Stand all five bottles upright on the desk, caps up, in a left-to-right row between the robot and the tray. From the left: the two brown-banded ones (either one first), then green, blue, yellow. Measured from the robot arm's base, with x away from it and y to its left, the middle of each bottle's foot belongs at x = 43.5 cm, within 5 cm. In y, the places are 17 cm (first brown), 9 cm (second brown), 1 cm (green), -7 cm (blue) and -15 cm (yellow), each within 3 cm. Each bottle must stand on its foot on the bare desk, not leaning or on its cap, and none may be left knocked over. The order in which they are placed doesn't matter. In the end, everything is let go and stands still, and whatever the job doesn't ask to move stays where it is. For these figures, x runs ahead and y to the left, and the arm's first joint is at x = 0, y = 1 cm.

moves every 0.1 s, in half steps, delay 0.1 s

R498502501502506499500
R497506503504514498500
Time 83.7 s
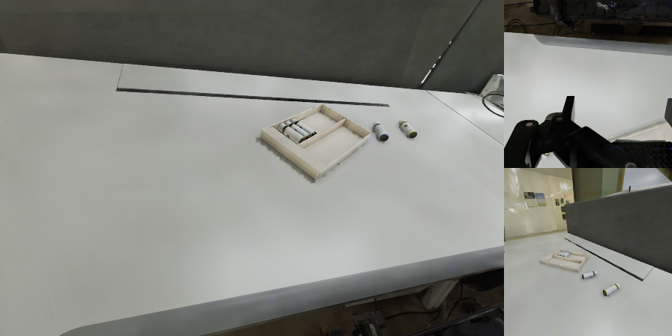C543 R604486321527596489408523469088e616407214

R491514509507528497500
R487522515508540494500
R478532523510548493500
R473540532513552494500
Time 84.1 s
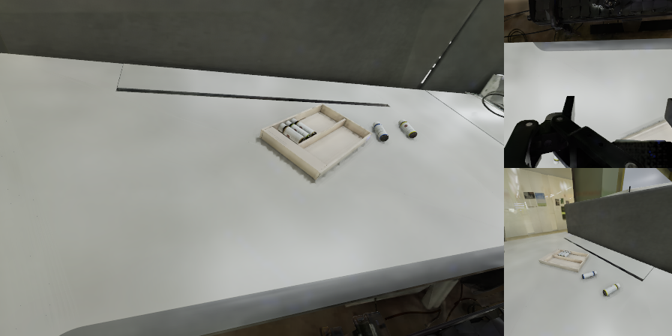C543 R603488321528595488405525482088e615406215

R468550541513554494460
R464558547513556494460
R460564553513556494460
R456568557513556494460
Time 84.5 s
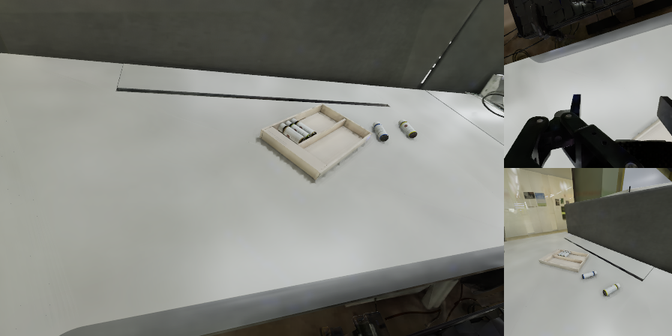C543 R598496325528595487405529509072e611404222

R453568561513556494461
R451568561513556494470
R449568562513556494479
R449568562511556495488
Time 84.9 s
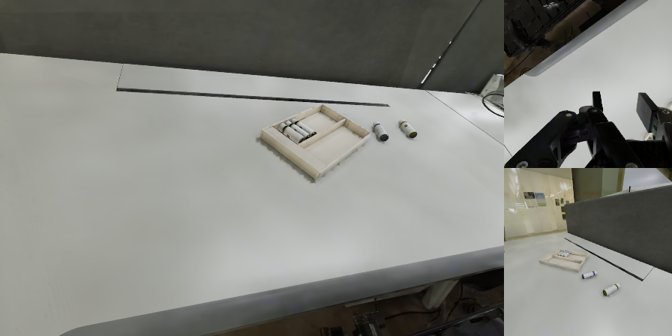C543 R592506332528595486412531536036e607402233

R449568562511556495500
R450570564511556495500
R448570565511556495500
R451570566513556494500
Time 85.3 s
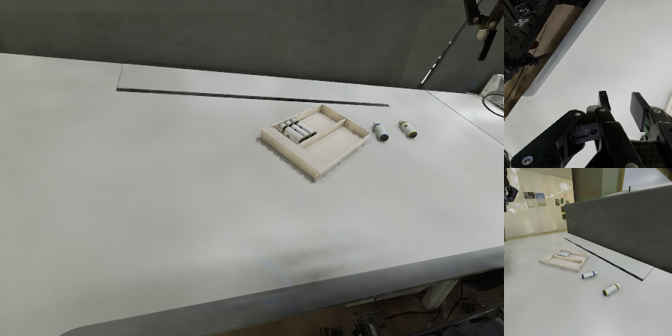C543 R585517338526595483426531560028e604402247

R451570568512556492500
R453570567512554492500
R454572569512554492500
R453572567514554492500
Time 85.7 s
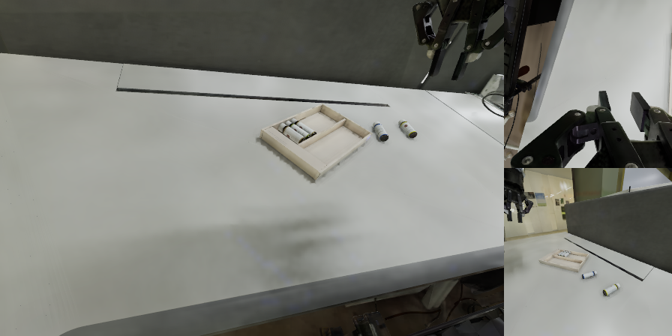C543 R578527345524595481447529580028e603404261

R451574568514554492500
R449574567514554492500
R448574565514552492500
R448574565514552492500
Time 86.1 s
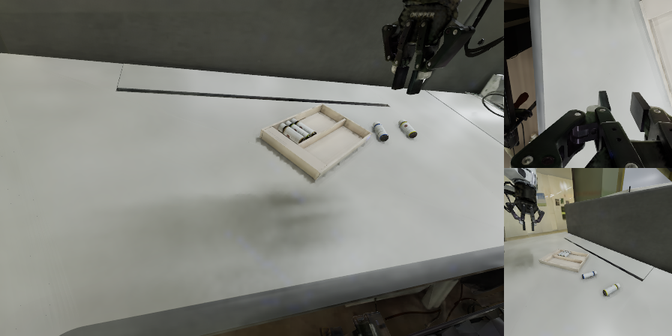C543 R571538352523595481472525593028e601409274

R449574567514554492500
R451574568514554492500
R451574568514554492500
R452574570514554492500
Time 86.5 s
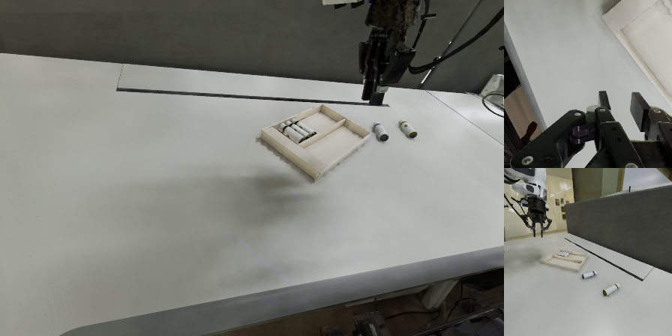C543 R564549359521596480499521598028e598415286

R452574570514552492500
R451570568514552492500
R464550556510538493500
R466544552510536493500
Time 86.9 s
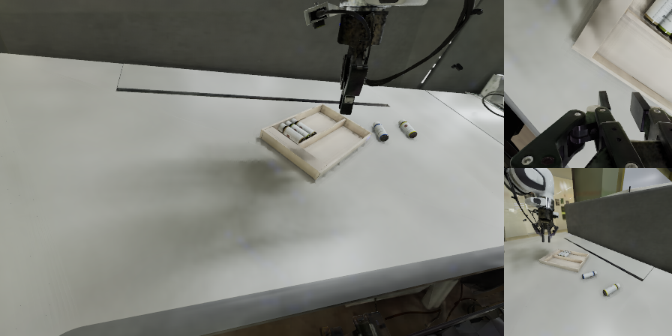C543 R558559366519596480525515596028e594423295

R467536550510536493500
R471530544511534495500
R471528539511534495500
R474526536509534496500
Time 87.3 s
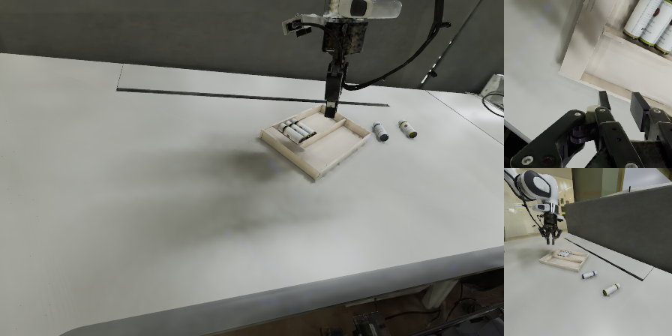C543 R554564371519596480542510590028e590429300

R475522533510532498500
R478518530508526499500e462522504
R481516526508528499500e457520497
R480514524508530499500
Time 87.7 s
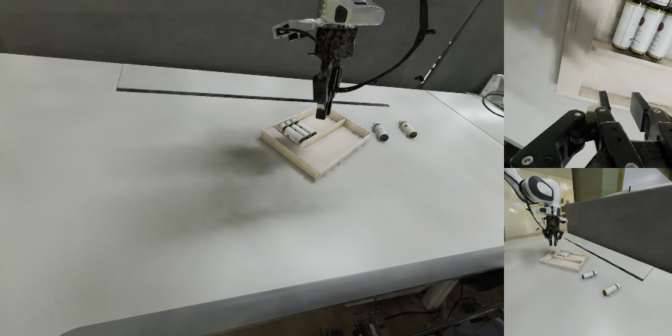C543 R552567374519596481555506584028e587432302

R478512525510532498500
R483510521508526499500
R487510521508524499500e461514491
R489508520508522499500e455514487
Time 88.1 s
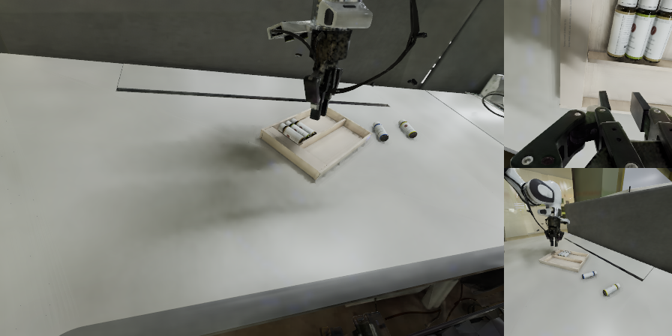C543 R550569375518597481565503576028e583434301

R488506518506516499500
R487502515506510499500
R489502514504506500500
R494500516
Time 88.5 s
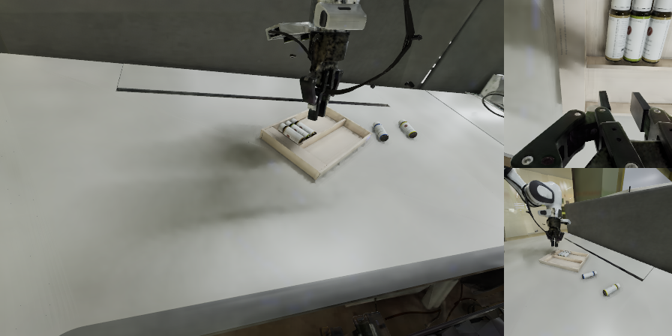C543 R549570375518597481570501571028e578435300

R496500515
R495500513
R494502511
R494502507
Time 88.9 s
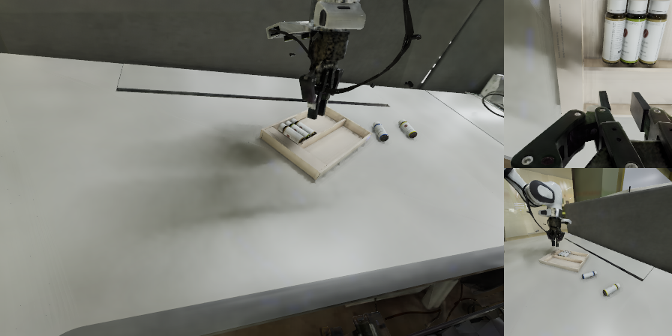C543 R549570377517597482571501570028e578435300

R495502502
hold
hold
hold
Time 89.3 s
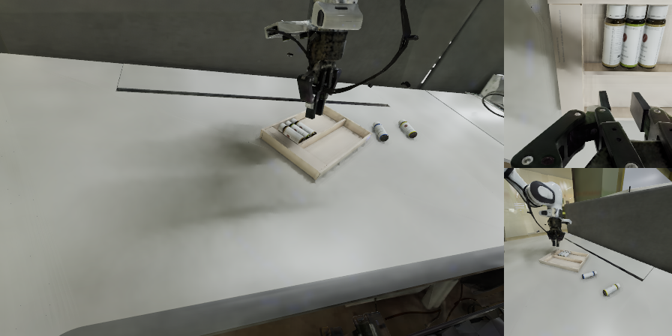C543 R548570377517597482572500570028e577436300

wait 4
R494506505
R487512510
R471528524
R458542534e452562515
R451552537e442578517
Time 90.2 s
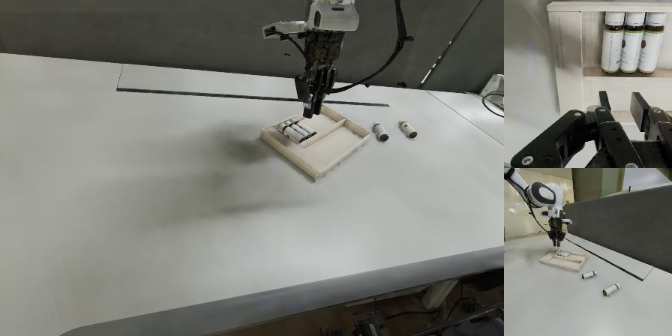C543 R547571379516597483572500569028e576438301

R450558540
R464544527497492497500
R477542521495492498500
R489540516495494498500e467558508
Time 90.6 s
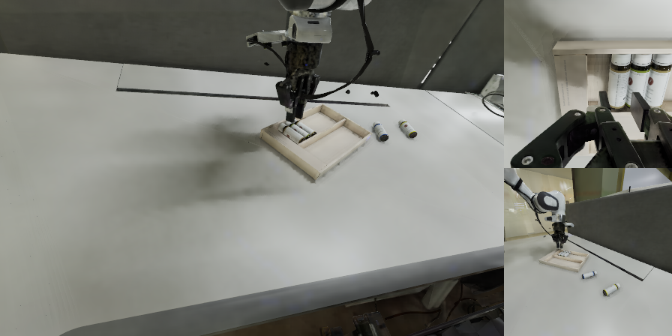C543 R539579384516598485572499569028e569447302

R498526510495496498500e468546501
R501524506495496498500
R497522499495494498500
R500520496493496499500
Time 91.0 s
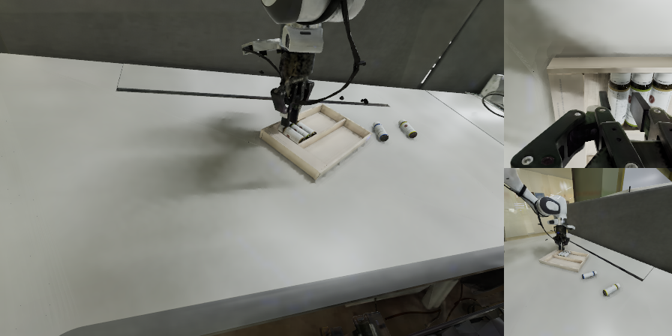C543 R538584386516598485572499569028e565453303

R505520496493496499500e479528496
R508518499493496499500e478528495
R508518499495496498500
R503514497495494498500
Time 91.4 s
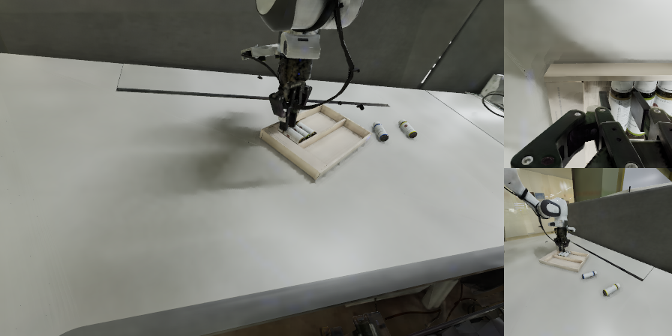C543 R538587386516598485572499569028e563456302

R505514496495496498500
R507514497493496499500
R508514499494496501500e486524498
R508512499494496501500e484524494
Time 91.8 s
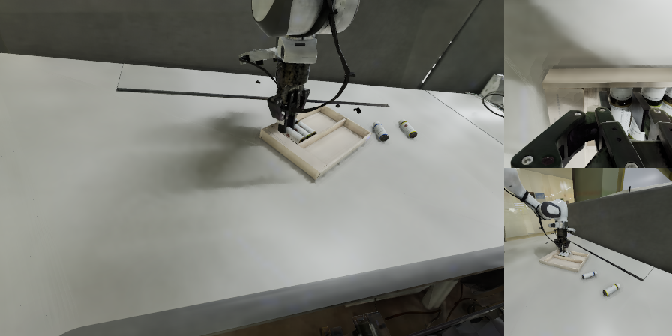C543 R538589387516597485572499569028e561459302

R507508497495496498500
R506506493495496498500
R505502491493496499500
R505500491493496499500
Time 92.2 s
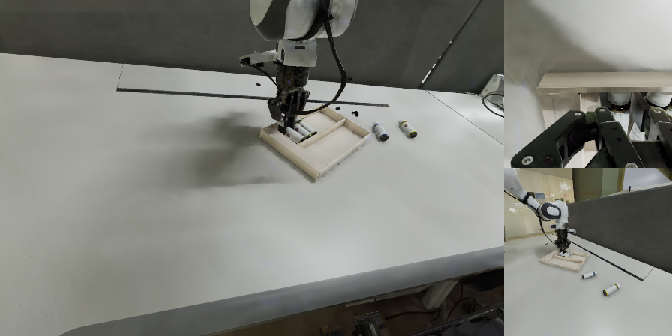C543 R538591387517598485572498569028e559461301

R506498493493496499500
R505498496494498501500
R503500497
hold
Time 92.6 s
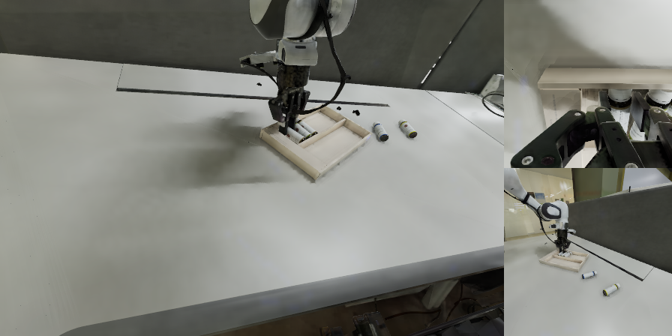C543 R539590386517597483571500570028e559461301

hold
hold
hold
hold
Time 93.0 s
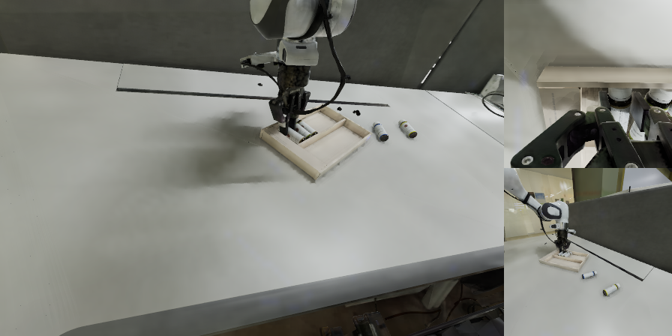C543 R539591386517597482571500571028e559462301

hold
hold
hold
R497500497
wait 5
R500498500502500499471
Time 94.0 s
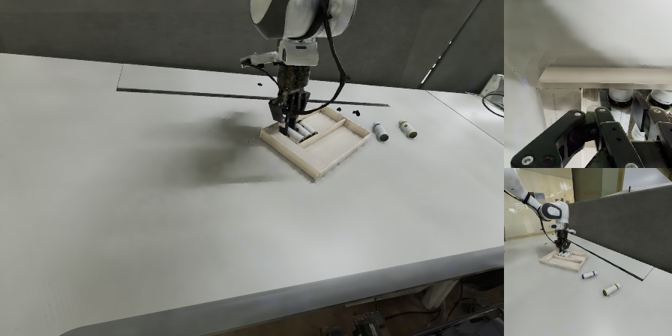C543 R539591386517597482571501570028e559462301

R500498500502500499471
R500498500502500499473
R500498500502500499476
R503488497502500499476
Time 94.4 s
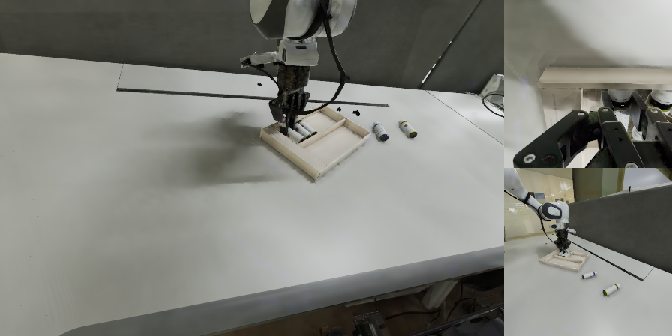C543 R539591386517597482571501570024e559462301

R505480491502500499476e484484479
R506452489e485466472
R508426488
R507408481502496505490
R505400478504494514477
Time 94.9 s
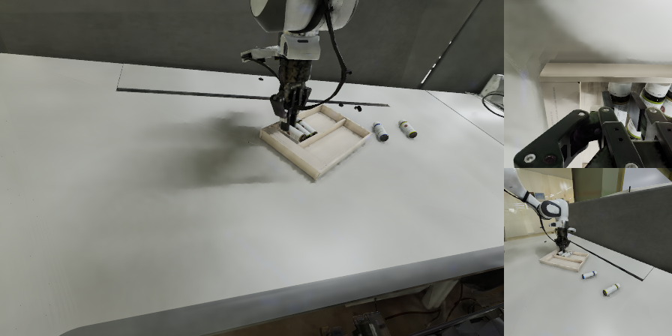C543 R539586387517597484571500571018e559459299

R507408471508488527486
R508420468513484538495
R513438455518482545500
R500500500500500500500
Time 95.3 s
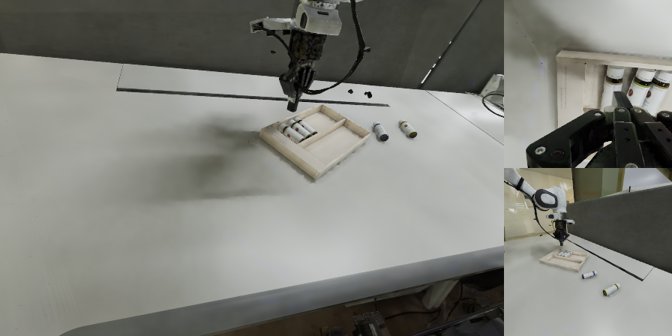C543 R537574388504599489566505575000e561448296

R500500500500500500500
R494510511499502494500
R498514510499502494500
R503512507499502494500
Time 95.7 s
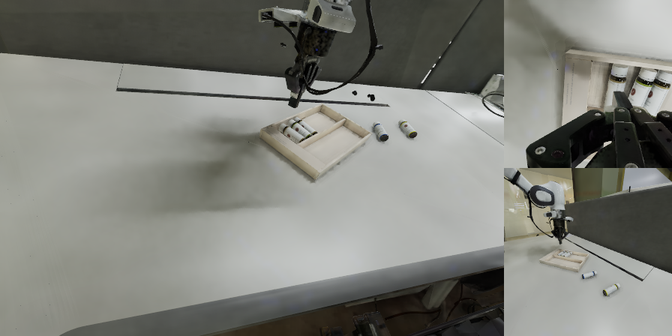C543 R537571387499600491564508577000e563442294

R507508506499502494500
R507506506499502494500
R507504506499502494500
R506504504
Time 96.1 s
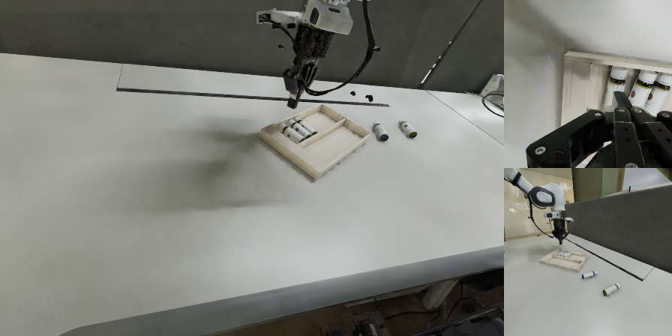C543 R537572387500600491564507577000e563443294

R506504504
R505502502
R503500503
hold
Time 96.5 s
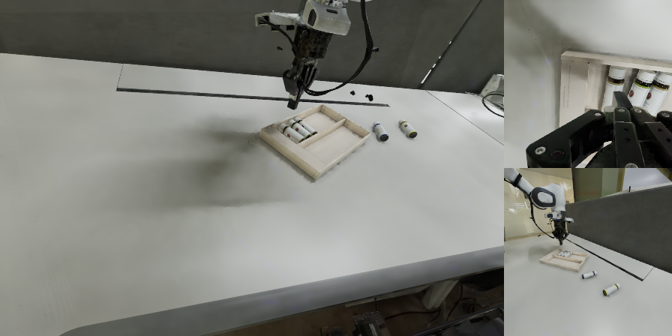C543 R537573387502600491565506576000e562444295

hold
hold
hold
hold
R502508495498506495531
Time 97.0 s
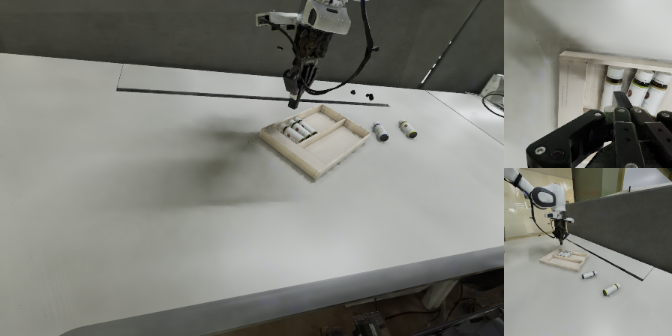C543 R537573388502600491565506576000e562445295

R503516492493510490531
R507532490491518480529
R507546490488524473521
R504558494490522474512
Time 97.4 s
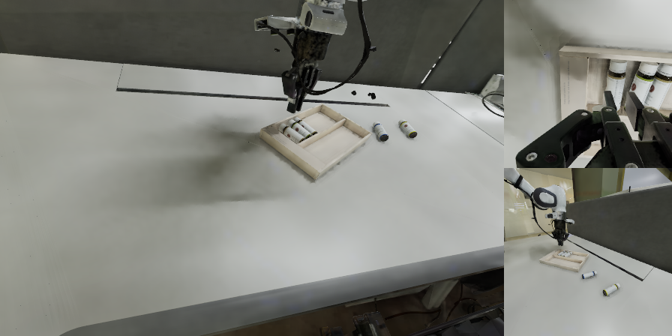C543 R539575386506599486570506571023e561447296

R500562500493516479500
R498550505498508486500
R497542508501504493500e474552501
R497532508e477542497
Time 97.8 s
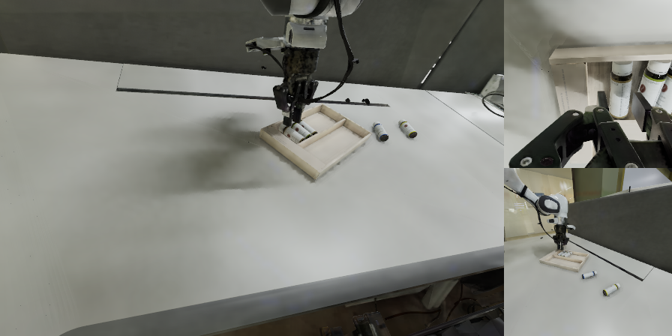C543 R540583384515597481576501565031e558456298

R493526508
R489524505
R488522503
R490522502
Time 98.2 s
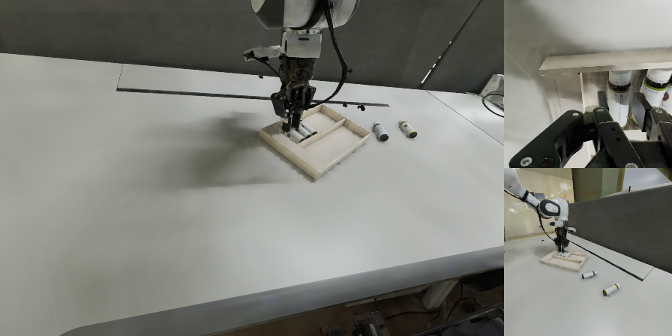C543 R540587385517597481576499564031e556460298

R491522504
R491518504e484526494
R489514505e483524492
R491512504
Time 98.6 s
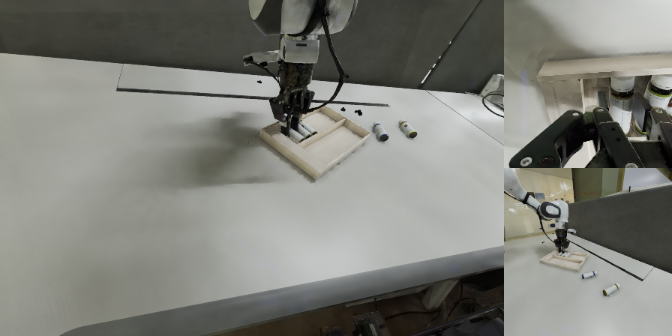C543 R540589385517597481577499564031e555463298

R490508502
R490506502
R490502502500496504500
R492500501498496505500
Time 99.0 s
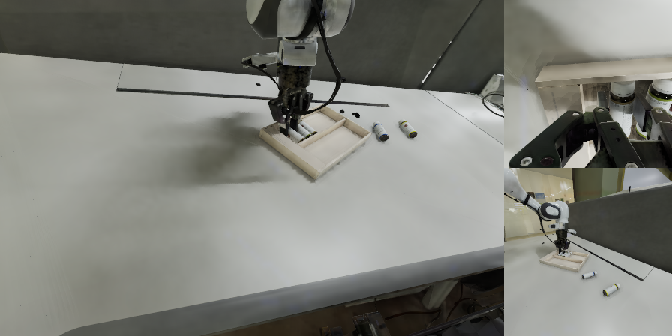C543 R540590385518597481577498564031e554464297

R492500501498496505500
R492502501500496504500
R495502502
R496502502
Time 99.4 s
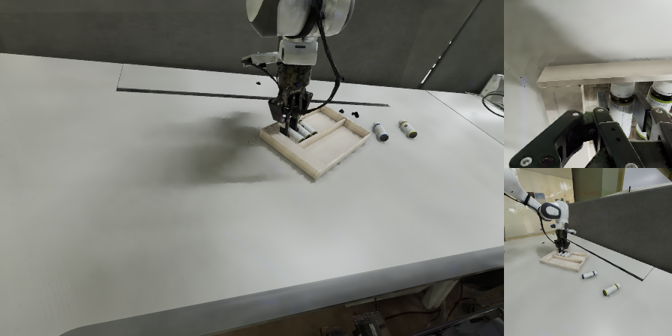C543 R540590385516597481576500564031e554465297

hold
hold
hold
hold
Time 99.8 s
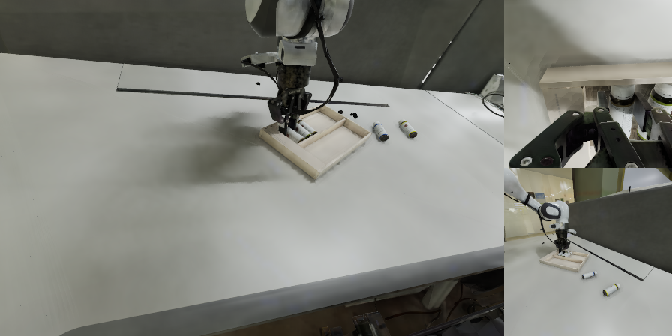C543 R539591385516597481576500565031e554465297

hold
R500500500500502500468
R500500500500502500468
R500500500500502500470
R500500500500500500475
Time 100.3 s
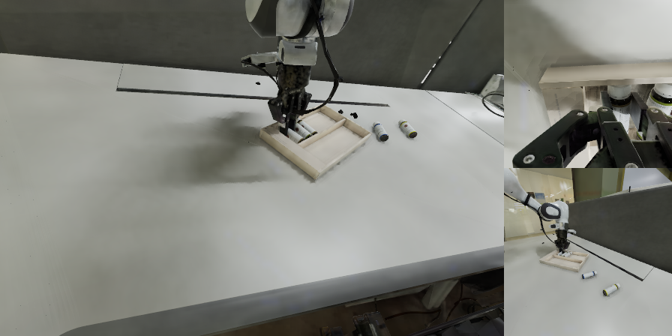C543 R539590385516597481576500565025e554465297

R502490495500500500475
R505480491500500500475
R506454489e489468476
R507428486e491450469
R503410481501498508490
R500400476504494518490
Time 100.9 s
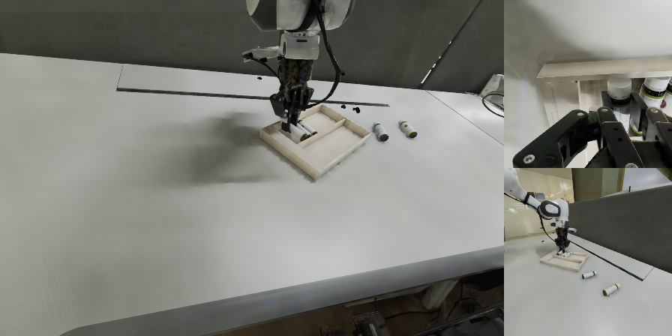C543 R540586387517597483576498565025e553463295

R499406468508488532490
R501416462513484543490
R505434447517482547490
R508446431518480551490
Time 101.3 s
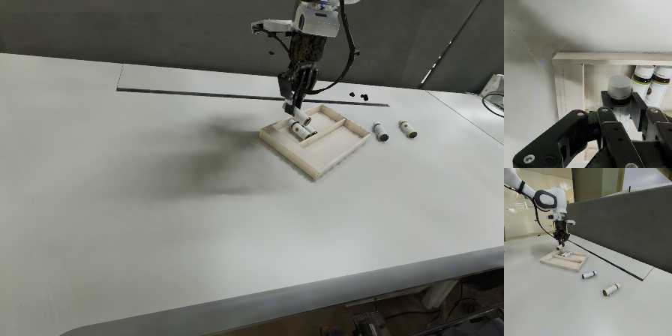C543 R538574388505599489571504570025e554452291

R506462412518478551490
R505472399520476550490
R505476393521476552490
R506476392521476552490
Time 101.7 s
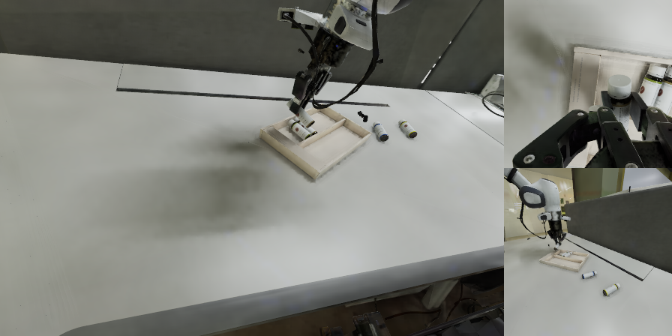C543 R539572381481598499561513578025e561438287

R512472394522476549490
R514468399524476548490
R513466402524476548490
R512466405525476546490
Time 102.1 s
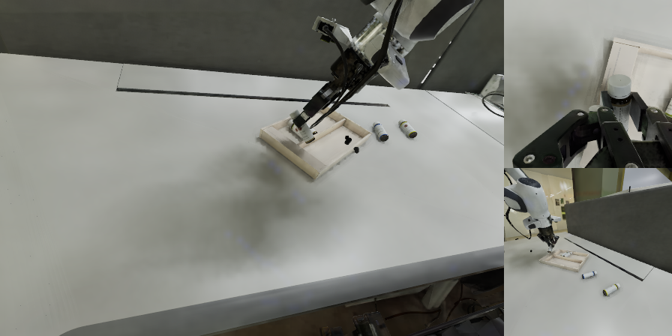C543 R539572368453588506546519587025e572428287

R509468404523476547490
R507470403524474548490
R505476404522474549490
R505484404522476549490
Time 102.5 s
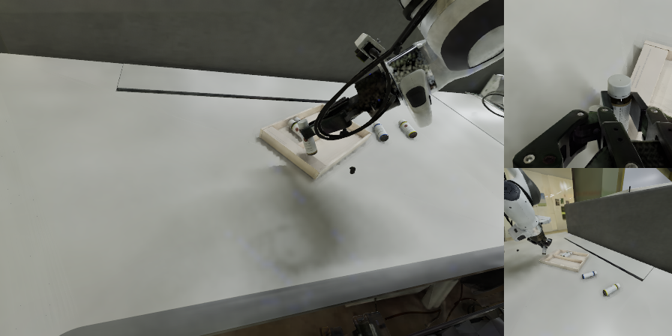C543 R540571358435575509533517593025e579424288

R505496408522476549490
R505508412522478549490
R502524422521478547490
R503534433520480544490
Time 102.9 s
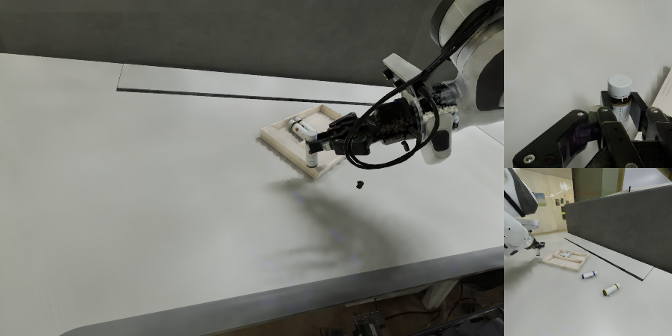C543 R541570348417555508518512598025e584426294

R499534448515484533490e528560568
R495532459512484532490e528566568
R491524469511484530490
R490520472511482530490
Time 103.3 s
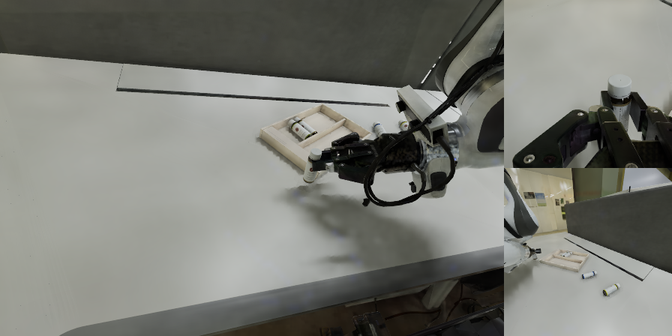C543 R543575341408538507509504599024e587435304

R492520473506484524490
R494520472504486518490
R493518475500488515490
R491514475499490512490
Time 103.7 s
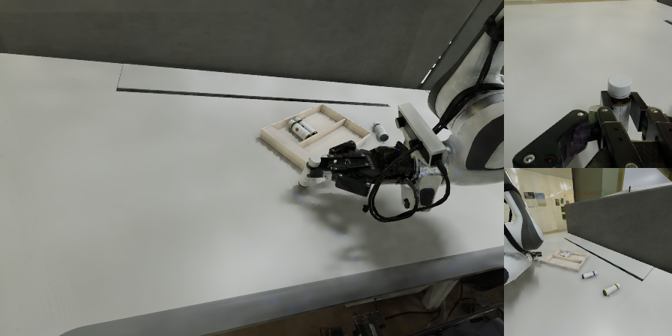C543 R543578340404528504504499600024e589444310

R492512477497490508490
R492506477496492506490
R495504478497492503490
R496504476496494502490
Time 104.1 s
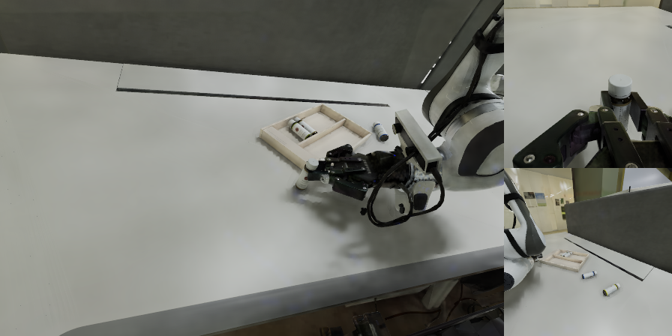C543 R542580340403525503503498600024e589447312

R496504476496494502490
R497504473494494501490
R497504473494494501490
R497504479496494500490
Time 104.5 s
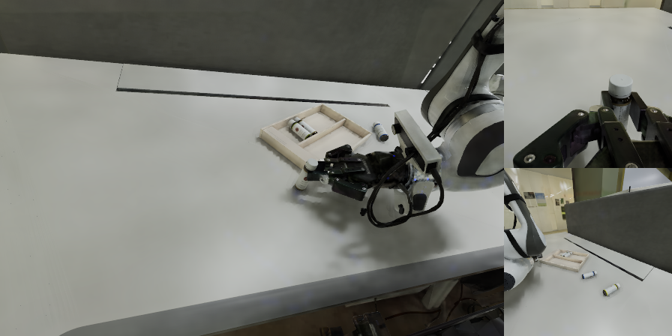C543 R542580340403524502502498600024e589448313

R501504487
R501504493
R501504497
hold
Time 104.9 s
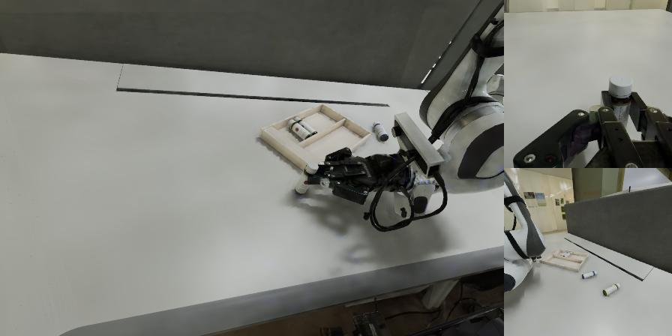C543 R542580337403523500500499600024e590448313

hold
hold
hold
hold
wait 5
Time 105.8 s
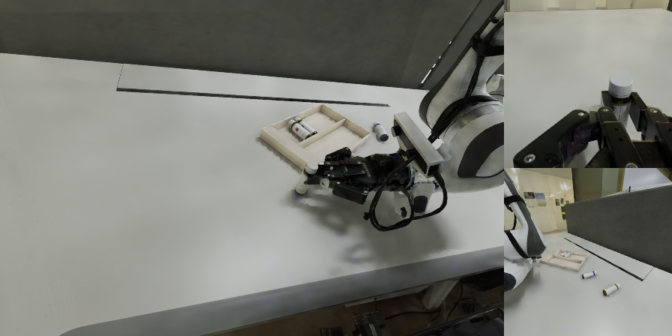C543 R541580337403524500499499600024e590448313

hold
R502502499499502498532
R502502499499502498532
R508496499499502498532
R509478500499502503525
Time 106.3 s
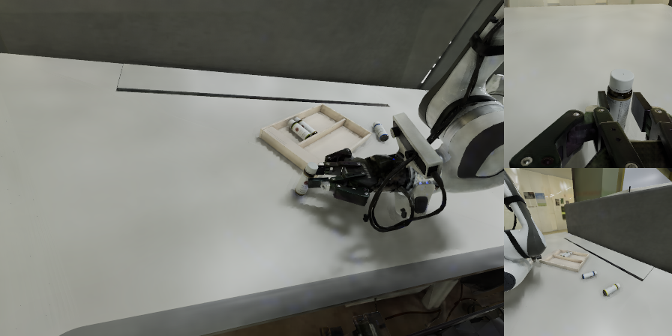C543 R542582337403526499499500600035e590448313

R521456502500502504517
R529436502499502503508
R533420509493508494500
R527408516489514485500
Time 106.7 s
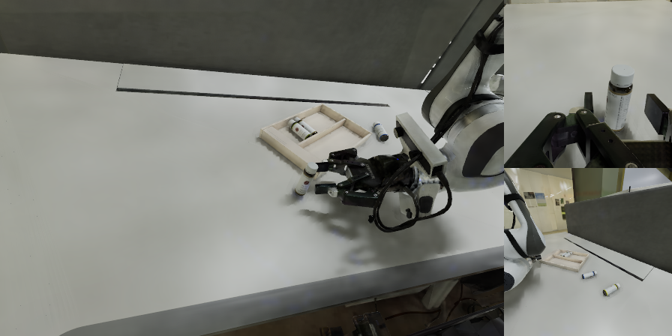C543 R545581337404528499499500600056e591446312

R517408523484520474500
R504410524481522467500
R497420532479524463500
R491430539479526463500
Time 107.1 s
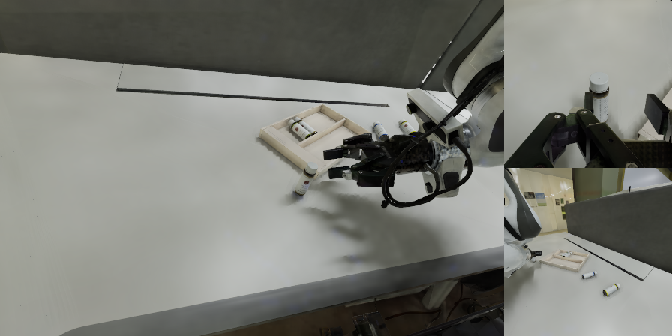C543 R550574342410543503508508599056e591433304

R493444547479528463476
R494456555479528463476
R497468563479528463478
R497474567477526464488
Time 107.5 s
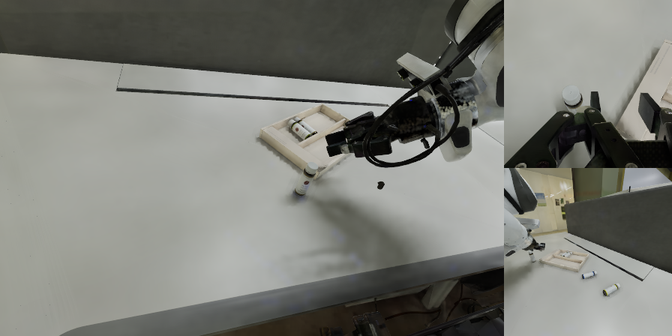C543 R550570351424564509523515596040e588422292

R497480571477524464500
R499486575477524464500
R496492574477524462500
R496500574477524462500
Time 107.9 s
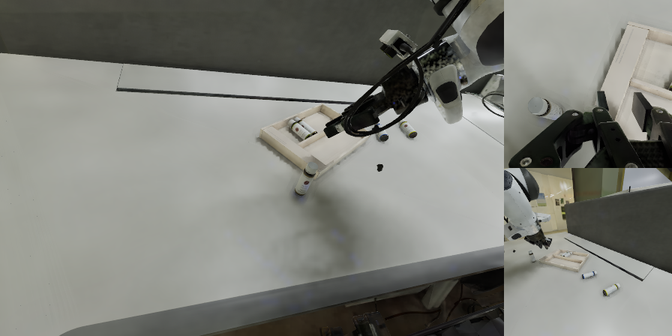C543 R552567362442581510539517590032e584420287

R496512574474524461500
R498524573474524461500
R502536574473524459500
R504542573472524458500
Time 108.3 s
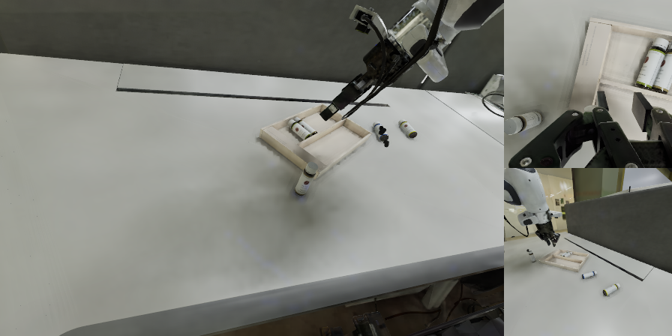C543 R552566374461592507554517583032e579423287

R502538549478516470500
R499536542476516471500e446566526
R502532534474516472500
R505524526475514474500
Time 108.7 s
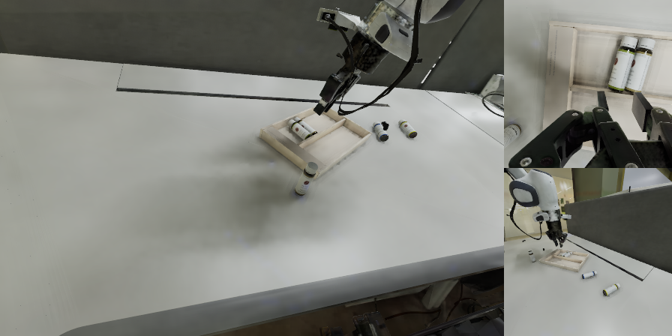C543 R553569384479598503565512575032e571431290

R504520524475514474500
R504520518475514474500
R504518514475512474500
R503518507479510477500
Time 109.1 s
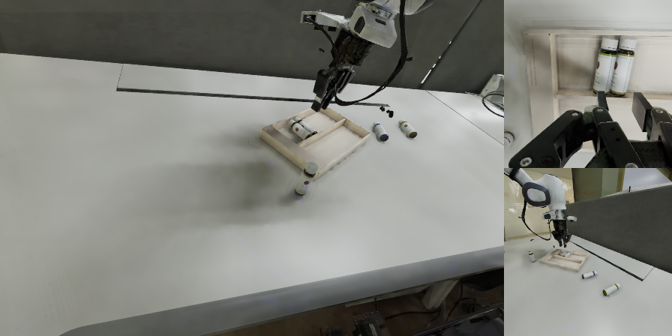C543 R554571390492600497573508568032e565439293

R503516503478510475500
R506514499475512474500
R507512501474514470500
R505510498479510477500
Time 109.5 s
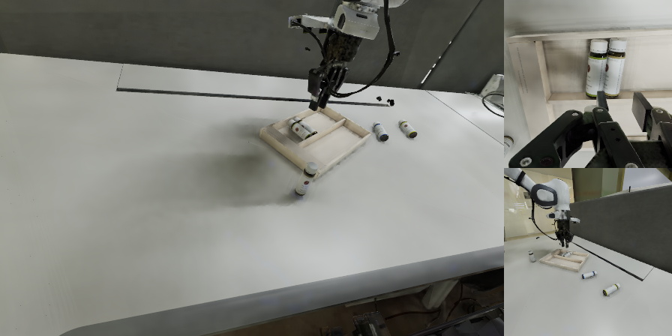C543 R554572392501600491577504564032e562445295

R507510497479508479500
R507508492480508480500
R508506488482506484500
R507502486484504489500
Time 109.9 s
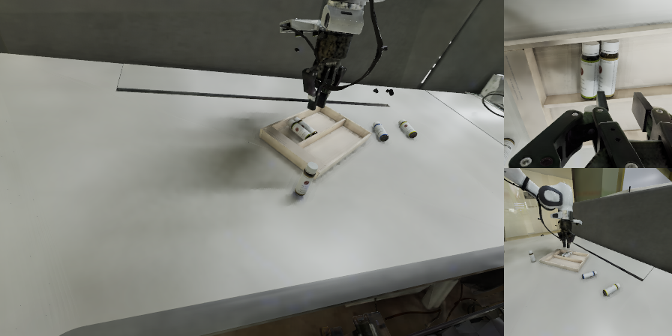C543 R554573394510599487580500560032e560451298

R508502483486502493500
R509500481487502495500
R508498479487502495500
R507496477487500495500
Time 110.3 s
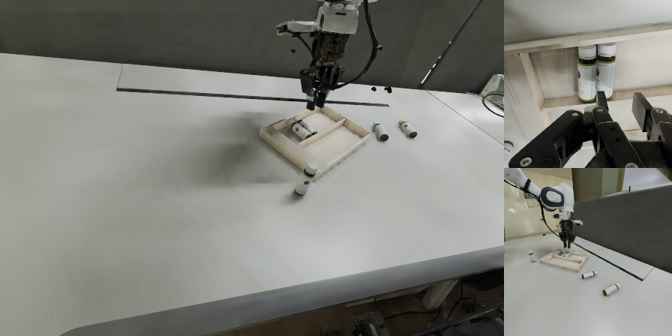C543 R554574395512598486581499559032e560454298

R505498478488500497500
R503500481490500498500
R502502486493500499500
R500502491
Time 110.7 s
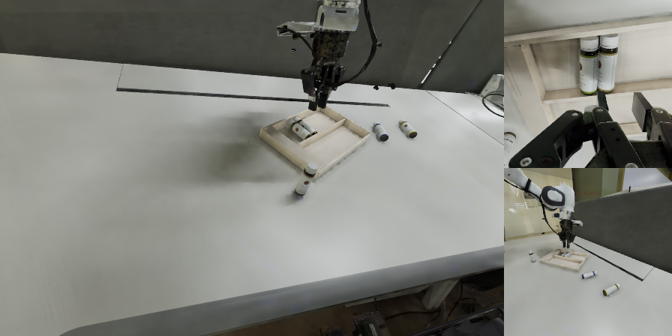C543 R555574393514597481581500559032e560455299

R500502496
hold
hold
hold
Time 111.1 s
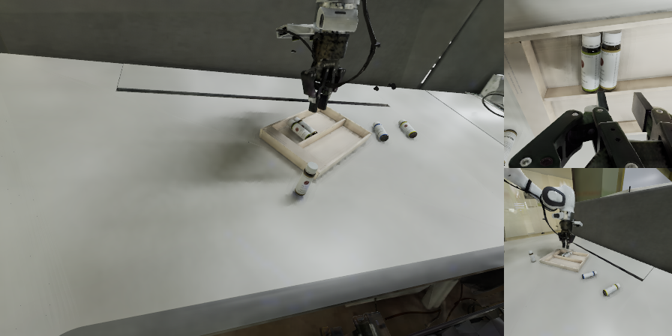C543 R555574392514597480581500559032e560456299

hold
R495506504
R490512511
R484528523
R477544532501498502500
R476556530
R477562526
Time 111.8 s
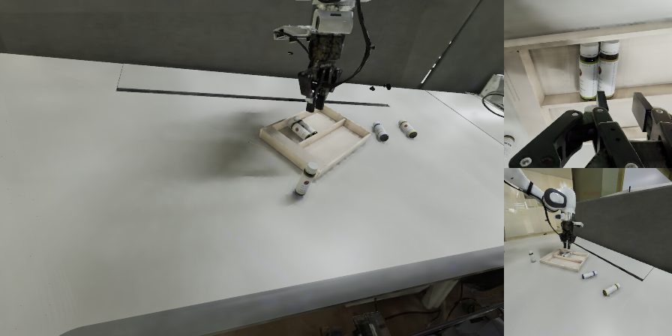C543 R554576395515597481580499560032e560459301

R481550517
R483540512
R484532509e497534508
R484526507e495530504
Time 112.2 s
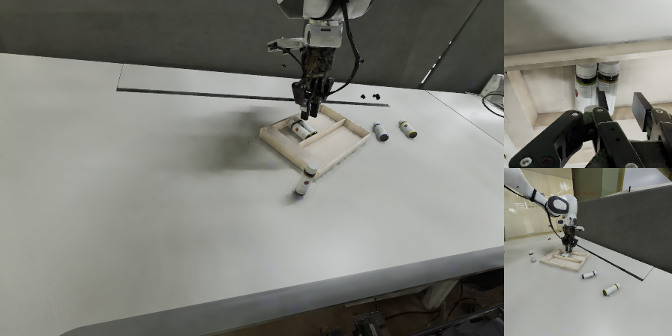C543 R553583397516597481580499561032e560465303

R487526506
R492524506
R494524505
R494518505
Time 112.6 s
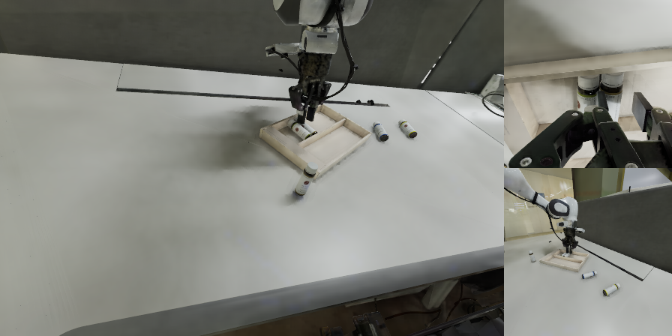C543 R552587397515597480580500560032e560469304

R496518506
R497518508
R497516508
R498516510
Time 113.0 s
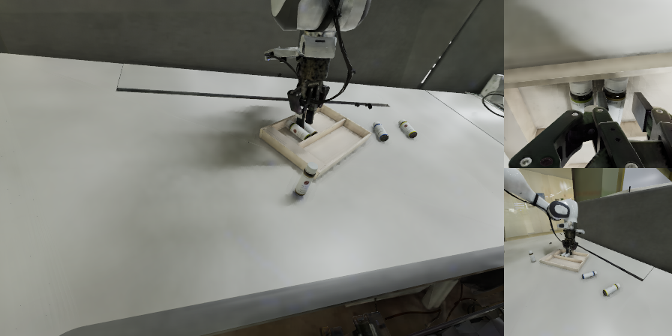C543 R552589397516597480580499560032e560471304

R495512509
R495508509
R494506507
R492504506
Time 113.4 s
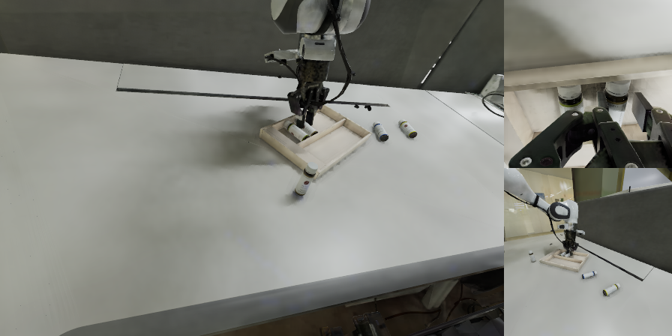C543 R553590398516597480580499560032e560472305

R494504505
R498504505
R500502504
R502502504
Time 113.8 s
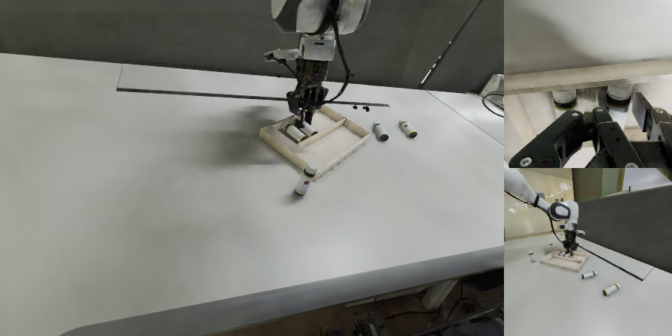C543 R552591398514597480580501560032e560472305

hold
hold
hold
hold
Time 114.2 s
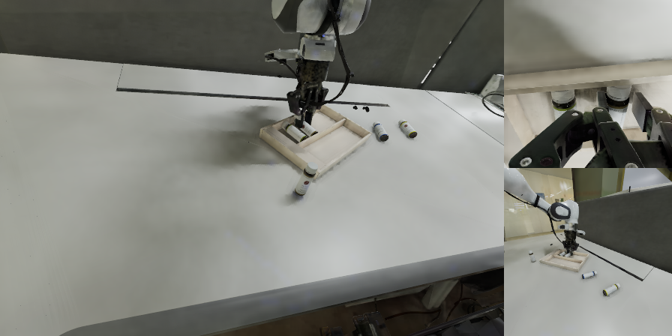C543 R552591398514597480580501560032e561472305

hold
hold
hold
R499500498500500500468
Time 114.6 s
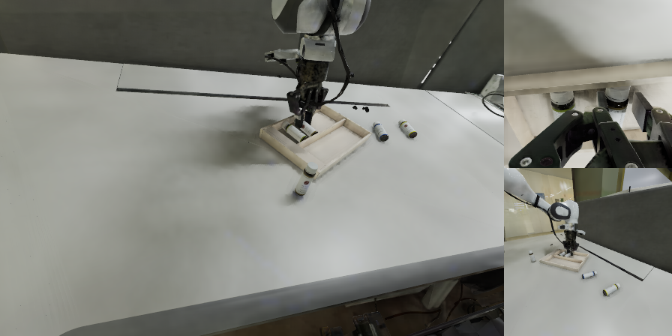C543 R552591399514597481580501560032e561472305

R499500498500500500468
R499498498500500500470
R499498498500500500475
R501490493500500500476
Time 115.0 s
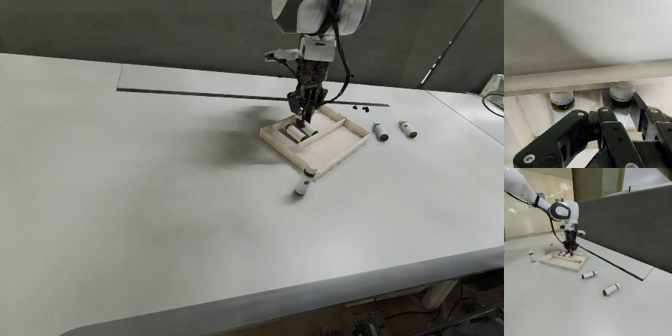C543 R552591399514597481580501560024e560472305

R503480488500500500476
R505452487
R503426483
R502406479503496507490
R499394474505494515490
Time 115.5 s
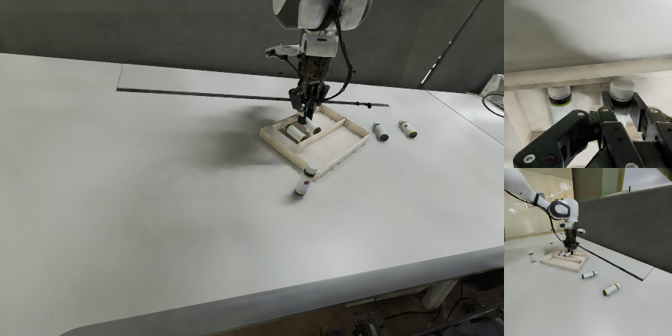C543 R553587400515597482579499561024e560469304

R500402465510488528490
R501412458515486539490
R505432438516482545490
R509446417517480547490e536352438
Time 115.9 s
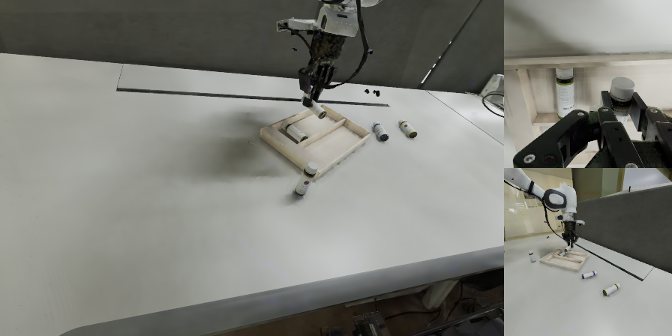C543 R552575401503600491575503566024e560456299

R506462396518478549490e550356440
R505470384519478548490
R503476374519478548490
R502474372520478550490
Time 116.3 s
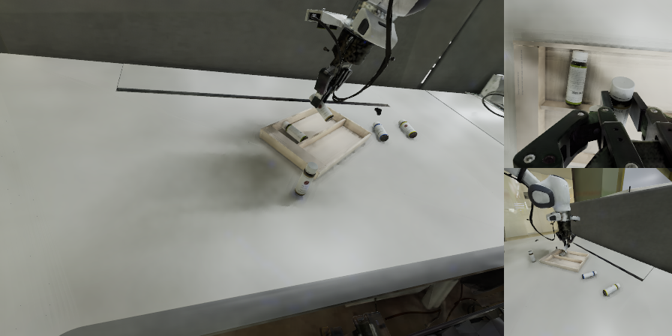C543 R554572394481598502566511575024e564441294

R503472376520476550490
R506466381523476551490
R507462387523476551490
R506462392525476550490
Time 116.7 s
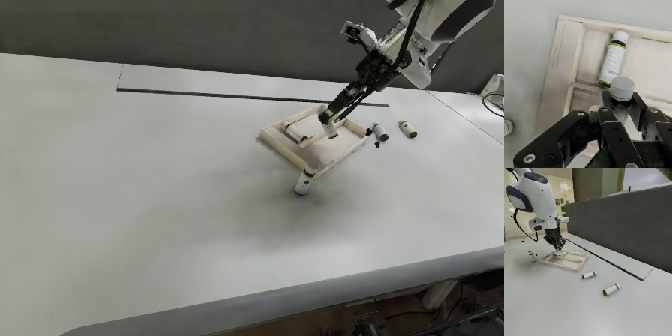C543 R556573379458590509554516583024e574430292

R503462394525476550490
R496462394524474553490
R495468397525474555490
R496474399526476554490
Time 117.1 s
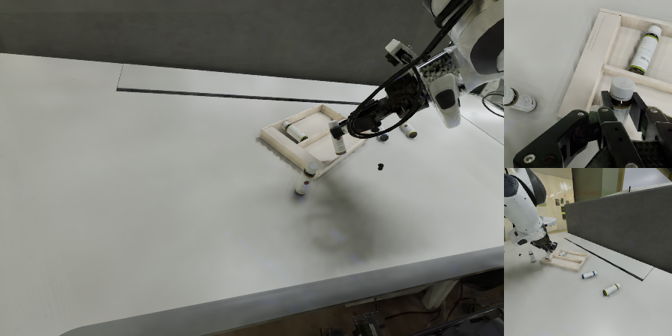C543 R559572365438577514539516590024e583425292

R495486406526478554490
R496496412526478552490
R493500440517484538490e543524542
R491512451516484536490e541544556
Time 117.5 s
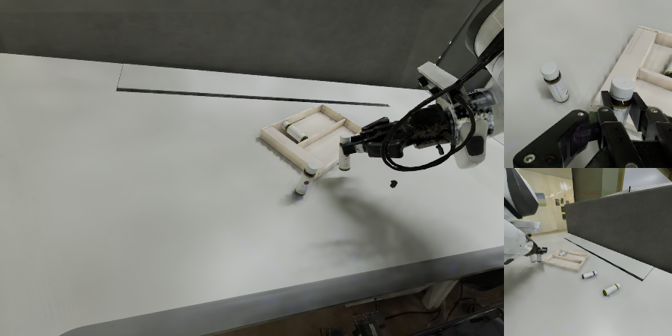C543 R561572352420558514525511596024e590426297

R486514458515484537490
R484510465513484534490
R489516470514484535490
R490514474514482535490
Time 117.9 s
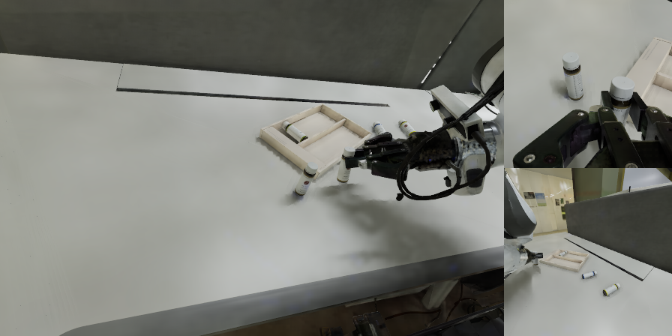C543 R562575347411544514518505598024e595433305

R489512476511482534490
R492508482505484526490
R491506484504486523490
R487502486502488519490
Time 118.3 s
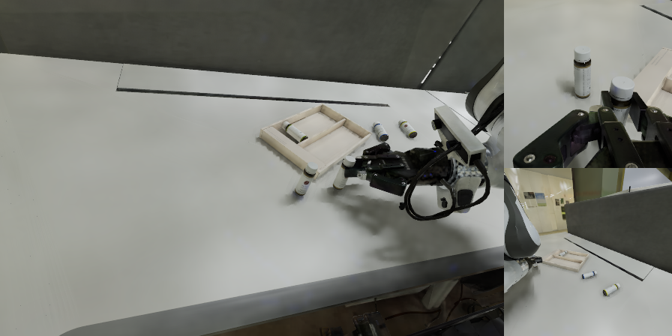C543 R562578344406532512512500599024e598442312

R485500487502488519490
R488500488500490515490
R491500489499492512490
R492500488497494508490
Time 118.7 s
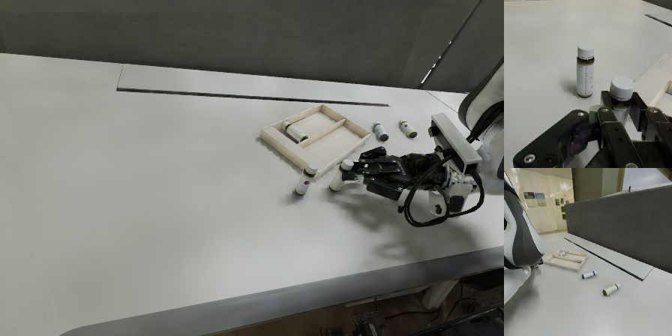C543 R561580344404527510510498600024e600447314

R492502488496494506490
R492502486496494506490
R493502485496494506490
R493502485496494506490
R493502485495494504490
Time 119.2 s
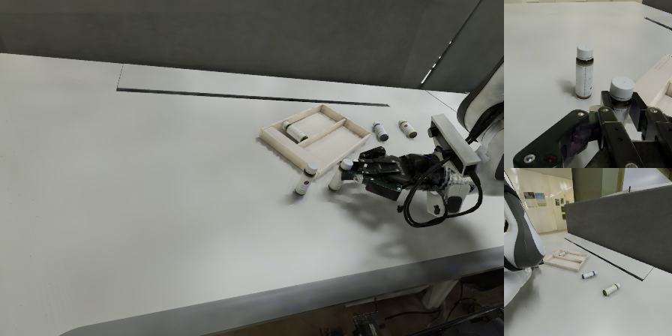C543 R561580344404526510509497600024e600448315

R494502487495496504490
R498502490495496504490
R499502494
hold
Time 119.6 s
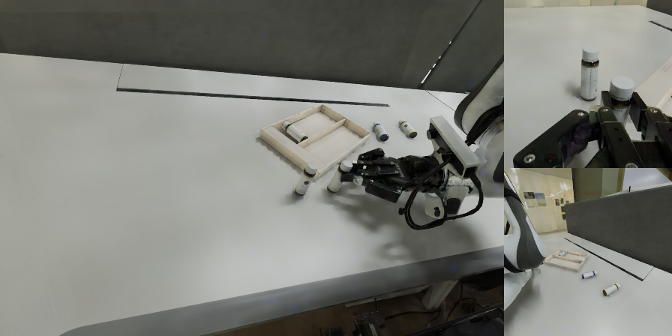C543 R560580343403523507507499600024e601449316

hold
hold
hold
hold
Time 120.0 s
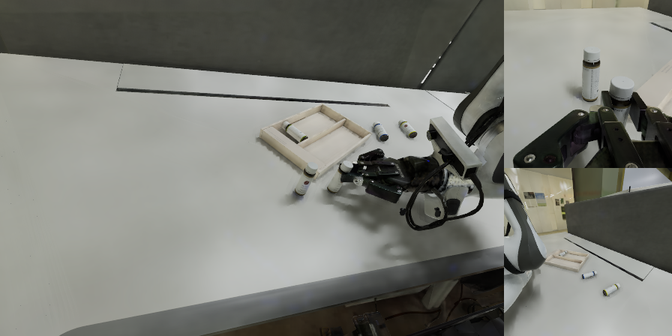C543 R560580342403523507507499600024e601449316

hold
hold
hold
R499502498501500497532
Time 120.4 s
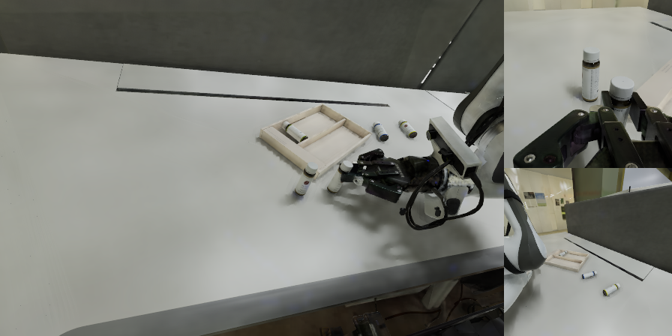C543 R560580343403523507507500600024e601449316

R499502498501500497532
R505494498501500497532
R511482500502500499525
R521460502502500499517
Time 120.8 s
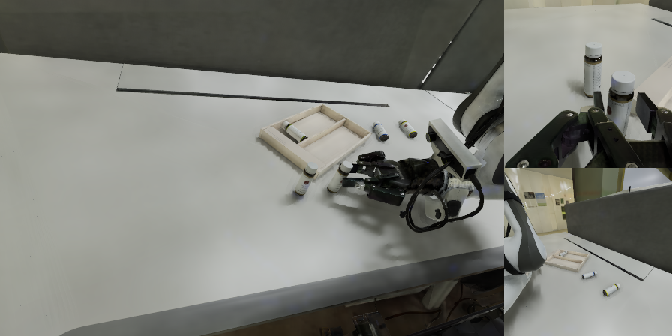C543 R561581342403524506507501600043e602449316

R531440506501502497508
R529424511497508488500
R520412515493512479500
R505412520488516468500
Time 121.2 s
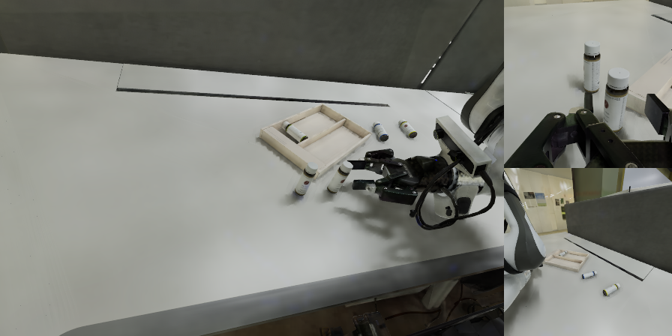C543 R566578343404529507508503600056e601444313

R487412521483518462500
R475420527482520460500
R469428534483524457500
R467442539483526457484
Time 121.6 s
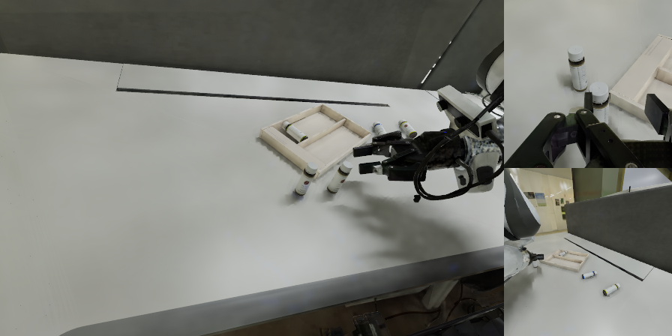C543 R566573347412547508514509599056e597432304

R469452543482526460484
R468460547482526460486
R470468551482526460495
R470474555482524460500
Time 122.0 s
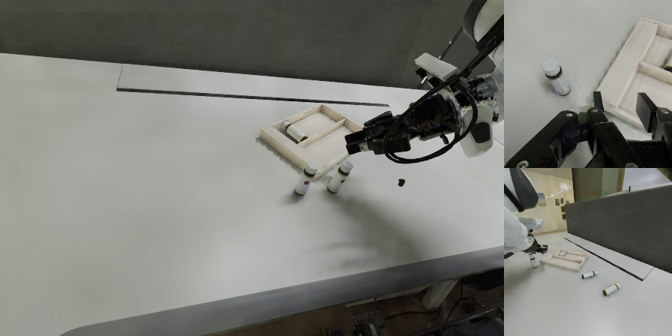C543 R562570355428568511528514595040e590422292

R469478558480522461500
R468484560480522461500
R468488560480522461500
R468498560480522461500
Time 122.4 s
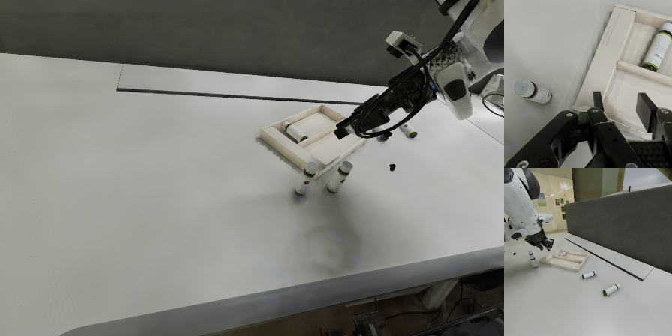C543 R558568363447584509541516590040e584421287

R471510561479522459500
R473522562479522457500
R477528565480522454500
R485524549486516469500
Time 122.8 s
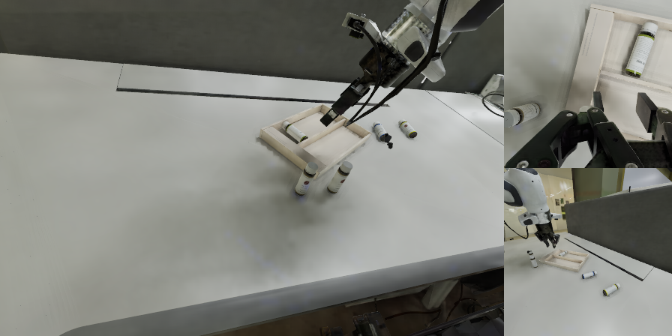C543 R553568372467594504553515583040e576424287

R485524544484516470500e445554514
R490520535481514473500
R492512532482514475500
R491506528482514475500
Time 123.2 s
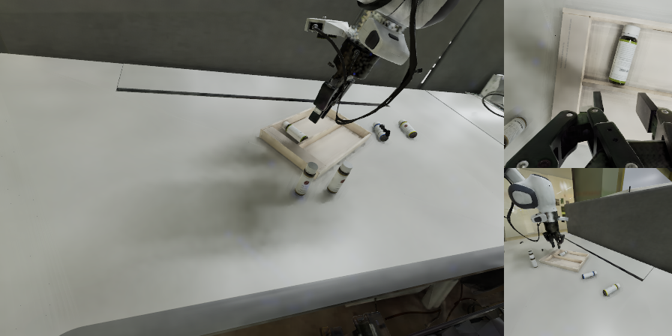C543 R550572379484599500561509578040e567432288

R490506522482512475500
R490504517482512475500
R493504514485510481500
R495502513483510477500
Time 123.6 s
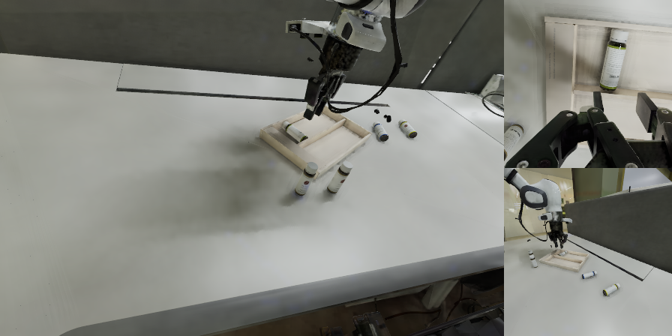C543 R549574383497600495567506574040e562439290

R499502512481512473500
R497498512481512473500
R496498511482512475500
R497498508486510478500
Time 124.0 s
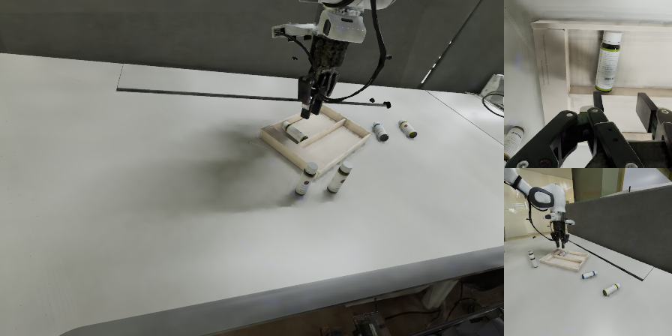C543 R548575385508599488572502570040e558446292

R499496503489508485500
R500492500491504491500
R500490496491502495500
R501486493493502499500
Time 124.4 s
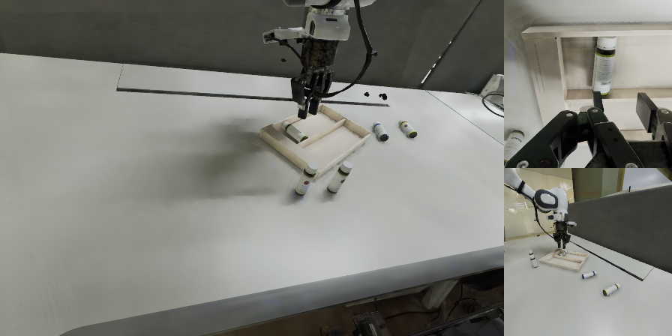C543 R548576386515598485574499567040e556451294

R500484491493502499500
R502484490494502501500
R500486491
R499490494
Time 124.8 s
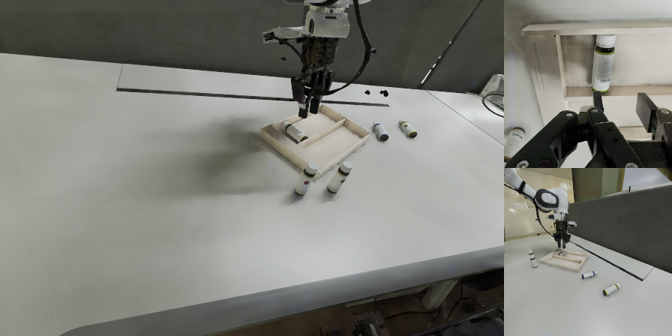C543 R548575386516597483574499567040e556452294

R497494493
R496498495
R496498495
R497498497
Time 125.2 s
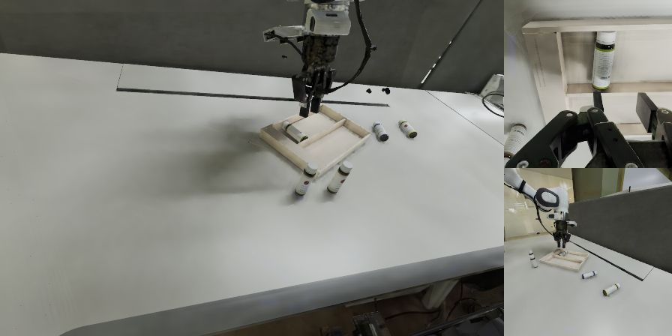C543 R549575386516597482574500567040e556452294

R498498496
hold
hold
hold
hold
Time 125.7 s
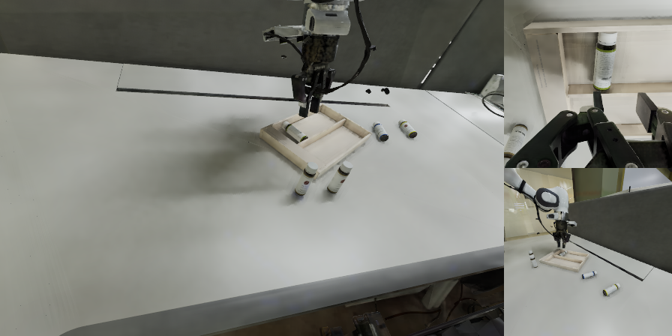C543 R548575386516597482575500567040e556452294

hold
hold
hold
hold
hold
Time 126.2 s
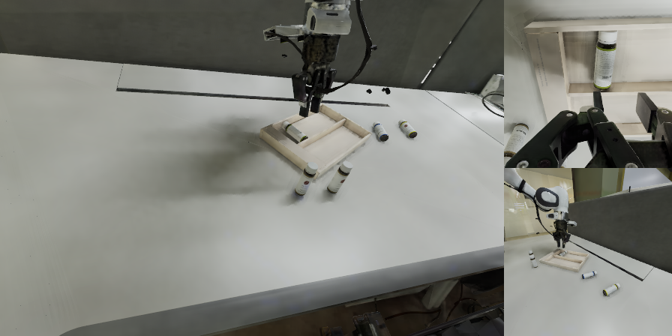C543 R548574386515597482575500566040e556452294

hold
hold
hold
hold
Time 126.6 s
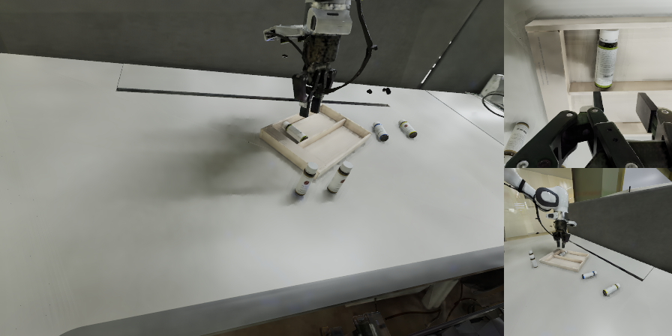C543 R548574385515597482575501567040e556451294

hold
R493508508
R485516511
R471534519500504500500
R459548527
R465548529
R474558529500506496500
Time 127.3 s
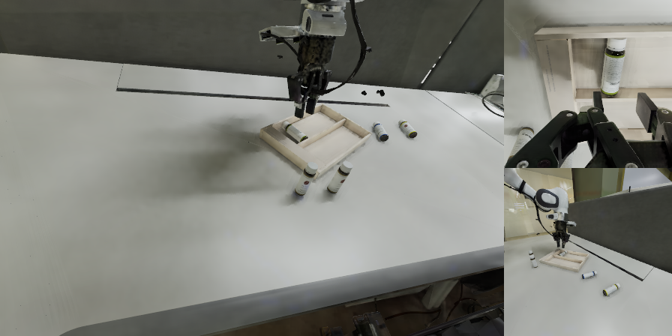C543 R545576385514597482574502567040e556453294

R484560527500506496500
R487554525498506496500
R490552522499506498500
R493546519499506498500e495558518
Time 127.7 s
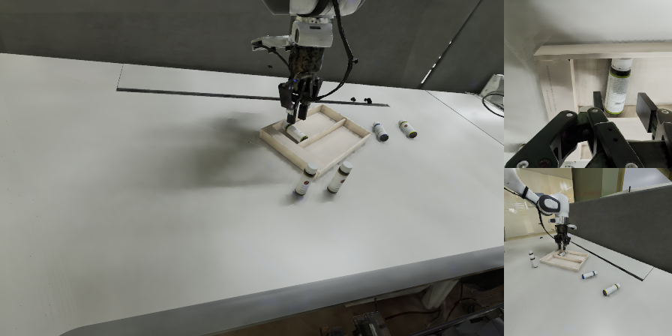C543 R543582387515597482575501566040e555459296

R495542518e495554513
R497538517
R500536515
R499534512
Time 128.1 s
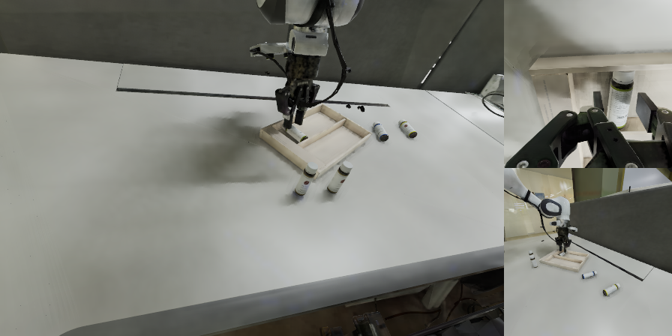C543 R542586388513597482576502564040e555462297

R499530512
R499526513
R499522513
R501520513
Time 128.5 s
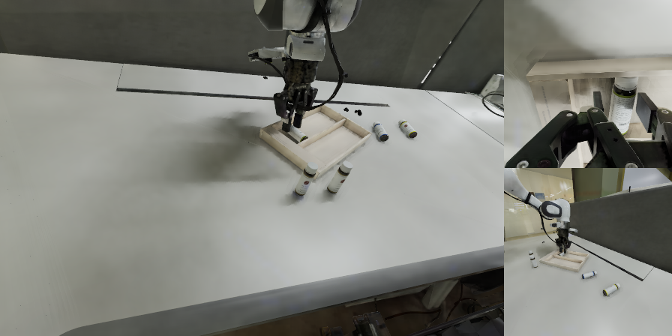C543 R542588387514597481576502565040e554464297

R501518513
R501516513
R501516513
R501516513
R501514513
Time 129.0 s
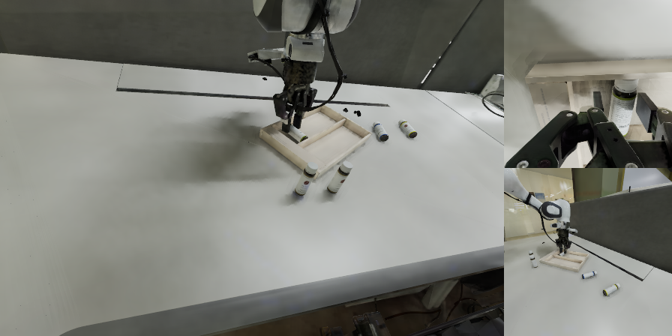C543 R542589388514597482576501565040e554465298

R500510509
R499504507
R497498503
R498496501
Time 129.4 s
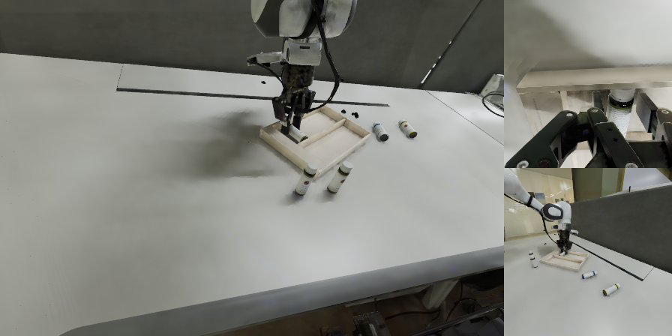C543 R542591389515597481576500565040e554468299

R499496498
R501496497
R501498497
R500498496
R500498496
R500498496
R500498496
R500498496
R500498496500500500460
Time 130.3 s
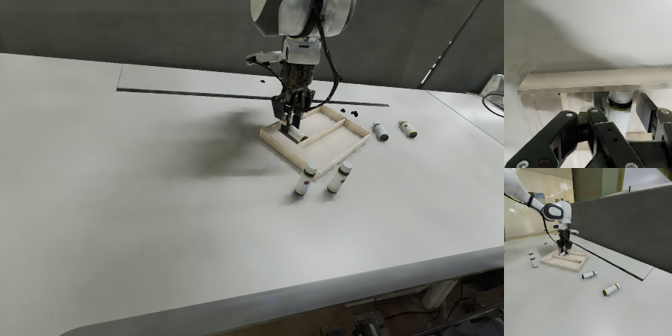C543 R542591390515597481576500564040e554469299

R500498496500500500460
R500496496500500500462
R500496496500500500471
R503488492500500500476
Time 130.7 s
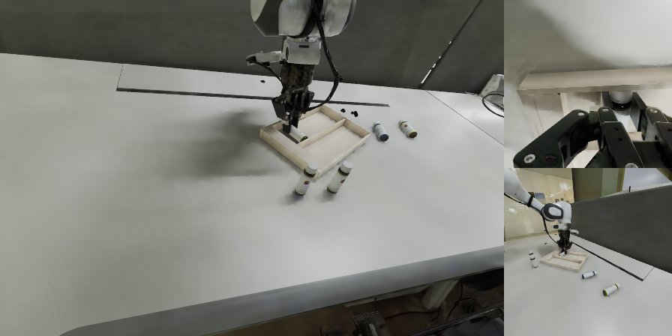C543 R542591390515597481576500564024e554468299

R505478487500500500476
R505450487500500500476
R504426489
R505408491505496506490e492424462
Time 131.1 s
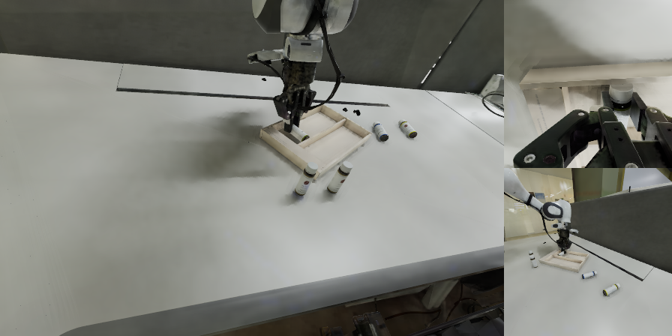C543 R542588389515597481577501564023e554466298

R508402490508492514490e498408457
R511412484514486527490
R514426483519482538490
R526444471524480544490
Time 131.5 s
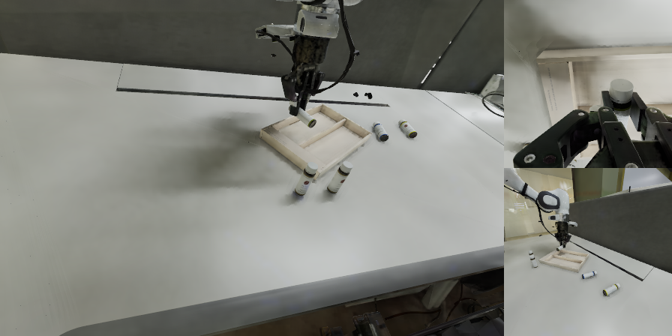C543 R542576389508599485575503566023e554455293

R537454459527478545490
R543468444528478547490
R546476431528478547490
R551480427529478546490
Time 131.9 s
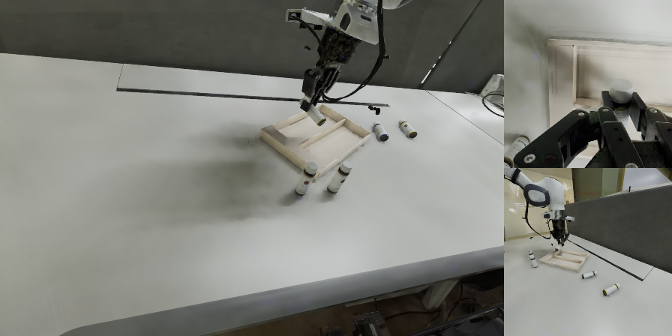C543 R547571385487599497567511573023e560440289

R556478429529478546490
R562474433532478547490
R564470438532478547490
R566470442533478544490
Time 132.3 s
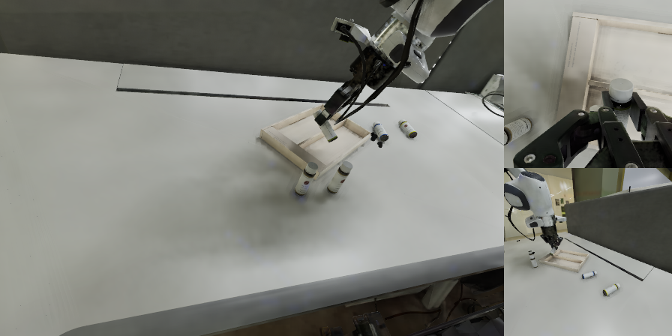C543 R554572374462592506556518581023e571429288

R564472443533480544490
R559474441531480545490
R558478443531480545490
R559486445531480545490
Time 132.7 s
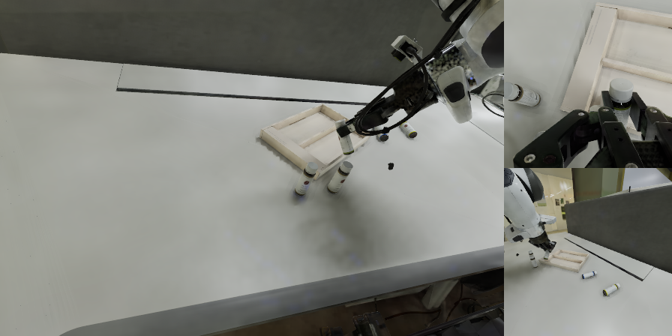C543 R563570364441579514544518588023e584423290

R560494447531480545490e578508542
R559506451533482544490e574530561
R560520458532484543490
R544526476522490530490
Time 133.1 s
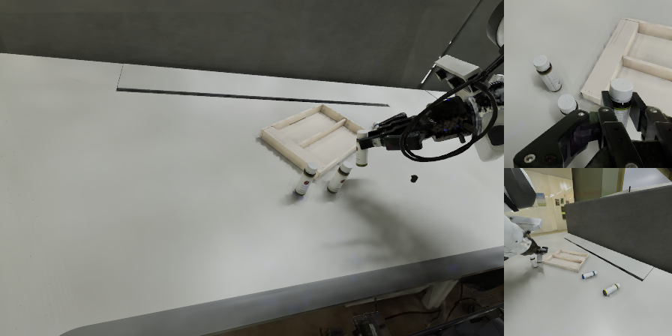C543 R570568355421560516530514594023e594423295

R538540481521488528490
R528544483519486527490
R522544490517486523490
R527548492517484523490
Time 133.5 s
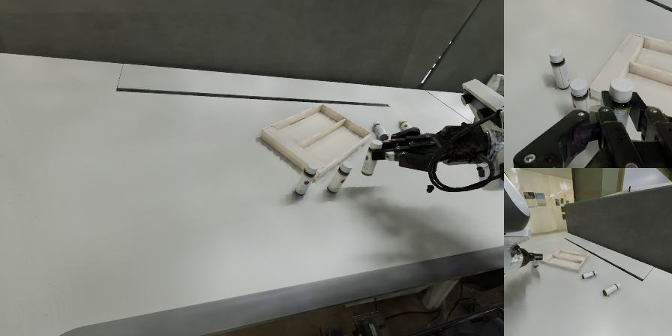C543 R575569350412543519525508597023e601430303

R527548492517484523490
R525544493515484524490
R523540496510488517490
R521538497508488514490
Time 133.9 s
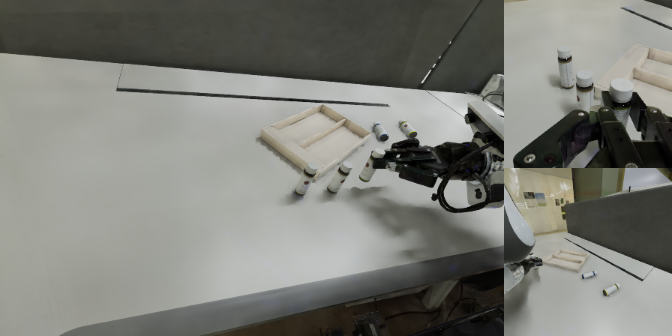C543 R577573348406530517519503598023e605440311

R517536499507488510490
R514534498506490508490
R515534500504492505490
R514534498503494503490
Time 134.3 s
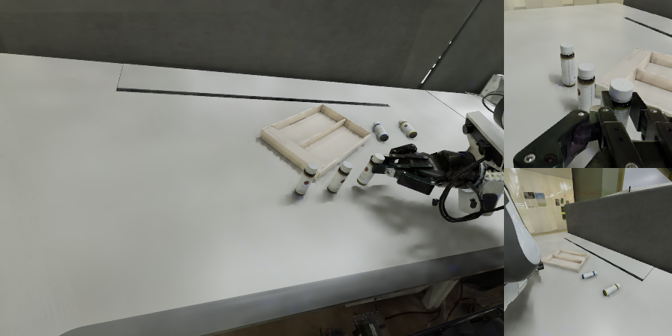C543 R577575348404524516516501599023e608446315

R514530498503494501490
R513526499
R513522499
R513518499
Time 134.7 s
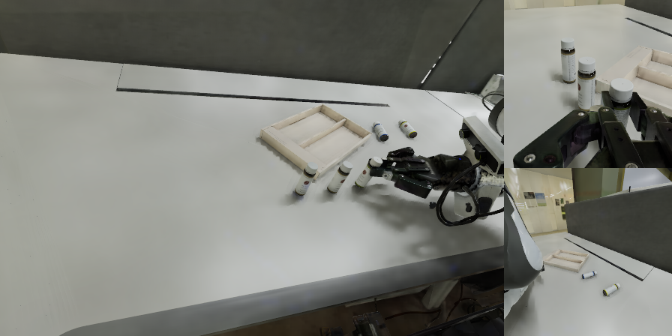C543 R577577348404523515516500599023e609449316

R514518498
R514518498
R514516498
R510512498
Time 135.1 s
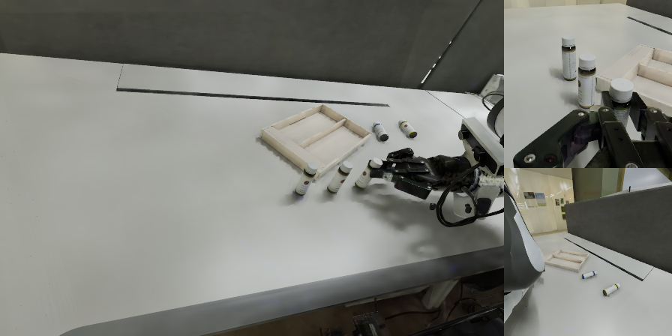C543 R578578348404524514515500599023e609450317

R504506500
hold
hold
hold
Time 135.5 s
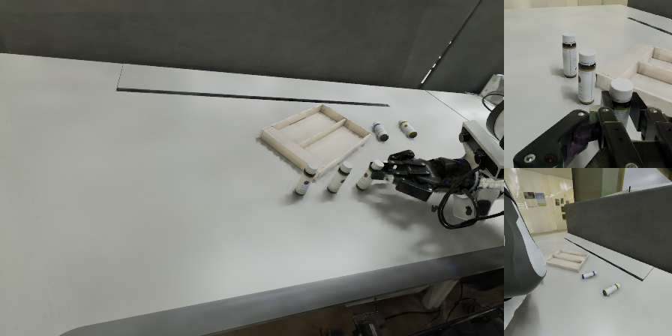C543 R579579348404523514514500599023e611451317

R499504498
R499504498
R499504498
R499504498
R499504498
R499504498
R499504498
R499504498499500498533
R499502498499500498533
R505496498499500498533
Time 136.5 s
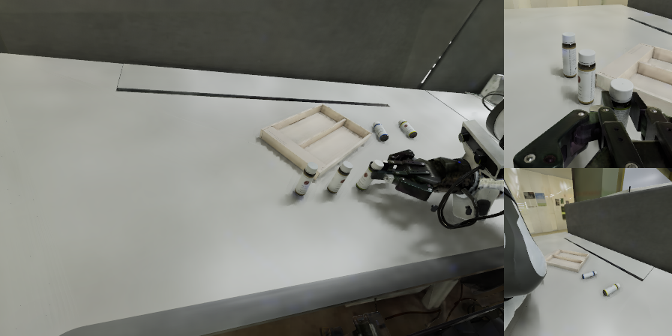C543 R579579348404523514514499599027e611451317

R510486498500500500525
R523466496498500501517
R534448498497502499508
R537432503490510493500
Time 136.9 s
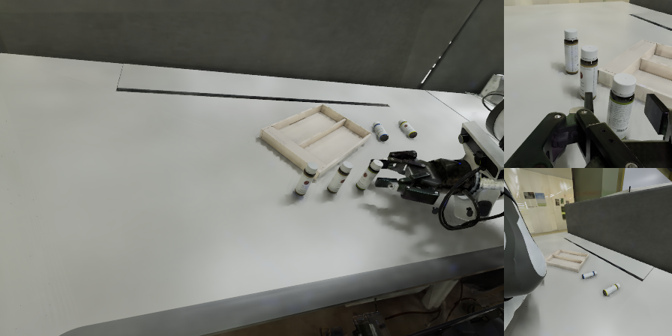C543 R581580347404524513513500599056e610450317

R534418511484516488500
R525418517476524480500
R517420523469528475500
R512428532466532474500
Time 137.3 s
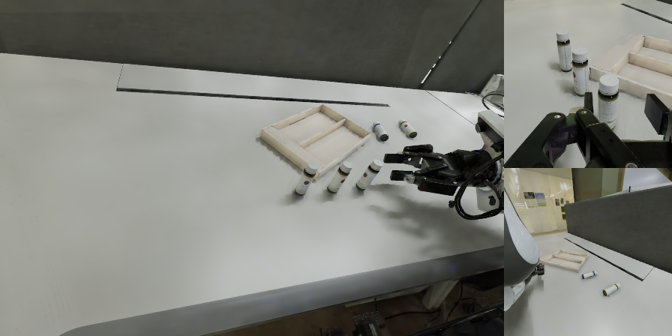C543 R587575349407533516519506598056e610443313

R512436541466534474500
R517450547466536474484
R524460553466538474484
R528468558466538474486
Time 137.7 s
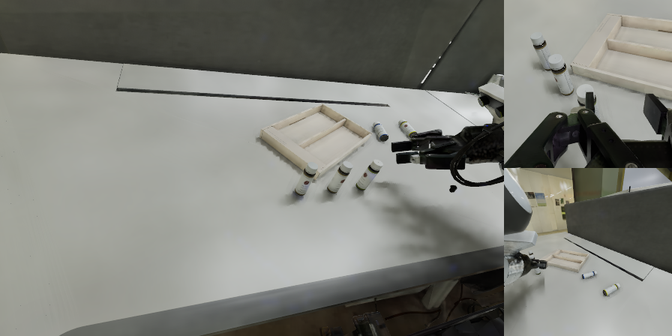C543 R590570355417551521534518592049e604430304

R531472560467538475495
R533474564467538475500
R533478569467536475500
R533480569467534475500
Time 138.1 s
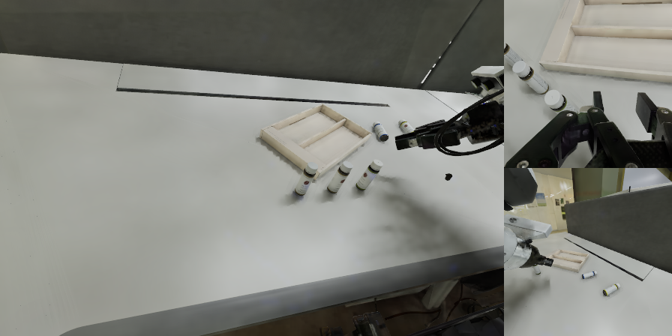C543 R595569364430568524552525581039e600425298

R535482568466534474500
R535484568466534474500
R535486568466534474500e475506498
R535492568466534474500e474516510
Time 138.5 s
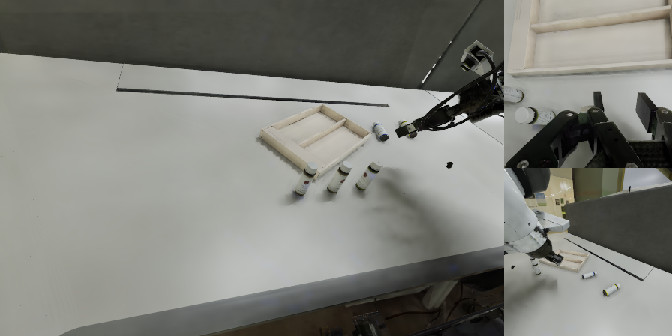C543 R600568374446581521568528567039e595424296

R539500568466534474500
R541512567465534472500
R544522568465532470500
R542530569465532470500
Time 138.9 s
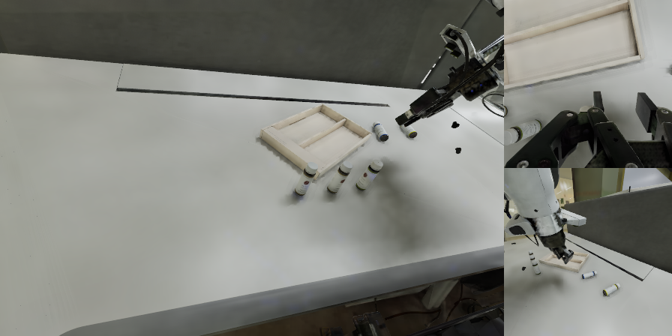C543 R606567384463592513583527549039e591428298

R543536571464532468500
R531530550473524479500
R529528544471524480500
R528522538470524483500
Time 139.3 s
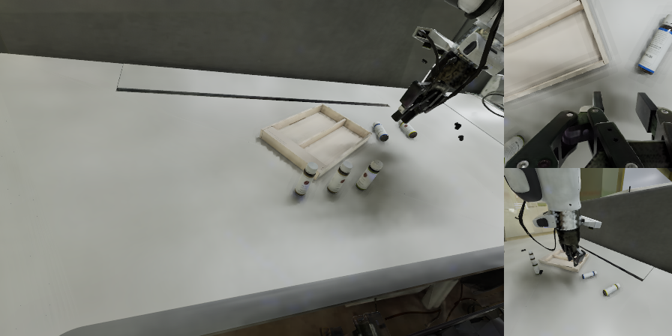C543 R610571393477597506591520536039e585435303

R525514532473522484500
R523512531473522484500
R518510525473520484500
R516508521476520485500
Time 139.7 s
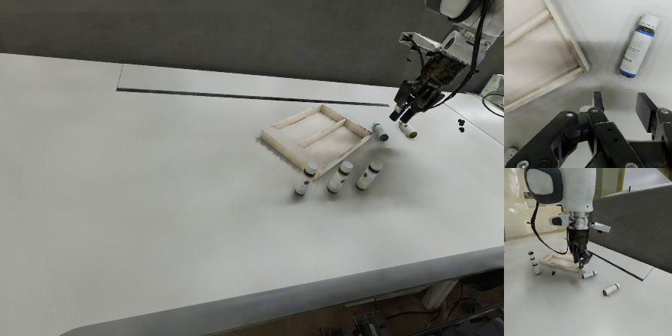C543 R614573398486599497596514525039e582443307

R514506516479516487500
R515506513476518486500
R516504511473520484500
R514502511472522482500
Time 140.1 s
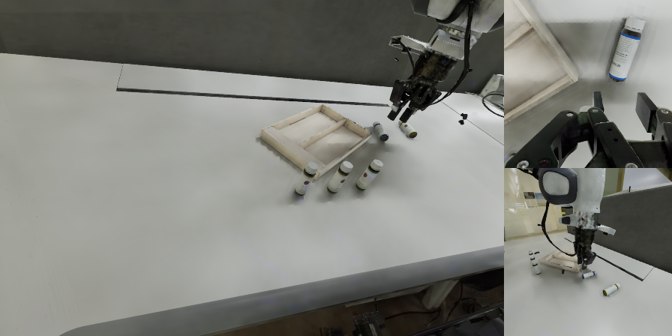C543 R615575401493599489598509516039e581450311

R514502511476520485500
R513504510478518486500
R513502505483512490500
R513498501487510495500
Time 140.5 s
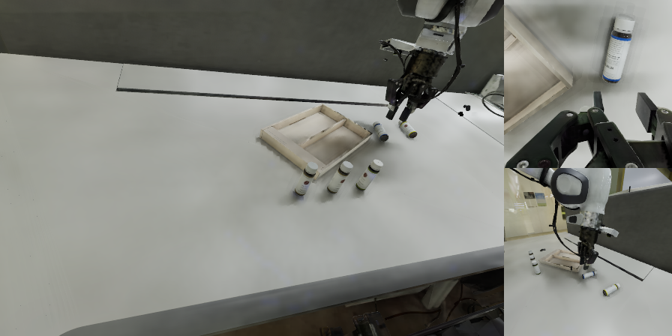C543 R616575402500598481600501508039e580457313

R510496498491506500500
R508492494492506501500
R507490492492506501500
R506490493492506501500
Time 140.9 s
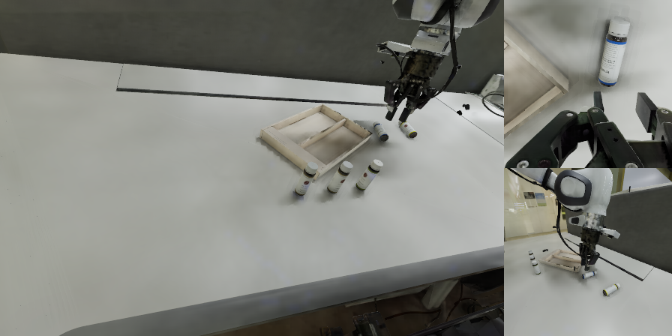C543 R617576403502598479600499507039e581459314

R504492494495504502500
R503496497
hold
hold
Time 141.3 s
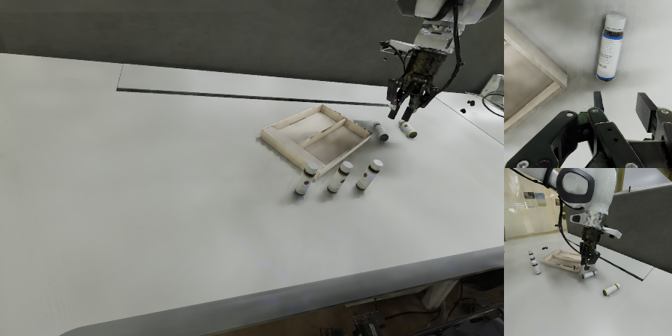C543 R618575403501597476600500504039e582459315

hold
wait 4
R496508511500502500500
R495514524500504500500
R492532545500508500500
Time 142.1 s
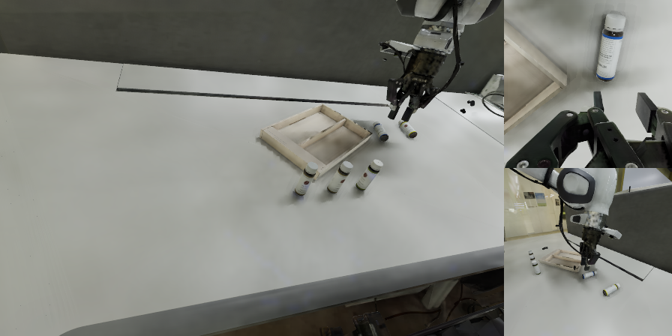C543 R617575403501597476600500504039e583461315

R491544559498512501500
R494544555499510503500
R497550547499508503500e534582526
R496550539502506504500e527578521
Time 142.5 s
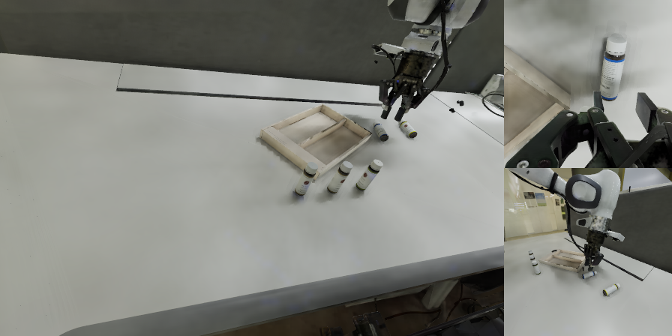C543 R616579408501597475600499499039e586467318

R495544533
R495540524
R497534519
R498526514
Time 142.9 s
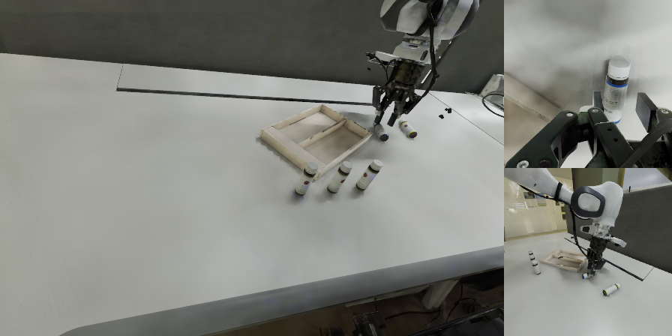C543 R616586411500597475600499498039e588475320

R499520513
R499518512e503532503
R499518512e503532503
R500516511
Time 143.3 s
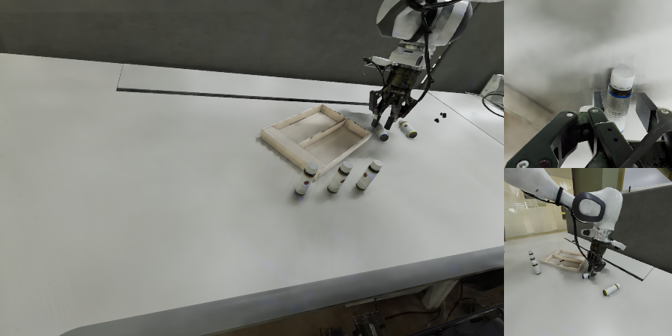C543 R616589412500597475600499497039e589479321

R500514509
R497512508
R497506508
R497502508
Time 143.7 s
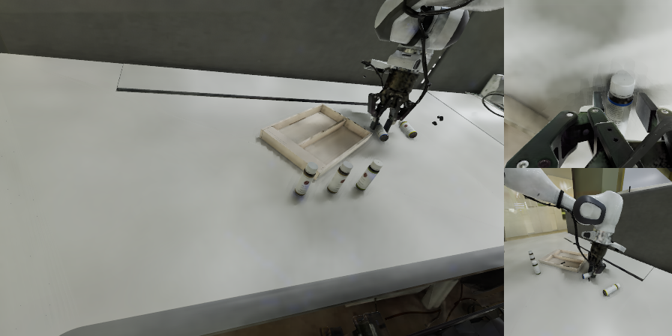C543 R616591412500597475600499497039e589482321

R499500507
R499498507
R500498504
hold
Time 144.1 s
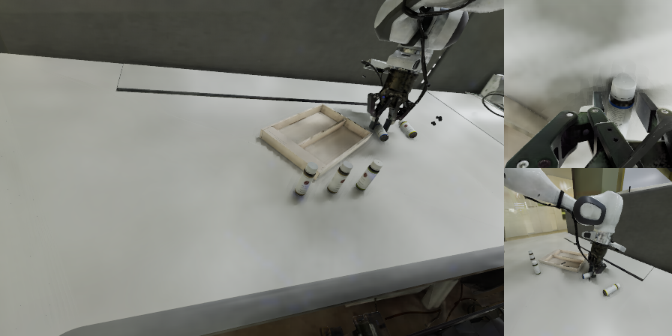C543 R616591413499597475600500496039e589482321

hold
hold
hold
hold
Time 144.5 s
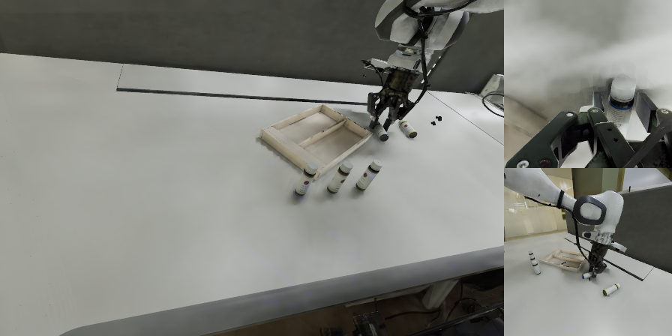C543 R616591413499597476600500497039e589482321

hold
hold
hold
R502500499500502500461
R500500500500502500461
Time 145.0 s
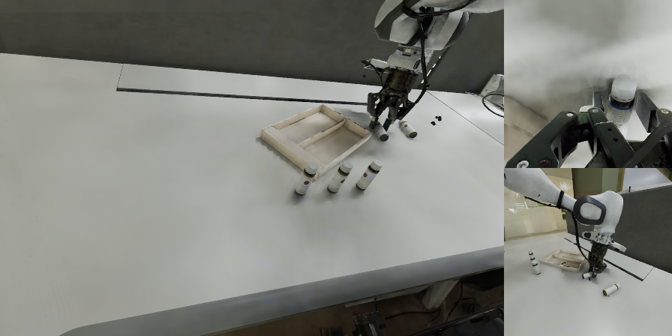C543 R616591413499597476600500497038e589482321

R500500500500502500463
R500500500500502500472
R499490494500502500476
R500480489500502500476
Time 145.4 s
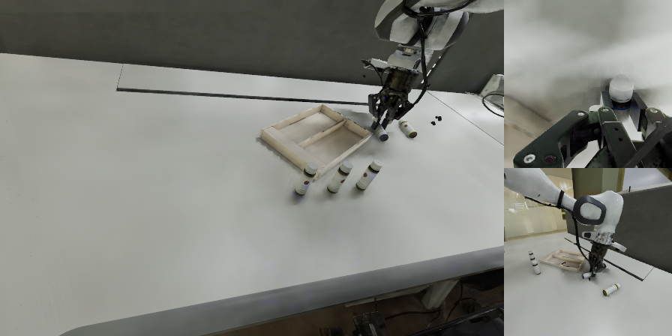C543 R616591413499597476600500497024e589482321

R500452485501500502476
R496426482504498505490e452440482
R491406480515490513490e436406470
R485394476523482522490
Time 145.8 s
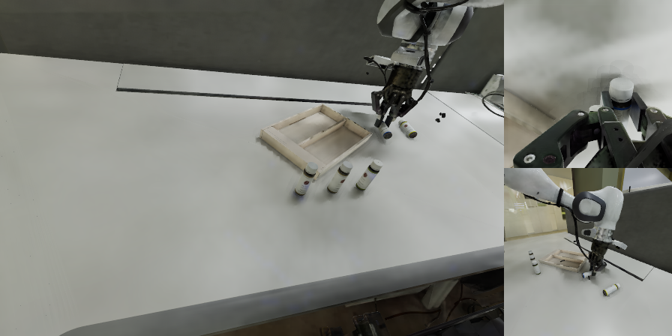C543 R617587413500597477600500499024e586479320

R481404467532478527490
R481418458536476532490
R478438437538474531490
R476454421538474531490
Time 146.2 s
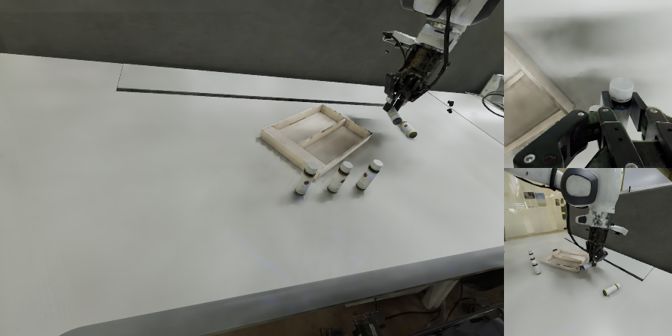C543 R616574413491599491599510511024e579466315

R469470406541472532490
R463480398541472532490
R459486394541472532490
R458486392541472532490
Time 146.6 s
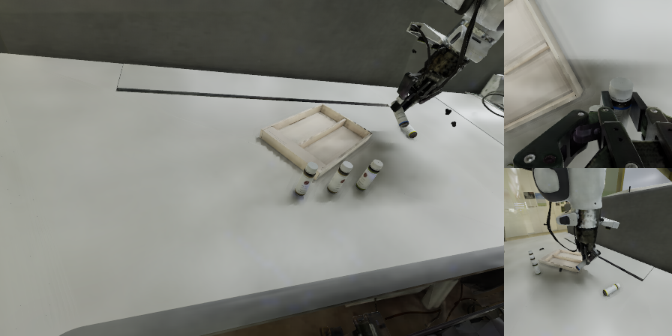C543 R615570405476597508594521529024e575452308

R457484394541470532490
R458482396540470530490
R459480400540472530490e573394458
R461478403540472530490e582406463
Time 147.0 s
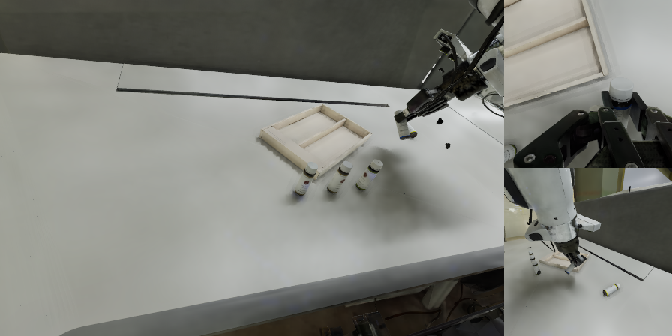C543 R611571392460589521584527547024e578440303

R463476407543472531490
R462472410543472533490
R459472409542470534490
R459474409542470534490
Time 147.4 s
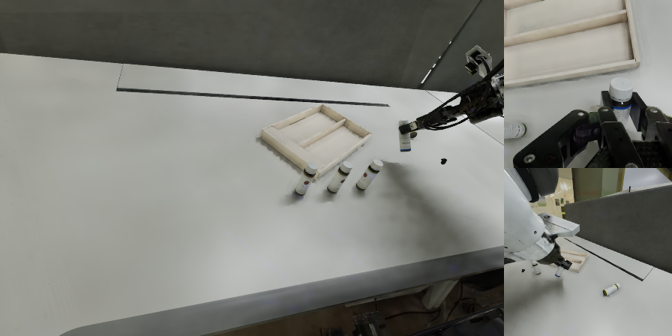C543 R608571380444577531572526564024e586433302

R460482411541470532490
R461490412541472532490
R462502416540472530490
R467516421540472530490
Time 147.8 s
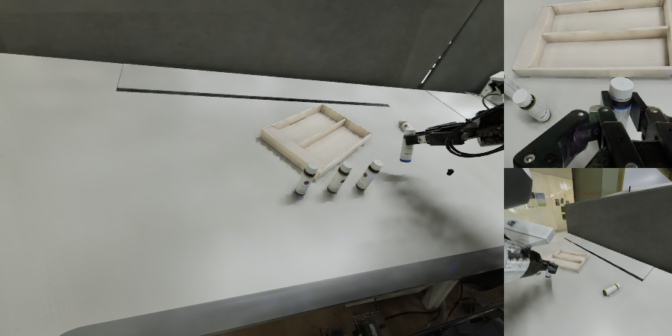C543 R604569368428560535557522579024e594432304

R473530429539472529490
R477540440534474526490
R481538454524478520490
R483538466522478519490e553568544
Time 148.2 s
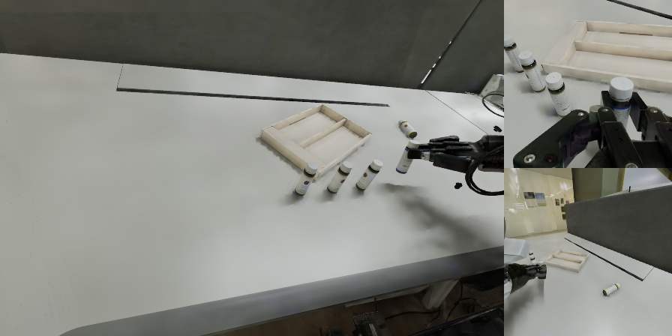C543 R601571358417541536544511589024e602439310

R481532473522476519490e552566538
R480526476520476520490
R486520478511482515490
R488520479508484512490
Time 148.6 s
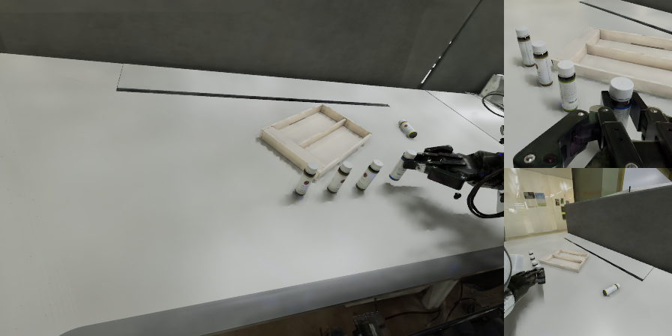C543 R600575356411530534536502593024e608448316

R487518480507484510490
R485516481504486509490
R486516482501488508490
R488518483499490507490
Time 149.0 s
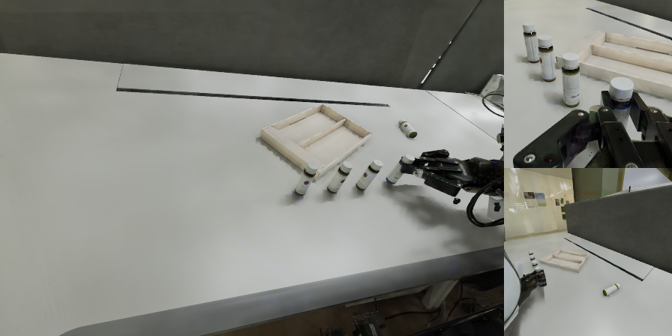C543 R600578355409526532533498595024e610453318

R488514483498492505490
R488510483495492504490
R488504483495494504490
R488504483495494504490
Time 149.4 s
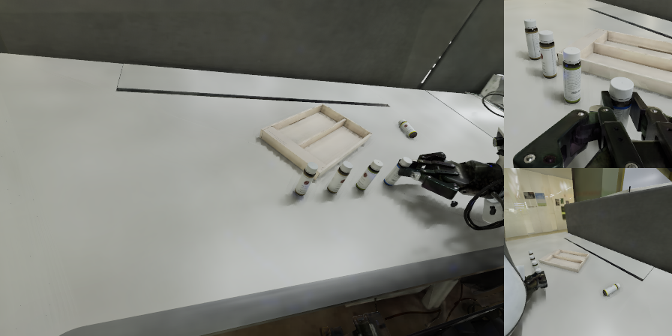C543 R600579355408525531531498595024e611456319

R490504483495494504490
R490504483495494504490
R492504486497496503490
R496504491
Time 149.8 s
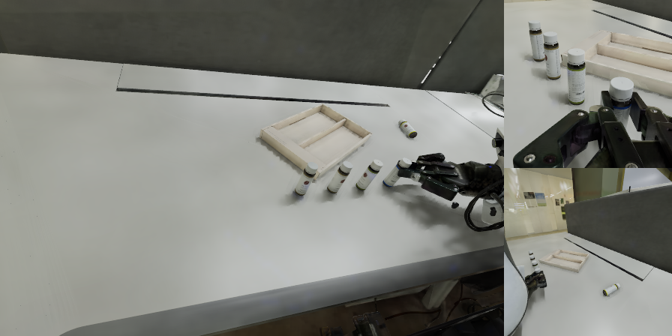C543 R599579354407524529530499595024e612456319

R498504496
R499504498
hold
hold
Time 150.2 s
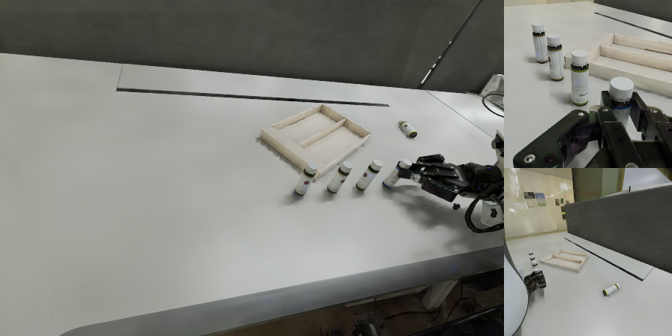C543 R598579353407523529529500596024e613456319

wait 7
R500504500499500498532
R500502500499500498532
R505496498499500498532
R509484496500500500525
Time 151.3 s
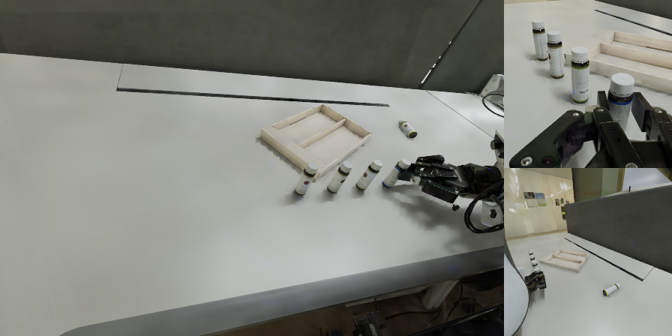C543 R598580353407524528529500596035e613456319

R522462495500500500517
R532444492498500501508
R538428501491508495500
R533416509484516489500
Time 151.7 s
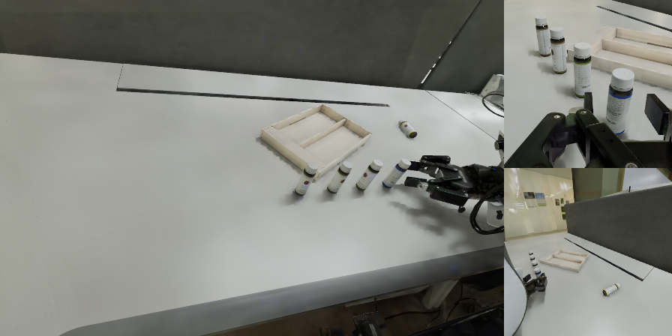C543 R601580352407526527528500596056e613455319

R525414522475524483500
R517418528468530477500
R514426540465534476500
R516434550465536476500
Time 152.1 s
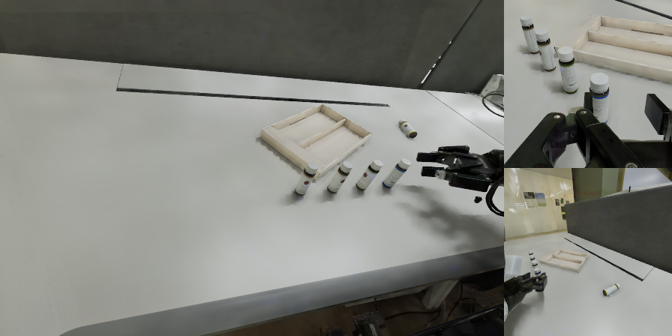C543 R608574355414540531536507593056e609444314

R523446560465538476483
R530458568465540476483e463424438
R537466573466540478486e468444449
R541470576468540477495
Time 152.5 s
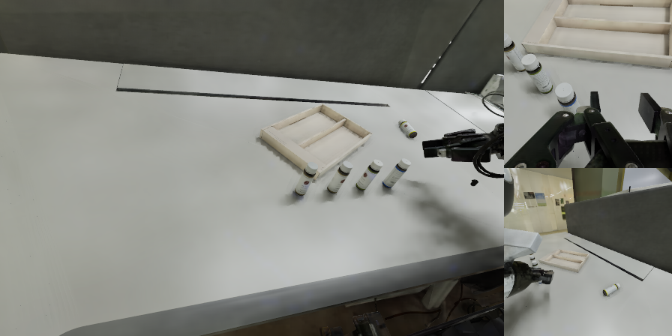C543 R613570364428560534552516584042e601433306

R545472581468538477500
R546476583466536478500
R543482581465534476500
R546486583463534477500
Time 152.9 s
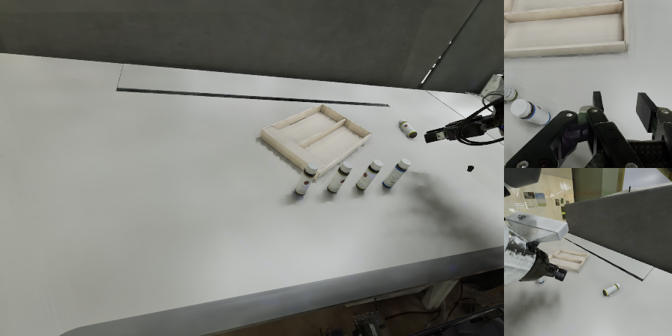C543 R621569376444576534569519570040e596430303

R548496582463534475500
R551506580463534475500
R554518581462534473500
R554526581461534471500
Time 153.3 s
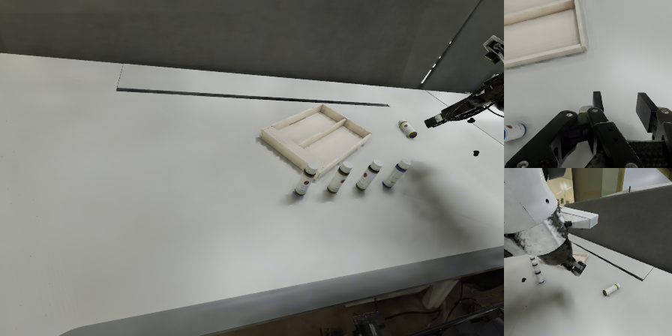C543 R628567389460588528581519555040e591433304

R557532582460534470500e471594552
R557534582460532470500e479604556
R542528560471524480500
R541526556474524481500
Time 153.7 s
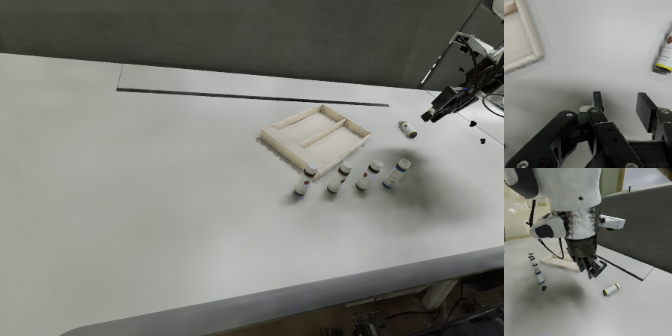C543 R635569400478596516591514539040e587443309

R540524546473524484500
R535516539472522486500
R529514535472522486500
R525512531473522488500
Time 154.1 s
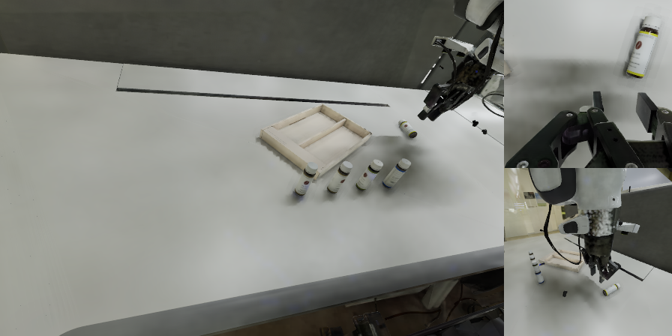C543 R640572408491599508596507529040e586454314

R522512525473522488500
R517510519476518491500
R515508513476518491500
R513506510476520491500
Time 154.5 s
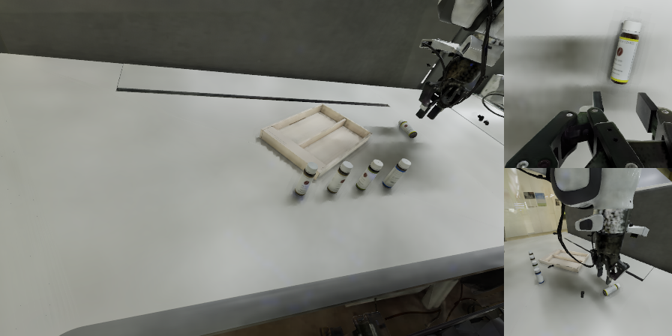C543 R643574412499600499598501520040e588462317

R512502508475520489500
R512502508475520489500
R511502504475518489500
R510502502476518491500
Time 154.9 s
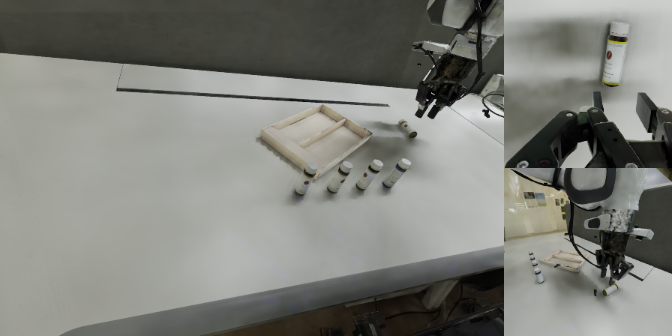C543 R645575415505599491599496513040e590468320

R508500499481514493500
R505498496486510498500
R503496492489506500500
R500494489490506502500
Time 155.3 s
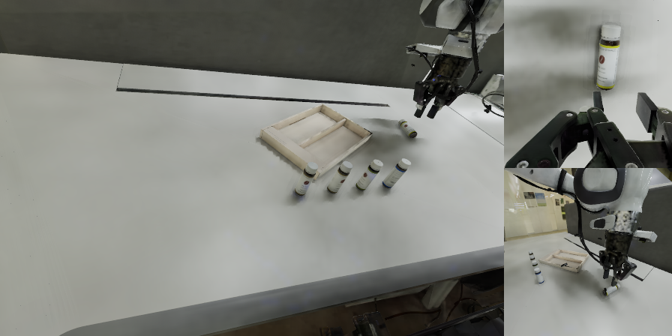C543 R646576416509599485599493509040e593473321

R499492487492506501500
R498492486492506501500
R498494486492504501500
R498498490495502502500
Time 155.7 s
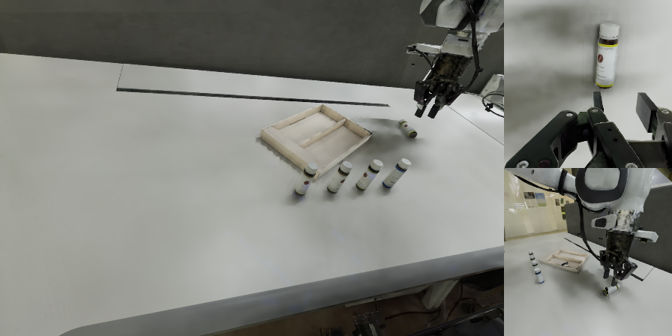C543 R646575416509598483599493508040e594474322

R499500494
hold
hold
hold
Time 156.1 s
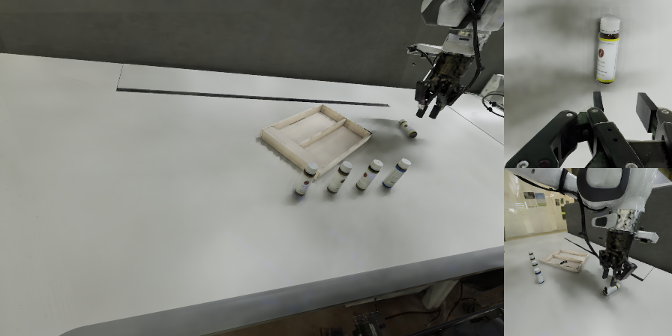C543 R646575415508598481600493507040e595474322

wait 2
R497508512
R494514527504500498500
R493532549508498499500
R492544561510498498500
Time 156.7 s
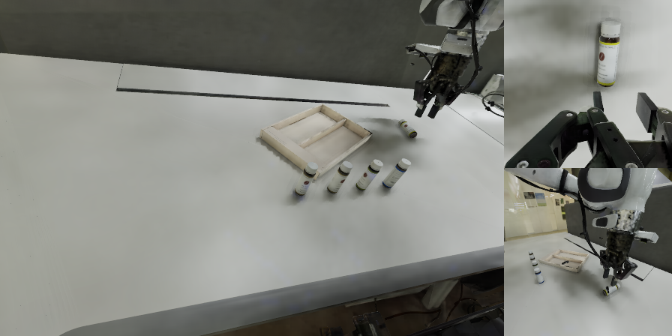C543 R646575416508598482599493507040e596476322

R493544558511498500500
R493550553509498500500
R495550548510500502500
R495544542510500502500
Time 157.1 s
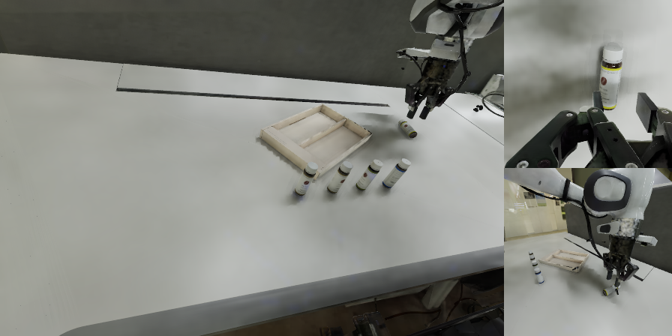C543 R645581422511598483599491508040e601482323

R495542533508500503500
R494536527508500503500
R494532525509500505500
R494528520509500505500
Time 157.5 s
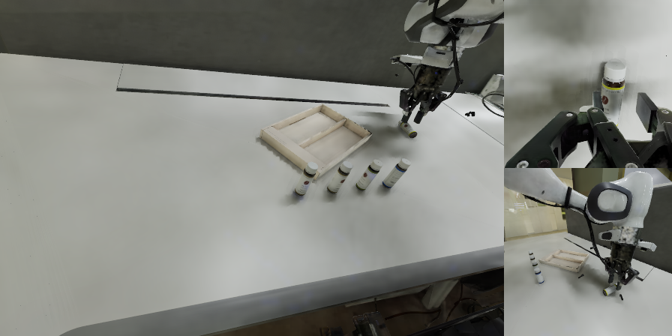C543 R646586424511598484599490508040e605488323

R494526520509500505500
R494524520508500503500
R494522520508502503500
R495518522508502503500
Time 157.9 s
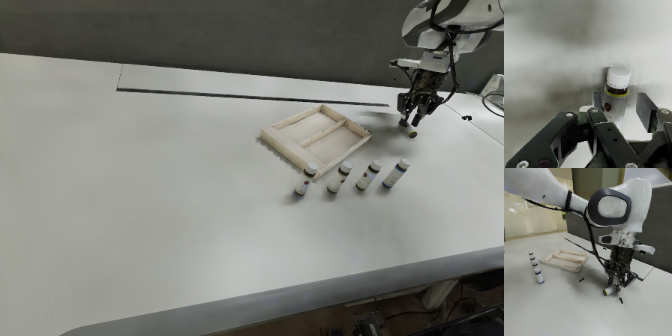C543 R645589424511598484599490509040e606490323

R494516520509502505500
R496512520509500505500
R495510518509500505500
R496508520509500505500
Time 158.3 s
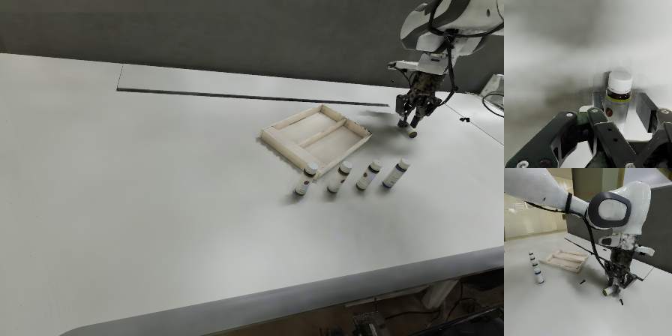C543 R645590424511598484599490508040e608491323

R493508519509500505500
R493508519509500505500
R495508518508500503500
R498506514506500504500
R500504509
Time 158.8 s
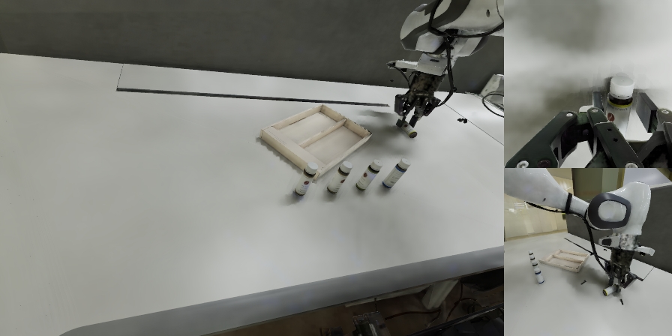C543 R645591425510599486599491508040e608491323

R500502504
hold
hold
hold
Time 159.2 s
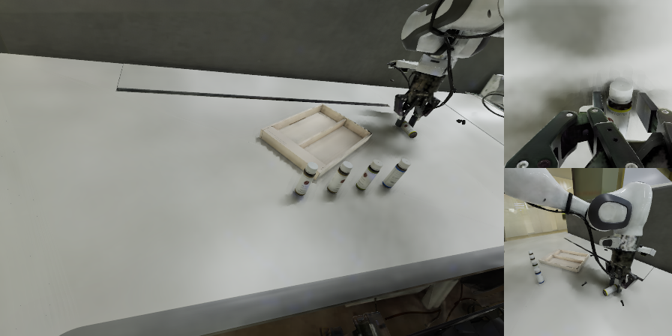C543 R645591426509599487599492507040e608492323

hold
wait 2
R500500500499500498460
R500500500499500498460
R500498500499500498462
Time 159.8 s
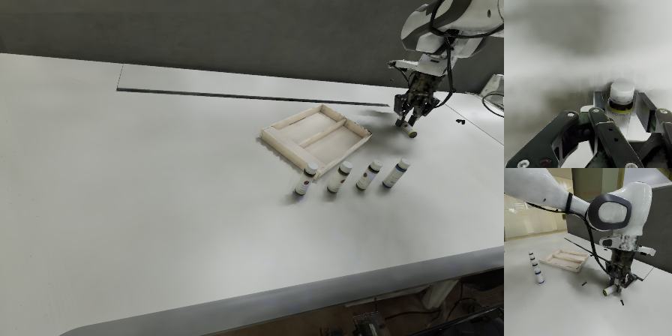C543 R645591426509599488599492508033e608492323

R502498499499500498471
R501488493499500498476
R501478488499500498476
R500450485503498501476
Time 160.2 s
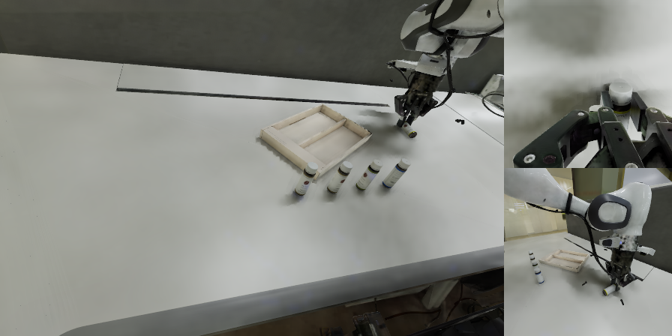C543 R644591427509599488599492508024e608491323

R498422481505498502490
R491402475516492511490
R483392468523488518490
R476400452529484526490e404326466
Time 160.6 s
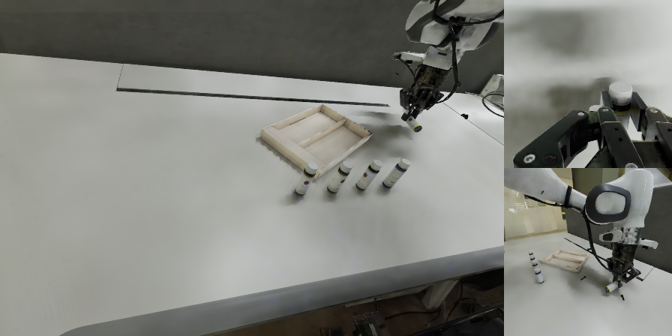C543 R645584428509599494599492512024e602484323

R472414433533482529490e421320456
R459436409534480533490
R446454388535478535490
R434470372535476535490
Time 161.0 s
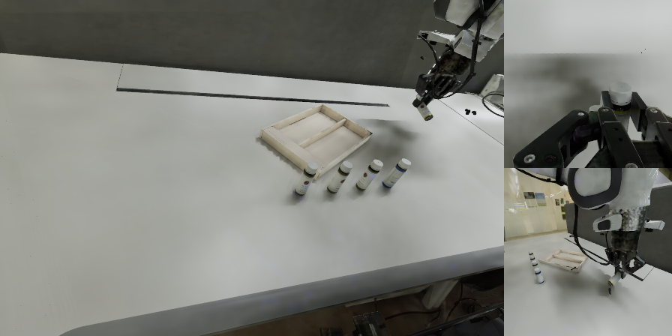C543 R646572427498599513598499522024e594466320

R427478362535476535490
R424482359537476534490
R425480358536476532490
R427476362538474531490
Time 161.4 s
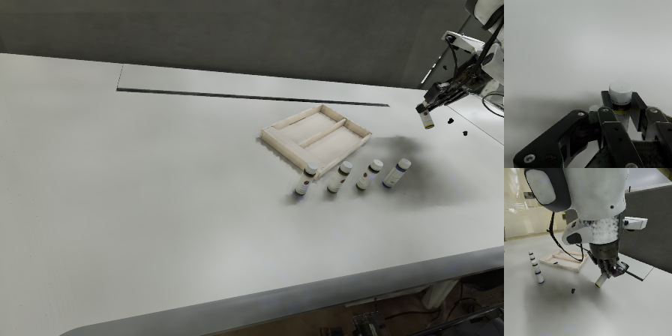C543 R640571414481593531594508534024e592449314

R431474366538474531490
R434472372541474532490
R433470375542474534490e573406443
R432468377542474536490e576420449
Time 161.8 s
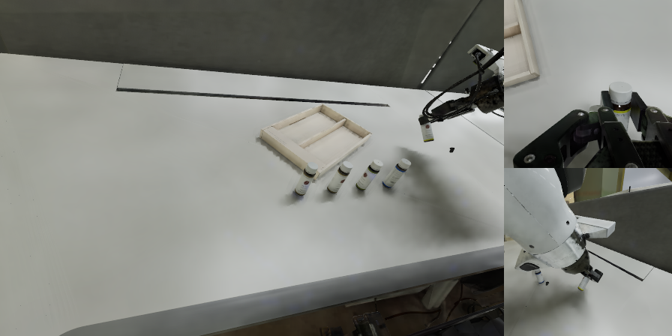C543 R633572399465583544587511548024e597437308

R433466381544474535490
R435470384544476535490
R436476386543476533490
R446480414530484524490
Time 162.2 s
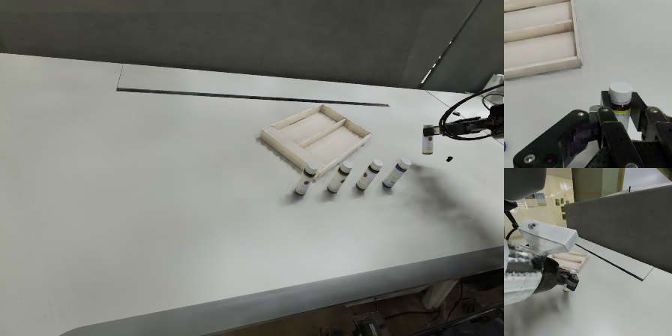C543 R627571384446565553577513562024e607432306

R450490422530484524490
R448498427533482525490
R455502439527486521490
R463516438527486521490
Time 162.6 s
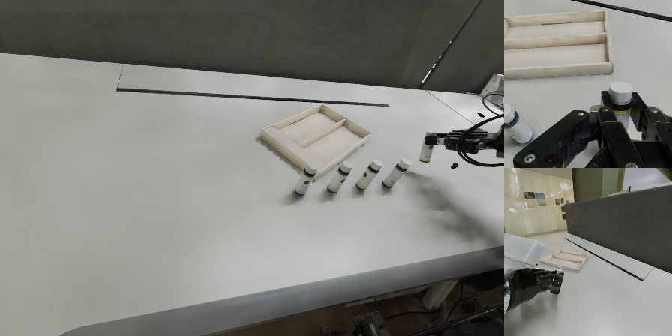C543 R622570374435550557570509571024e613433307

R468520444527486521490
R469518450522486521490
R471520456523486522490
R475518463522484521490
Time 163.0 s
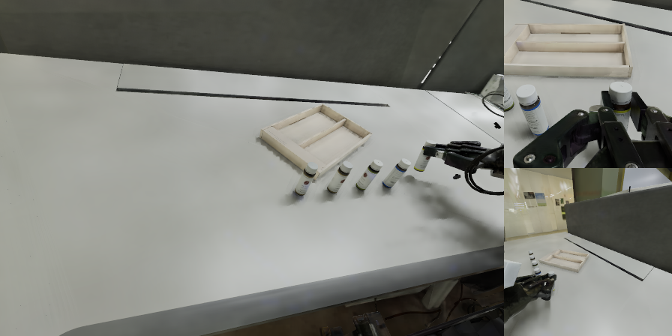C543 R619573368428536559565505576024e619440311

R476516465522482521490
R480512470516484517490
R482512475511486515490
R481510478510488513490
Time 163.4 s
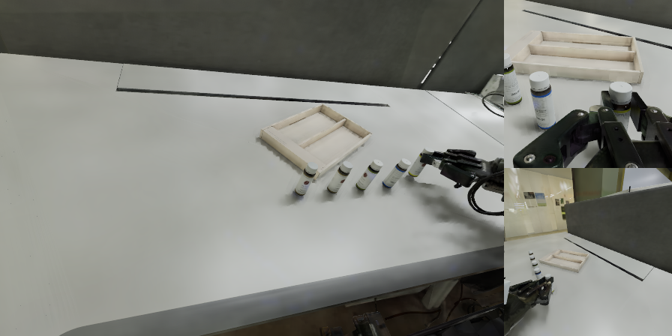C543 R618576365422525558560500580024e625449315

R479506479508490512490
R480506480504492509490
R484506479501494508490
R485504481499494507490
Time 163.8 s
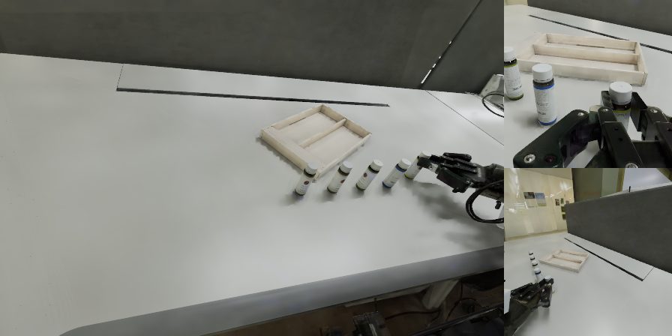C543 R617578365420520557558498582024e627454317

R487506480498494505490
R486506478498494505490
R486506478496494506490
R486506478495496504490
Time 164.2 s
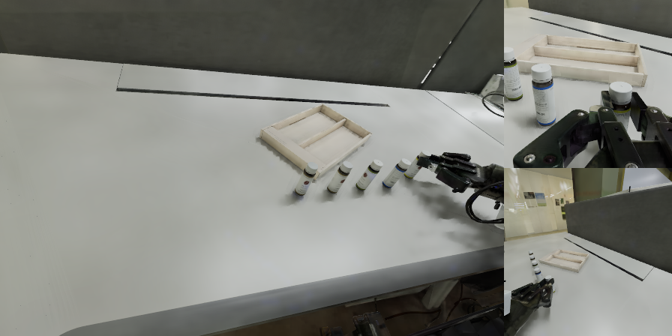C543 R617578365420519557557498582024e628455317

R486506478495496504490
R486506478495496504490
R486506478495496504490
R490506483
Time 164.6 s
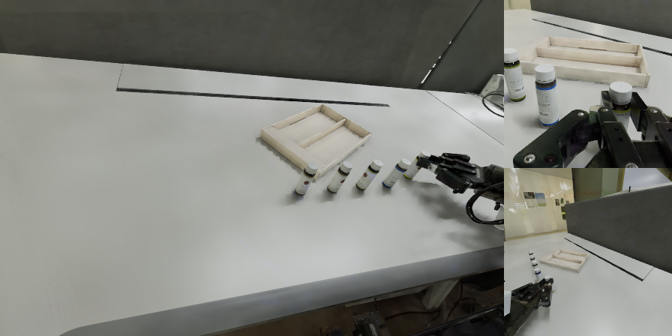C543 R616578364419518556556498583024e628455317

R494506487
R496504491
R497504493
R498504495
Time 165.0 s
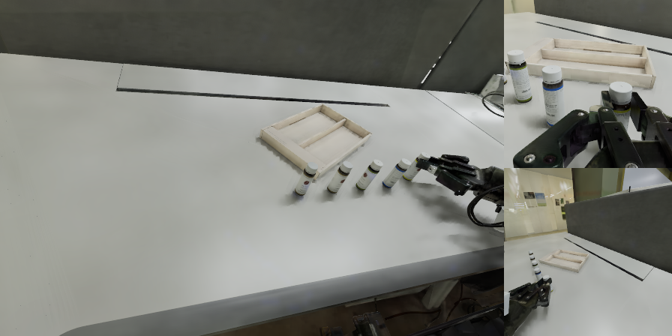C543 R615578363418517555556500583024e628456317

R500504496
R501504497
R501504497
R501504497
R501504497
R501504497
R501504497
R501504497
R501504497
R501504497
R501504497498500496532
R501504497498500496532
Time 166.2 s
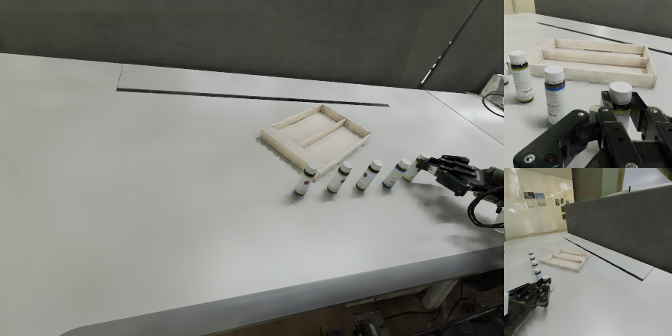C543 R615578363418517555556500583024e628456317

R501490497498502496532
R501468502500502500525
R507432501502508499517
R514400498504514498508
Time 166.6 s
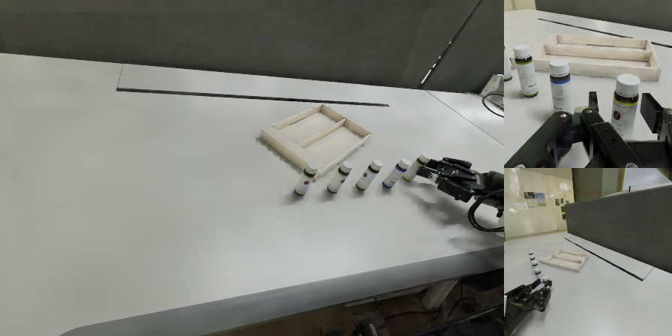C543 R615580361418518555556502583052e628455317

R526382489504524498533
R531374482504532498532
R529392482502532499531
R525410487502530499522
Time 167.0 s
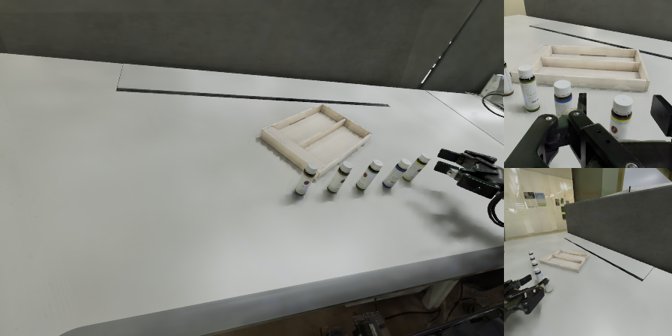C543 R619569357423519561562501578071e628446313

R514434498504522498513
R508452507504516500505
R507464515504510498500
R506470519505508498500
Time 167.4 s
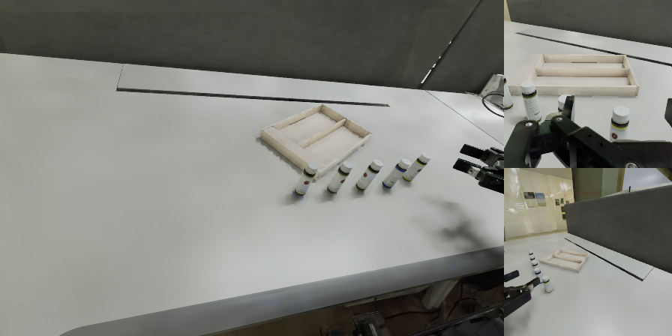C543 R620563354428519567569502573088e628438309

R507472521505508498500
R507472521505506498500
R505474515504504498500
R504480509
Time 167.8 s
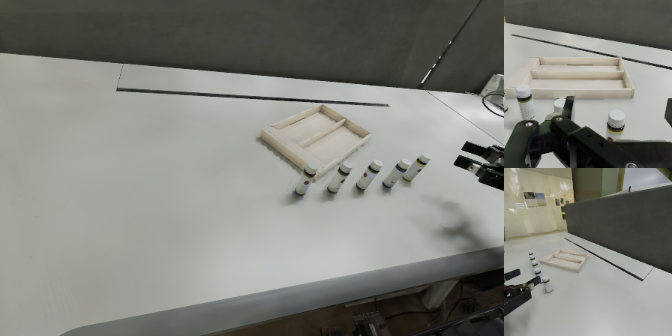C543 R621562356430518569570501571088e628437308

R502488504
R503496501
hold
R502506499
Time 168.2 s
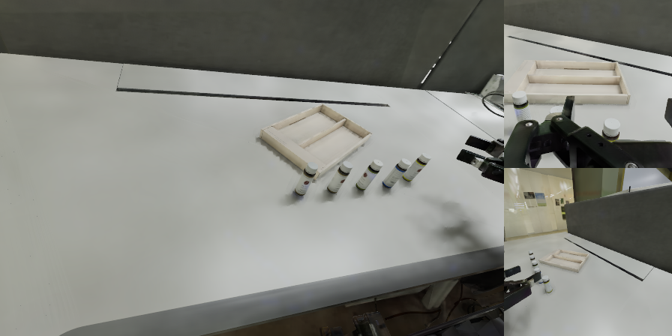C543 R621559357431518570571499570088e627435306

R500506500
R500506500
R500506500
R500506500
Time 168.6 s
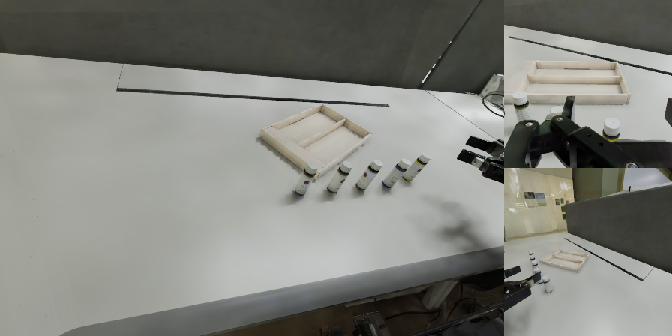C543 R621559356431518570571500570088e627435306

R500506500
R500506500
R500506500
R500504500
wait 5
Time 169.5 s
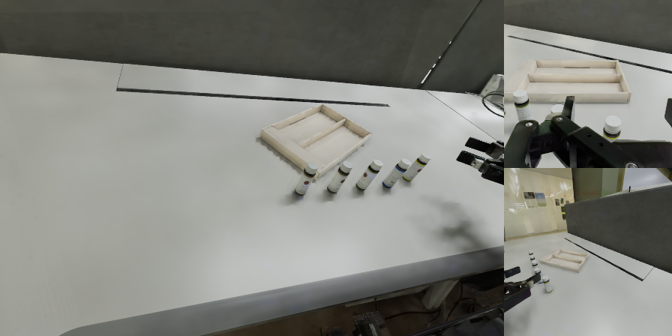C543 R621560356431519570571500570088e627435307

hold
hold
hold
hold
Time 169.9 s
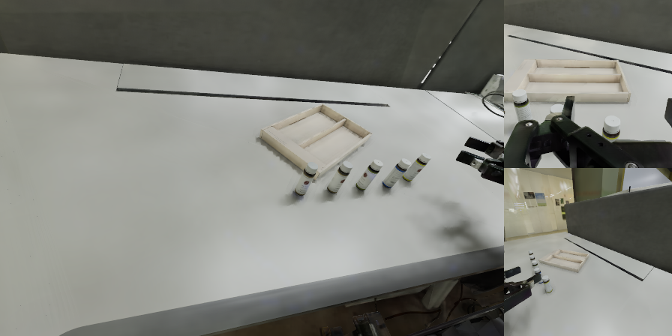C543 R621560356431519570571500571088e627435307

done
